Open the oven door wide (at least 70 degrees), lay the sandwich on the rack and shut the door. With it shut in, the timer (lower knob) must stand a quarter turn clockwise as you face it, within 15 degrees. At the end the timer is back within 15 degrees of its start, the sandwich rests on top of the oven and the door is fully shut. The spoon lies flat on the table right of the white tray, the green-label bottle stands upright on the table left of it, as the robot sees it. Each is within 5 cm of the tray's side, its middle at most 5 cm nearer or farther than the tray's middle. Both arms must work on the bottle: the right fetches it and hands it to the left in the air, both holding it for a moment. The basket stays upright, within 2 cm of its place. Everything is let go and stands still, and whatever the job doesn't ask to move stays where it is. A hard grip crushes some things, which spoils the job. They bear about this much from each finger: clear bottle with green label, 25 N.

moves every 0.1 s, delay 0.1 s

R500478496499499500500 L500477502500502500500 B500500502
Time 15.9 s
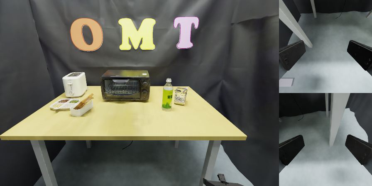C520 R600674376498565576600507496086e607637251 L403690361500567574600499501087e398640237 E500521

R501453492499498500500 L498455502499503500500
R501446492499498500500e527490515 L498449503498503500500
R501447492498498500500e532487520 L498449503498504501500
R503447492498498499500 L498449503499504501500
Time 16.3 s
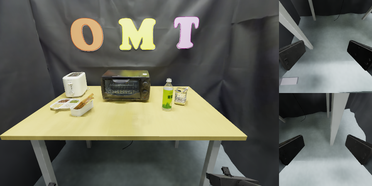C520 R601654372496568573600508498086e613633256 L403669363504568573600499495087e397638243 E500521

R502447491499498499500 L498449503499503500500
R501447491499498500500e523466515 L498449503499504500500
R501444491498498500500e527458516 L498445502499503500500e642450549
R502444493499497499500 L509448499496505496500e593442551
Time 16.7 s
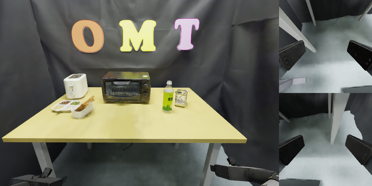C521 R602635367495570571600509499086e620625262 L401648366506569572599503489087e411632255 E500521

R501467497 L511468498499503496500e530460516
R501467497499499500500 L502467501500501499500
R501453498e516458517 L499455500498503500500
R500444503500499500500e517453522 L499444504500504500500
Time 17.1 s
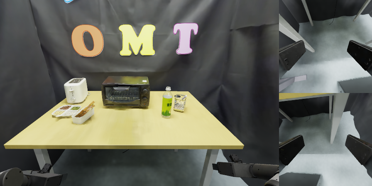C521 R600631367492571570600510501086e624624269 L404645366512571570599499484087e429628268 E500521

R502444505499499500500 L498445504500503501500
R501444507499499501500 L499445505500503501500
R501444509500499502500 L499445506500503500500
R501446510 L499447507500503500500
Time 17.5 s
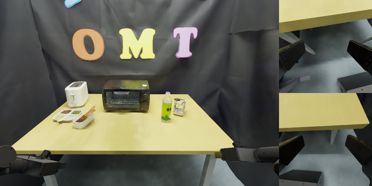C520 R597616365491572568599511502086e623614277 L400629366516571569598499478087e422620279 E500521

R501447514501499501500e503461531 L498447508500504500500e467477535
R500449519502499502500e503460528 L498448509499504500500e463474533
R501449522503499502500 L496450512500504501500
R501451524502499502500 L497450516500504500500
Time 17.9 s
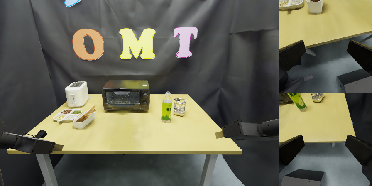C520 R597595373487571570599514503086e621600289 L400607370520571567596500472087e412607293 E500521

R501451524503499503500 L499451521500504500500
R500452522508499503500 L498452524501505500500e475456514
R499470512502500502500 L498472513e479474502
R502467510501499502500 L497472512501502500500
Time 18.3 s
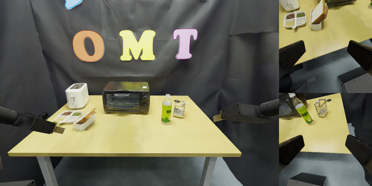C521 R600581386483566573598518507086e620590299 L404591381524570567594500467087e409593303 E500521

R501454515509499503500 L498459520502504499500
R501467510503500501500 L498470513502503499500
R502466510502499502500 L498470511504502498500e486478498
R502453514509499504500e510473497 L499457516507503496500e482472500
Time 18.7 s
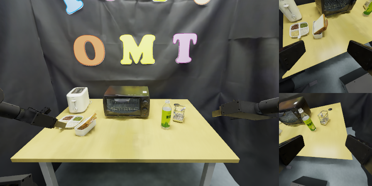C521 R595579391480560578597521509086e616593299 L401591389529567568592499461087e401594305 E500521

R502468509504500501500 L498471510505502498500
R502489502 L498488503502501499500
R501496500e511493497 L498492502501501499500
R501497499e513496496 L498492503502500499500
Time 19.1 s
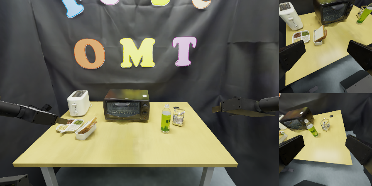C520 R599577394477556580597523511086e622592298 L404587390532562571592499460087e402594303 E500521

R503497499 L498492502
R502498500 L498494502501501499500e491498500
R501498500e506498498 L498494502e490499499
R501498499e507497498 L497495501501500499500
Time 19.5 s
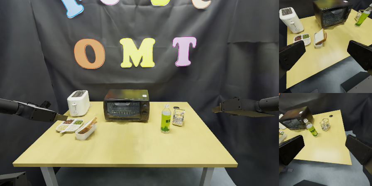C520 R600577393478556580597522511086e624591298 L404584391533560573591499459087e401592303 E500521

Re506498498 L498496501
L498496501501500500500
L498495501
L498497501501500499500
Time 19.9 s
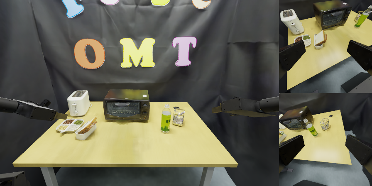C520 R600577393479556580597522511086e624591298 L404581392534559574591500459087e399592303 E500521

L498497501
L498497500e491499499
Re504498499 L498497500e490500499
Re505498498 L498498501501500500500
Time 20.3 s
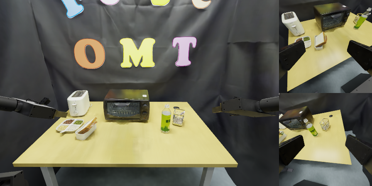C520 R600577393479556580597522511086e624591298 L404579392534557574591500458087e398591304 E500521

Re505498498 L498497501
Re505498498 L498497500
Re505498498 L498497500500500499500
Re505498498 L498498501
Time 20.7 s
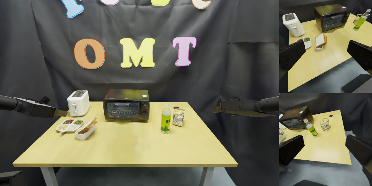C520 R600577393479556580597522511086e624591298 L404578393535557575591500458087e397591304 E500521

Re505498498 L499498501501501500500
Re505498498 L498497500e491500498
Re505498498 L498499500e492500499
Re505498498 L498500500
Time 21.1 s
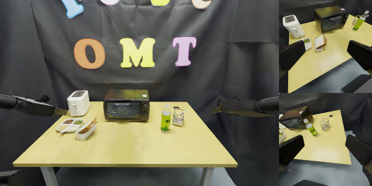C520 R600577393479556580597522511086e624591298 L404577393536555575590500457087e396591303 E500521

Re505498498 L498500499
Re505498498 L498501499
Re505498498 L498501500
Re505498498 L498500500
Re505498498
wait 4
E500621
E500621
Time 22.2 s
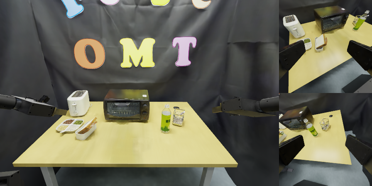C520 R600576393479556580597522511086e624591298 L404577393535555575590500457087e395591303 E500527

E500574
E500518
hold
B504502500
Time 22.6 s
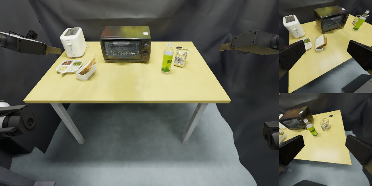C546 R599574390479556580597522511086e623589295 L403574390536555575590500457087e394588301 E500545

B509504500
B513506500
B517508500
B518509500
B518509500
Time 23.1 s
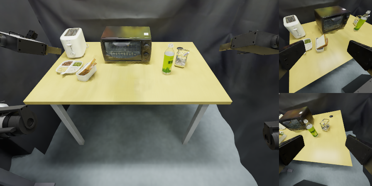C545 R601572391479556580597522510086e624587296 L405572392536555575590500457087e396586302 E500545

B518509500
B518508500
B518508500
B518508500
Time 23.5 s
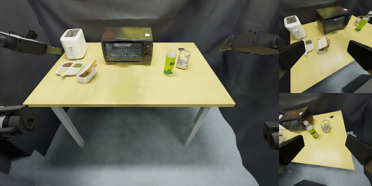C545 R600570391479556580597522510086e623585295 L404570392536555575590500457087e394584303 E500545

B518508500
B518509500
B518509500
B518509500
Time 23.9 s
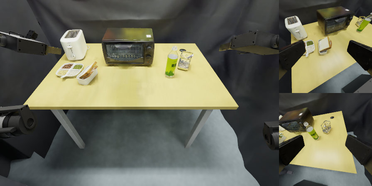C545 R598571391478556580597522511086e622586296 L402572390535555575591500457087e394585300 E500545

B518508500
B518508500
B518508500
B518508500
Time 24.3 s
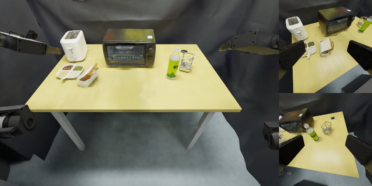C545 R598570390479556580597522510086e622585294 L402571391536555575590500457087e393585301 E500545

B518509500
B518509500
B518509500
B518508500
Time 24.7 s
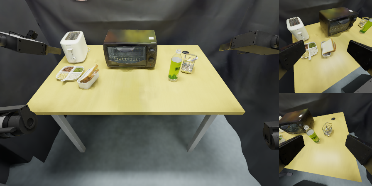C544 R598568390479556580597522510086e621583294 L402569391536555575590500456087e392582302 E500545

B518508500
B518508500
B518509500
B518509500
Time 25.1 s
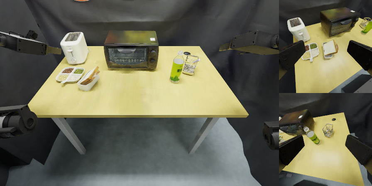C545 R599569389480556580597522509086e621584293 L403570392537555575590500456087e393584303 E500545

B518509500
B518508500
B518508500
B518508500
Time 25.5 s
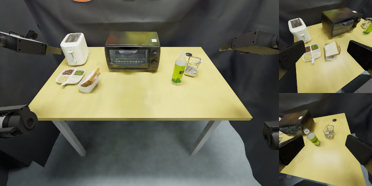C545 R599570387480556580597522509086e621585292 L403571391537555575590500456087e392584302 E500545

B518508500
B518509500
B518509500
B517509500
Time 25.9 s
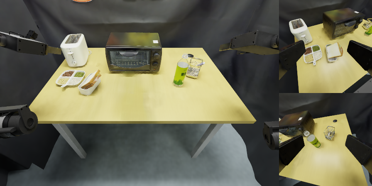C545 R602569391479556580597522510086e625584296 L406569393536555575590500456087e396583303 E500545

B517508500
B517508500
B518508500
B518508500
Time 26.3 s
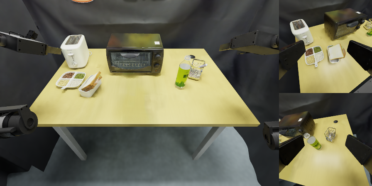C545 R598572391479556580597522510086e621587295 L402572393536555575590500456087e393586303 E500545

B518509500
B518509500
B518509500
B518508500
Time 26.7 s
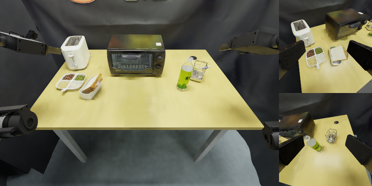C545 R596570388480556580597522510086e618585293 L400570391536555575590500456087e390584301 E500545

B518508500
B518508500
B518509500
B518509500
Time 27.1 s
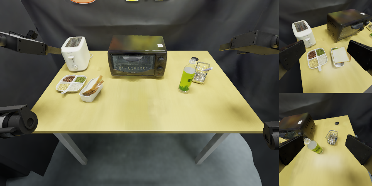C545 R603575390480556580597522509086e625590294 L406575393537555575590500456087e396589303 E500545

B518509500
B518508500
B518508500
B518508500
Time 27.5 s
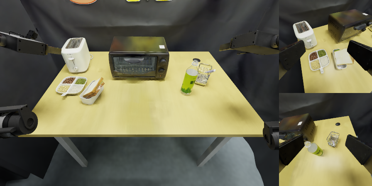C546 R597572390479556580597522510086e619587294 L401573392536555575590500456087e391586302 E500545

B518508500
B518509500
B518509500
B518509500
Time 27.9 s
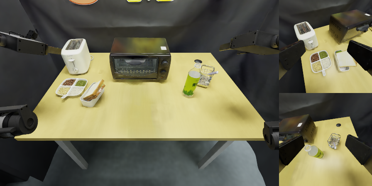C544 R598566391479556580597522510086e621581296 L401567392536555575590500457087e392581303 E500545

B518508500
B518508500
B518508500
B518509500
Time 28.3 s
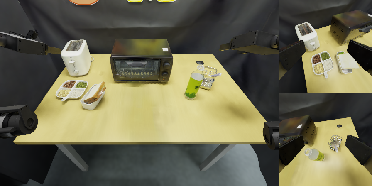C545 R600569391480556580597522510086e622584295 L404570393536555575590500456087e394584303 E500545

B518509500
B518509500
B518508500
B518508500
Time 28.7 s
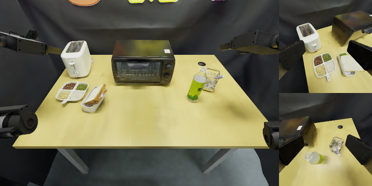C544 R600569391480556580597522509086e622584295 L404570394537555575590500456087e394583305 E500545

B518508500
B518508500
B518509500
B517509500
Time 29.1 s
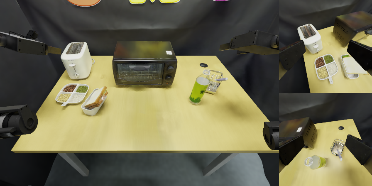C545 R596570390479556580597522511086e620585295 L400570391536555575590500457087e391584301 E500545

B517509500
B518508500
B518508500
B518508500
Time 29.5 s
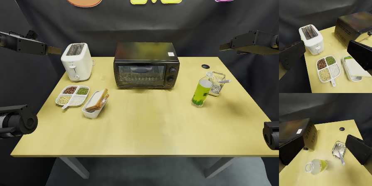C545 R601566388479556580597522510086e624581293 L405566389536555575590500457087e396580299 E500545

B518509500
B518509500
B518509500
B518508500
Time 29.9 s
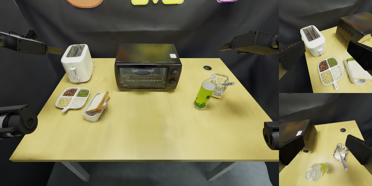C545 R598570389479556580597522510086e621585294 L402571391536555575590500457087e393585301 E500545

B518508500
B518508500
B518508500
B518509500
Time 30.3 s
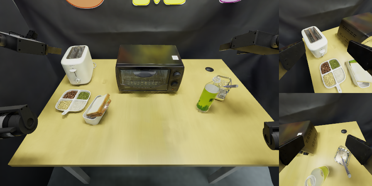C545 R604572391479556580597522510086e627587295 L407572392536555575590500457087e398586302 E500545

B518509500
B518509500
B518508500
B518508500
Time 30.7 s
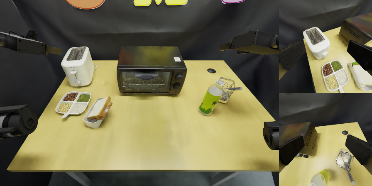C545 R600569390479556580597522510086e624584295 L404570391536555575590500457087e395584301 E500545

B518508500
B518508500
B518509500
B518509500
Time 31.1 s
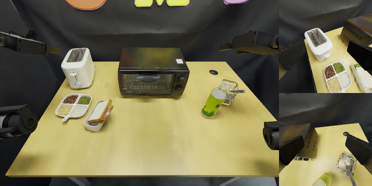C545 R598570391479556580597522510086e621585295 L402571392536555575590500456087e392585303 E500545

B518509500
B518508500
B513506500
B508504500
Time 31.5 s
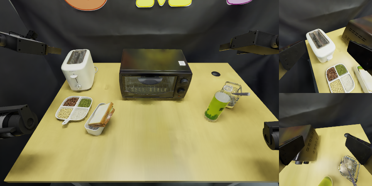C545 R599571393480556580597522509086e621586296 L403572395537555575590500456087e393585305 E500545

hold
hold
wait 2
Le514496503
Le528492506
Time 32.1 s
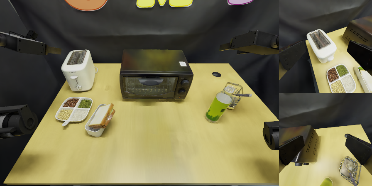C544 R602569386479556580597522510086e624584291 L405570388536556575590500457087e398582299 E500545

Le532488506
Le534485505
L502501499e537481504
L503503498e540477504
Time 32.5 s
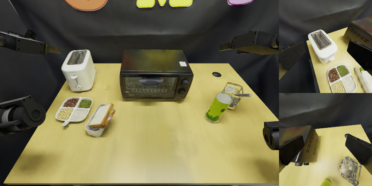C544 R602569386479556580597522510086e624584291 L404568389535555576591501457087e409578301 E500545

L505504498e541473502
L507504498e540469501
L507505497e533473500
L507506496
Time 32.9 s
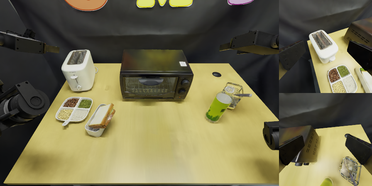C544 R602569386479556580597522510086e624584291 L404568389535554576591500458087e418571301 E500545

L507505497
L505504499
L503502499
L502501499
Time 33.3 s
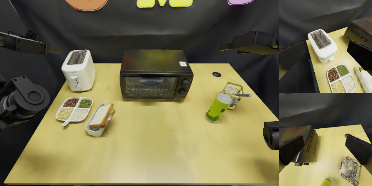C544 R602569386479556580597522510086e624584291 L405569388536555575590500457087e421569301 E500545

hold
hold
hold
hold
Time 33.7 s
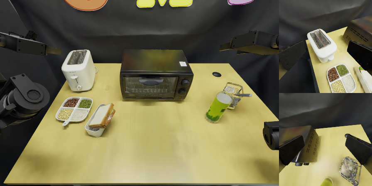C544 R602569386479556580597522510086e624583291 L405570388536556575590500457087e422568301 E500545

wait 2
R494499499499498500500
R488498498498496500500
R486497497498496499500
R486497497498496499500e506488498
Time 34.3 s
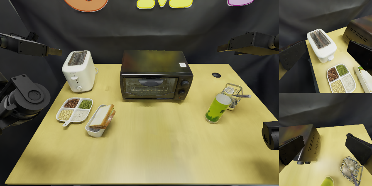C544 R598570386476558578597521513086e623583291 L406571388536556575590500456087e423568301 E500545

R486497498498496500500e498492501
R490497498498497499500
R487498497498497499500 L500502500
R487497497498496499500e506488499 L500502500
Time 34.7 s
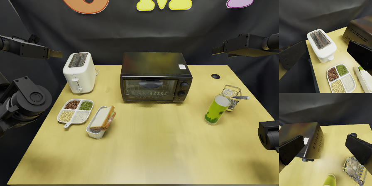C545 R587576389473560575596520518086e615587296 L400577392536556575590500457087e418573304 E500545

R486498498498496500500e498492501 L499503500
R489497497498496499500
R488498497498496500500 L500503500
R489497498498497500500 L500502500
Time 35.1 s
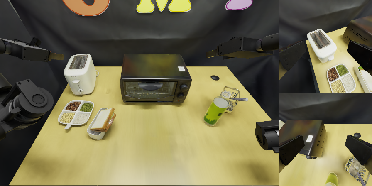C545 R585575384470563572595521522086e616584293 L403577391537556574590500456087e421572302 E500545

R491498499 L500503500
R492497498499498499500e504492499 L500502500
R492498498 L500503500
R493498499499498500500 L500502500
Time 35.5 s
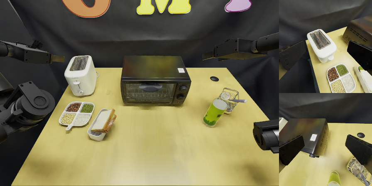C545 R581577385467564569594521526086e615584296 L403579391536556575590500456087e422574302 E500545

R494499499499498500500 L500502500
R494499499499498500500e497497501
R495498499499498499500e503493499
R495499499
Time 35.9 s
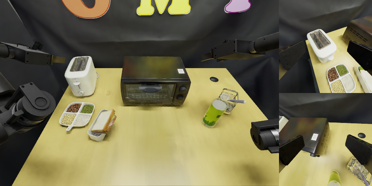C545 R579578385465565568594521528086e613584296 L403581391536556575590500456087e422574302 E500545

R496498499499499500500
R497499499
R496498499499499500500
R496498499e500498500
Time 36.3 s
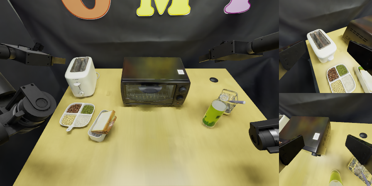C545 R579579385465566567593520529086e614584297 L405582391536556574590500456087e424575302 E500545

R496499500499498500500e500498500
R496499500
R496498499
R496498499499499499500
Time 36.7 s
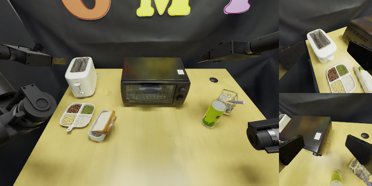C545 R578579385464566566593521530086e612585297 L405582391536556575590500456087e424575302 E500545

R496499500
R496499500498498499500
R498499499500499500500
hold
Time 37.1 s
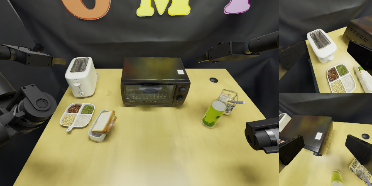C545 R577579384463566566593520532086e611585297 L405582391536556575590500456087e424575302 E500545

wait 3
R491501499500499501500e499501500
R468505495499498505500e495504498
R440510487496496510500e490509497
R417515476494493513500e486512495
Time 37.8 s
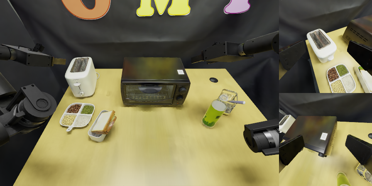C545 R563581382456564563590529533086e609587296 L405582391536556575590500456087e424575302 E500545

R406518464491491515500e485514494
R405520453488490516500e484514493
R416519449487491514500e485514492
R435514454489493511500e488510494
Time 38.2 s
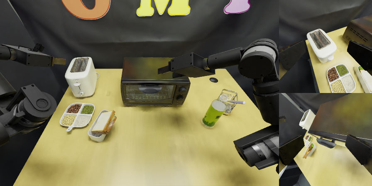C545 R523589364434560546575555537086e603592294 L405582391536556575590500456087e424575302 E500545

R461508470493495507500e493506496
R486503489497498502500e497502498
R498500498
hold
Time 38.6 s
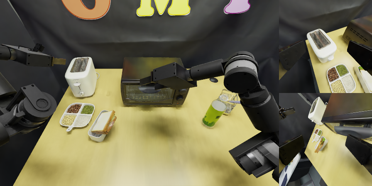C545 R511591356428558538570561537086e600595293 L405582391536556575590500456087e424575302 E500545

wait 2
R497502499499500501500e500501499
R489508497496502502500e499501499
R479516493492504502500e497501499
R471524488489505503500e495501498
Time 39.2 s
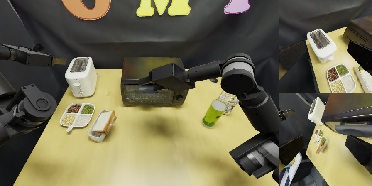C545 R508595355429559538570565530086e599595292 L405582391536556575590500456087e424575302 E500545

R466530485487506504500e495502497
R464536481486506504500e494503497
R465538478485507504500e494503497
R467539476485507503500e493503497
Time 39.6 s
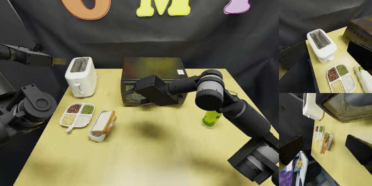C545 R492610347428561532566574507086e597596292 L405582391536556575590500456087e424575302 E500545

R471537476487506503500e493503497
R476532478488505503500e495503497
R483525483491503502500e495501498
R491515490495502501500e497500499
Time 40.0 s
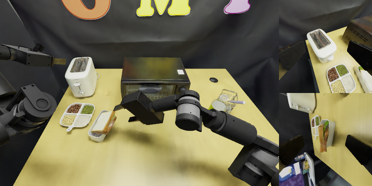C545 R481624338427563527563577489086e595597291 L405582391536556575590500456087e424575302 E500545

R497505496e499500500
hold
hold
hold
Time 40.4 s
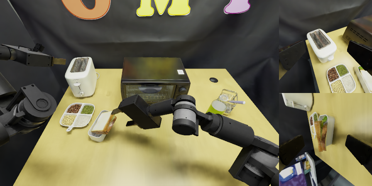C545 R480625337427563526562577486086e594597290 L405582391536556575590500456087e424575302 E500545

hold
R495503501500499499495
R491506502500499499495
R489507502500499499492
R493504501500499500492
R493504501500500500492
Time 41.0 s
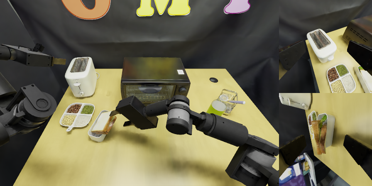C545 R476628338428564525563576487076e590597290 L405582391536556575590500456087e424575302 E500545

R491508503500500500492
R489508503500500500492
R490508503500500500492
R490508502501500500493
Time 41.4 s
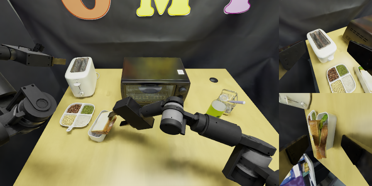C545 R473632340428564525563576487064e587597290 L405582391536556575590500456087e424575302 E500545

R491507503500500500495
R495503501500499500492
R499500500500500500492
R500499500500500500492
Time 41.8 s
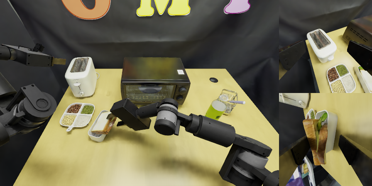C545 R470634340428565525564576487055e585597290 L405582391536556575590500456087e424575302 E500545

R500499500500500500492
R500499500500500500492
R500500500500500500492
R499499500500500500492
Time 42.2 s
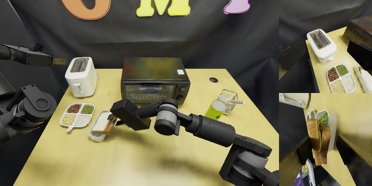C545 R470634340428564525563576487042e585597290 L405582391536556575590500456087e424575302 E500545

R500499500500500500492
R500500500500500500492
R500500500500500500492
R500499500500500500492
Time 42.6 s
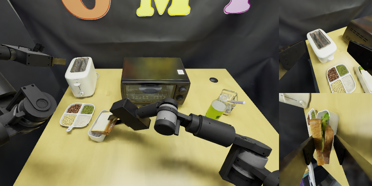C545 R470634340428564525563576487032e585596290 L405582391536556575590500456087e424575302 E500545

R500499500500500500492
R500499500500500500492
R500500500500500500492
R500500500500500500492
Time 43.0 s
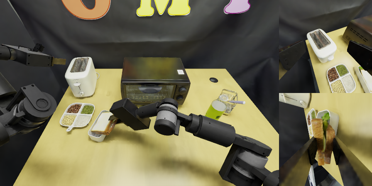C545 R470633340427564525563576487025e585596290 L405582391536556575590500456087e424575302 E500545

R500499500500500500495
R500499500500500500495
R505488498500500500506
R509476496
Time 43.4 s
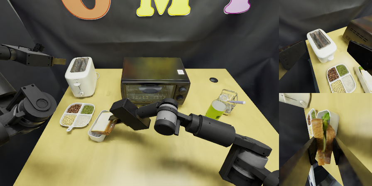C545 R470632339428565524564576488025e585596290 L405582391536556575590500456087e424575302 E500545

R510472495
R511472496
R511473496
R511473496
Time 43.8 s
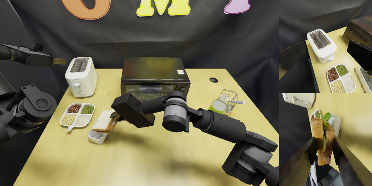C545 R475621337428565524564576488025e589593292 L405582391536556575590500456087e424575302 E500545

R506484498
R501495500e497502498
Re496504497
hold
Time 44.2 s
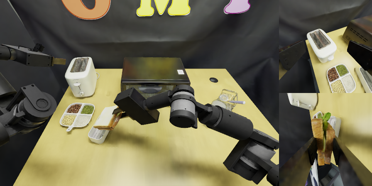C545 R477617337428565525564576487025e590592293 L405582391536556575590500456087e424575302 E500545

hold
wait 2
R501499499e501502499
R504496497497499503500e505507496
R509492495494499508500e512514492
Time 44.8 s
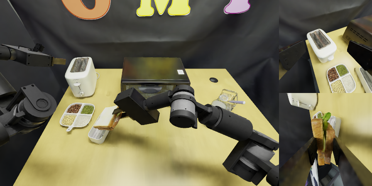C545 R477616336426564523563577487025e591595292 L405582391536556575590500456087e424575302 E500545

R516489494492500511500e518521487
R524485495492501514500e521526482
R533482498492501516500e525530477
R543480502492503517500e527531471
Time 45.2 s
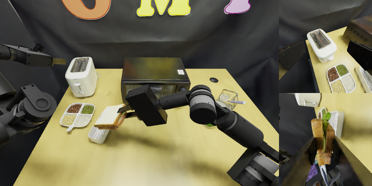C545 R487609333414549517545586478025e599605284 L405582391536556575590500456087e424575302 E500545

R552479505494505518500e529531465
R562480507497507518500e530530460
R572482507499509517500e530528455
R578485506502510515500e529524452
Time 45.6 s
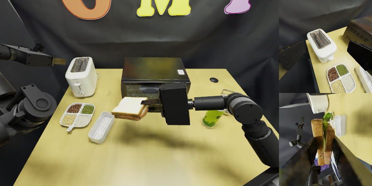C545 R513600336406525524517594471025e611617268 L405582391536556575590500456087e424575302 E500545

R580487503504512511500e527518451
R580489498506513508500e525513451
R575491494507512505500e523509453
R567491491507511503500e520504458
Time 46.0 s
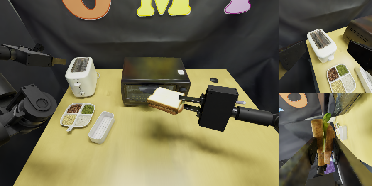C545 R548594335410509542500598479025e622624248 L405582391536556575590500456087e424575302 E500545

R558491489507510501500e517501463
R546494489506508499500e513499470
R533495490505505498500e509498479
R518497493502503499500e505498488
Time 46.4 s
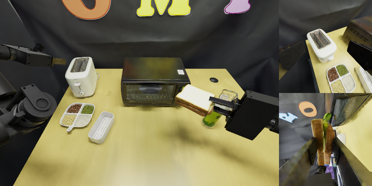C545 R568591331415505553498599488025e627625235 L405582392536556574590500456087e424575302 E500545

R506499498e502499495
hold
hold
hold
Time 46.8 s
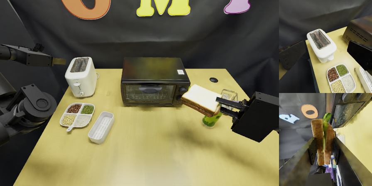C545 R570591330416504555498599489025e628625233 L405582391536556575590500456087e424576302 E500545

hold
L499500501e500501500
L494501504501498503500e499504499
L489501509502496508500e498509498
L484501513504495511500e495513497
L483501516505496514500e494517496
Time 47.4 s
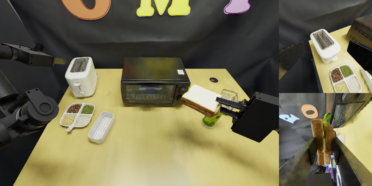C545 R570591330416504555498599489025e628625233 L401582395527556578591511461087e423580301 E500545

L483499518506496517500e493519495
L488496520508496520500e493523493
L496493521510498522500e493526491
L507491522512501523500e492527489
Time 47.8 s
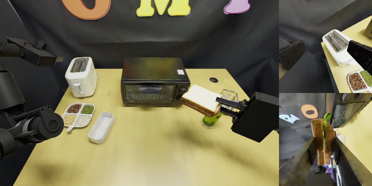C545 R570591330416504555498599489025e628625233 L397580404507550586585542469087e420589298 E500545

L521489521513504523500e492528487
L537490519514507523500e492527485
L554492514515510522500e493528483
L571496507515514520500e494527481
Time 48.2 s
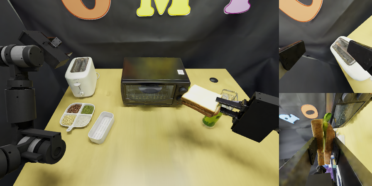C545 R570591330416504555498599489025e628625233 L413574412502530595562574475087e417601292 E500545

L586501498515517518500e495526480
L597506486515520515500e496526478
L604512473514522512500e497524477
L606516460512523509500e497522476
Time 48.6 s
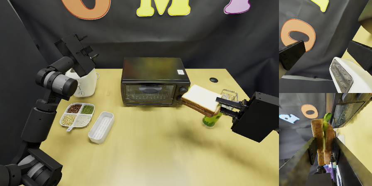C545 R570591330416504555498599489025e628625233 L454575406526509596536591481087e416612283 E500545

L606516449511524507500e498520476
L599517440510524504500e499518476
L588516434509523501500e499516477
L575514434507521500500e499513479
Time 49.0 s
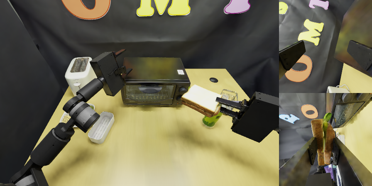C544 R570591330416504555498599489025e628625233 L497581380559496581525596486087e415620273 E500545

L561511438505518499500e500510482
L546507447503514498500e500508485
L532505460502510499500e500505489
L518503477501506499500e500503494
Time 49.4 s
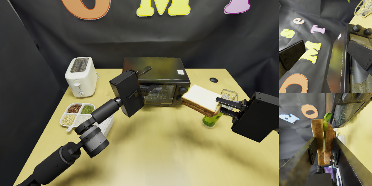C544 R570591330416504555498599489025e628625233 L519584356575491566523596487087e415624267 E500545

L506502492e499501498
hold
hold
hold
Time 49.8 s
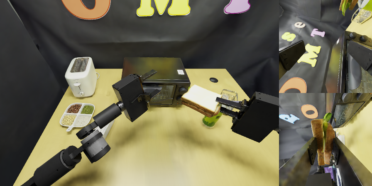C545 R570591330416504555498599489025e628625233 L520584354576490564524596487087e413625266 E500545

hold
L496527507499497508500e494500501
L484575518498491523500e483500502
L477581519498490525500e481500502
L486537509499495512500e490499501
L498505501
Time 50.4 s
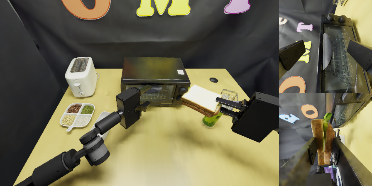C544 R570591330416504555498599489025e628625233 L513611360568512572499599485087e409625266 E500545

hold
hold
hold
L503500505500500500495
L507501509500499499495
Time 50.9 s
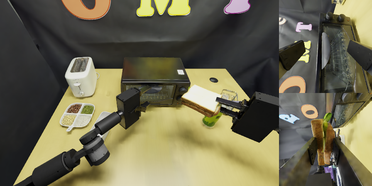C545 R570591330416504555498599489025e628625233 L515610360569511572499599486084e410625266 E500545

L507500507500499499494
L507500507500500500494
L508500510501500500494
L508500509501500500494
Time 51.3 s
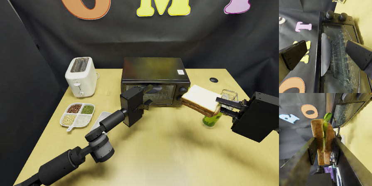C545 R570591330416504555498599489025e628625233 L518611364568510573500599486077e414624268 E500545

L508500509500500500494
L509500510500500500494
L509500510500500500494
L509500510500500500494
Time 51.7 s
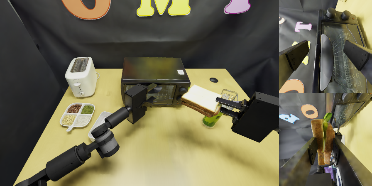C544 R570591330416504555498599489025e628625233 L522612368568511573499599486069e418622269 E500545

L507500507500500500494
L503499503500500500494
L500499501500500500494
L500499500500500500494
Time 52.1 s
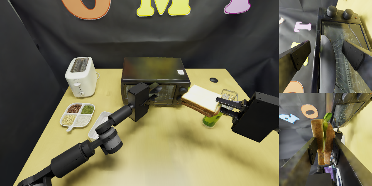C544 R570591330416504555498599489025e628625233 L523612370568511573499599486061e421621271 E500545

L500500500500500500494
L500500500500500500494
L500500500500500500494
L500499500500500500494
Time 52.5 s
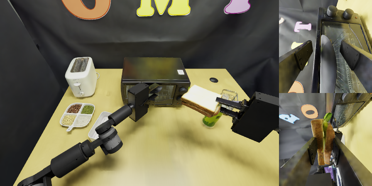C544 R570591330416504555498599489025e628625233 L523612370568511573499599486053e421621271 E500545

L500499500500500500494
L500500500500500500494
L500499500500500499494
L500499500500500500494
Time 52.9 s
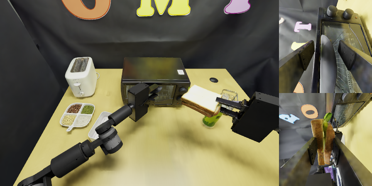C545 R570591330416504555498599489025e628625233 L523611370568510573500599487046e421621271 E500545

L500499500500500500494e497498503
L500499500500500500494
L499500500500500500494
L500499500500500500494
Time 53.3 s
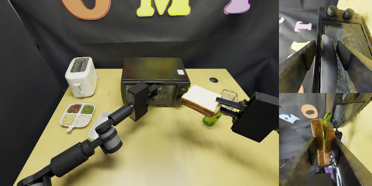C545 R570591330416504555498599489025e628625233 L523611370568510573500599486038e420621271 E500545

L501500500500500500494
L500500500500500500494
L499500500500500500494
L500499500500500500494
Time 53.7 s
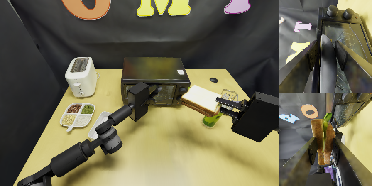C545 R570591330416504555498599489025e628625233 L523612370568510573500599486030e420621271 E500545

L500500500500500500494
L500500500500500500494
L500499500500500500494
L500499500500500500495
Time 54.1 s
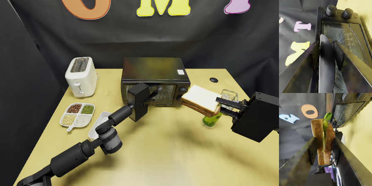C545 R570591330416504555498599489025e628625232 L523612370568511573499599486026e420621271 E500545

L500499500500500500495
L500501495500500500507
L500503489
L499504487
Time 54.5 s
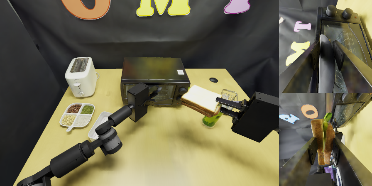C545 R570591330416504555498599489025e628625233 L523612369568510573500599486025e420622269 E500545

L500504486
L500505487
L499506488500500500507
L499507488e495504492
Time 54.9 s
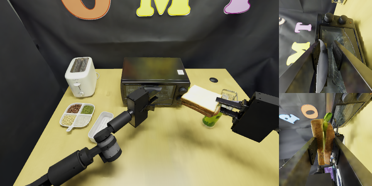C545 R570591330416504555498599489025e628625233 L523614363568510573500599486023e419624265 E500545

L500507488e495504493
L500506488500500500507
L500506489
L500504494500500500540
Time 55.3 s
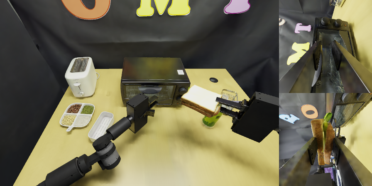C545 R570591330416504555498599489025e628625233 L522618358568510573500599486021e418626261 E500545

L500501498500500500540
L500499500500500500531
L500499500500500500515
hold
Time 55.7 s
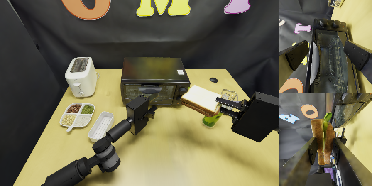C545 R570591330416504555498599489025e628625233 L523618357568510573500599486075e418627260 E500545

hold
hold
hold
L499500506497500500511
L498501512495500500511
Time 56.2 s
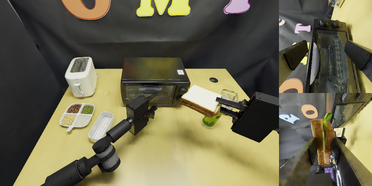C545 R570591330416504555498599489025e628625233 L523618358568512572500599484083e418626262 E500545

L498500514495500500500
L498500514495500501500
L498501513494500501500
L498501514494500500500
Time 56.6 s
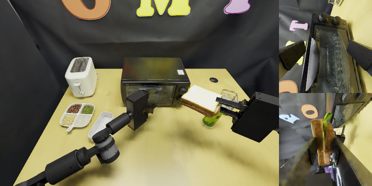C545 R570591330416504555498599489025e628625233 L522618365568519571500597475085e415622270 E500545

L499500510496500500500
L499504499495500500500
L500508492492500500500
L500510491491500500500
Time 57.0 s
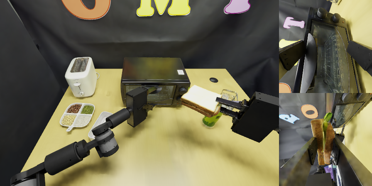C545 R570591330416504555498599489025e628625233 L522619365568524569500595468086e414620274 E500545

L499511491492500500500e502501498
L499507495495500501500e505503494
L500507492493499500500
L499509488491499500500
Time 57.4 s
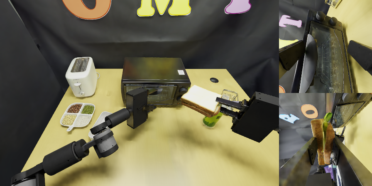C545 R570591330416504555498599489025e628625233 L522620362568529567499592461088e414620275 E500545

L498510487490500500500
L499511487489500500500
L499509491492499500500e506503494
L498510491493499500495e508505491
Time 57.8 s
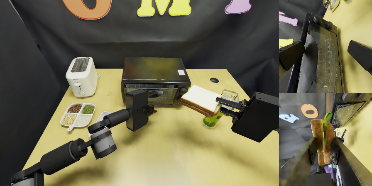C545 R570591330416504555498599489025e628625233 L522620358569535563499588453088e415619275 E500545

L499513487491499500507
L498514486490499501500
L500500500500500500500 B500500500
L500500500500500500500
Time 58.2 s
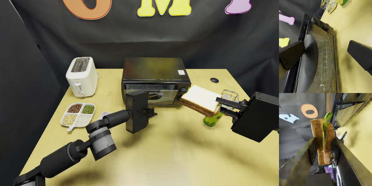C545 R570591331416504554498599489025e628625233 L522621355570537562500586449087e416620273 E500545

L495521497492499504500
L499503502497499500507
L494523506492498503500
L499502504
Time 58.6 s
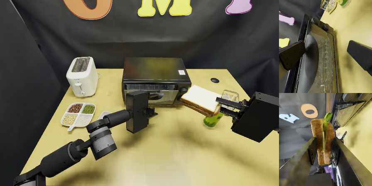C545 R570591330416504555498599489025e628625233 L523620355570539560498585448086e417620274 E500545

L498504501
L498506500
L499505499
L499498496
L498493492
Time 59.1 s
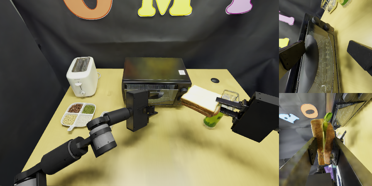C545 R570591330416504555498599489025e628625232 L523620355569540560497585447086e417619275 E500545

L496491493501499500500
L495490496504499500500
L493491500507499500507
L492494503509499500500
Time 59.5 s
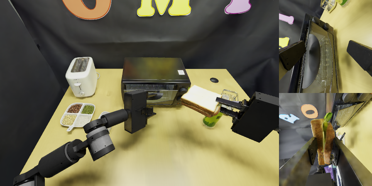C545 R570591330416504555498599489025e628625233 L519618354567538563498586450084e416621272 E500545

L492496503509499500500e499509483
L493497502507499500507e501509484
L494498502506499500500
L494497503507499500500
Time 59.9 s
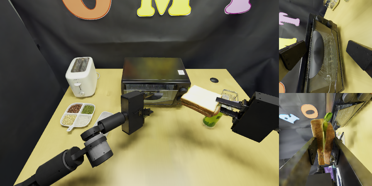C545 R570591330416504555498599489025e628625233 L517617355567530568499592460082e415624267 E500545

L494497502506499500507
L495498502505499500500
L495498502505499500500
L496498501504500500507
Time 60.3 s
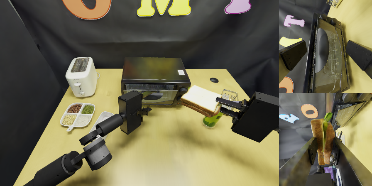C545 R570591330416504555498599489025e628625233 L514615356566524571500595469080e413626264 E500545

L497499501503500500500
L497499501503499501500e503503492
L497498501503499500507
L497498501503500500500
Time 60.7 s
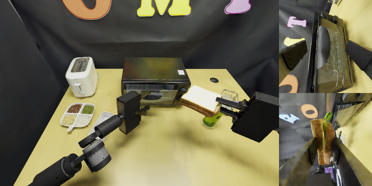C545 R570591330416504555498599489025e628625233 L513614356565520573500596473078e413627261 E500545

L497499501503500500500
L497499502503500500507
L497499501503500500500
L497498501503499500500
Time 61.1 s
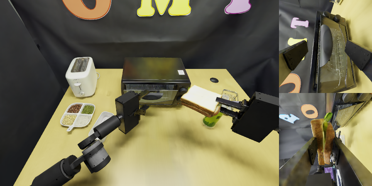C545 R570591330416504555498599489025e628625233 L512613357565516574500598478076e413628260 E500545

L497498501503499500507
L497498501503500500500
L498499501503500500500
L498499501503499500507
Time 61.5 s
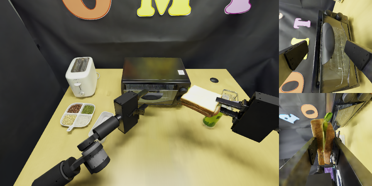C545 R570591330416504555498599489025e628625233 L510613357565513575500598483074e412628258 E500545

hold
hold
hold
hold
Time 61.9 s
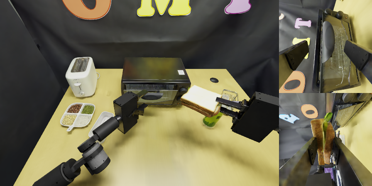C545 R570591330416504555498599489025e628625233 L510613358564512576501599484072e414629256 E500545

L504502503501500500507
L509504506502500500500
L508502505
L507501506501500500507
L507501508e503496510
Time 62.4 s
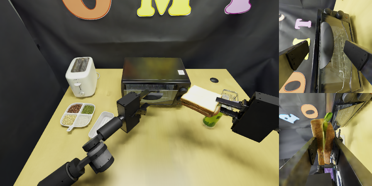C545 R570591330416504555498599489025e628625233 L513615360564511576500599486070e416628257 E500545

L507500508e501496511
L506499507501500501507
L505501506
L505500506
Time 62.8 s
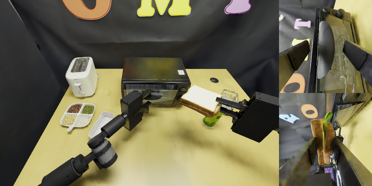C545 R570591330416504555498599489025e628625233 L516615363564511576500599486068e418627259 E500545

L503500504500500500507
hold
Le496499503
L500499500500500500507e496499503
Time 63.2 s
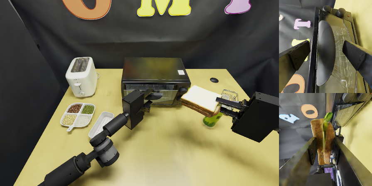C545 R570591330416504555498599489025e628625233 L517615364564511576500599486066e419626260 E500545

hold
hold
L500500500500500499507
hold
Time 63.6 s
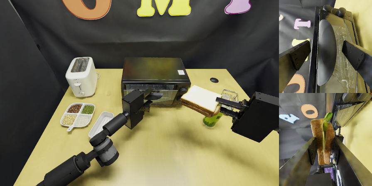C545 R570591330416504555498599489025e628625233 L517615364564510576500599487063e419626261 E500545

L501501497
L500503495500500500507
L500503495
L500502496e495500501
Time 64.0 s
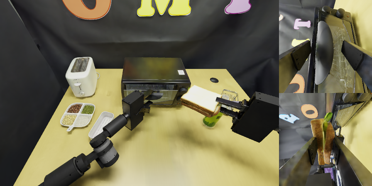C545 R570591330416504555498599489025e628625233 L517616363564511576500599486061e418627260 E500545

L500502497500500500507e494500502
L500503497
L500502497
L500502497500500500507
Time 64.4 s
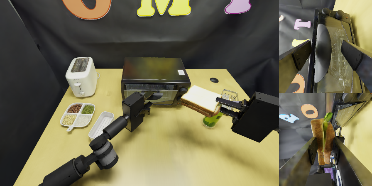C545 R570591330416504555498599489025e628625233 L517617361564511576500599486060e418627259 E500545

L500502497
L500502497
L500502497500500500507
L500501497e495500502
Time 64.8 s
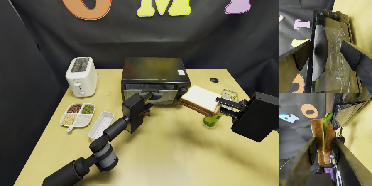C545 R570591330416504555498599489025e628625233 L517618360564511576500599486057e417627258 E500545

L500501497e495500502
L499502497500500500507
L500502497
L500502498
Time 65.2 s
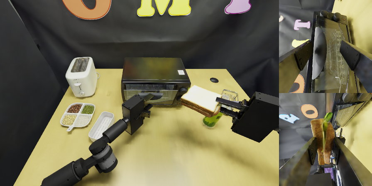C545 R570591330416504555498599489025e628625233 L517619359564511576499599486055e416628258 E500545

L500501499500500500507
hold
hold
L500499500500500499507
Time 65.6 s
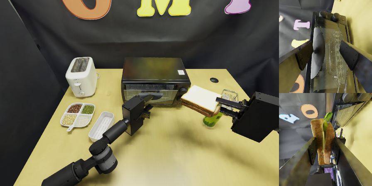C545 R570591330416504555498599489025e628625233 L517619358564511576499599486053e416628258 E500545

L497493505500500499514
L494487510
L496490509500500499493
L500497505500500499490
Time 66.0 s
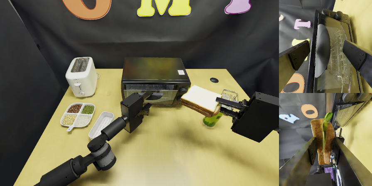C545 R570591330416504555498599489025e628625233 L515615362564510576500599486060e415627261 E500545

L501499503
L501499503
L502499503
L502499503
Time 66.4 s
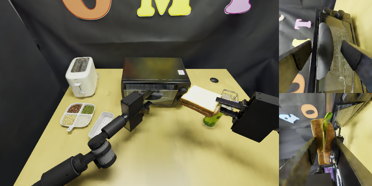C545 R570591330416504555498599489025e628625233 L516615362564510576500599486058e415626262 E500545

L501499504
L501499504
L501499503
L501499503
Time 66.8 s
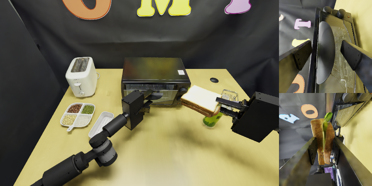C545 R570591330416504555498599489025e628625233 L517615363564510576500599486058e416626263 E500545

L501499502e498497506
L501499501500500500495e497498505
L500499501500500500495
L500499500500500500490
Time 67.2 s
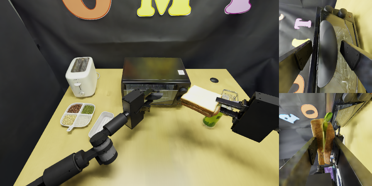C545 R570591330416504555498599489025e628625233 L517615364564510576501599486055e415625265 E500545

L500500500500500500490
L500500500500500500490
L500499500500500500490
L500499500500500500490
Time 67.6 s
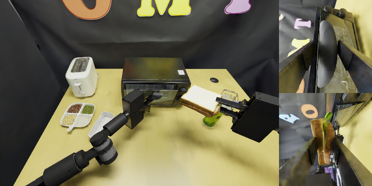C545 R570591330416504555498599489025e628625233 L517615364564510576501599486039e415625265 E500545

L500500500500500500490
L500500500500500500490
L500499500500500500490
L500500500500500500490
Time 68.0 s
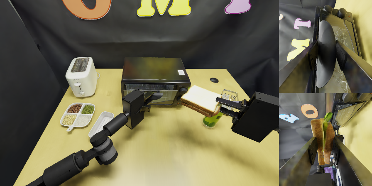C545 R570591330416504555498599489025e628625233 L517615364564511576501599486031e415625265 E500545

L500500500500500500495
L500499500500500500495
L500500500500500500495
L500500500500500500505
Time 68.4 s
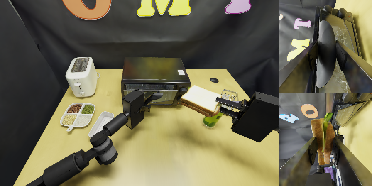C545 R570591330416504555498599489025e628625232 L517615364564511576501599486031e415625264 E500545

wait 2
L500501498
L500503496
L500503496
L500502496
L500502496
L500502496
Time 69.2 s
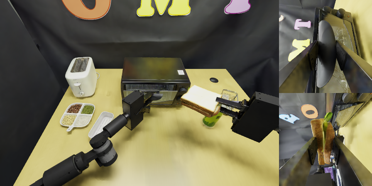C545 R570591330416504555498599489025e628625233 L517616363564510576500599487031e416626263 E500545

L501502497
L501502497
L500502497
L500502497
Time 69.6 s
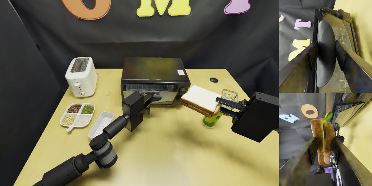C545 R570591330416504555498599489025e628625233 L517616362564510576500599487031e416626261 E500545

L501502496
L501503496
L500503497
L500502497
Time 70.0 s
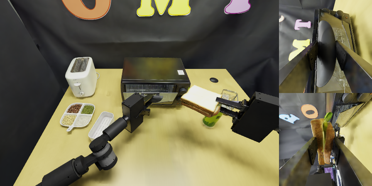C545 R570591330416504555498599489025e628625233 L517617361564510576500599488032e416627260 E500545

L501502496
L500502496
L500501498e497499502
hold
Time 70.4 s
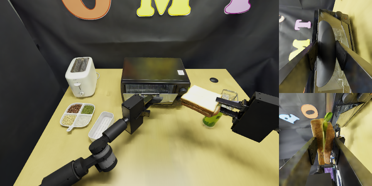C545 R570591330416504555498599489025e628625233 L517617359564510576500599488032e416627259 E500545

hold
hold
hold
L501500500499500499540
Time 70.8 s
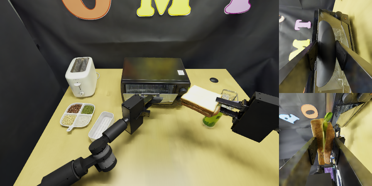C545 R570591330416504555498599489025e628625233 L517617359564510576500599488032e415627260 E500545

L501500499499500499540
L500500500500500500522
hold
hold
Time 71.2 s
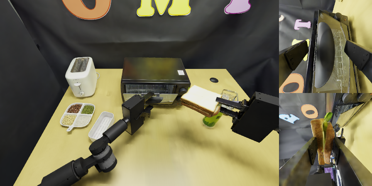C545 R570591330416504555498599489025e628625233 L517618359564510576501599486075e415627260 E500545

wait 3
L499501505497500500506
L497502511495500500506
L497501513494500500500
L497501513494500500506
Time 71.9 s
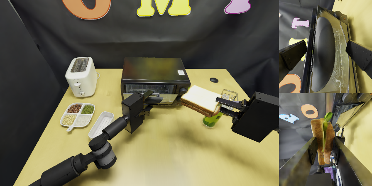C545 R570591330416504555498599489025e628625233 L517619362564515575501598479081e413625265 E500545

L497501514494500500506
L497501513494500500500
L498505503493500500500
L499509494492500500500e501500500
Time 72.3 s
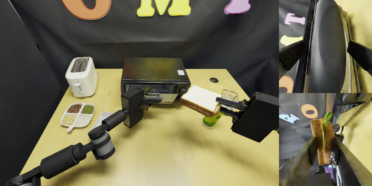C545 R570591330416504555498599489025e628625233 L515621367564523573501595470086e411622272 E500545

L500510491491500500500e504502496
L501511490490500499500
L501506494495500499500
L500504493495500500500
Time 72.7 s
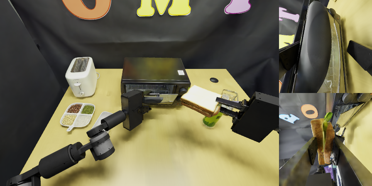C545 R570591330416504555498599489025e628625233 L516623363565530570501592460086e412621272 E500545

L500506489492500500500
L500506487492500500500e506503494
L500507487492500500500e509504491
L500505491493500499500
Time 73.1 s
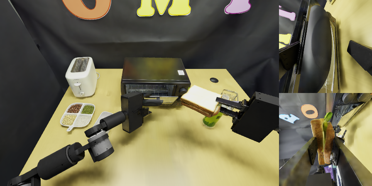C545 R570591330416504555498599489025e628625233 L516625358565537566501587450087e412622272 E500545

L500505492494500500495
L500507489493499500495
L500507487492499500495e507503493
L500508487492500500500e507503493
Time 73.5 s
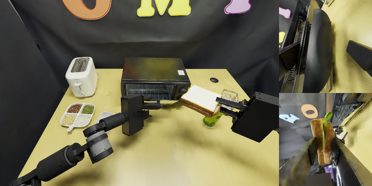C545 R570591330416504555498599489025e628625233 L516628354565544562501581442083e414622271 E500545

L500507488493500499500
L500508489492500500495
L500509489491500500495
L500509489491500500491
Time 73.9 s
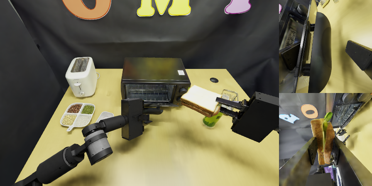C545 R570591330416504555498599489025e628625233 L516632349565551556500574432079e416623270 E500545

L500509489491500500492
L500505494495500500500
L500506495493499500490
L500511493489499500495
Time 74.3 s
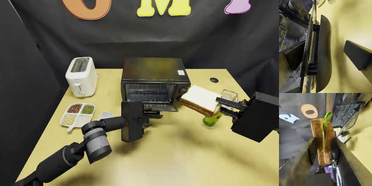C545 R570591330416504555498599489025e628625233 L516635345565558550501565424067e416622271 E500545

L500512492488500500494
L500512494489500499495
L500513497490500499490
L500513497490500500490
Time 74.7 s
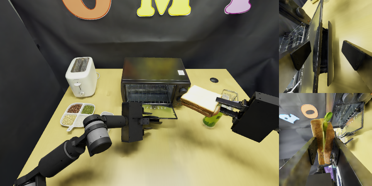C545 R570591330416504555498599489025e628625233 L516641343565565540501552414058e418620273 E500545

L500511498492500500490
L500493499496500500493e495491514
L500476500e495488518
L500471501
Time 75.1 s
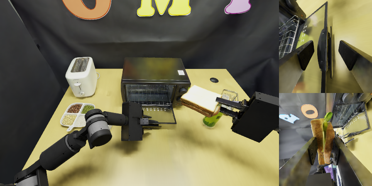C545 R570591330416504555498599489025e628625233 L515640342564569535501544410049e418617277 E500545

L500471500
L500483500
L500496500
hold
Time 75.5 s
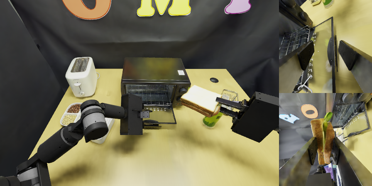C545 R570591330416504555498599489025e628625233 L516631342565568535501545411049e418615281 E500545

hold
L501492507503498497500e499501498
L502471522510494490500e498505493
L500446535517490483500e497509489
L494428538521487479500e496511486
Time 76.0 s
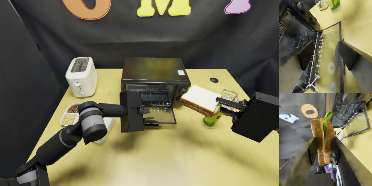C545 R570591330416504555498599489025e628625233 L516619351570552549515556418049e418617278 E500545

L487421531522488479500e496511485
L484429520520491483500e497509487
L487455509513495489500e497506491
L495484502505498496500e498502496
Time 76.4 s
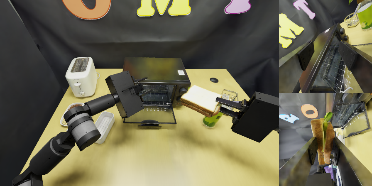C545 R570591330416504555498599489025e628625233 L511590360571517568542568440049e416620273 E500545

L499498500
hold
hold
hold
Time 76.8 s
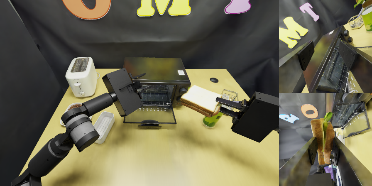C545 R570591330416504555498599489025e628625233 L510589361570516569543568440049e414621272 E500545

L496501502501499501500e496500501
L485506507503497502500e487502498
L470513513505494503500e476505493
L459517514507492505500e466507489
L452519511510492507500e458506486
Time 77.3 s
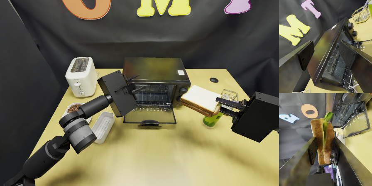C545 R570591330416504555498599489025e628625233 L499594365564514576544574449049e405622270 E500545

L450519506513494509500e451503483
L454518498514496511500e448499481
L460518489514500513500e447494481
L469520481514504514500e448489480
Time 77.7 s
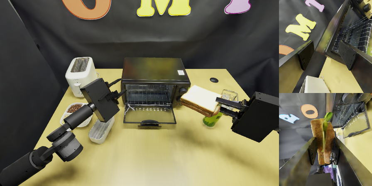C545 R570591330416504555498599489025e628625233 L479602365558507581534588468049e384622263 E500545

L477522475512507515500e451485482
L484524470510509516500e456482484
L490524469507510514500e463481487
L493524471505510513500e470482490
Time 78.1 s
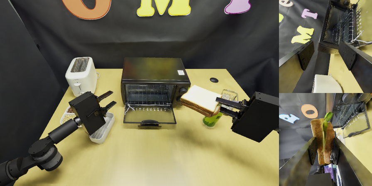C545 R570591330416504555498599489025e628625233 L471612353567508574511597480049e366616257 E500545

L495520476503508510500e478486492
L497512485501504506500e488491496
L499504495e496497499
hold
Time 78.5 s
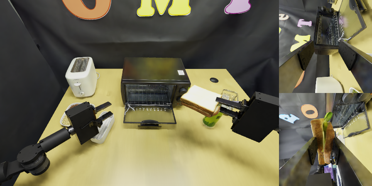C545 R570591330416504555498599489025e628625233 L470618346571513570500598482049e358612254 E500545

hold
hold
hold
R499502501e500500501
R495507503497500499500e499500502
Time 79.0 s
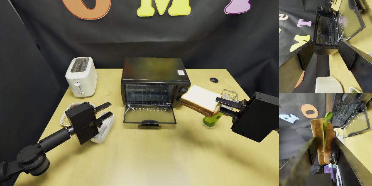C545 R570591330416504555498599489025e628625233 L470618346571513570500598482049e358611254 E500545

R490515506493501498500e498500504
R486521509492502497500e496501504
R482525511490503496500e494501506
R478528512489504496500e493501507
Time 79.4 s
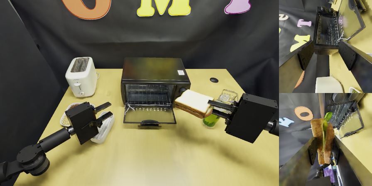C545 R565601334419516556502597475025e627625234 L470618346571513570500598482049e358611254 E500545

R476528512490505495500e492501507
R475527510491505495500e490502509
R473524509492505495500e489502509
R471519509493505496500e489501510
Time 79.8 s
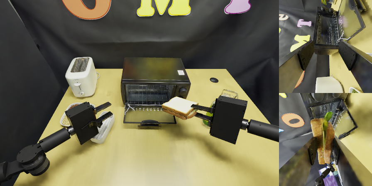C545 R554613339425530559506592460025e623626238 L470618346571513570500598482049e358611254 E500545

R471513507496505496500e489501510
R471508505498506497500e489501508
R471503503499505499500e489501507
R472498501501504499500e489501508
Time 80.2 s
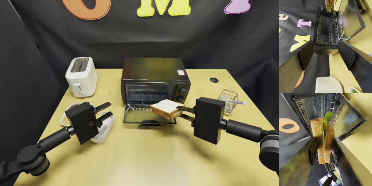C545 R541617342431536563505589455025e618626242 L470618346571513570500598482049e358611254 E500545

R473495500502503500500e490500507
R476493498502502501500e491500506
R480492498502502501500e492500505
R485493498e494500504
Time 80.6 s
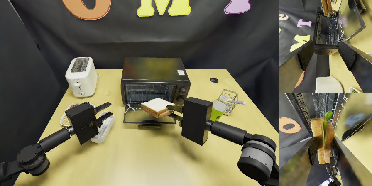C545 R531614341433534567503590457025e615626244 L470618346571513570500598482049e358611254 E500545

R491496498501501500500e497500502
R497498500e499500499
hold
hold
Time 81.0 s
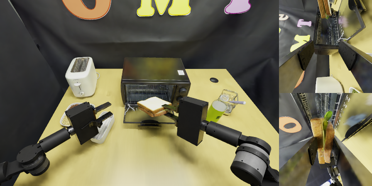C545 R528613341434533567502591458025e613626245 L470618346571513570500598482049e358611254 E500545

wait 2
R501501501e501500499
R502505506500503500500e499500500
R503509511499507499500e496500501
R504510515499509498500e493500503
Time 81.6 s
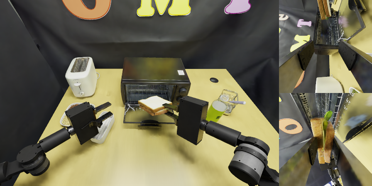C545 R529615344438533571500591457025e612626246 L470618346571513570500598482049e358611254 E500545

R503509517500511498500e492500503
R503508517501511498500e491500503
R502505515503511499500e491500502
R500501513504510500500e492500501
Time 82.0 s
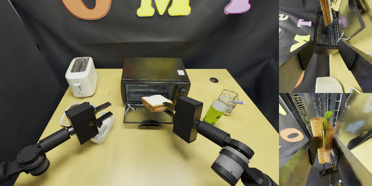C545 R531618351452534581494591459025e609627247 L470618346571513570500598482049e358611254 E500545

R498498510505508499500e491500502
R498496508505507500500e492500502
R497496505504505500500e494500502
R498497502503503500500e496500501
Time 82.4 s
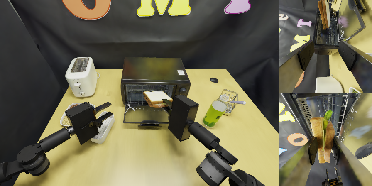C545 R530618354460528587490593466025e606627248 L470618346571513570500598482049e358611254 E500545

Re499500500
hold
hold
hold
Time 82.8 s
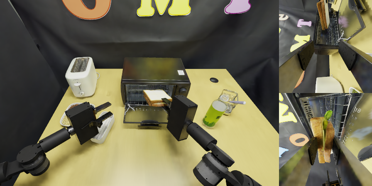C545 R530617355461527588490594467025e605626250 L470618346571513570500598482049e358611254 E500545

hold
R496504505499500498500e497498508
R487514515498503495500e490493524
R482519527498507493500e483487538
R485515534500509490500e479483543
R492505533503509491500e480481538
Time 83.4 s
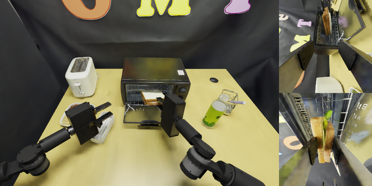C545 R523623365472532591496594466025e600623260 L470618346571513570500598482049e358611254 E500545

R497499522503506494500e487486524
R500499509501503497500e495494509
R500499502
hold
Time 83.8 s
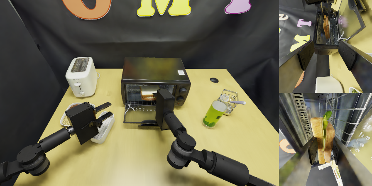C545 R522624370479531593500595468025e595618268 L470618346571513570500598482049e358611254 E500545

hold
hold
R500505500
R500509501501499501500
R500505501501499501535
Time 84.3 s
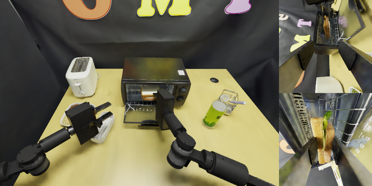C545 R522625371478530593499595469025e596619268 L470618346571513570500598482049e358611254 E500545

R501501500500500500535
R500500500500500500514
hold
hold
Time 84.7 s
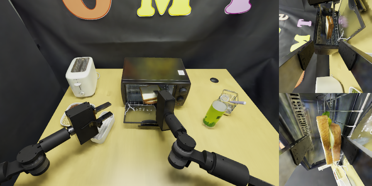C545 R523626371479531593499595468060e596619267 L470618346571513570500598482049e358611254 E500545

hold
R501499494500500500507
R501498488500500500507
R500498486
R500498486
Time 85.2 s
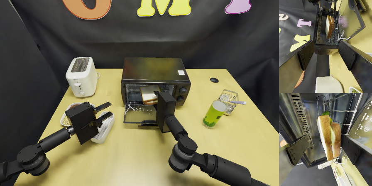C545 R523625367478531593498595468066e597620265 L470618346571513570500598482049e358611254 E500545

R500497487
R500497488
R500498488
R500499493
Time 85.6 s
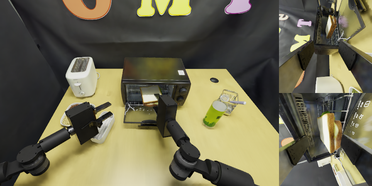C545 R523624361479531593498595468066e597622263 L470618346571513570500598482049e358611254 E500545

R500486482
R501472468
R500483480
R500497496e500498503
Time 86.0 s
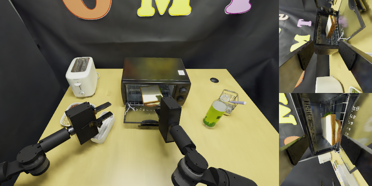C545 R523617353478530593498595469066e597623260 L470618346571513570500598482049e358611254 E500545

Re501498505
hold
hold
hold
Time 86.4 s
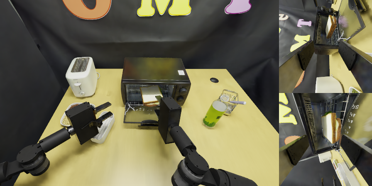C545 R523617353479531593499595468066e598622261 L470618346571513570500598482049e358611254 E500545

R498501499501498497500e503499501
R495504497503491491500e514499502
R491509493506482485500e530497502
R490514486509476480500e543494501
R491519478510472477500e550491500
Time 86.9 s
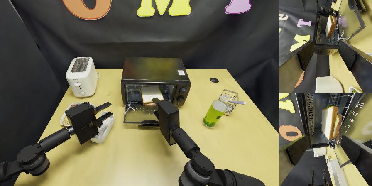C545 R519621349462529588527594480066e608621261 L470618346571513570500598482049e358611254 E500545

R495523471510471478500e552487498
R499523466510472480500e550484495
R503521465509475483500e544483494
R504516471506481488500e533485495
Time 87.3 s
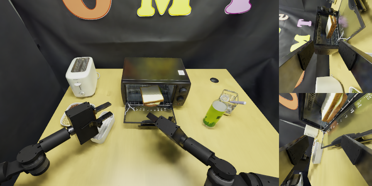C545 R517630335437532571556582513066e627616260 L470618346571513570500598482049e358611254 E500545

R504509482504489493500e520490497
R502503493501496498500e507496498
hold
hold
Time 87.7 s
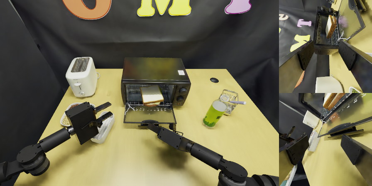C545 R517632330432535565560577521066e634613259 L470618346571513570500598482049e358611254 E500545

hold
hold
R502503500501499498500e502498500
R505510499502495494500e508493503
R510516499502490491500e515486506
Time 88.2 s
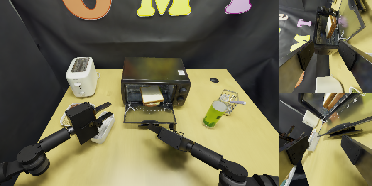C545 R518634330432536563562575524066e636611259 L470618346571513570500598482049e358611254 E500545

R517519500503487488500e521480507
R523519502504487488500e524475507
R527514504505488490500e525473506
R529508507505489491500e523473503
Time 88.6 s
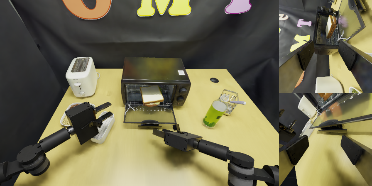C545 R527641330427545552567561542066e644602262 L470618346571513570500598482049e358611254 E500545

R527502508505491494500e520476501
R522497508504495497500e515481499
R514497506503497498500e509489499
R506499502e503495499
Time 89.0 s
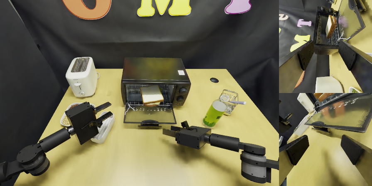C545 R536641333425547547566553553066e651594262 L470618346571513570500598482049e358611254 E500545

hold
hold
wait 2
R500505503499501500495
R500510506499501501495
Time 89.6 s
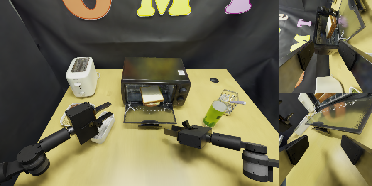C545 R537642334426547548567553552064e651594262 L470618346571513570500598482049e358611254 E500545

R501511506500500500490
R501511505500500500490
R501511506500500500490
R500511506500500500490
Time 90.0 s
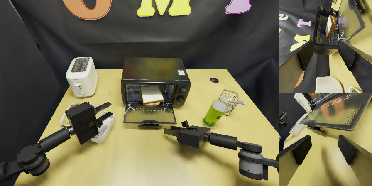C545 R538648336426547548567553552050e650596262 L470618346571513570500598482049e358611254 E500545

R500506503500500500490
R500501500500500500490
R500501505500500500490
R500500511500500500490
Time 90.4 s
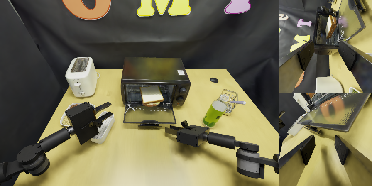C545 R538648338426547548567553552035e649596263 L470618346571513570500598482049e358611254 E500545

R500500500
R500500500500500500504
R497502493500499500505
R501499494
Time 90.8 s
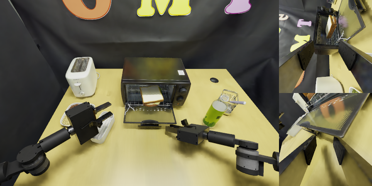C545 R538649338426547548567553552035e649596263 L470618346571513570500598482049e358611254 E500545

Re501500499
hold
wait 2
R500496499504497497500
R500491497509495494500
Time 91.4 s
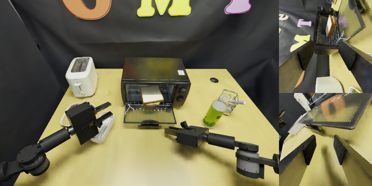C545 R537648337425547547567551555035e650596263 L470618346571513570500598482049e358611254 E500545

R500493499506497497494
R500499500501499500494
R500500500500500500488
R500500500500500500488
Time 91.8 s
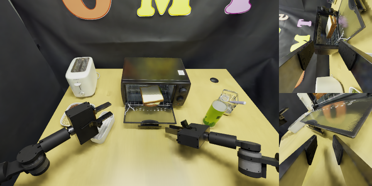C545 R537646337425546547566546560023e650595263 L470618346571513570500598482049e358611254 E500545

R500500500500500500488
R500499500500500500489
R500500500500500500492
R500500500500500500493
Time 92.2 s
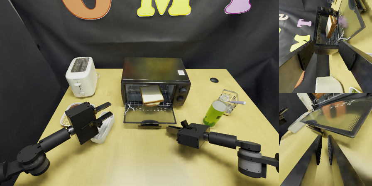C545 R537646337425546547566546560006e650595263 L470618346571513570500598482049e358611254 E500545

R500500500500500500495
hold
hold
hold
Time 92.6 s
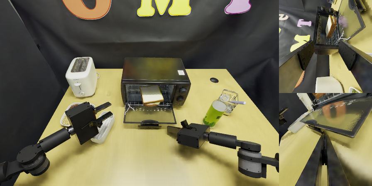C545 R537646337425546547566546560000e650595263 L470618346571513570500598482049e358611254 E500545

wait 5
R500505501504497497500
R499511502509494494500
R499507507505496496500
R499501512
R500499513
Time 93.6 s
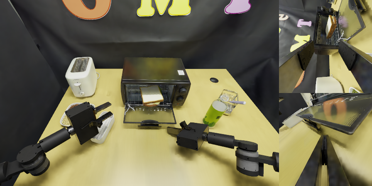C545 R538649340426548547566537566000e650594265 L470618346571513570500598482049e358611254 E500545

R500478509501502502500
R500458506501504504500
R500454512503504505500
R500456519505504506500
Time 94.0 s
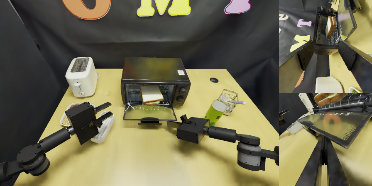C545 R537637343425543550566539564000e650592267 L470618346571513570500598482049e358611254 E500545

R500461525508504505500
R500466530510503504500
R499479523508501503500
R499490514506500501500
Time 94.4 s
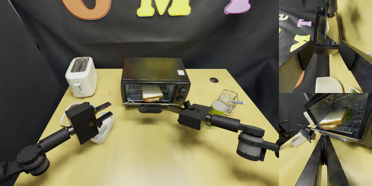C545 R538622355425532558567535566000e649593267 L470618346571513570500598482049e358611254 E500545

R500493512506500500500
R500492512506500500500
R500493512506500500500
R500493512506500500500
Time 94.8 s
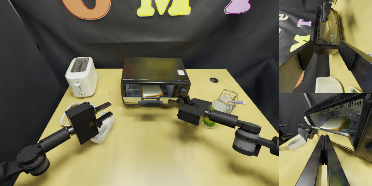C545 R538620360425527561566529569000e647595267 L470618346571513570500598482049e358611254 E500545

R499496507
R499498507502500501500
R500497510503500500500
R500497510503500500500
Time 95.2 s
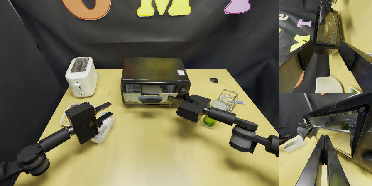C545 R537618363425524562566526570000e645597268 L470618346571513570500598482049e358611254 E500545

R500497509503500500500
R499497508503500500500
R499497508
R500497507502500500500
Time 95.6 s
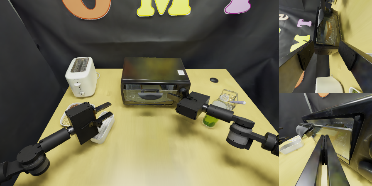C545 R538617367425521563567523571000e643599269 L470618346571513570500598482049e358611254 E500545

R500498506
R500498506502500500500
R500498505
R499499504
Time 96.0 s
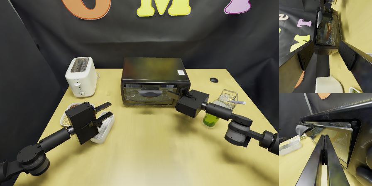C545 R538616370425520564567521572000e641599270 L470618346571513570500598482049e358611254 E500545

R500499504501500501500
R500498503
R499499503
R500500504
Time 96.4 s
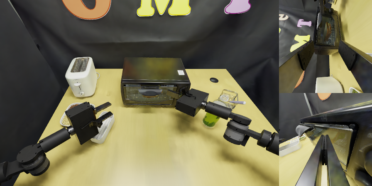C545 R538616372425518564567520572000e640600270 L470618346571513570500598482049e358611254 E500545

R500499504
R500499503
R500499502
R500500503
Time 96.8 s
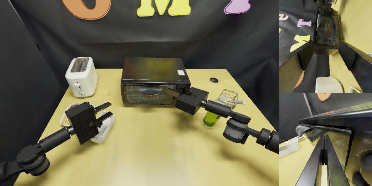C545 R538615373426518564567520572000e640599271 L470618346571513570500598482049e358611254 E500545

R500500504
R500499504
R500499504
R500500503
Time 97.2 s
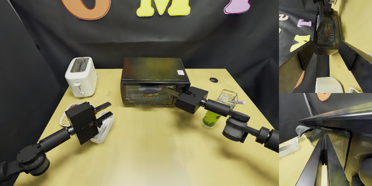C545 R538615374425518564566520572000e640599272 L470618346571513570500598482049e358611254 E500545

hold
hold
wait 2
R504495496500501500522
R508489492500501500522
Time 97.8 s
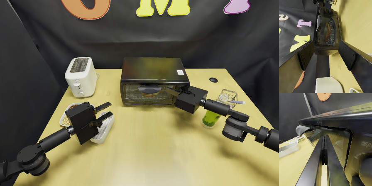C545 R536615373425518563566520573014e640598272 L470618346571513570500598482049e358611254 E500545

R509488490500500500528
R509488490501500500521
R509488491501500500527
R510488491500500500522
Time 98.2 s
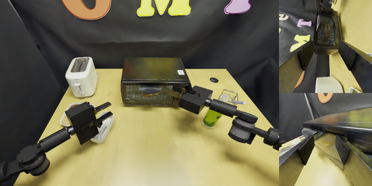C545 R541609369425517564566520572060e645595269 L470618346571513570500598482049e358611254 E500545

R510489490500501499526
R510488490500501499521
R505493494500500500505
R502499500
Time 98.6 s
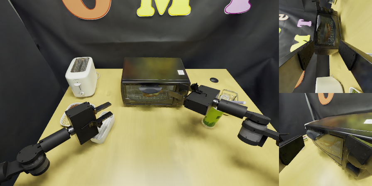C545 R545604366426517565567519572086e649593267 L470618346571513570500598482049e358611254 E500545

hold
hold
R497505499501500499500e498503500
R490518497503501494500e491512499
R483532494506503489500e483522498
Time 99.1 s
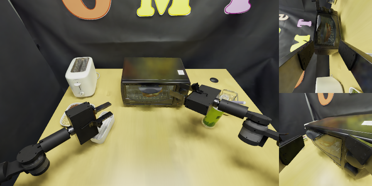C545 R544608366428519566569514571086e647596266 L470618346571513570500598482049e358611254 E500545

R478541490508504486500e475533493
R476543487510505483500e468539487
R479541485510508483500e463542480
R484533484510511483500e460541473
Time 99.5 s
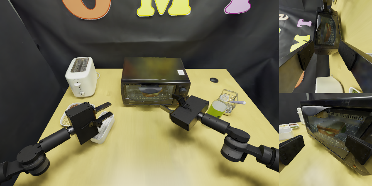C545 R534626361439526575574486565086e635610260 L470618346571513570500598482049e358611254 E500545

R492526483509513484500e459537468
R500518483507513486500e461530465
R506513484505512488500e467522467
R508509487502511491500e474515474
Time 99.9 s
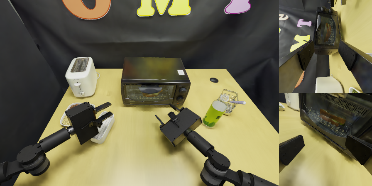C545 R534636353464529589579459546086e619624248 L470618346571513570500598482049e358611254 E500545

R506504492501507495500e484508484
R502501497e495502494
hold
hold
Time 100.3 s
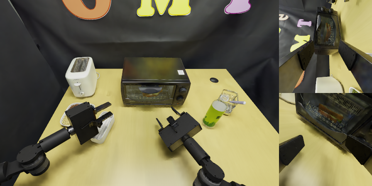C545 R534636352468529590580457542086e613626244 L470618346571513570500598482049e358611254 E500545

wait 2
R507501507501504497500e495501502
R524501523504513490500e480503506
R539497533508522484500e464504508
R543490530509526481500e457502510
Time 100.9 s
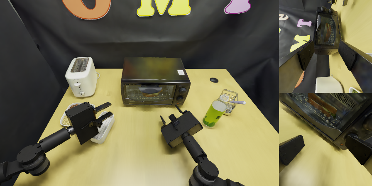C545 R545637360491527596579443524086e606627246 L470618346571513570500598482049e358611254 E500545

R536485518507524483500e459500509
R521488507505516490500e472498506
R506494502502506496500e489499502
hold
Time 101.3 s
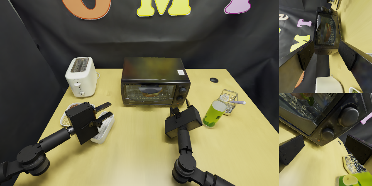C545 R555633365518519597571429501086e594627248 L470618346571513570500598482049e358611254 E500545

hold
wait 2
R502500503500500500495
R504500507500499501495
R503499507500499501490
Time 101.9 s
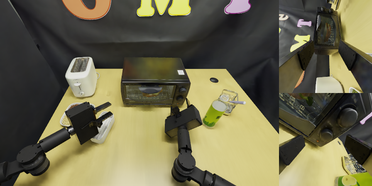C545 R556632366517519597571430501082e594627249 L470618346571513570500598482049e358611254 E500545

R503500506500500500490
R501500506500500500490
R501500506500500500490
R501501505500500500490e504497509
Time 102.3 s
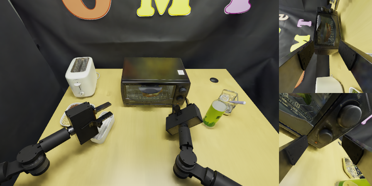C545 R557632369517519597571430501066e595626251 L470618346571513570500598482049e358611254 E500545

R501501504500500500491e505497509
R502500504500500500495
R501500504
R500500504
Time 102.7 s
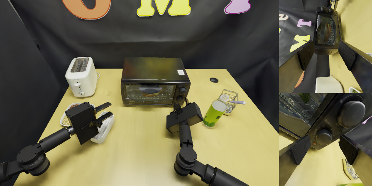C545 R558633371517519597572430501059e596626253 L470618346571513570500598482049e358611254 E500545

R500500504
R501501503
R501501503
R501500504
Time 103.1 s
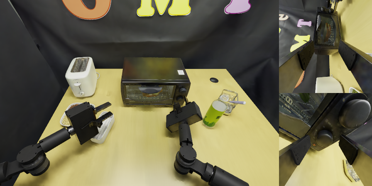C545 R558633372517519597571430501058e596625254 L470618346571513570500598482049e358611254 E500545

R500500504
R500500504
R501500503e503497507
R501500502e504497507
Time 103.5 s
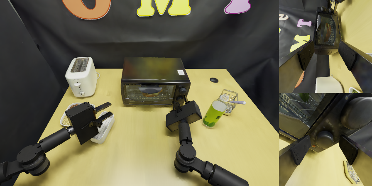C545 R558633374517519597572430501058e597625256 L470618346571513570500598482049e358611254 E500545

R500500501500500500495
R500500501500500500495
R500500500500500500490
R499499500500500500490
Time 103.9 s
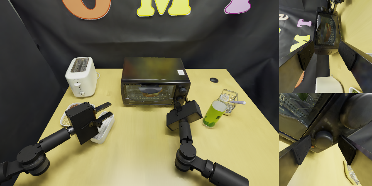C545 R559633374517519597572430501049e597624257 L470618346571513570500598482049e358611254 E500545

R500499500500500500490
R500500500500500500490
R500500500500500500490
R500499500500500500490
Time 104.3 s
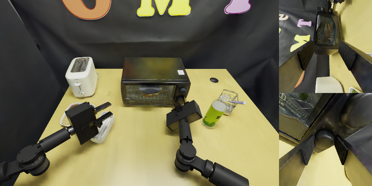C545 R558634374517520597572430501037e597624257 L470618346571513570500598482049e358611254 E500545

R500500500500500500490
R500500500500500500495
R500499500500500500495
R500500500500500507495
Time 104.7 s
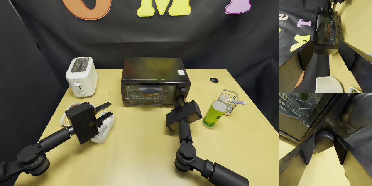C545 R558634374517520597572430501037e598624256 L470618346571513570500598482049e358611254 E500545

R500500500500500515505
R500500500500500517500
R500500500499500517500
R499500500499500517500
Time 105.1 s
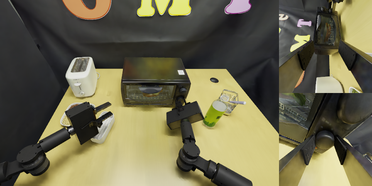C545 R558634374512523596586450501037e599625255 L470618346571513570500598482049e358611254 E500545

R499500500500500516500
R499500500500500516500
R500501500500500517500
R500500500500500517500
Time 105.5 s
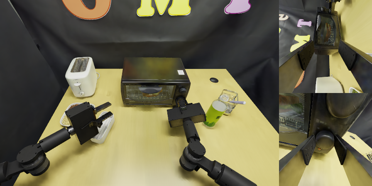C545 R558634374506525597596473501037e600626252 L470618346571513570500598482049e358611254 E500545

R499500500499500517500
R499500500499500517500
R500500499500500517500
R500500499500500517500
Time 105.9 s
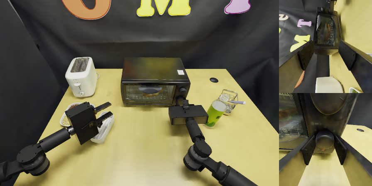C545 R558634374500526597600499501037e602627249 L470618346571513570500598482049e358611254 E500545

R499501500499500516500
R500500500499500516500
R500500500500500517500
R499500500500500517500
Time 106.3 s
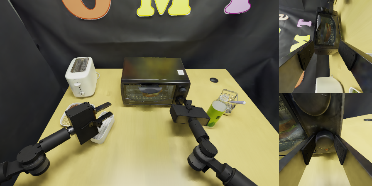C545 R558634374493525596597525500037e603628246 L470618346571513570500598482049e358611254 E500545

R500500500500499517500
R500500500500499516500
R499500500500500516500
R499500500499500516500
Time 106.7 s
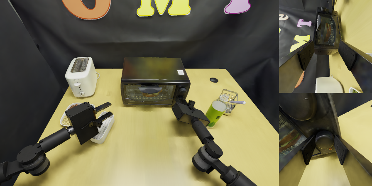C545 R558634374486522597586552501037e603629242 L470618346571513570500598482049e358611254 E500545

R500499500499500516500
R500500500500500517500
R499500499500500517500
R499500499500500509500
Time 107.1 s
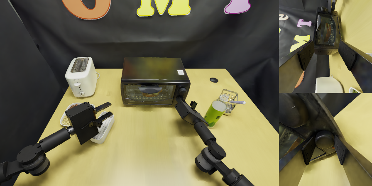C545 R558634374481519596572570500037e601629239 L470618346571513570500598482049e358611254 E500545

hold
hold
hold
R500499500500500500519
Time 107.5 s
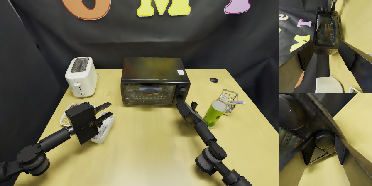C545 R558634374481518597571571500037e600630238 L470618346571513570500598482049e358611254 E500545

R500499500500500500519
R500500500500500500506
hold
hold
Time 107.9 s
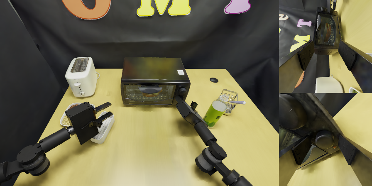C545 R558634374481518597571571500055e600630238 L470618346571513570500598482049e358611254 E500545

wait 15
R500500500500500500495
R500500500500500500495
R500500500500500500490
R500500500500500500490
R500500500500500500490
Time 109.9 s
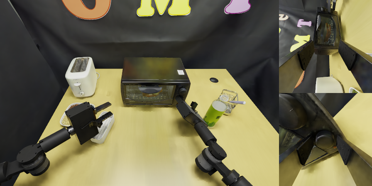C545 R558634374481518597571571501044e600630238 L470618346571513570500598482049e358611254 E500545

R500499500500500500490
R500499500500500500490
R500500500500500500490
R500500500500500500495
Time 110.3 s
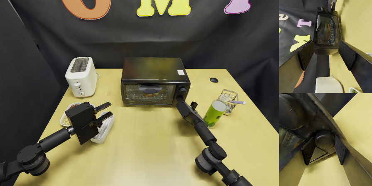C545 R558634374481518597571571500037e600630238 L470618346571513570500598482049e358611254 E500545

R500500500500500500495
R500500500500500493495
R499500500500500485505
R500500501500500483500
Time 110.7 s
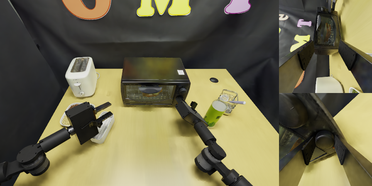C545 R558634374484520597578562500037e601629240 L470618346571513570500598482049e358611254 E500545

R500500501500500484500
R500499500500500484500
R500499500500500484500
R500500500500500483500
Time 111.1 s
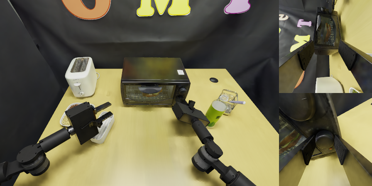C545 R558634374489524596591541500037e603628244 L470618346571513570500598482049e358611254 E500545

R500500500500500483500
R501500501500500484500
R501499500500500484500
R500499500501500483500
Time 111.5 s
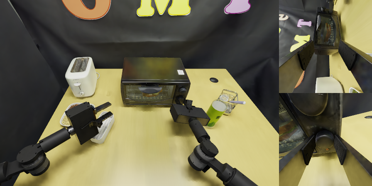C545 R558634374495527596599517500037e602627248 L470618346571513570500598482049e358611254 E500545

R500499501501500483500
R500499500500500483500
R500500500500500483500
R501499500501500483500
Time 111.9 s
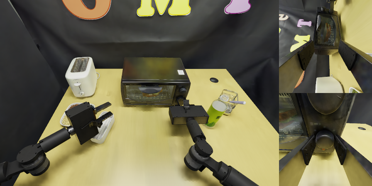C545 R558634374502527596599490501037e602626251 L470618346571513570500598482049e358611254 E500545

R501499500501500483500
R500499501500500483500
R500500500500500483500
R501500500500500483500
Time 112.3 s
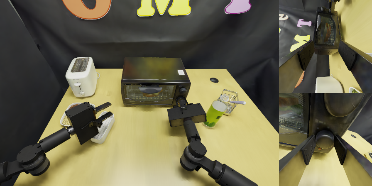C545 R558634374509525596593464501037e600625254 L470618346571513570500598482049e358611254 E500545

R501499501500500483500
R500499500501500483500
R500499500501500483500
R500499500500500483500
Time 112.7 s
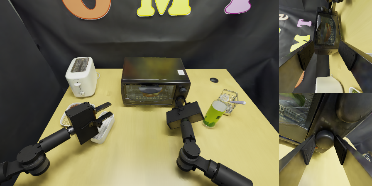C545 R558634374515522596581441501037e599625256 L470618346571513570500598482049e358611254 E500545

R500499500500500483500
R500499500500500491500
hold
hold
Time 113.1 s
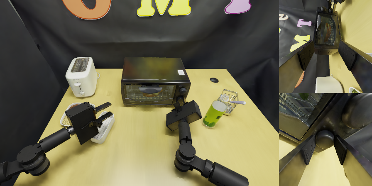C545 R558634374518520596571430501037e597624258 L470618346571513570500598482049e358611254 E500545

hold
R500500500500500499523
R500500500500500500523
R500499500500500500507
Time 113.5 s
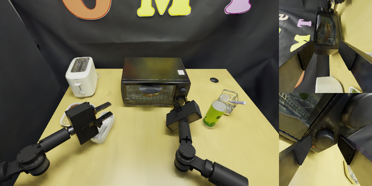C545 R558634374518520596571430501060e597624258 L470618346571513570500598482049e358611254 E500545

hold
hold
hold
R499488490501500500513
R497476479501500500513
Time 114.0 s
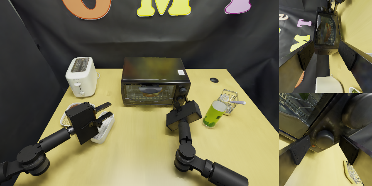C545 R558631372518519597571429500069e597624256 L470618346571513570500598482049e358611254 E500545

R496472475500500500516
R496473475500500500513
R498486486
R500497497
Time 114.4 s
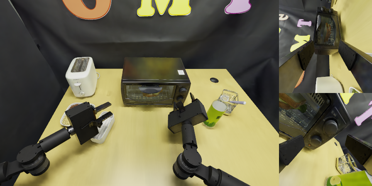C545 R557621364519518597571429500085e597626253 L470618346571513570500598482049e358611254 E500545

hold
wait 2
R502500500499501502500e499499501
R507498502498503508500e498499503
R513496503496506515500e496498506
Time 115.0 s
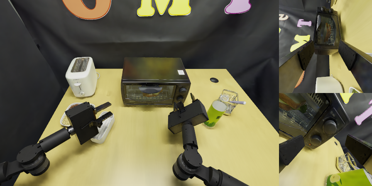C545 R558621364519521596574433500085e596625254 L470618346571513570500598482049e358611254 E500545

R516496502493509521500e493496510
R514497500491510526500e491495512
R510497497489509530500e491494513
R502497493488508533500e490493514
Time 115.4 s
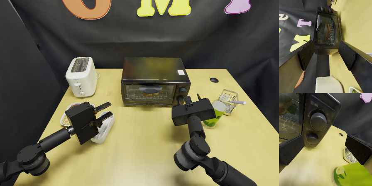C545 R564620363520541589594466495085e593624258 L470618346571513570500598482049e358611254 E500545

R492495489487506533500e489493515
R483492484487503532500e489492515
R477489480487500531500e490492513
R474486477488497528500e490492512
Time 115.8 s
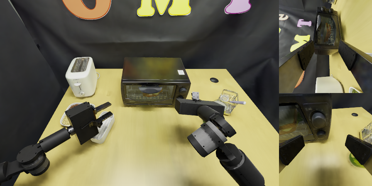C545 R558618357499563577599514491085e589621264 L470618346571513570500598482049e358611254 E500545

R473482475489495524500e490492511
R474481476491494520500e491492511
R478483478493495515500e493494508
R485487483495496510500e494495506
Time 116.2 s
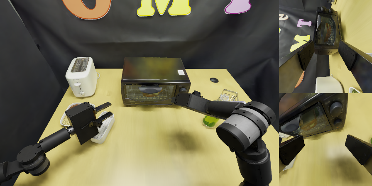C545 R547611346473569567590542493085e585618269 L470618346571513570500598482049e358611254 E500545

R492491490498497506500e497498503
R497496497e500500500
hold
hold
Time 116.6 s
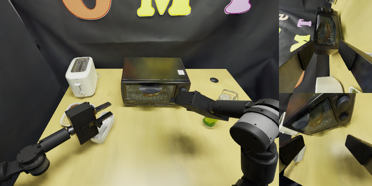C545 R545608344467568565588547495085e584617270 L470618346571513570500598482049e358611254 E500545

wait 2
R501501500499500501500e501500499
R504504500497501504500e502502498
R508506501495502509500e504504496
R512507502493502514500e506505495
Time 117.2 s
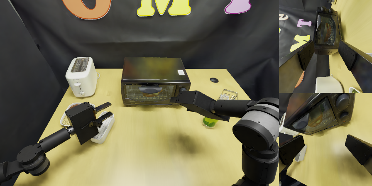C545 R546609344463568563584553492085e585618269 L470618346571513570500598482049e358611254 E500545

R514507502491503517500e506506494
R517505502491504520500e507506494
R520503502491504523500e507508491
R523500502492505525500e507508490
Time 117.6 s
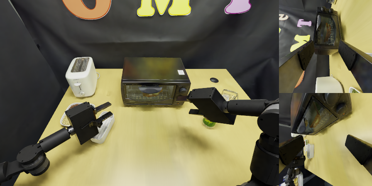C545 R553612345445562556563575480085e587621266 L470618346571513570500598482049e358611254 E500545

R525495501494506526500e506508489
R527492501496507525500e505508489
R529489501497508524500e504507489
R530487500499507523500e503506491
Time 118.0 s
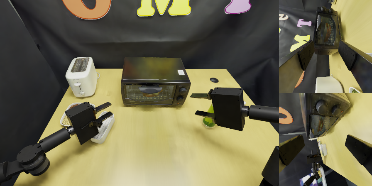C545 R565609345431542559528591469085e589624261 L470618346571513570500598482049e358611254 E500545

R529487499500507520500e502505492
R526489498500506516500e502504493
R521491498501504512500e502503495
R512495499501503507500e501502497
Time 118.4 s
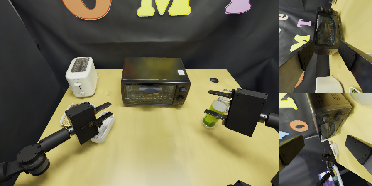C545 R576604344428523566501595469085e590626258 L470618346571513570500598482049e358611254 E500545

R504498500e499500498
hold
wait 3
L502500503e504503500
L509499511502497499500e516512504
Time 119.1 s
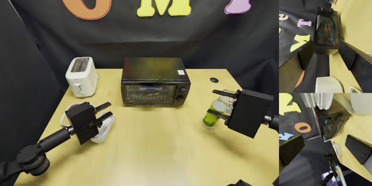C545 R577604344429522567499595468085e590626258 L470618346571513570500598482049e361613255 E500545

L519497520502495498500e531520509
L530496525502494499500e545524513
L541493526501494498500e555523517
L550490522500496499500e561518519
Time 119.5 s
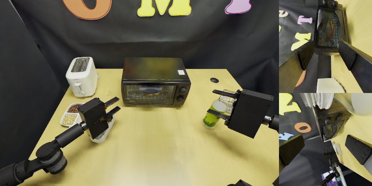C545 R577604344429522567499595468085e590626258 L483616356565509576503599486049e377621259 E500545

L555487516500498500500e561512519
L554486510500500501500e556505517
L545486505500502502500e544501513
L528489501e527499508
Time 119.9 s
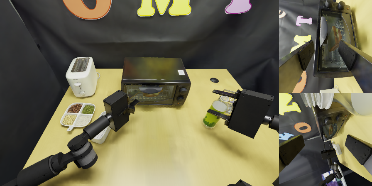C545 R577604344429522567499595468085e590626258 L505611361564510576501599486049e398625265 E500545

L510496500e510499503
hold
hold
hold
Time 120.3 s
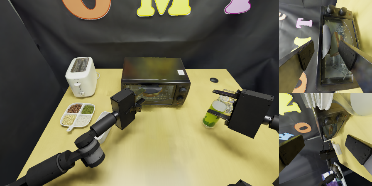C545 R577604344429522567499595468085e590626258 L507610361564510576501599486049e404625267 E500545

hold
L504500505
L507501509
L507501509
L506501509
L505501508e513500499
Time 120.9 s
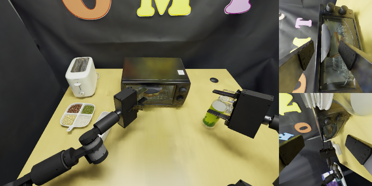C545 R577604344429522567499595468085e590626258 L510611364564511576500599486049e407624268 E500545

L505501507e513501497
L504500505
L504500505
L504501505
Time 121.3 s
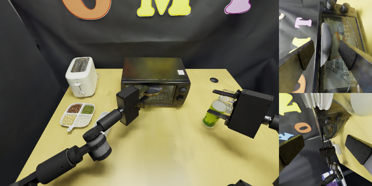C545 R577604344429522567499595468085e590626258 L512612367564511576500599486049e410624268 E500545

L504500505
L503500504
L503500504
L503500504
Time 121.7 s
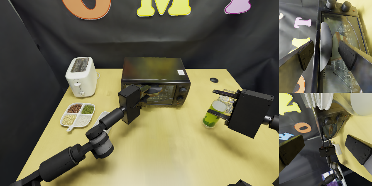C545 R577604344429522567499595468085e590626258 L514612369564511576500599486049e412623269 E500545

L503499503
L502500503
L502500503
L502500502
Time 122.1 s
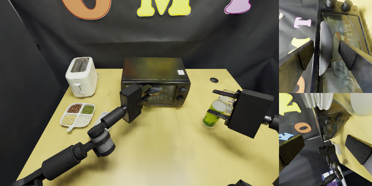C545 R577604344429522567499595468085e590626258 L515612370564511576500599486049e414623270 E500545

L502500502
L502500503
L502500503
L502500503
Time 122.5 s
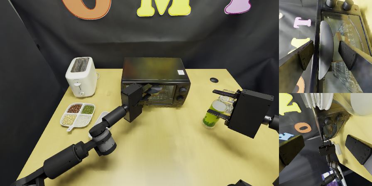C545 R577604344429522567499595468085e590626258 L516612371564511576500599486049e415622270 E500545

L502500503
L502500502
L502500502
L501500502500500500495
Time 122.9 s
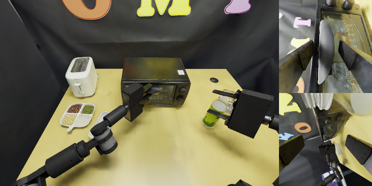C545 R577604344429522567499595468085e590626258 L517613372564511576500599486049e416622271 E500545

L500499501500500500495e497498504
L500499500500500500491
L500500500500500501491
L500500500500500500491
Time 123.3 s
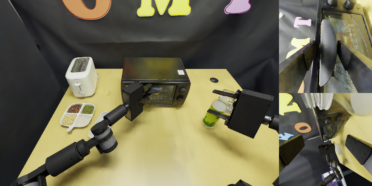C545 R577604344429522567499595468085e590626258 L517612373564511576500599486038e416621272 E500545

L500500500500500500491
L500500500500500500491
L500500500500500500491
L500500500500500500491
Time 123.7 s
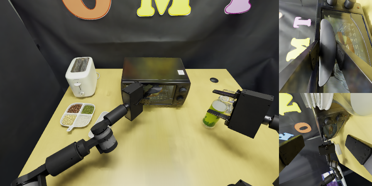C545 R577604344429522567499595468085e590626258 L517612373564511576500599486026e416621272 E500545

L500499500500500500491
L500500500500500500495
L500500500500500500495
L500500500500500500495
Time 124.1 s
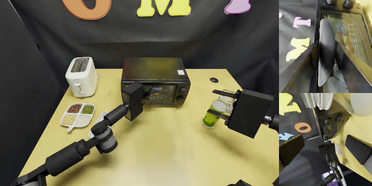C545 R577604344429522567499595468085e590626258 L517612373564511576500599486026e416621272 E500545

L500499500500500500506
hold
hold
L500502494
L500504489
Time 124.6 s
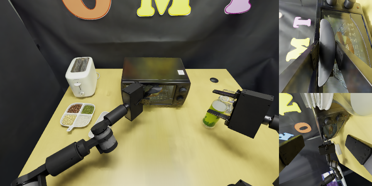C545 R577604344429522567499595468085e590626258 L517613372564511576500599486026e415622271 E500545

L501505487
L501505487
L500505487
L501506487
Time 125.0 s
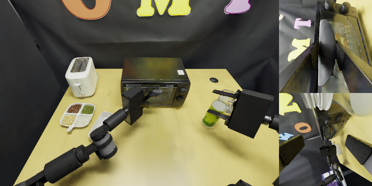C545 R577604344429522567499595468085e590626258 L516614367564510576499599487028e416624266 E500545

L501507487499499499506
L501507488
L501508487
L500508488e496504491
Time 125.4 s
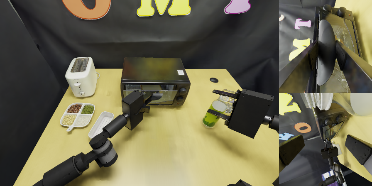C545 R577604344429522567499595468085e590626258 L516616362563510577500599488031e416626261 E500545

L500505493499500499540e496501497
L501501498499500499540
L500500500500500500522
L500500500500500500505
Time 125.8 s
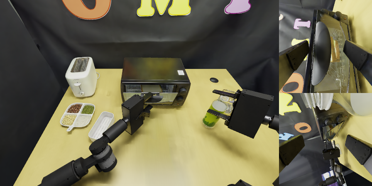C545 R577604344429522567499595468085e590626258 L517618360564510576501599486074e415627259 E500545

hold
hold
hold
hold
L499500506498500500512
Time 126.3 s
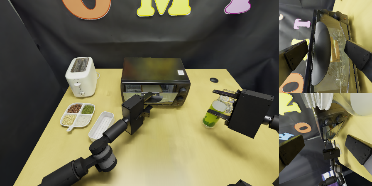C545 R577604344429522567499595468085e590626258 L517618360564511576501599486075e415627261 E500545

L498501511495500500512
L497501513494500500500
L497501514495500500500
L497501514495500500500
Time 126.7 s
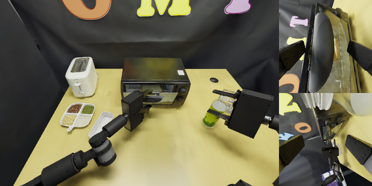C545 R577604344429522567499595468085e590626258 L516619365564516575501598478086e413624267 E500545

L497501513494500500500
L498500509496500500500
L500505500495501500500
L501509492492501500500
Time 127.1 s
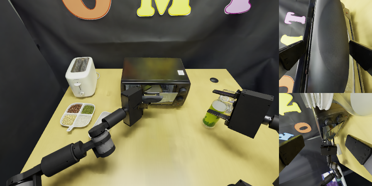C545 R577604344429522567499595468085e590626258 L515621368564523573501595470086e411621273 E500545

L500510491491500500500e504502496
L499510491492500500500e507504493
L501507494495500499500
L501504493495500500500
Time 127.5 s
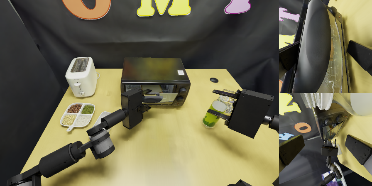C545 R577604344429522567499595468085e590626258 L515623365564529571501592461087e412621273 E500545

L500506488492500500500
L499507488491499500500
L500507487491499500500e507503495
L500505491494500500500e508504492
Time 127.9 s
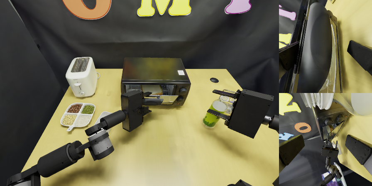C545 R577604344429522567499595468085e590626258 L515625360564537567501587451087e412621273 E500545

L500506491494500499495
L500508488492500499495
L500508488492500500495
L500508488492500500500
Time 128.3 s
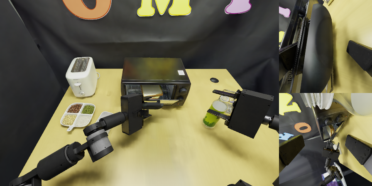C545 R577604344429522567499595468085e590626258 L515628355565544563501582442083e414622271 E500545

L500507488493500500500e507502494
L500507489492500500495e508502494
L501509488491500500495
L500509489491500500491
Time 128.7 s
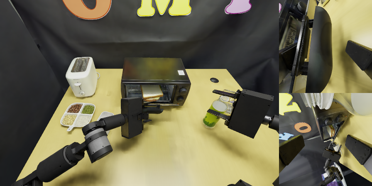C545 R577604344429522567499595468085e590626258 L515632350564551557500574433079e416622270 E500545

L500509489491500500492
L501505493495500500500
L500506495493499500491
L500510493489500500495
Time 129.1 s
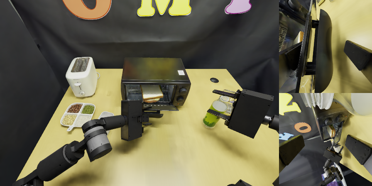C545 R577604344429522567499595468085e590626258 L515635347564558551500566425068e417621271 E500545

L500512491488500499493
L500513494489500499495
L500514497490500500491
L500513497491500500491
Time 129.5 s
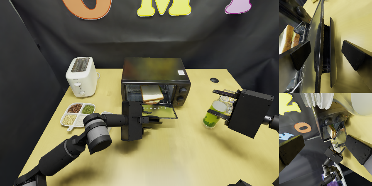C545 R577604344429522567499595468085e590626258 L515641344565565540500552415058e417620274 E500545

L500511497492500500491e495493512
L500493499496500500492e494490515
L500476500499500500495
L501471501
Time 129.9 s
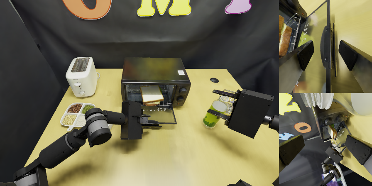C545 R577604344429522567499595468085e590626258 L515640343564568535501545411049e417617278 E500545

L500471500
L500483500
L500496500e496496506
Le496497504
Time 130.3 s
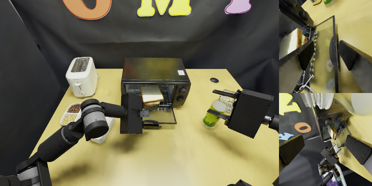C545 R577604344429522567499595468085e590626258 L515632343564568535501545411049e418614282 E500545

hold
hold
hold
L502496502502498497500e499504496
L504484507506494489500e498514483
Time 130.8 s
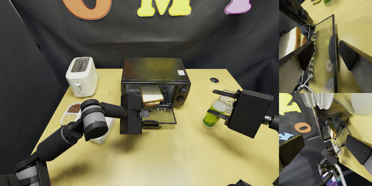C545 R577604344429522567499595468085e590626258 L516631344565566537503546411049e417616279 E500545

L502471511510491482500e497523468
L495464512511488479500e497526460
L488464510510489481500e497522461
L488476505508493488500e497514473
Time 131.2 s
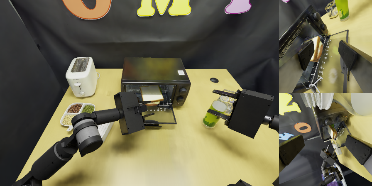C545 R577604344429522567499595468085e590626258 L514616349574539556531554422049e416623269 E500545

L495491501503497495500e498505489
L499499500
hold
hold
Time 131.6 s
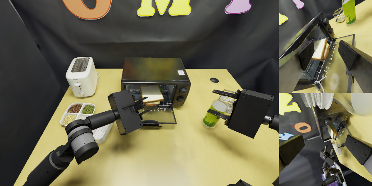C545 R577604344429522567499595468085e590626258 L512614349573534559535555424049e414626263 E500545

hold
L497501502501499500500e498500500
L488503508502496501500e492501499
L476506515505494503500e484502498
L465507520508492504500e475502497
L457505521510491505500e468502496
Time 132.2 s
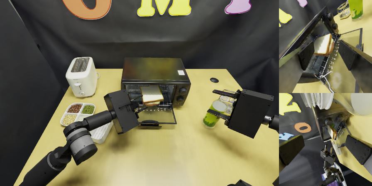C545 R577604344429522567499595468085e590626258 L503616355567532567540561432049e407626263 E500545

L453502520513491507500e463500495
L452498516515493507500e458498494
L455495510517495508500e455495493
L461493503518498509500e454491493
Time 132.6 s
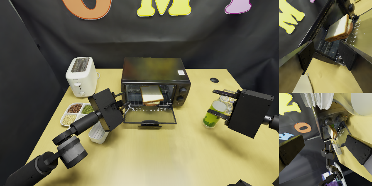C545 R577604344429522567499595468085e590626258 L482615363556521580540578452049e391625261 E500545

L467492496518502511500e454487493
L476494488516505512500e456484493
L484497482514508512500e459482494
L489502478512510513500e462480494
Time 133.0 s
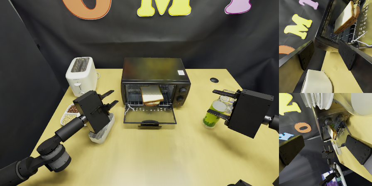C545 R577604344429522567499595468085e590626258 L472612358559510580524593471049e372619258 E500545

L494507476510510512500e467480495
L496510476508509511500e473481496
L497511479506509511500e478483497
L498510484503507508500e484487498
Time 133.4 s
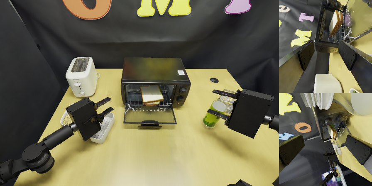C545 R577604344429522567499595468085e590626258 L470616348569511572504598481049e360612256 E500545

L499506490501504504500e491493499
L500503496e497497499
hold
hold
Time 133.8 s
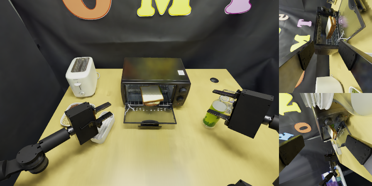C545 R577604344429522567499595468085e591626258 L470618346571513569500598482049e357610256 E500545

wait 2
R495499500499499500500e500500500
R480498501496497501500e499499500
R462496500493496501500e497499499
R447493497492494502500e494498499
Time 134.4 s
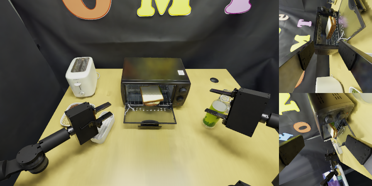C545 R569603345426524563498593462085e590626258 L470618346571513569500598482049e357610256 E500545

R436492493491493502500e493497499
R431492488490493502500e492497500
R431493483490492502500e491497500
R439493481492493502500e492497500
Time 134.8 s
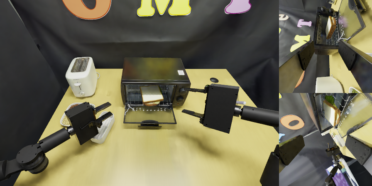C545 R540599340419530551499586449085e587625257 L470618346571513569500598482049e357610256 E500545

R452494482495495501500e493498499
R471497488497497501500e496499499
R489499496e498499500
hold
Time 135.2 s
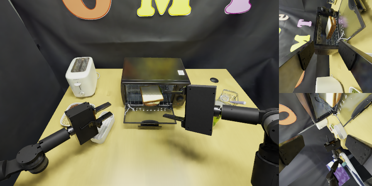C545 R526598335416531545501583444085e585624257 L470618346571513569500598482049e357610256 E500545

hold
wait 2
R499502503499501499500e501499501
R497510511496505497500e503499503
R495519522494509495500e505499504
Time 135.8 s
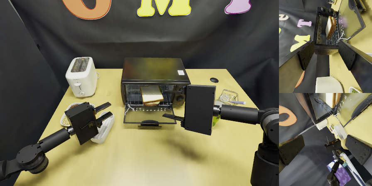C545 R525600337418533547500581442085e585624258 L470618346571513569500598482049e357610256 E500545

R492527529493512493500e507498505
R492533534494515492500e509498505
R492534535498516491500e510498505
R492533534501516490500e510497506
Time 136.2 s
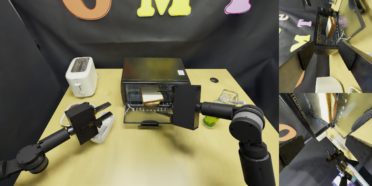C545 R522613352435546560495576435085e588623260 L470618346571513569500598482049e357610256 E500545

R491530530505514489500e509496507
R489525523508510490500e509497505
R487520516509506492500e507497504
R487516510509503493500e506498503
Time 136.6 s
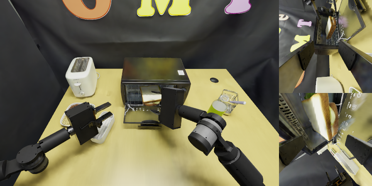C545 R517625362452548574495582443085e592622262 L470618346571513569500598482049e357610256 E500545

R488512505508501495500e505498502
R492507502505500497500e503499501
R497502501e500499501
hold
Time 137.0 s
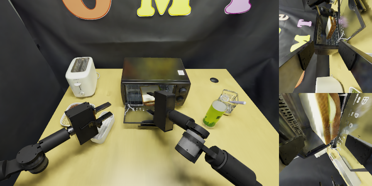C545 R514628364455544578499587450085e593622263 L470618346571513569500598482049e357610256 E500545

hold
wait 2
R500501501
R501502503
R501501503
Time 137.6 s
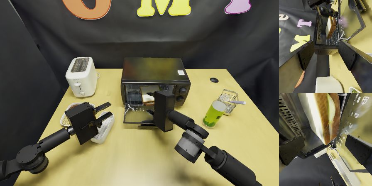C545 R514628364455544578499587450085e594621263 L470618346571513569500598482049e357610256 E500545

R501501503
R500502504e507496508
R500502504e508495509
R501501503
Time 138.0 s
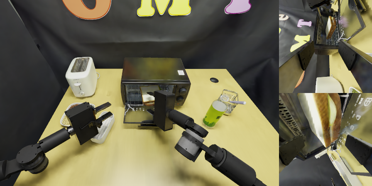C545 R514629366456544578499587450085e595621265 L470618346571513569500598482049e357610256 E500545

R501502503
R500502503
R500501502
R500500503
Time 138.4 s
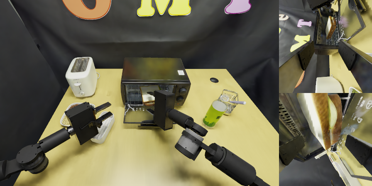C545 R514630367456544578499587450085e596620266 L470618346571513569500598482049e357610256 E500545

R500500504
R500500504e505495508
R500500503e505495508
R500500504
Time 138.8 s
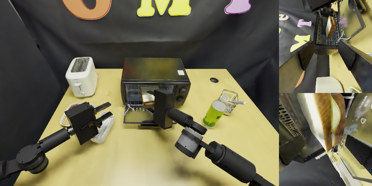C545 R515630369456544578499587450085e597619268 L470618346571513569500598482049e357610256 E500545

R499499504
R500499504
R500500504
R500500503
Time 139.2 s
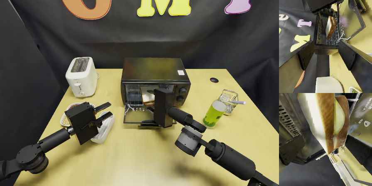C545 R515630370456545578500587450085e597618269 L470618346571513569500598482049e357610256 E500545

R500500503
R500500504
R500500503e503496506
R500500503e504495506
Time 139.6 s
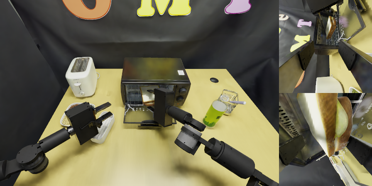C545 R514630371455544578499587450085e597618270 L470618346571513569500598482049e357610256 E500545

R500500504
R500499503
hold
hold
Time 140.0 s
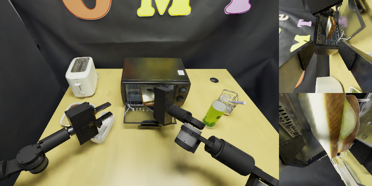C545 R514629373456544578499587450085e598616272 L470618346571513569500598482049e357610256 E500545

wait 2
R500499500
R500497500
R500496501
R500496500500501500500
R500496500
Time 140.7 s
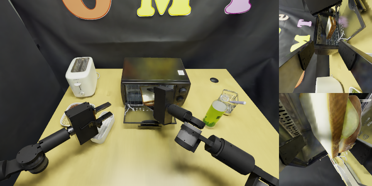C545 R515629373456545578499587450085e598616272 L470618346571513569500598482049e357610256 E500545

R499496500
R499496500
R500496500
R500496500
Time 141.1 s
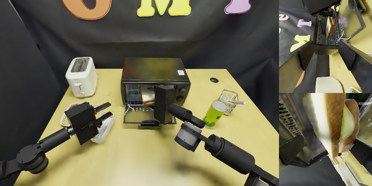C545 R515628373457545578499586450085e598616273 L470618346571513569500598482049e357610256 E500545

R500496500e504496505
Re504496504
R500500500
R500500500
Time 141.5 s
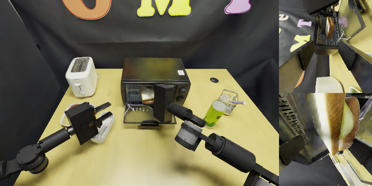C545 R514626373456544578499587450086e598615274 L470618346571513569500598482049e357610256 E500545

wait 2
R500501500
R500503499
R500504499
R500504499
R500504499
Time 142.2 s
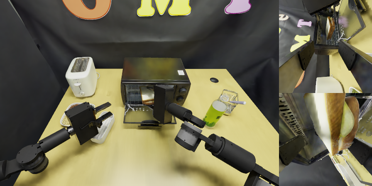C545 R514627372456544578499587450086e598615273 L470618346571513569500598482049e357610256 E500545

R500503500
R501503500
R500504499
R500504499
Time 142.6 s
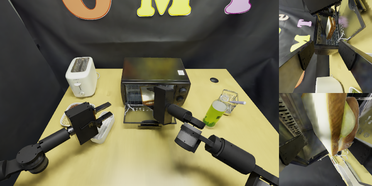C545 R514628372456544578499587450086e599616273 L470618346571513569500598482049e357610256 E500545

hold
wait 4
R500498500
R500497500
R500496500
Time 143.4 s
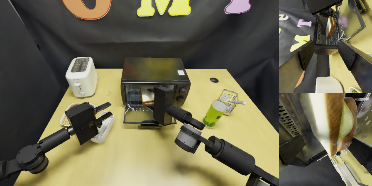C545 R515629372456544578499587450086e599616272 L470618346571513569500598482049e357610256 E500545

R500496500
R500497500
R500497500
R500496501
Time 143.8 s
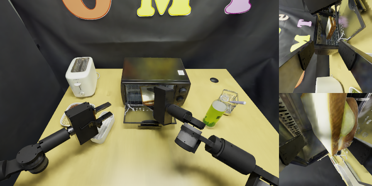C545 R514628372456544578499587450086e599616273 L470618346571513569500598482049e357610256 E500545

R499496501
R499496500500499500500
R500496500
R500497500
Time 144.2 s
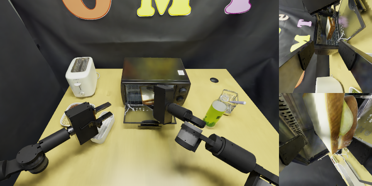C545 R514626372455545578499587450086e599615274 L470618346571513569500598482049e357610256 E500545

hold
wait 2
R500501499500500500495
R499501498500500500495
R500501497500500500490
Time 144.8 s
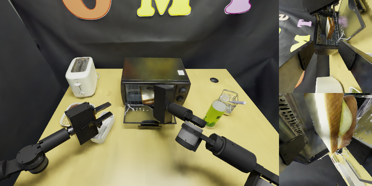C545 R514626372455544578499587450082e599615274 L470618346571513569500598482049e357610256 E500545

R500500497500500500490
R500500499500500500490
R500500500500500500490
R500500500500500500490
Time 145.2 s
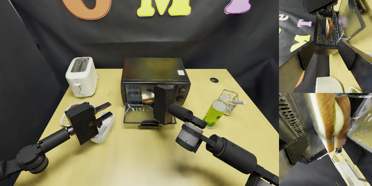C545 R514626371455544578499587450066e599615273 L470618346571513569500598482049e357610256 E500545

R500500500500500500490
R500499500500500500490
R500499500500500500490
R500500500500500500490
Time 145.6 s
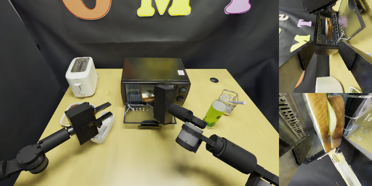C545 R514626371455544578499587450051e599615273 L470618346571513569500598482049e357610256 E500545

R500500500500500500490
R500500500500500500490
R500500500500500500490
R500500500500500500490
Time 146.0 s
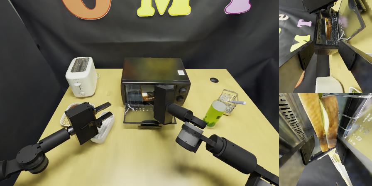C545 R514626371455544578499587450036e599615273 L470618346571513569500598482049e357610256 E500545

R500500500500500500490
R500500500500500500490
R500500500500500500490
R500499500500500500490
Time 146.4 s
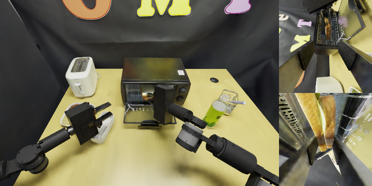C545 R514626371455544578499587450026e599615273 L470618346571513569500598482049e357610256 E500545

R500500500500500500490
R500500500500500500495
R500499500500500500495
R500500500500500500495
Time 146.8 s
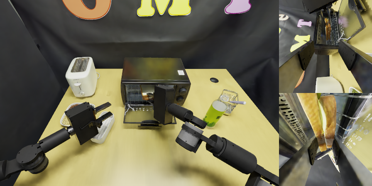C545 R514626371455544578500587450025e599615273 L470618346571513569500598482049e357610256 E500545

R500500500500500500505
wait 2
R500491496
R500483492
R500481488
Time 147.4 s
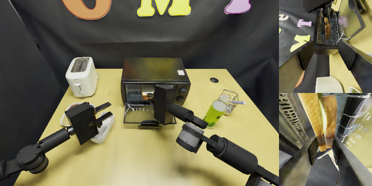C545 R514623369456545578499587450025e599615273 L470618346571513569500598482049e357610256 E500545

R501481486
R501482481
R500483476
R500483475
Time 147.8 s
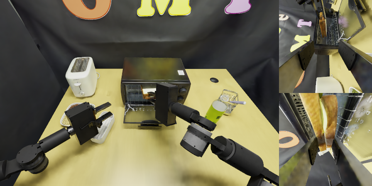C545 R515615362456544578499587450025e599615273 L470618346571513569500598482049e357610256 E500545

R501484475
R501484474
R501483475
R500480479502501500500
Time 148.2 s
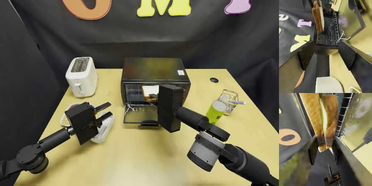C545 R516607351456545578499587450024e597616272 L470618346571513569500598482049e357610256 E500545

R500478482503501500500
R500473487507500500500
R500470492510500500505
R500467496511500500500
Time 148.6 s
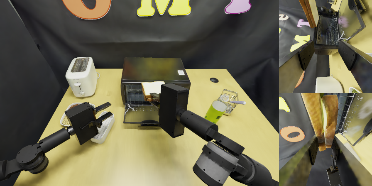C545 R515596345457537582499591459024e594616272 L470618346571513569500598482049e357610256 E500545

R500465498512500500500
R500480499507500500500
R500496500
hold
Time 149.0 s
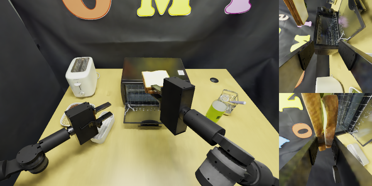C545 R515587344457528586499595469024e594615274 L470618346571513569500598482049e357610256 E500545

hold
R501501505
R502502511500499500504
R502502514
R502502514500499501500
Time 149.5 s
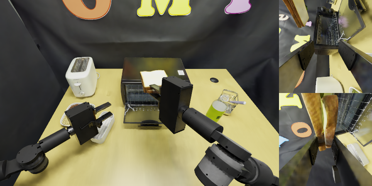C545 R515588347455528585499595469023e596614274 L470618346571513569500598482049e357610256 E500545

R502502513
R503503513
R502502512500499500500
R502502512
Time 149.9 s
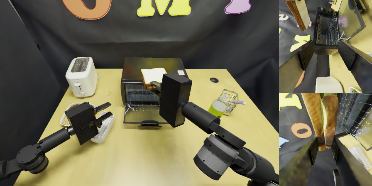C545 R515589353454527584499595469023e599614275 L470618346571513569500598482049e357610256 E500545

R503502513
R502502514500499500500
R502502514
R503502513e501500499
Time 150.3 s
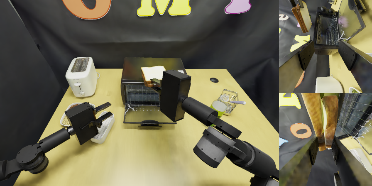C545 R516590358453527584499595469023e601613277 L470618346571513569500598482049e357610256 E500545

R502502513499499500500e500501499
R502502512
R502502512500499501500
R502502513
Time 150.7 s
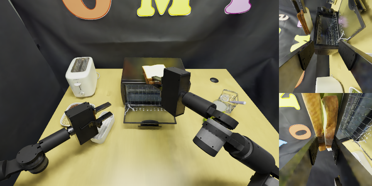C545 R517591364451528583499595468023e602612277 L470618346571513569500598482049e357610256 E500545

R502503513
R502502513500499500500
R502502513
R502502514500499500500
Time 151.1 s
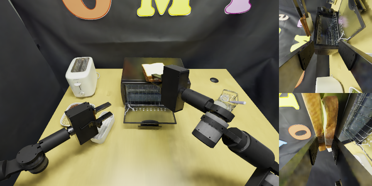C545 R518593370451528582499595468023e603611278 L470618346571513569500598482049e357610256 E500545

R502502512
R502503512
R501504513
R501504513500499501500
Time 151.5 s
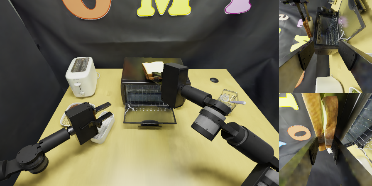C545 R519594375450528582500595468023e604609280 L470618346571513569500598482049e357610256 E500545

R501504512
R501504513
R500502509
R500505507
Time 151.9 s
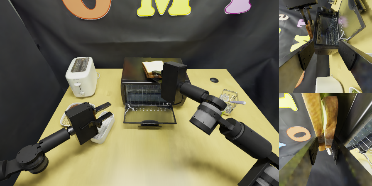C545 R520596380449527582499595468023e605608281 L470618346571513569500598482049e357610256 E500545

R500509508
R500510509
R500506505
R501499501499500500509
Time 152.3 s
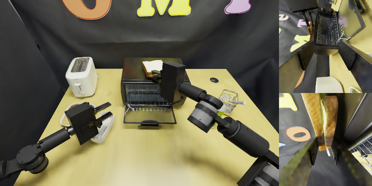C545 R519598383449526582500595469023e605608281 L470618346571513569500598482049e357610256 E500545

R500496500
R500495501500500500520
R500495500500500500520
R501497494500500500506
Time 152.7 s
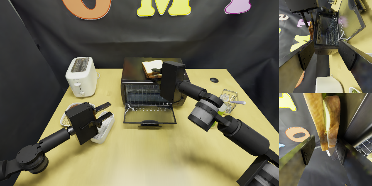C545 R519597383449528581500595468044e605608282 L470618346571513569500598482049e357610256 E500545

R501499488
R500500486
R500500487
R500500488
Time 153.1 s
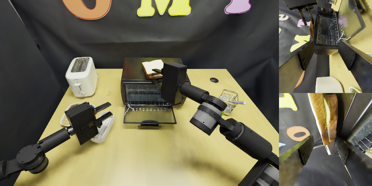C545 R520596378449527582499595468044e605609280 L470618346571513569500598482049e357610256 E500545

R501500489
R501500490
R500500494
R500499495500500500494
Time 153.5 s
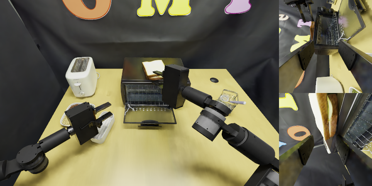C545 R520596374449527582499595468044e606611278 L470618346571513569500598482049e357610256 E500545

R501498493500500500494
R500498493500500500489
R500498493500500501491
R500499494
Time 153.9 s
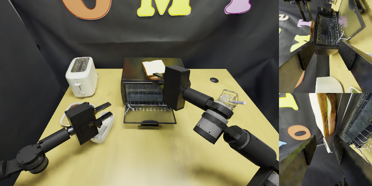C545 R520595371449527582499595468032e606612277 L470618346571513569500598482049e357610256 E500545

R500499495
R501498495
R500498496
R500499496
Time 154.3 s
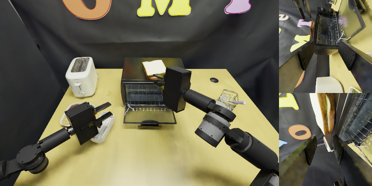C545 R520595369449527582499595468032e606612276 L470618346571513569500598482049e357610256 E500545

R500499496
R500499497
R500499497
R500499496
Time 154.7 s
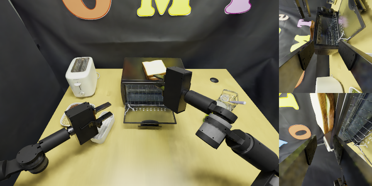C545 R520594368449527582499595468032e606613276 L470618346571513569500598482049e357610256 E500545

R501499496
R500499497
R500499497
R500499496
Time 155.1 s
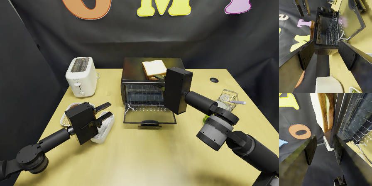C545 R520594366449527582499595468032e606613275 L470618346571513569500598482049e357610256 E500545

R500499496
R500499498
hold
hold
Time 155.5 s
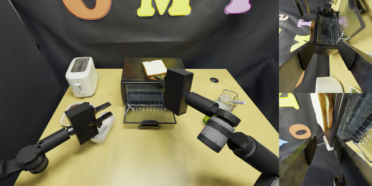C545 R520594365449527582500595469032e609614274 L470618346571513569500598482049e357610256 E500545

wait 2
R496504495502497496500e504500499
R485518480510489487500e517501494
R474537460517478478500e532501488
R471556440518471474500e541500483
R475565427516469477500e541498481
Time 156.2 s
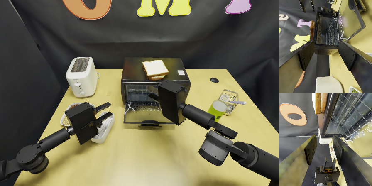C545 R509608349434527570533594495032e617614271 L470618346571513569500598482049e357610256 E500545

R483560429512473482500e535497482
R493539452506483489500e522497488
R499515481502493496500e509498495
R501503497
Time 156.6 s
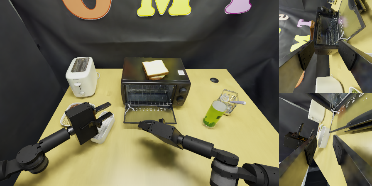C545 R504626327422534552548586516031e627613265 L470618346571513569500598482049e357610256 E500545

hold
hold
hold
R503503500502499499500e503499499
R512511501505496494500e513492500
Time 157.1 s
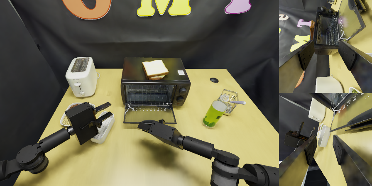C545 R504625327422533552548586518031e630611265 L470618346571513569500598482049e357610256 E500545

R524520504509492488500e524483502
R536525506512490485500e533476501
R545526508513490485500e537471498
R550524509512491486500e536469495
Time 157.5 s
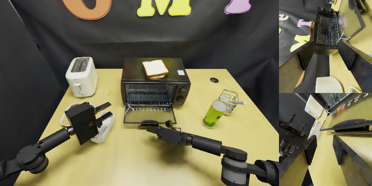C545 R519635330422541548561569540031e640604265 L470618346571513569500598482049e357610256 E500545

R549519509510493487500e532471493
R541512509508495490500e524476493
R526506506505497495500e514485495
R510502502e505494498
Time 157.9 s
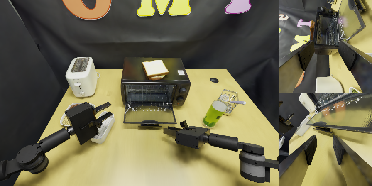C545 R536642333425547547566554552031e651594262 L470618346571513569500598482049e357610256 E500545

R502500500
hold
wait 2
R500500500500500500495
R500500500500500500495
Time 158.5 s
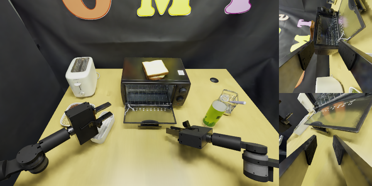C545 R537642333425547547566553553029e652593262 L470618346571513569500598482049e357610256 E500545

R500500500500500500490
R500500500500500500490
R500500500500500500490
R500500501500500500490
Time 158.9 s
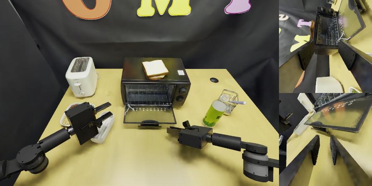C545 R537642333425547547566553553015e652593262 L470618346571513569500598482049e357610256 E500545

R500500500500500500492
R500499500500500500494
R500499500500500500495
hold
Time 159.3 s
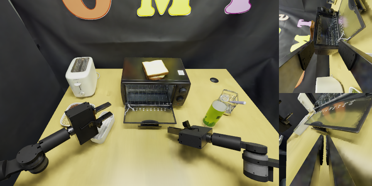C545 R537642333425547547566553553000e652593262 L470618346571513569500598482049e357610256 E500545

hold
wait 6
R500505503503498498500
R501510507507496495500
R501510506507496496500
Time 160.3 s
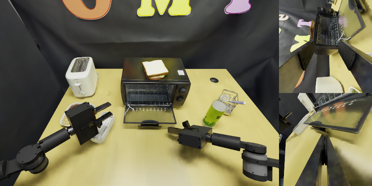C545 R537644334426547547567548557000e652593262 L470618346571513569500598482049e357610256 E500545

R501509506506496496500
R501511507507496495500
R501509506507496496500
R500504508503498498500
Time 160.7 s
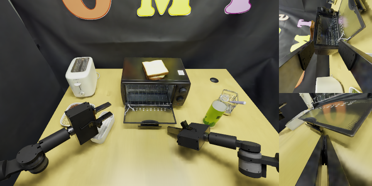C545 R538648337426547547566537566000e650594264 L470618346571513569500598482048e357610256 E500545

R500501512
R499500512
R499479509501502502500
R500459507501504505500
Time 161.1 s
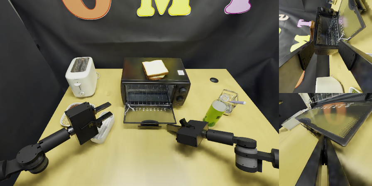C545 R537646341426547548566538565000e649593266 L470618346571513569500598482048e357610256 E500545

R500456513503504505500
R500457520505504505500
R500462526508503505500
R500467529511503504500
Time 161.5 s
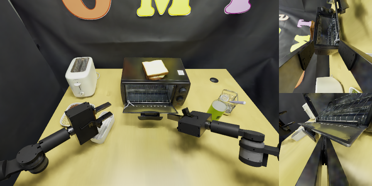C545 R537627349425537555566538564000e650591267 L470618346571513569500598482048e357610256 E500545

R500480522509502502500
R499491514506500501500
R499493512506499500500
R499493512506500500500
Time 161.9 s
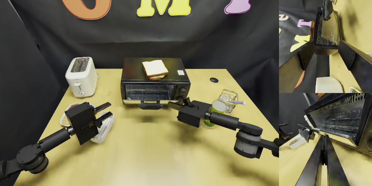C545 R537621357425529560567531568000e648595267 L470618346571513569500598482048e357610256 E500545

R500493512506500500500
R500494511505500500500
R500495512504500500500
R499496511504500500500
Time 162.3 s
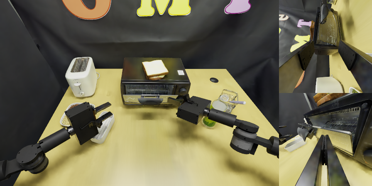C545 R537619362425524562567526570000e645597267 L470618346571513569500598482048e357610256 E500545

R499497510503500500500
R500497510503500500500
R500498508503500500500
R500497507502500501500
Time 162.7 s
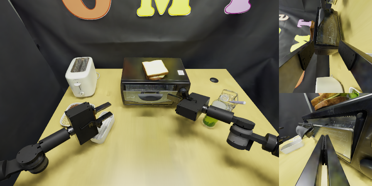C545 R537617366426521563567523571000e643599268 L470618346571513569500598482048e357610256 E500545

R500498507502500500500
R499498506502500500500
R499498505502500500500
R500499505
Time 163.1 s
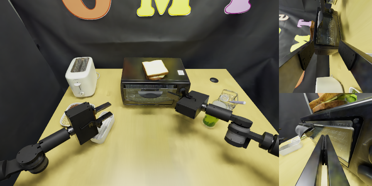C545 R537617369426519564567521571000e641600269 L470618346571513569500598482048e357610256 E500545

R500499505502500500500
R500498504
R500498503
R500499503
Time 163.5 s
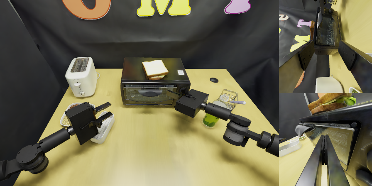C545 R537616371426518564567520572000e640601270 L470618346571513569500598482048e357610256 E500545

R500500503
R500500504
R500500504
R500499503
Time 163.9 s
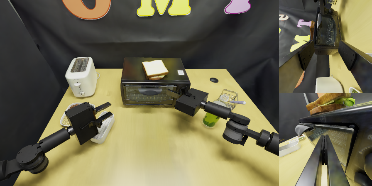C545 R537616372426518565567519572000e640600270 L470618346571513569500598482048e357610256 E500545

R500499503
R500500503
R500500503
R500499504
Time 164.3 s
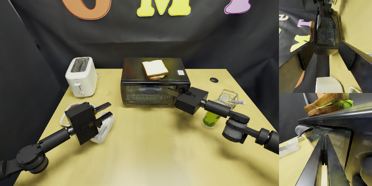C545 R538615374426518565567519572000e639600271 L470618346571513569500598482048e357610256 E500545

R500499503
hold
hold
hold
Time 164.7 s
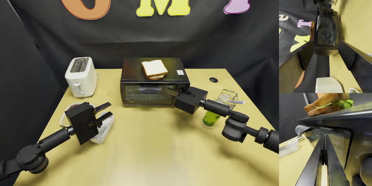C545 R537615374425518564567519572000e639599272 L470618346571513569500598482048e356609256 E500545

hold
R500496497 L500498500498500499500
R500491493 L500498499495501498500
R500489492 L500498499494502497500
R500489492 L499498500495501497500
R500489492 L500498499495501498500
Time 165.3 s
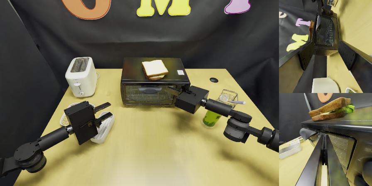C545 R536611371425517564567520572000e641598272 L469618345572515567503597474048e354606259 E500545

R501492495 L500498499496501498500
R502492496501500499508 L500498500496501498506
R503489495502500498508 L501499500495502498506
R503487494502500497505 L500498500495502498500
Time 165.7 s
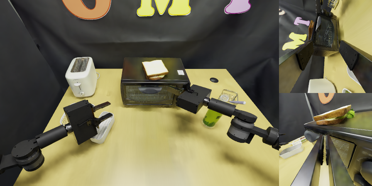C545 R537606369426517565567518572005e644595271 L470617345574518564506594467054e353603261 E500545

R504488495502500497500 L500498499495501498500
R504488495 L500498499495501498500
R504488495501500498500 L500498500495501498500
R505489496502499497512 L500498499495501498500
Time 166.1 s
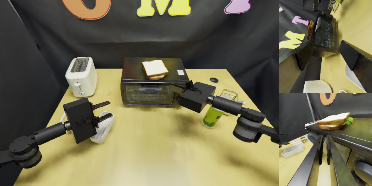C545 R538601366426519565567514573006e648589272 L470616345576521562508591460054e351599264 E500545

R507489497502499497512 L500498499495502498500
R507488497502500496500 L500498500495502497500
R507488496503500496500 L500498500495501497500
R507488496503500497500 L500498499495501498500
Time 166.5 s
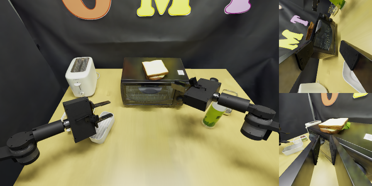C545 R541596364427520565567508574018e651582272 L470615344579522558510587452054e350596266 E500545

R507488497502500497500 L500498499496501498500
R505492498 L500499500497501499500
R507494497501500499512 L500499499496501499508
R510495495502500499512 L500497500496501498508
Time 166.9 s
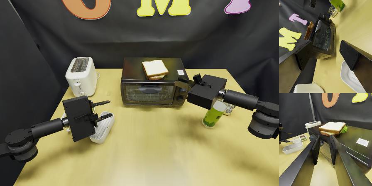C545 R544593363427521565567504574027e655578271 L470615344580524555511584447060e349593267 E500545

R512495494 L500498500496501498500
R512495494501500498500 L500498499495501498500
R512494495 L500498499495502498500
R512494495 L500498499495502498500
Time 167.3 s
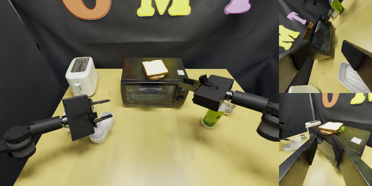C545 R549589360428521566567501574029e658575267 L470614343582525551513580441061e348590269 E500545

R508496496501501499500e505501492 L500499500497501498500
R508498496501501499512e504503491 L500498500497500498500
R511499494499500501512 L500499499496501498500
R513498494 L500498500496501498500
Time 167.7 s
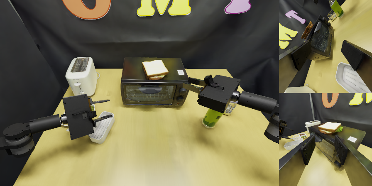C545 R552589358428522566567501574041e661574263 L470614343584526548514575436061e347588269 E500545

R513498494 L500498500496501498500
R512498494 L500498499496501498500
R513499494 L500499499496501499500
R513499494501501500500 L500499500496501499500
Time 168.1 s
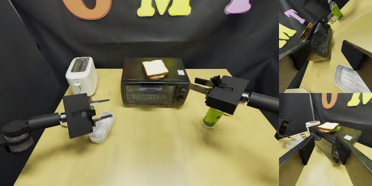C545 R558588355428521566568501574041e664572257 L470613343585527546515571431061e347586271 E500545

R508499496 L500498500497501499500
R508501496500500500509 L500498500497501498507
R511499495500500500510 L501498500496501498507
R513499495 L501499499496501498500
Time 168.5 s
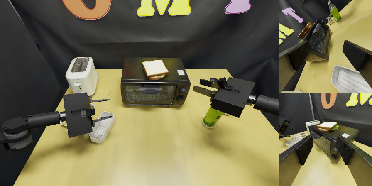C545 R562588353428521567568500573050e666571253 L470612343586527543515566427068e347584272 E500545

R513499495 L500498499496501498500
R513499495500501500500 L500498499496501498500
R513499495 L500498500496501498500
R513500495 L500499500495501498500
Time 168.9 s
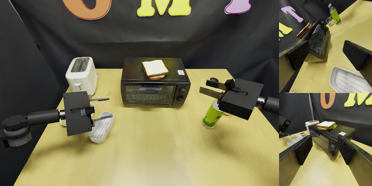C545 R568588351429521567569501573051e668569247 L471612342588527540516561422068e346583273 E500545

R508500497 L500499499497501499500e502505499
R509500497500501500500 L500498499498501499500e502507497
R512500496 L500500499499502500500
R513500496500501500500 L500499500496501498500
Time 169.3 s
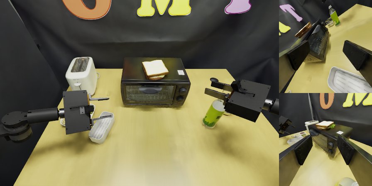C545 R572588349429521568569501572051e669568243 L470612341589528537515557419068e347583273 E500545

R513500496 L500498500495501498500
R513501496500501500500 L501498499495501498500
R514501496 L500498499496501498500e502506499
R514501495500501500500 L500499499496501498500e503508498
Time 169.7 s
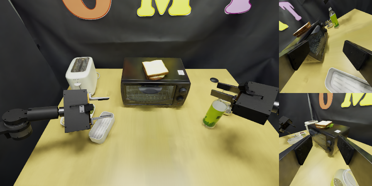C545 R579588346430521568570501571051e670567237 L470611342590527533516549414068e347583273 E500545

R509500497e501503490
R508501497500501500508e500503491 L500499499497501499508
R511503496501501499508 L500498499496502498508
R513503496 L500497500496501498500
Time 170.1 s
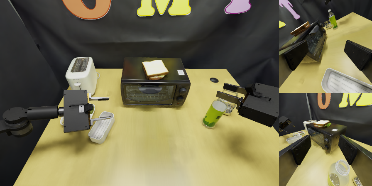C545 R582588345431521570571500570058e670566232 L470611341591528530515545412076e348584273 E500545

R513502496 L501498500495501498500
R514502496500501500500 L501498499496502498500e504509499
R514502497 L500498499496501498500e504511497
R512502497499501500500 L500500499496501498500
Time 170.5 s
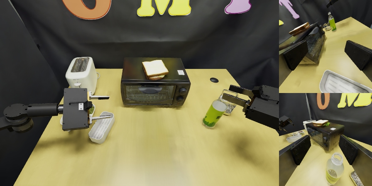C545 R588589344432521570572500569058e671564228 L471609341593526527515539409076e349586274 E500545

R511504497 L500499499495501498500
R511507498 L500498499495501498500
R511508498500501500500 L500497499495502497500
R510508498 L500497499495502497500
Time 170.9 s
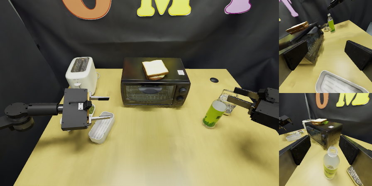C545 R594592342433521571573500569058e671562225 L471610340594525522514530406076e350587274 E500545

R509508498e500502495 L500498500495501498500
R508506499e500503496 L501498500496501498500
R505503499 Le503507499
R503504499 L500499499498501499507e503507499
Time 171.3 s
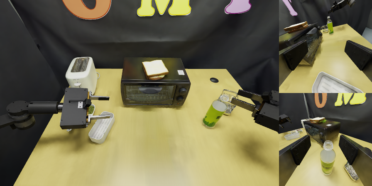C545 R597594342433521571573500568058e671562224 L471608340595524520514525404076e350587275 E500545

R504506500 L500499499497501499507
R504506500 L500499500497501499500
R504505500 L500499500497501499500
R503505500 L500499499497500499500
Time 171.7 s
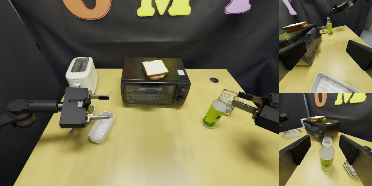C545 R599597342433521571573500568058e671562224 L471608340596523517513520403082e351588275 E500545

R503505500 L500499499498500499500
R503504500 L500499500498501499500
R502503500
R502503501 L500499500498500499500e503505499
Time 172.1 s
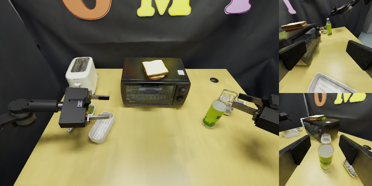C545 R600599342433521571573500568058e671562224 L471608340596523516512518402082e352589275 E500545

R502503500 L500499499e503506499
R502502500 L501499500499501499500
R502502500 L501500500
R501503500 L500499500498500499500
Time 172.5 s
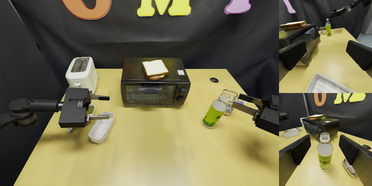C545 R601599342433521572573500568058e671563224 L471608339596522515512515402082e353590275 E500545

R502503500
R502503500 L500499499
R501502500 L500499499499501500500
L500498499494502498500
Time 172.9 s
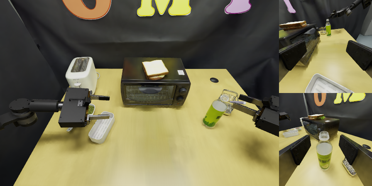C545 R601600342433521572573500568058e671563224 L471608339597522514511513401082e353590276 E500545

L500497499491502496500
L501496498490502495500
L500497499494502497500
hold
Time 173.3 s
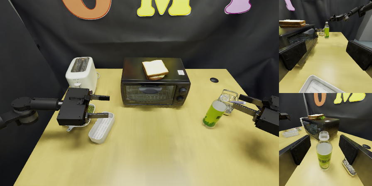C545 R601600342433521572573500568058e671563224 L471606339598518509509500400082e354590277 E500545

hold
hold
hold
R497502503500501500495
R493504505500501501495
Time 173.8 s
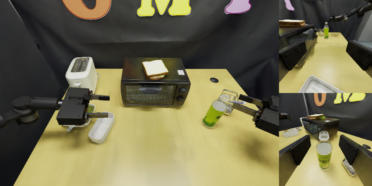C545 R601601343434521572574499568056e671564225 L471606339598518509509500400082e354590277 E500545

R492504506500500501495
R493503506500500500495
R493503505
R494502504
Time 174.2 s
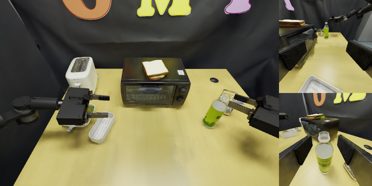C545 R598602345434521572574500567051e670568226 L471606339598518508509500400082e354590277 E500545

R495502503
R496502503
R497501503
R497501503499501500495
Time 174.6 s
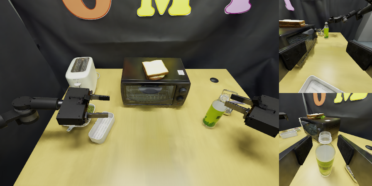C545 R596603346434520572574500567051e670570228 L471606339598518508509500400082e354590277 E500545

R497501503499501500495
R497500503
R497500503
R497501502
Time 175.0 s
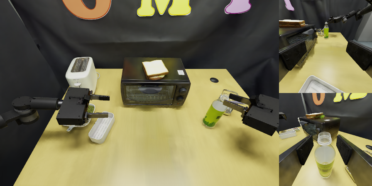C545 R595603348435521573574500567047e670572229 L471606339598518508509500400082e354590277 E500545

R497501502
R498501503
R498500503
R497500502
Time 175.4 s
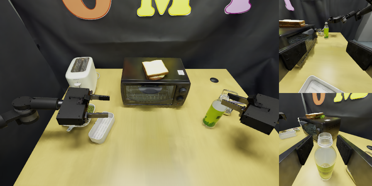C545 R594604349435521573574500567047e669573231 L471606339598518508509500400082e354590277 E500545

R497501502
R497501503
R498501503
R498500502
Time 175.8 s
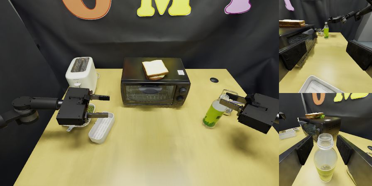C545 R593604350435521573574500567047e669574232 L471606339598518508509500400082e354590277 E500545

R499500501500500500495
R500500500500500500495
R500500500500500500495
R500500500500500500495
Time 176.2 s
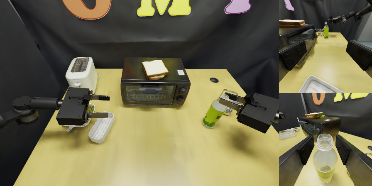C545 R593604350435521573574500567041e669574232 L471606339598518508509500400082e354590277 E500545

R500500500500500500495
R500499500500500500495
hold
hold
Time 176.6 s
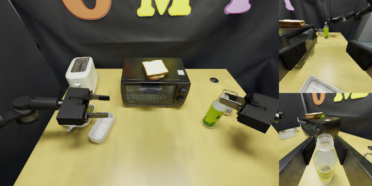C545 R593604350435521573574500567036e669574232 L471606339598518508509500400082e354590277 E500545

hold
hold
R500500500500500500495
R500500500500500500495
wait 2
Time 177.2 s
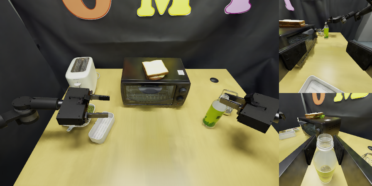C545 R593604350435521573574500567032e669574232 L471606339598518508509500400082e354590277 E500545

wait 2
R500500500500500500495
R500500500500500500495
R500500500500500500495
hold
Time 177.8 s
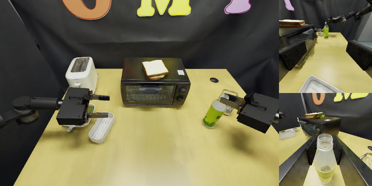C545 R593604350435521573574500567026e669574232 L471606339598518508509500400082e354590277 E500545

hold
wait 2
R500500500500500500495
R500500500500500500495
hold
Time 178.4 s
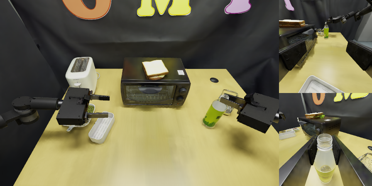C545 R593604350435521573574500567025e669574232 L471606339598518508509500400082e354590277 E500545

R500499500500500500507
hold
hold
hold
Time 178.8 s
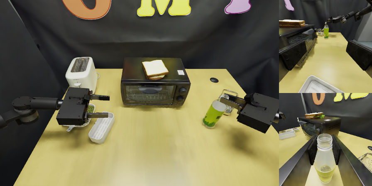C545 R593604350435521573574500567025e669573233 L471606339598518508509500400082e354590277 E500545

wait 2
R498485502
R495470505
R491479504501499500500
R488491502
R487497500500498500500
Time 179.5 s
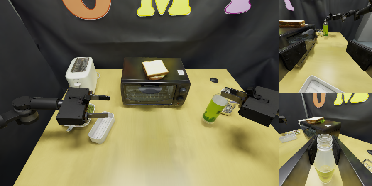C545 R589597352434521572574501567025e669571235 L471606339598518508509500400082e354590277 E500545

R487497500
R487497501
R486497501500499500500
R489497501
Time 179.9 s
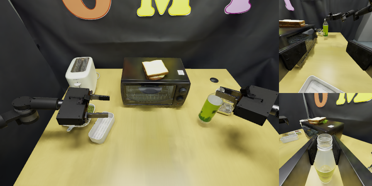C545 R583596352433521571573501569025e669572238 L471606339598518508509500400082e354590277 E500545

R489497501501498500500
R487499500
R486499500
R486499500500499500500
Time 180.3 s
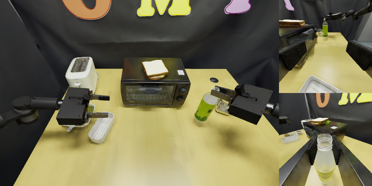C545 R578595352431520570571500570025e668574241 L471606339598518508509500400082e354590277 E500545

R486498501
R486498501500498500500
R486499500
R489498500
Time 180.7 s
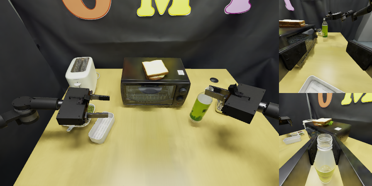C545 R572595353430521568570500571025e667575245 L471606339598518508509500400082e354590277 E500545

R489499500
R487499500500499500500
R486499499
R486498500500499500500
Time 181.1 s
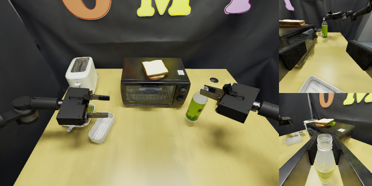C545 R567594353429521568569500572025e666576248 L471606339598518508509500400082e354590277 E500545

R486498500
R486498500500499500500
R486499500
R489499500500499500500
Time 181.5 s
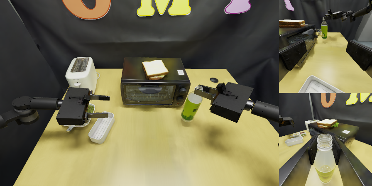C545 R561594353429521567568500573025e664578252 L471606339598518508509500400082e354590277 E500545

R489499499
R487499499500499500500
R486499499
R486499500
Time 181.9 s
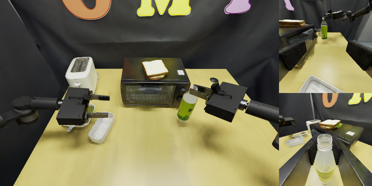C545 R555593353428521566567501574025e662579256 L471606339598518508509500400082e354590277 E500545

R486499499500499500500
R486499499e496497511
R486499500e496497511
R489498500
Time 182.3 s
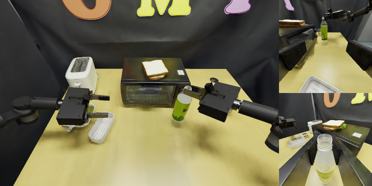C545 R549593352427521565567501575025e660580260 L471606339598518508509500400082e354590277 E500545

R489499499501499500500
R487499499
R486498499
R486498499500499500500
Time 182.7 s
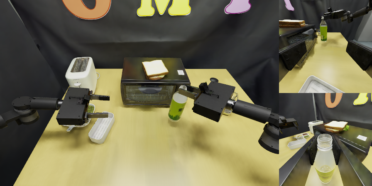C545 R544593352427520565566500575025e657581264 L471606339598518508509500400082e354590277 E500545

R486499498
R487499499
R487499499500499500500
R489499499
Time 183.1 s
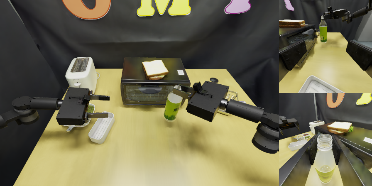C545 R538592352426520564565500576025e654582268 L471606339598518508509500400082e354590277 E500545

R489499499
R487499499
R486498498500499500500
R486498498e490509506
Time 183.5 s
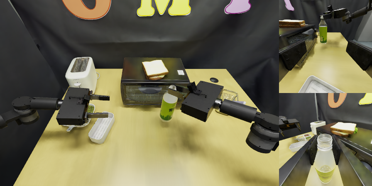C545 R533592351425520563565500576025e651583272 L471606339598518508509500400082e354590277 E500545

R486499498e489512506
R486500498499499501500
R486498499
R491499499
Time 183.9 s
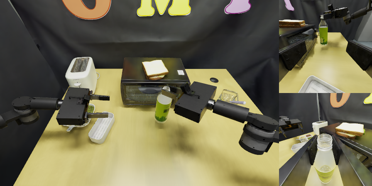C545 R526592351424520562563501577025e647586275 L471606339598518508509500400082e354590277 E500545

R491499498
R487498498500499500500
R486498498e487510505
R486498498e487512504
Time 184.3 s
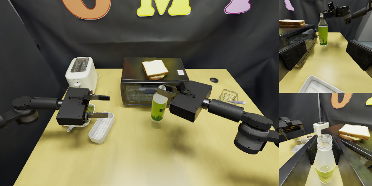C545 R521592350424520561563500578025e643587278 L471606339598518509509500400082e354590277 E500545

R486499497499499500500
R486498497
R486498498e487509504
R492499499e491510500
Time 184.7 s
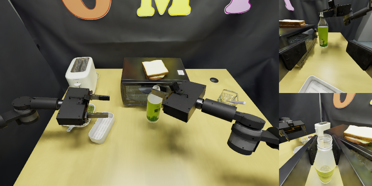C545 R515591349423521561562500578025e638590281 L471606339598518508509500400082e354590277 E500545

R492500498499499501500
R488498497
R487498497
R486498497500499500500
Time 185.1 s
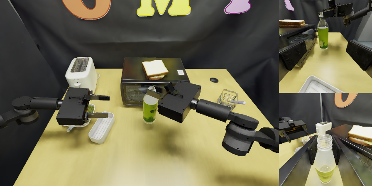C545 R511590348423521560561501579025e634592282 L471606339598518508509500400082e354590277 E500545

R486498497
R487498498500499500500e485510502
R487498497e485512501
R486498497
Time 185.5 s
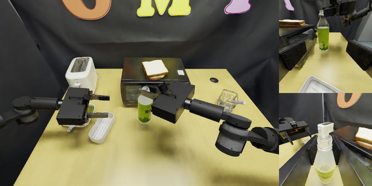C545 R505590347422521559560501580025e628594284 L471606339598518508509500400082e354590277 E500545

R486498497500499500500
R487498497
R487498498500499500500
R486498497e485508501
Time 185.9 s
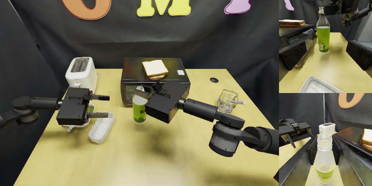C545 R500588347421520558560501580025e623596286 L471606339598518508509500400082e354590277 E500545

R487498497500499500500e485509499
R488499497
R492499499
R493499499
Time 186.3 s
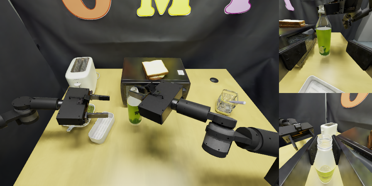C545 R495589345421521557559501581025e618598287 L471606339598518508509500400082e354590277 E500545

R492499498500499500500
R492498498
R493498499e490507498
R493499498e489509497
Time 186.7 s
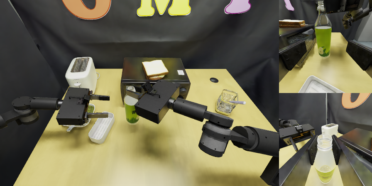C545 R491588345420521557558500582025e615598287 L471606339598518508509500400082e354590277 E500545

R493500498
R494499499
R495499499500499500500
R496499499
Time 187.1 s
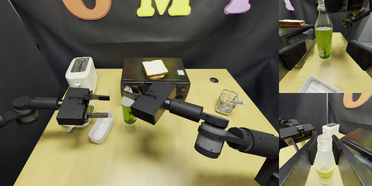C545 R489588344420521556558501582025e611600287 L471606339598518508509500400082e354590277 E500545

R496499499e494505497
R496499499e493506497
R496499499
R497499500
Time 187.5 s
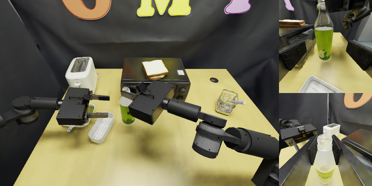C545 R487588344420521556557501582025e609601287 L471606339598518508509500400082e354590277 E500545

R497500500
R496500499
R496499499
R497499499
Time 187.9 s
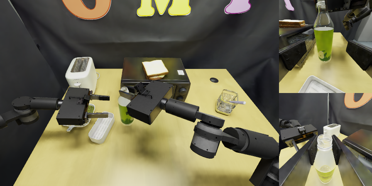C545 R486587344420521556557501582025e608601287 L471606339598518508509500400082e354590277 E500545

R497499499500499500500
R496499500e494504497
R498499500e494506496
hold
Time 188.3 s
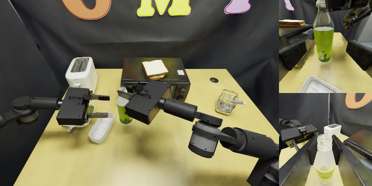C545 R484587344419521555556501583025e606601287 L471606339598518508509500400082e355590277 E500545

hold
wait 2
L506502501
L512503503
L513503504
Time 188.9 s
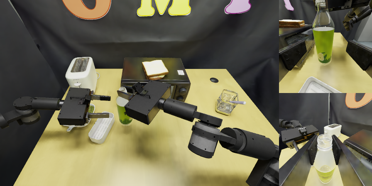C545 R484587344419521555556501583025e606602286 L473607339598518508508500400082e356591278 E500545

L512502504
L511502503
L511502502
L510502502
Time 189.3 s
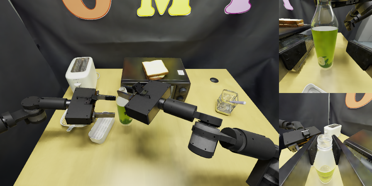C545 R484587344419521555556501583025e606602286 L478608341598518508508500400082e359593281 E500545

L508502502499500499495e508508501
L508501501499500499495e508509501
L507501501
L506501501
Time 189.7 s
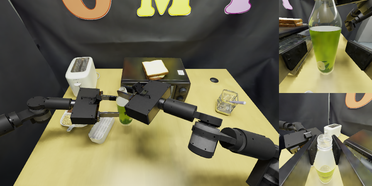C545 R484587344419521555556501583025e606602286 L482609341598517508508499400079e362595282 E500545

L506501501
L505501501
L505500500
L505500500
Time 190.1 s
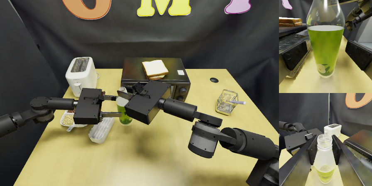C545 R484587344419521555556501583025e606602286 L484609342598517508508499400079e364596283 E500545

L504501501
L503500501
L503500500e505506499
L503501500e505507498
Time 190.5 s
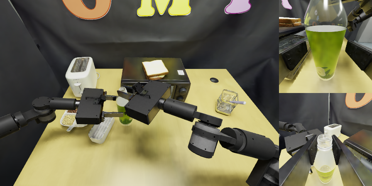C545 R484587344419521555556501583025e606602286 L485609342598517508508499400079e365596283 E500545

L504501500
L504500500
L503500501
L503501501
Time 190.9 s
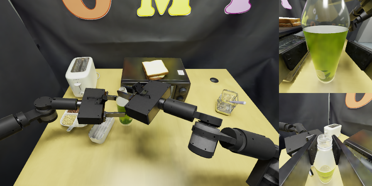C545 R484587344419521555556501583025e606602286 L487610342598517508508499400079e367598283 E500545

L503500500
L504500500
L503501501
L501500500500500500495
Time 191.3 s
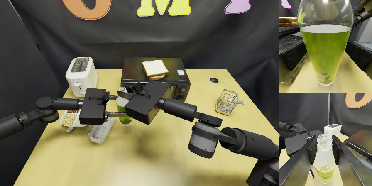C545 R484587344419521555556501583025e606602286 L488610342598517508508499400079e368598284 E500545

L500500500500500500495
L500500500500500500491
L500500500500500500491
L500500500500500500491
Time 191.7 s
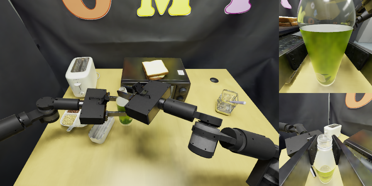C545 R484587344419521555556501583025e606602286 L488610342598517508508499400068e368598284 E500545

L500500500500500500491
L500500500500500500495
hold
hold
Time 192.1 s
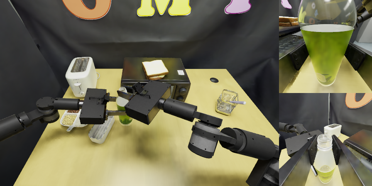C545 R484587344419521555556501583025e606602286 L488610342598517508509499400064e368598284 E500545

hold
L500499500500500500506
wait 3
R500500500500500500530
R500500500500500500530
R500500500500500500510
hold
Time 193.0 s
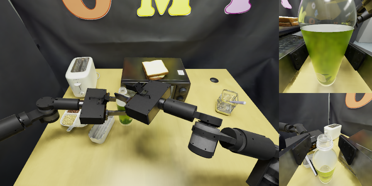C545 R484587344419521555556501583055e607602287 L488610342598517508509499400064e368598284 E500545

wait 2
R510490493
R520480486
R523477485
R524477486
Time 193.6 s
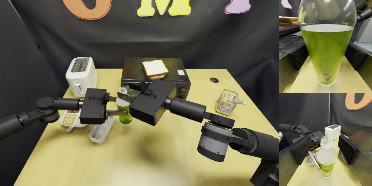C545 R490581338419521555556501583055e610600287 L488610342598517508509499400064e368598284 E500545

R514487493
R503498499e498503498
Re496505497
hold
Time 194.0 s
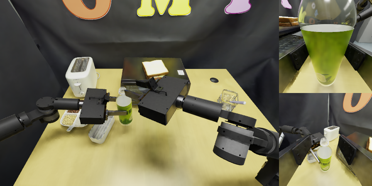C545 R494578337419521555557501582055e613599287 L488610342598517508509499400064e368598284 E500545

hold
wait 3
L497500500e499500498
L487498501e496503494
L475497501500500498500e493506487
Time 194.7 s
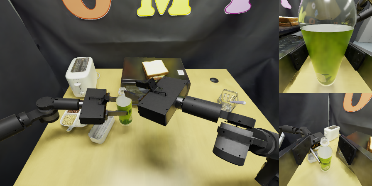C545 R494578337419521555557501582055e613600287 L486609343598517508508499400064e367599282 E500545

L464497499500500497500e489509481
L454499497e488510477
L447500494500499499500e487510473
L444503489e486509471
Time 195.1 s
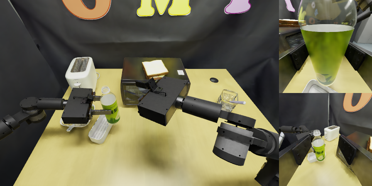C545 R494578337419521555557501583055e613600287 L467609342599514509509499400064e362602273 E500545

L442505485e487507471
L444506482500500501500e489506472
L450506480501501502500e491504475
L458506481500501503500e492502478
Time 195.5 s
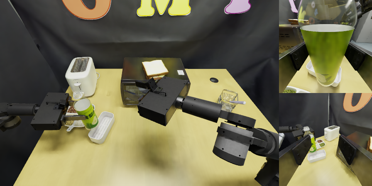C545 R494578337419521555556501583055e613600287 L443610334599515508508500400064e357605262 E500545

L469505484e494501483
L482503490e497501489
L493501496e499501495
hold
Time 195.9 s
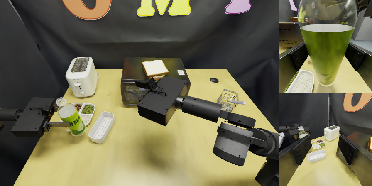C545 R494578337419521555556501583055e613600287 L434612330598516508508499400064e355606257 E500545

hold
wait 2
L500501500
L500503500500500501500
L500503500
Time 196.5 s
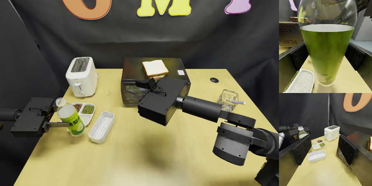C545 R494578337419521555556501583055e613600287 L434612330598517508508499400064e355606257 E500545

L500503501
L500503501
L499503500
L499503500
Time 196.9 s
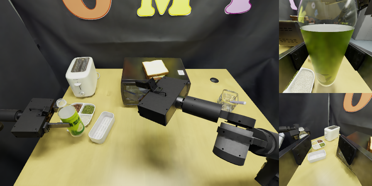C545 R494578337419521555556501583055e613600287 L433614330598518508508500400064e355606257 E500545

L500504501
L500502501
L500502500
L500503500
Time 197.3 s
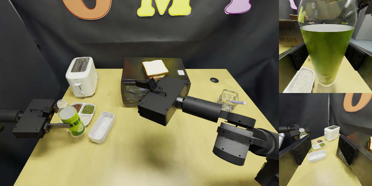C545 R494578337419521555556501583055e613600287 L433615330598518508508499400064e355606257 E500545

L500503500
L500503500
L499503501501499500500
L499504501
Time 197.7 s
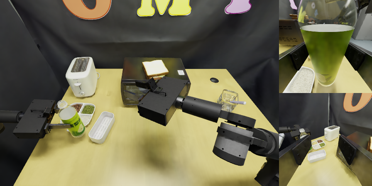C545 R494578337419521555556501583055e613600287 L433616330598518508508500400064e356606257 E500545

L500504500
L500503500
hold
L500502500
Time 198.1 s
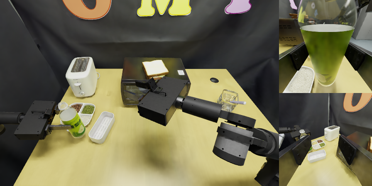C545 R494578337419521555556501583055e613600287 L433617330598517508509500400064e356607256 E500545

L500503500
L500503500
L500504501
L500504500
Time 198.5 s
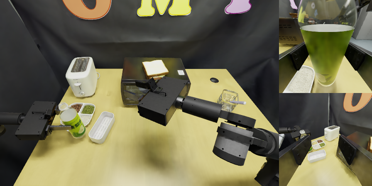C545 R494578337419521555556501583055e613600287 L433619331598517509509500400064e356607256 E500545

L500503500
L500503500
L500503500
L500503500
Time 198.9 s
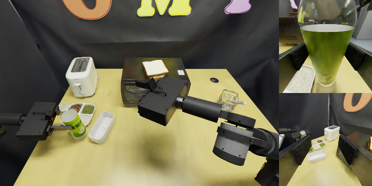C545 R494578337419521555556501583055e613600287 L433620331598517509509500400064e357608256 E500545

L500503500
L500504500
L500504500
L500503500
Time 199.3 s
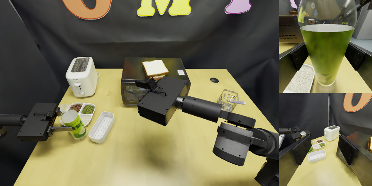C545 R494578337419521555556501583055e613600287 L433622331598517509509500400064e357608256 E500545

L500503500
L500503500
L500503500
L500504500
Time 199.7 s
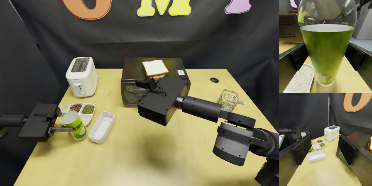C545 R494578337419521555556501583055e613600287 L433623331598517509509501400064e357608256 E500545

L500504500
L500503500
L500503500
L500503500
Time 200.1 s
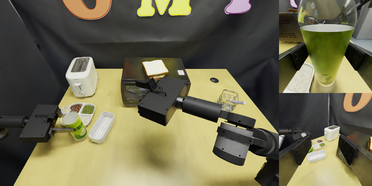C545 R494578337419521555556501583055e613600287 L433625331598517509509500400064e358609256 E500545

L500504500
L500504500
L500503500
hold
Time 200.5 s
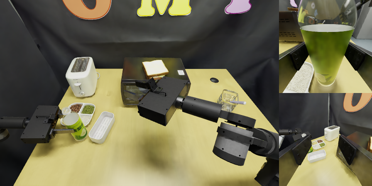C545 R494578337419521555556501583055e613600287 L433626331598517509509500400064e358609256 E500545

L500502500
L500503500
L501503500
L500503500
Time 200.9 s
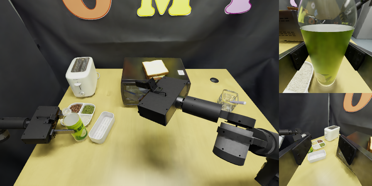C545 R494578337419521555556501583055e613600287 L433627331598517509509500400064e358609256 E500545

L500500500
L500500500
hold
hold
L500501500500500500524
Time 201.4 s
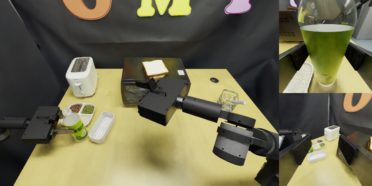C545 R494578337419521555556501583055e613600287 L433627331598517509509500400072e359609256 E500545

L500500500500500500524
L500499500500500500506
hold
hold
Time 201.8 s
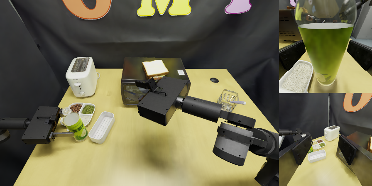C545 R494578337419521555556501583055e613600287 L433627331598517509509500400086e357608256 E500545

hold
L484487498
L469474496
L464471496
L464471497
L480483498
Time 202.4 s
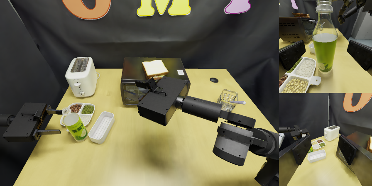C545 R494578337419521555556501583055e613600287 L419616329598517508509500400086e353604255 E500545

L496496499
hold
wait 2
R510503509498503500500e505499499
R538513534490511500500e518498496
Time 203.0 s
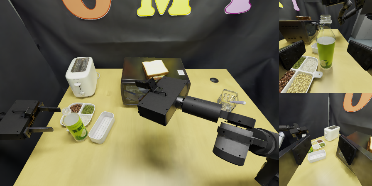C545 R498579340421523557560504580055e618599285 L417615329598517509509501400086e351602255 E500545

R576525559481521501500e534497491
R613532571474529504500e547495484
R642532566470534507500e556492476
R660528548470537510500e559488470
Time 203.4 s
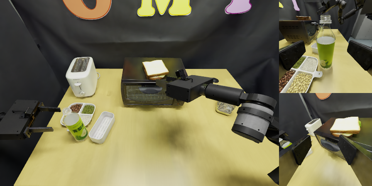C545 R542590365445542572583532546055e632597279 L417615329598517509509501400086e351602255 E500545

R663518524472538513500e557485463
R653507501475536516500e552482460
R632497483480531517500e544481459
R605489474486525515500e534482462
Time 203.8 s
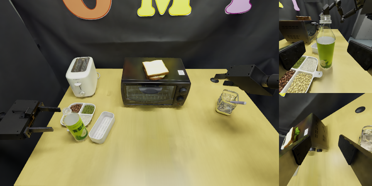C545 R608595367472561575579558482055e653591264 L417615329598517509509501400086e351602256 E500545

R573487474491519512500e524486470
R541491482495511507500e513491482
R515496493498503502500e505496494
R502499499
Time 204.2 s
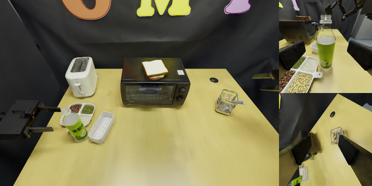C545 R629591359479564574567565463055e661587254 L417615329598517509509501400086e351602255 E500545

hold
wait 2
R501516497495503509500e499506496
R502549489483509530500e496520485
R502568480476513544500e494527477
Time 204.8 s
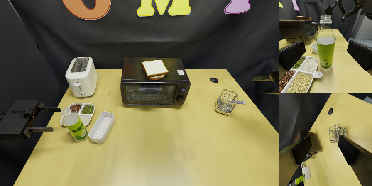C545 R629601357469567568550572452055e661589252 L417615329598517509509501400086e351602255 E500545

R501552482481511535500e495521480
R500523491491505515500e498508491
R500503498499501503500
hold
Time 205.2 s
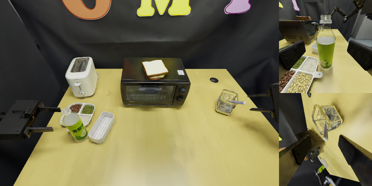C545 R630615352455565561520574436055e659595246 L417615329598517509509501400086e351602255 E500545

hold
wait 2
R499504504498502503495
R497509508497503506495
R496510509497503506495
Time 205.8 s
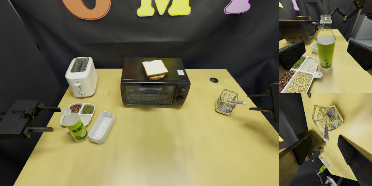C545 R630616353453564561515573434052e658596247 L417615329598517509509501400086e351602255 E500545

R496509508497503506500
R495508508498502504494
R494509508499501502495
R494508508500501502494
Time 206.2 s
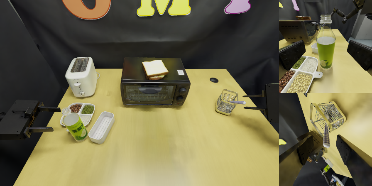C545 R628620357451563560508572431045e656598250 L417615329598517509509501400086e351602255 E500545

R494508508499501502494
R494509509499501501494
R495508508500501501495
R497504503500500501494
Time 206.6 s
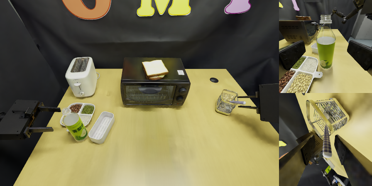C545 R625624361450562561506572431037e654599252 L417615329598517509509501400086e351602255 E500545

R499500500500500500494
R500500500500500500494
R500500500500500500494
R500500500500500500494
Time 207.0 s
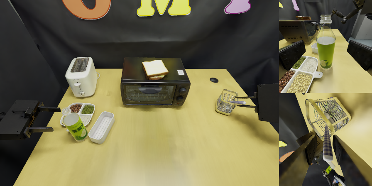C545 R625624361450562561506572431029e654600252 L417615329598517509509501400086e351602255 E500545

R500500500500500500494
R500499500500500500494
R500500500500500500494
R500500500500500500494
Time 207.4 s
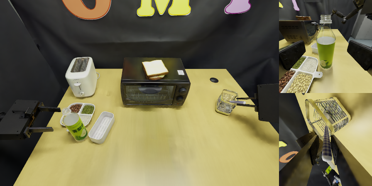C545 R625624361450562561506572431021e654600252 L417615329598517509509501400086e351602255 E500545

R500499500500500500494
R500500500500500500494
R500500500500500500494
R500500500500500500495
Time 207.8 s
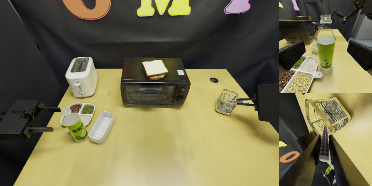C545 R625624361450562561506572431015e654600252 L417615329598517509509501400086e351602255 E500545

R500500500500500500495
R500500500500500500495
R501488494500500500507
R502476487
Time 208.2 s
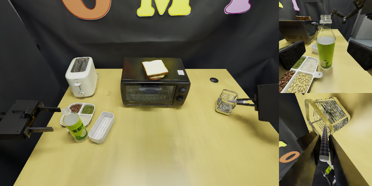C545 R624623360450563560506571430014e655599251 L417615329598517509509501400086e351602255 E500545

R501473485
R502472485502500500500
R503468484507500501500
R503466482511500501500
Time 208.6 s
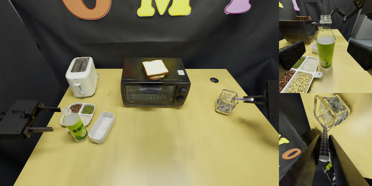C545 R625610353449559563506575434014e658597246 L417615329598517509509501400086e351602255 E500545

R502466481512500501500
R502465481512500501500
R502480489507500501500
R501497497
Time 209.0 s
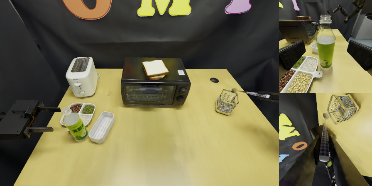C545 R626596346449547572504585447014e660598237 L417615329598517509509501400086e351602256 E500545

hold
hold
hold
R495500496499500503500e498504498
R485500485497499512500e492513493
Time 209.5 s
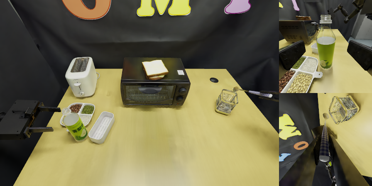C545 R626597346448547571503584446014e658600235 L417615329598517509509501400086e351602255 E500545

R477498473496497520500e485522486
R478497466495497523500e481526481
R484497468495499521500e482523480
R491498479497500514500e487514485
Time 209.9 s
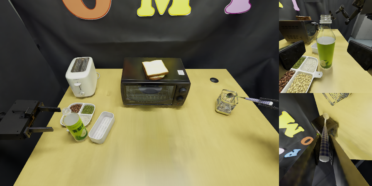C545 R617595333434533567479578441014e653607230 L417615329598517509509501400086e351602255 E500545

R497500491499500506500e495505494
R500500498
hold
hold
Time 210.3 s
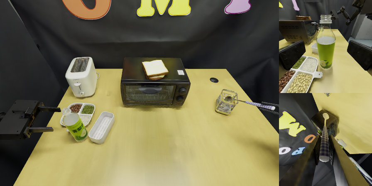C545 R616595331432530567475576440014e650611228 L417615329598517509509501400086e351602255 E500545

hold
R494503501499499500500e498502503
R476512502498496502500e489509510
R453520504497492504500e477519517
R431523503496488505500e466525525
R412519501496485506500e455527531
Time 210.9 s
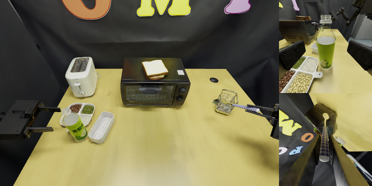C545 R592604332422528555479571433014e638618236 L417615329598517509509501400086e351602255 E500545

R399511496498483506500e447525533
R394499489501482505500e441520533
R395488483502482504500e440513532
R404479478504483503500e443506529
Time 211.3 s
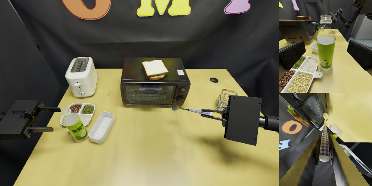C545 R552604329409523535491570430014e619625248 L417615329598517509509501400086e351602255 E500545

R420475477505485503500e450501523
R441477480505489502500e461498516
R467485487503494501500e477498509
R488494495e491499503
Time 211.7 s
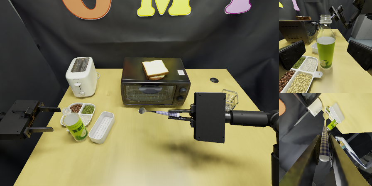C545 R525595321404519520501575433014e602626256 L417615329598517509509501400086e351602255 E500545

R498499499
hold
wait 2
R497502501500500499500e499499501
R489507502501499496500e499498505
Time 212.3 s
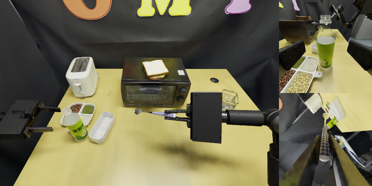C545 R524595321404519520501575434014e600625257 L417615329598517509509501400086e351602255 E500545

R481515504503498492500e498495509
R474522506505498488500e496493514
R469527508507498484500e495491517
R466531509509497482500e494489520
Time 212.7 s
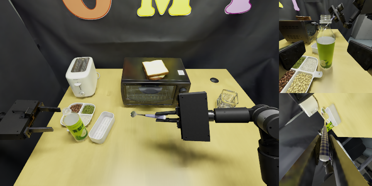C545 R514605323408535519517578439014e599623262 L417615329598517509509501400086e351602255 E500545

R466535509512497480500e493487521
R468536510515497478500e492486520
R471536511517496478500e491485520
R476532512519496479500e491485519
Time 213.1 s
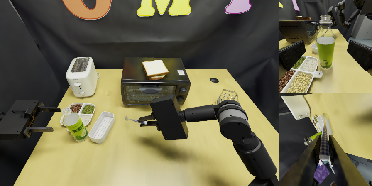C545 R500621328423559525546578457014e596617271 L417615329598517509509501400086e351602255 E500545

R480528513521496480500e491486517
R483523513521496481500e490487515
R487518512519496484500e491488512
R490513510516495488500e493490510
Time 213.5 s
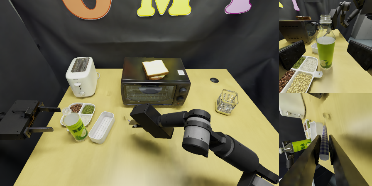C545 R492632334440569541571569486014e592611278 L417615329598517509509501400086e351602255 E500545

R493509508512496491500e495492507
R496504504507498494500e496495504
R498501501503500498500e498498502
hold
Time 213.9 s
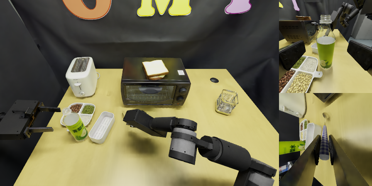C545 R490633336444569546576565494014e590609280 L417615329598517509509501400086e351602255 E500545

hold
hold
hold
R492510496e496501498
R474531486e487504492
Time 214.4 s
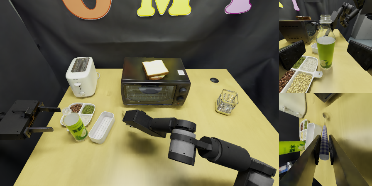C545 R489635336444569547576565495014e588610279 L417615329598517509509501400086e351602255 E500545

R462544476e479506488
R469535477e482505489
R487514489e492502495
R498502497
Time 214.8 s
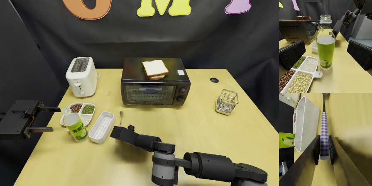C545 R476649327444569546576565495015e583611276 L417615329598517509509501400086e351602255 E500545

hold
hold
hold
R500499500500500500514
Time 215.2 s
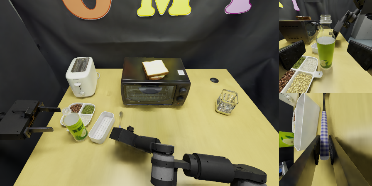C545 R476649327444569546576565495015e583611276 L417615329598517509509501400086e351602255 E500545

R500499500500500500512
hold
hold
hold
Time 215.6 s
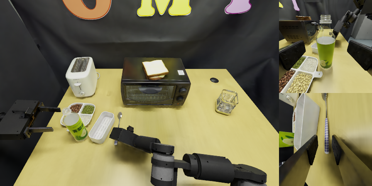C545 R477649327444569546576565495027e583611276 L417615329598517509509501400086e351602255 E500545

hold
R504484496500500500506
R509468492500500500506
R511463492500500500509
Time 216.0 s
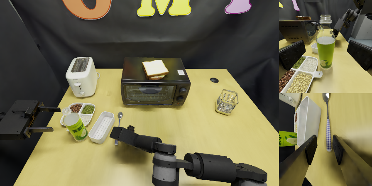C545 R478642325444569546576565495032e584610277 L417615329598517509509501400086e351602255 E500545

R511463491500500500507e505485517
R507480495e505489513
R502495501
hold
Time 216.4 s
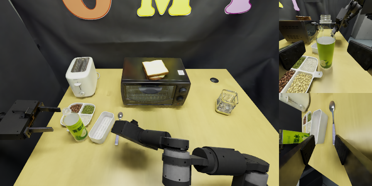C545 R481631324444568546575566494039e585607281 L417615329598517509509501400086e351602255 E500545

hold
hold
hold
hold
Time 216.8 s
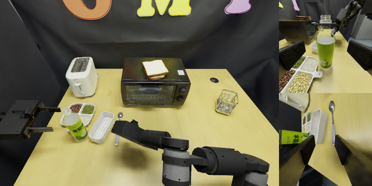C545 R481631324444569546575565494039e585607281 L417615329598517509509501400086e351602255 E500545

hold
hold
hold
hold
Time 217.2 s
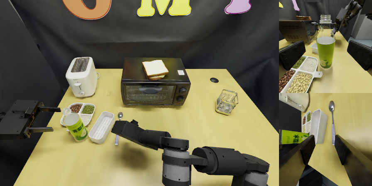C545 R481631324444569546575565494039e585607281 L417615329598517509509501400087e351602255 E500545

hold
hold
hold
hold
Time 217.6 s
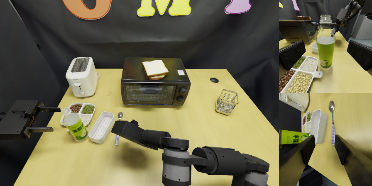C545 R481632324444569546575565494039e585607281 L417615329598517509509501400086e351602255 E500545

done
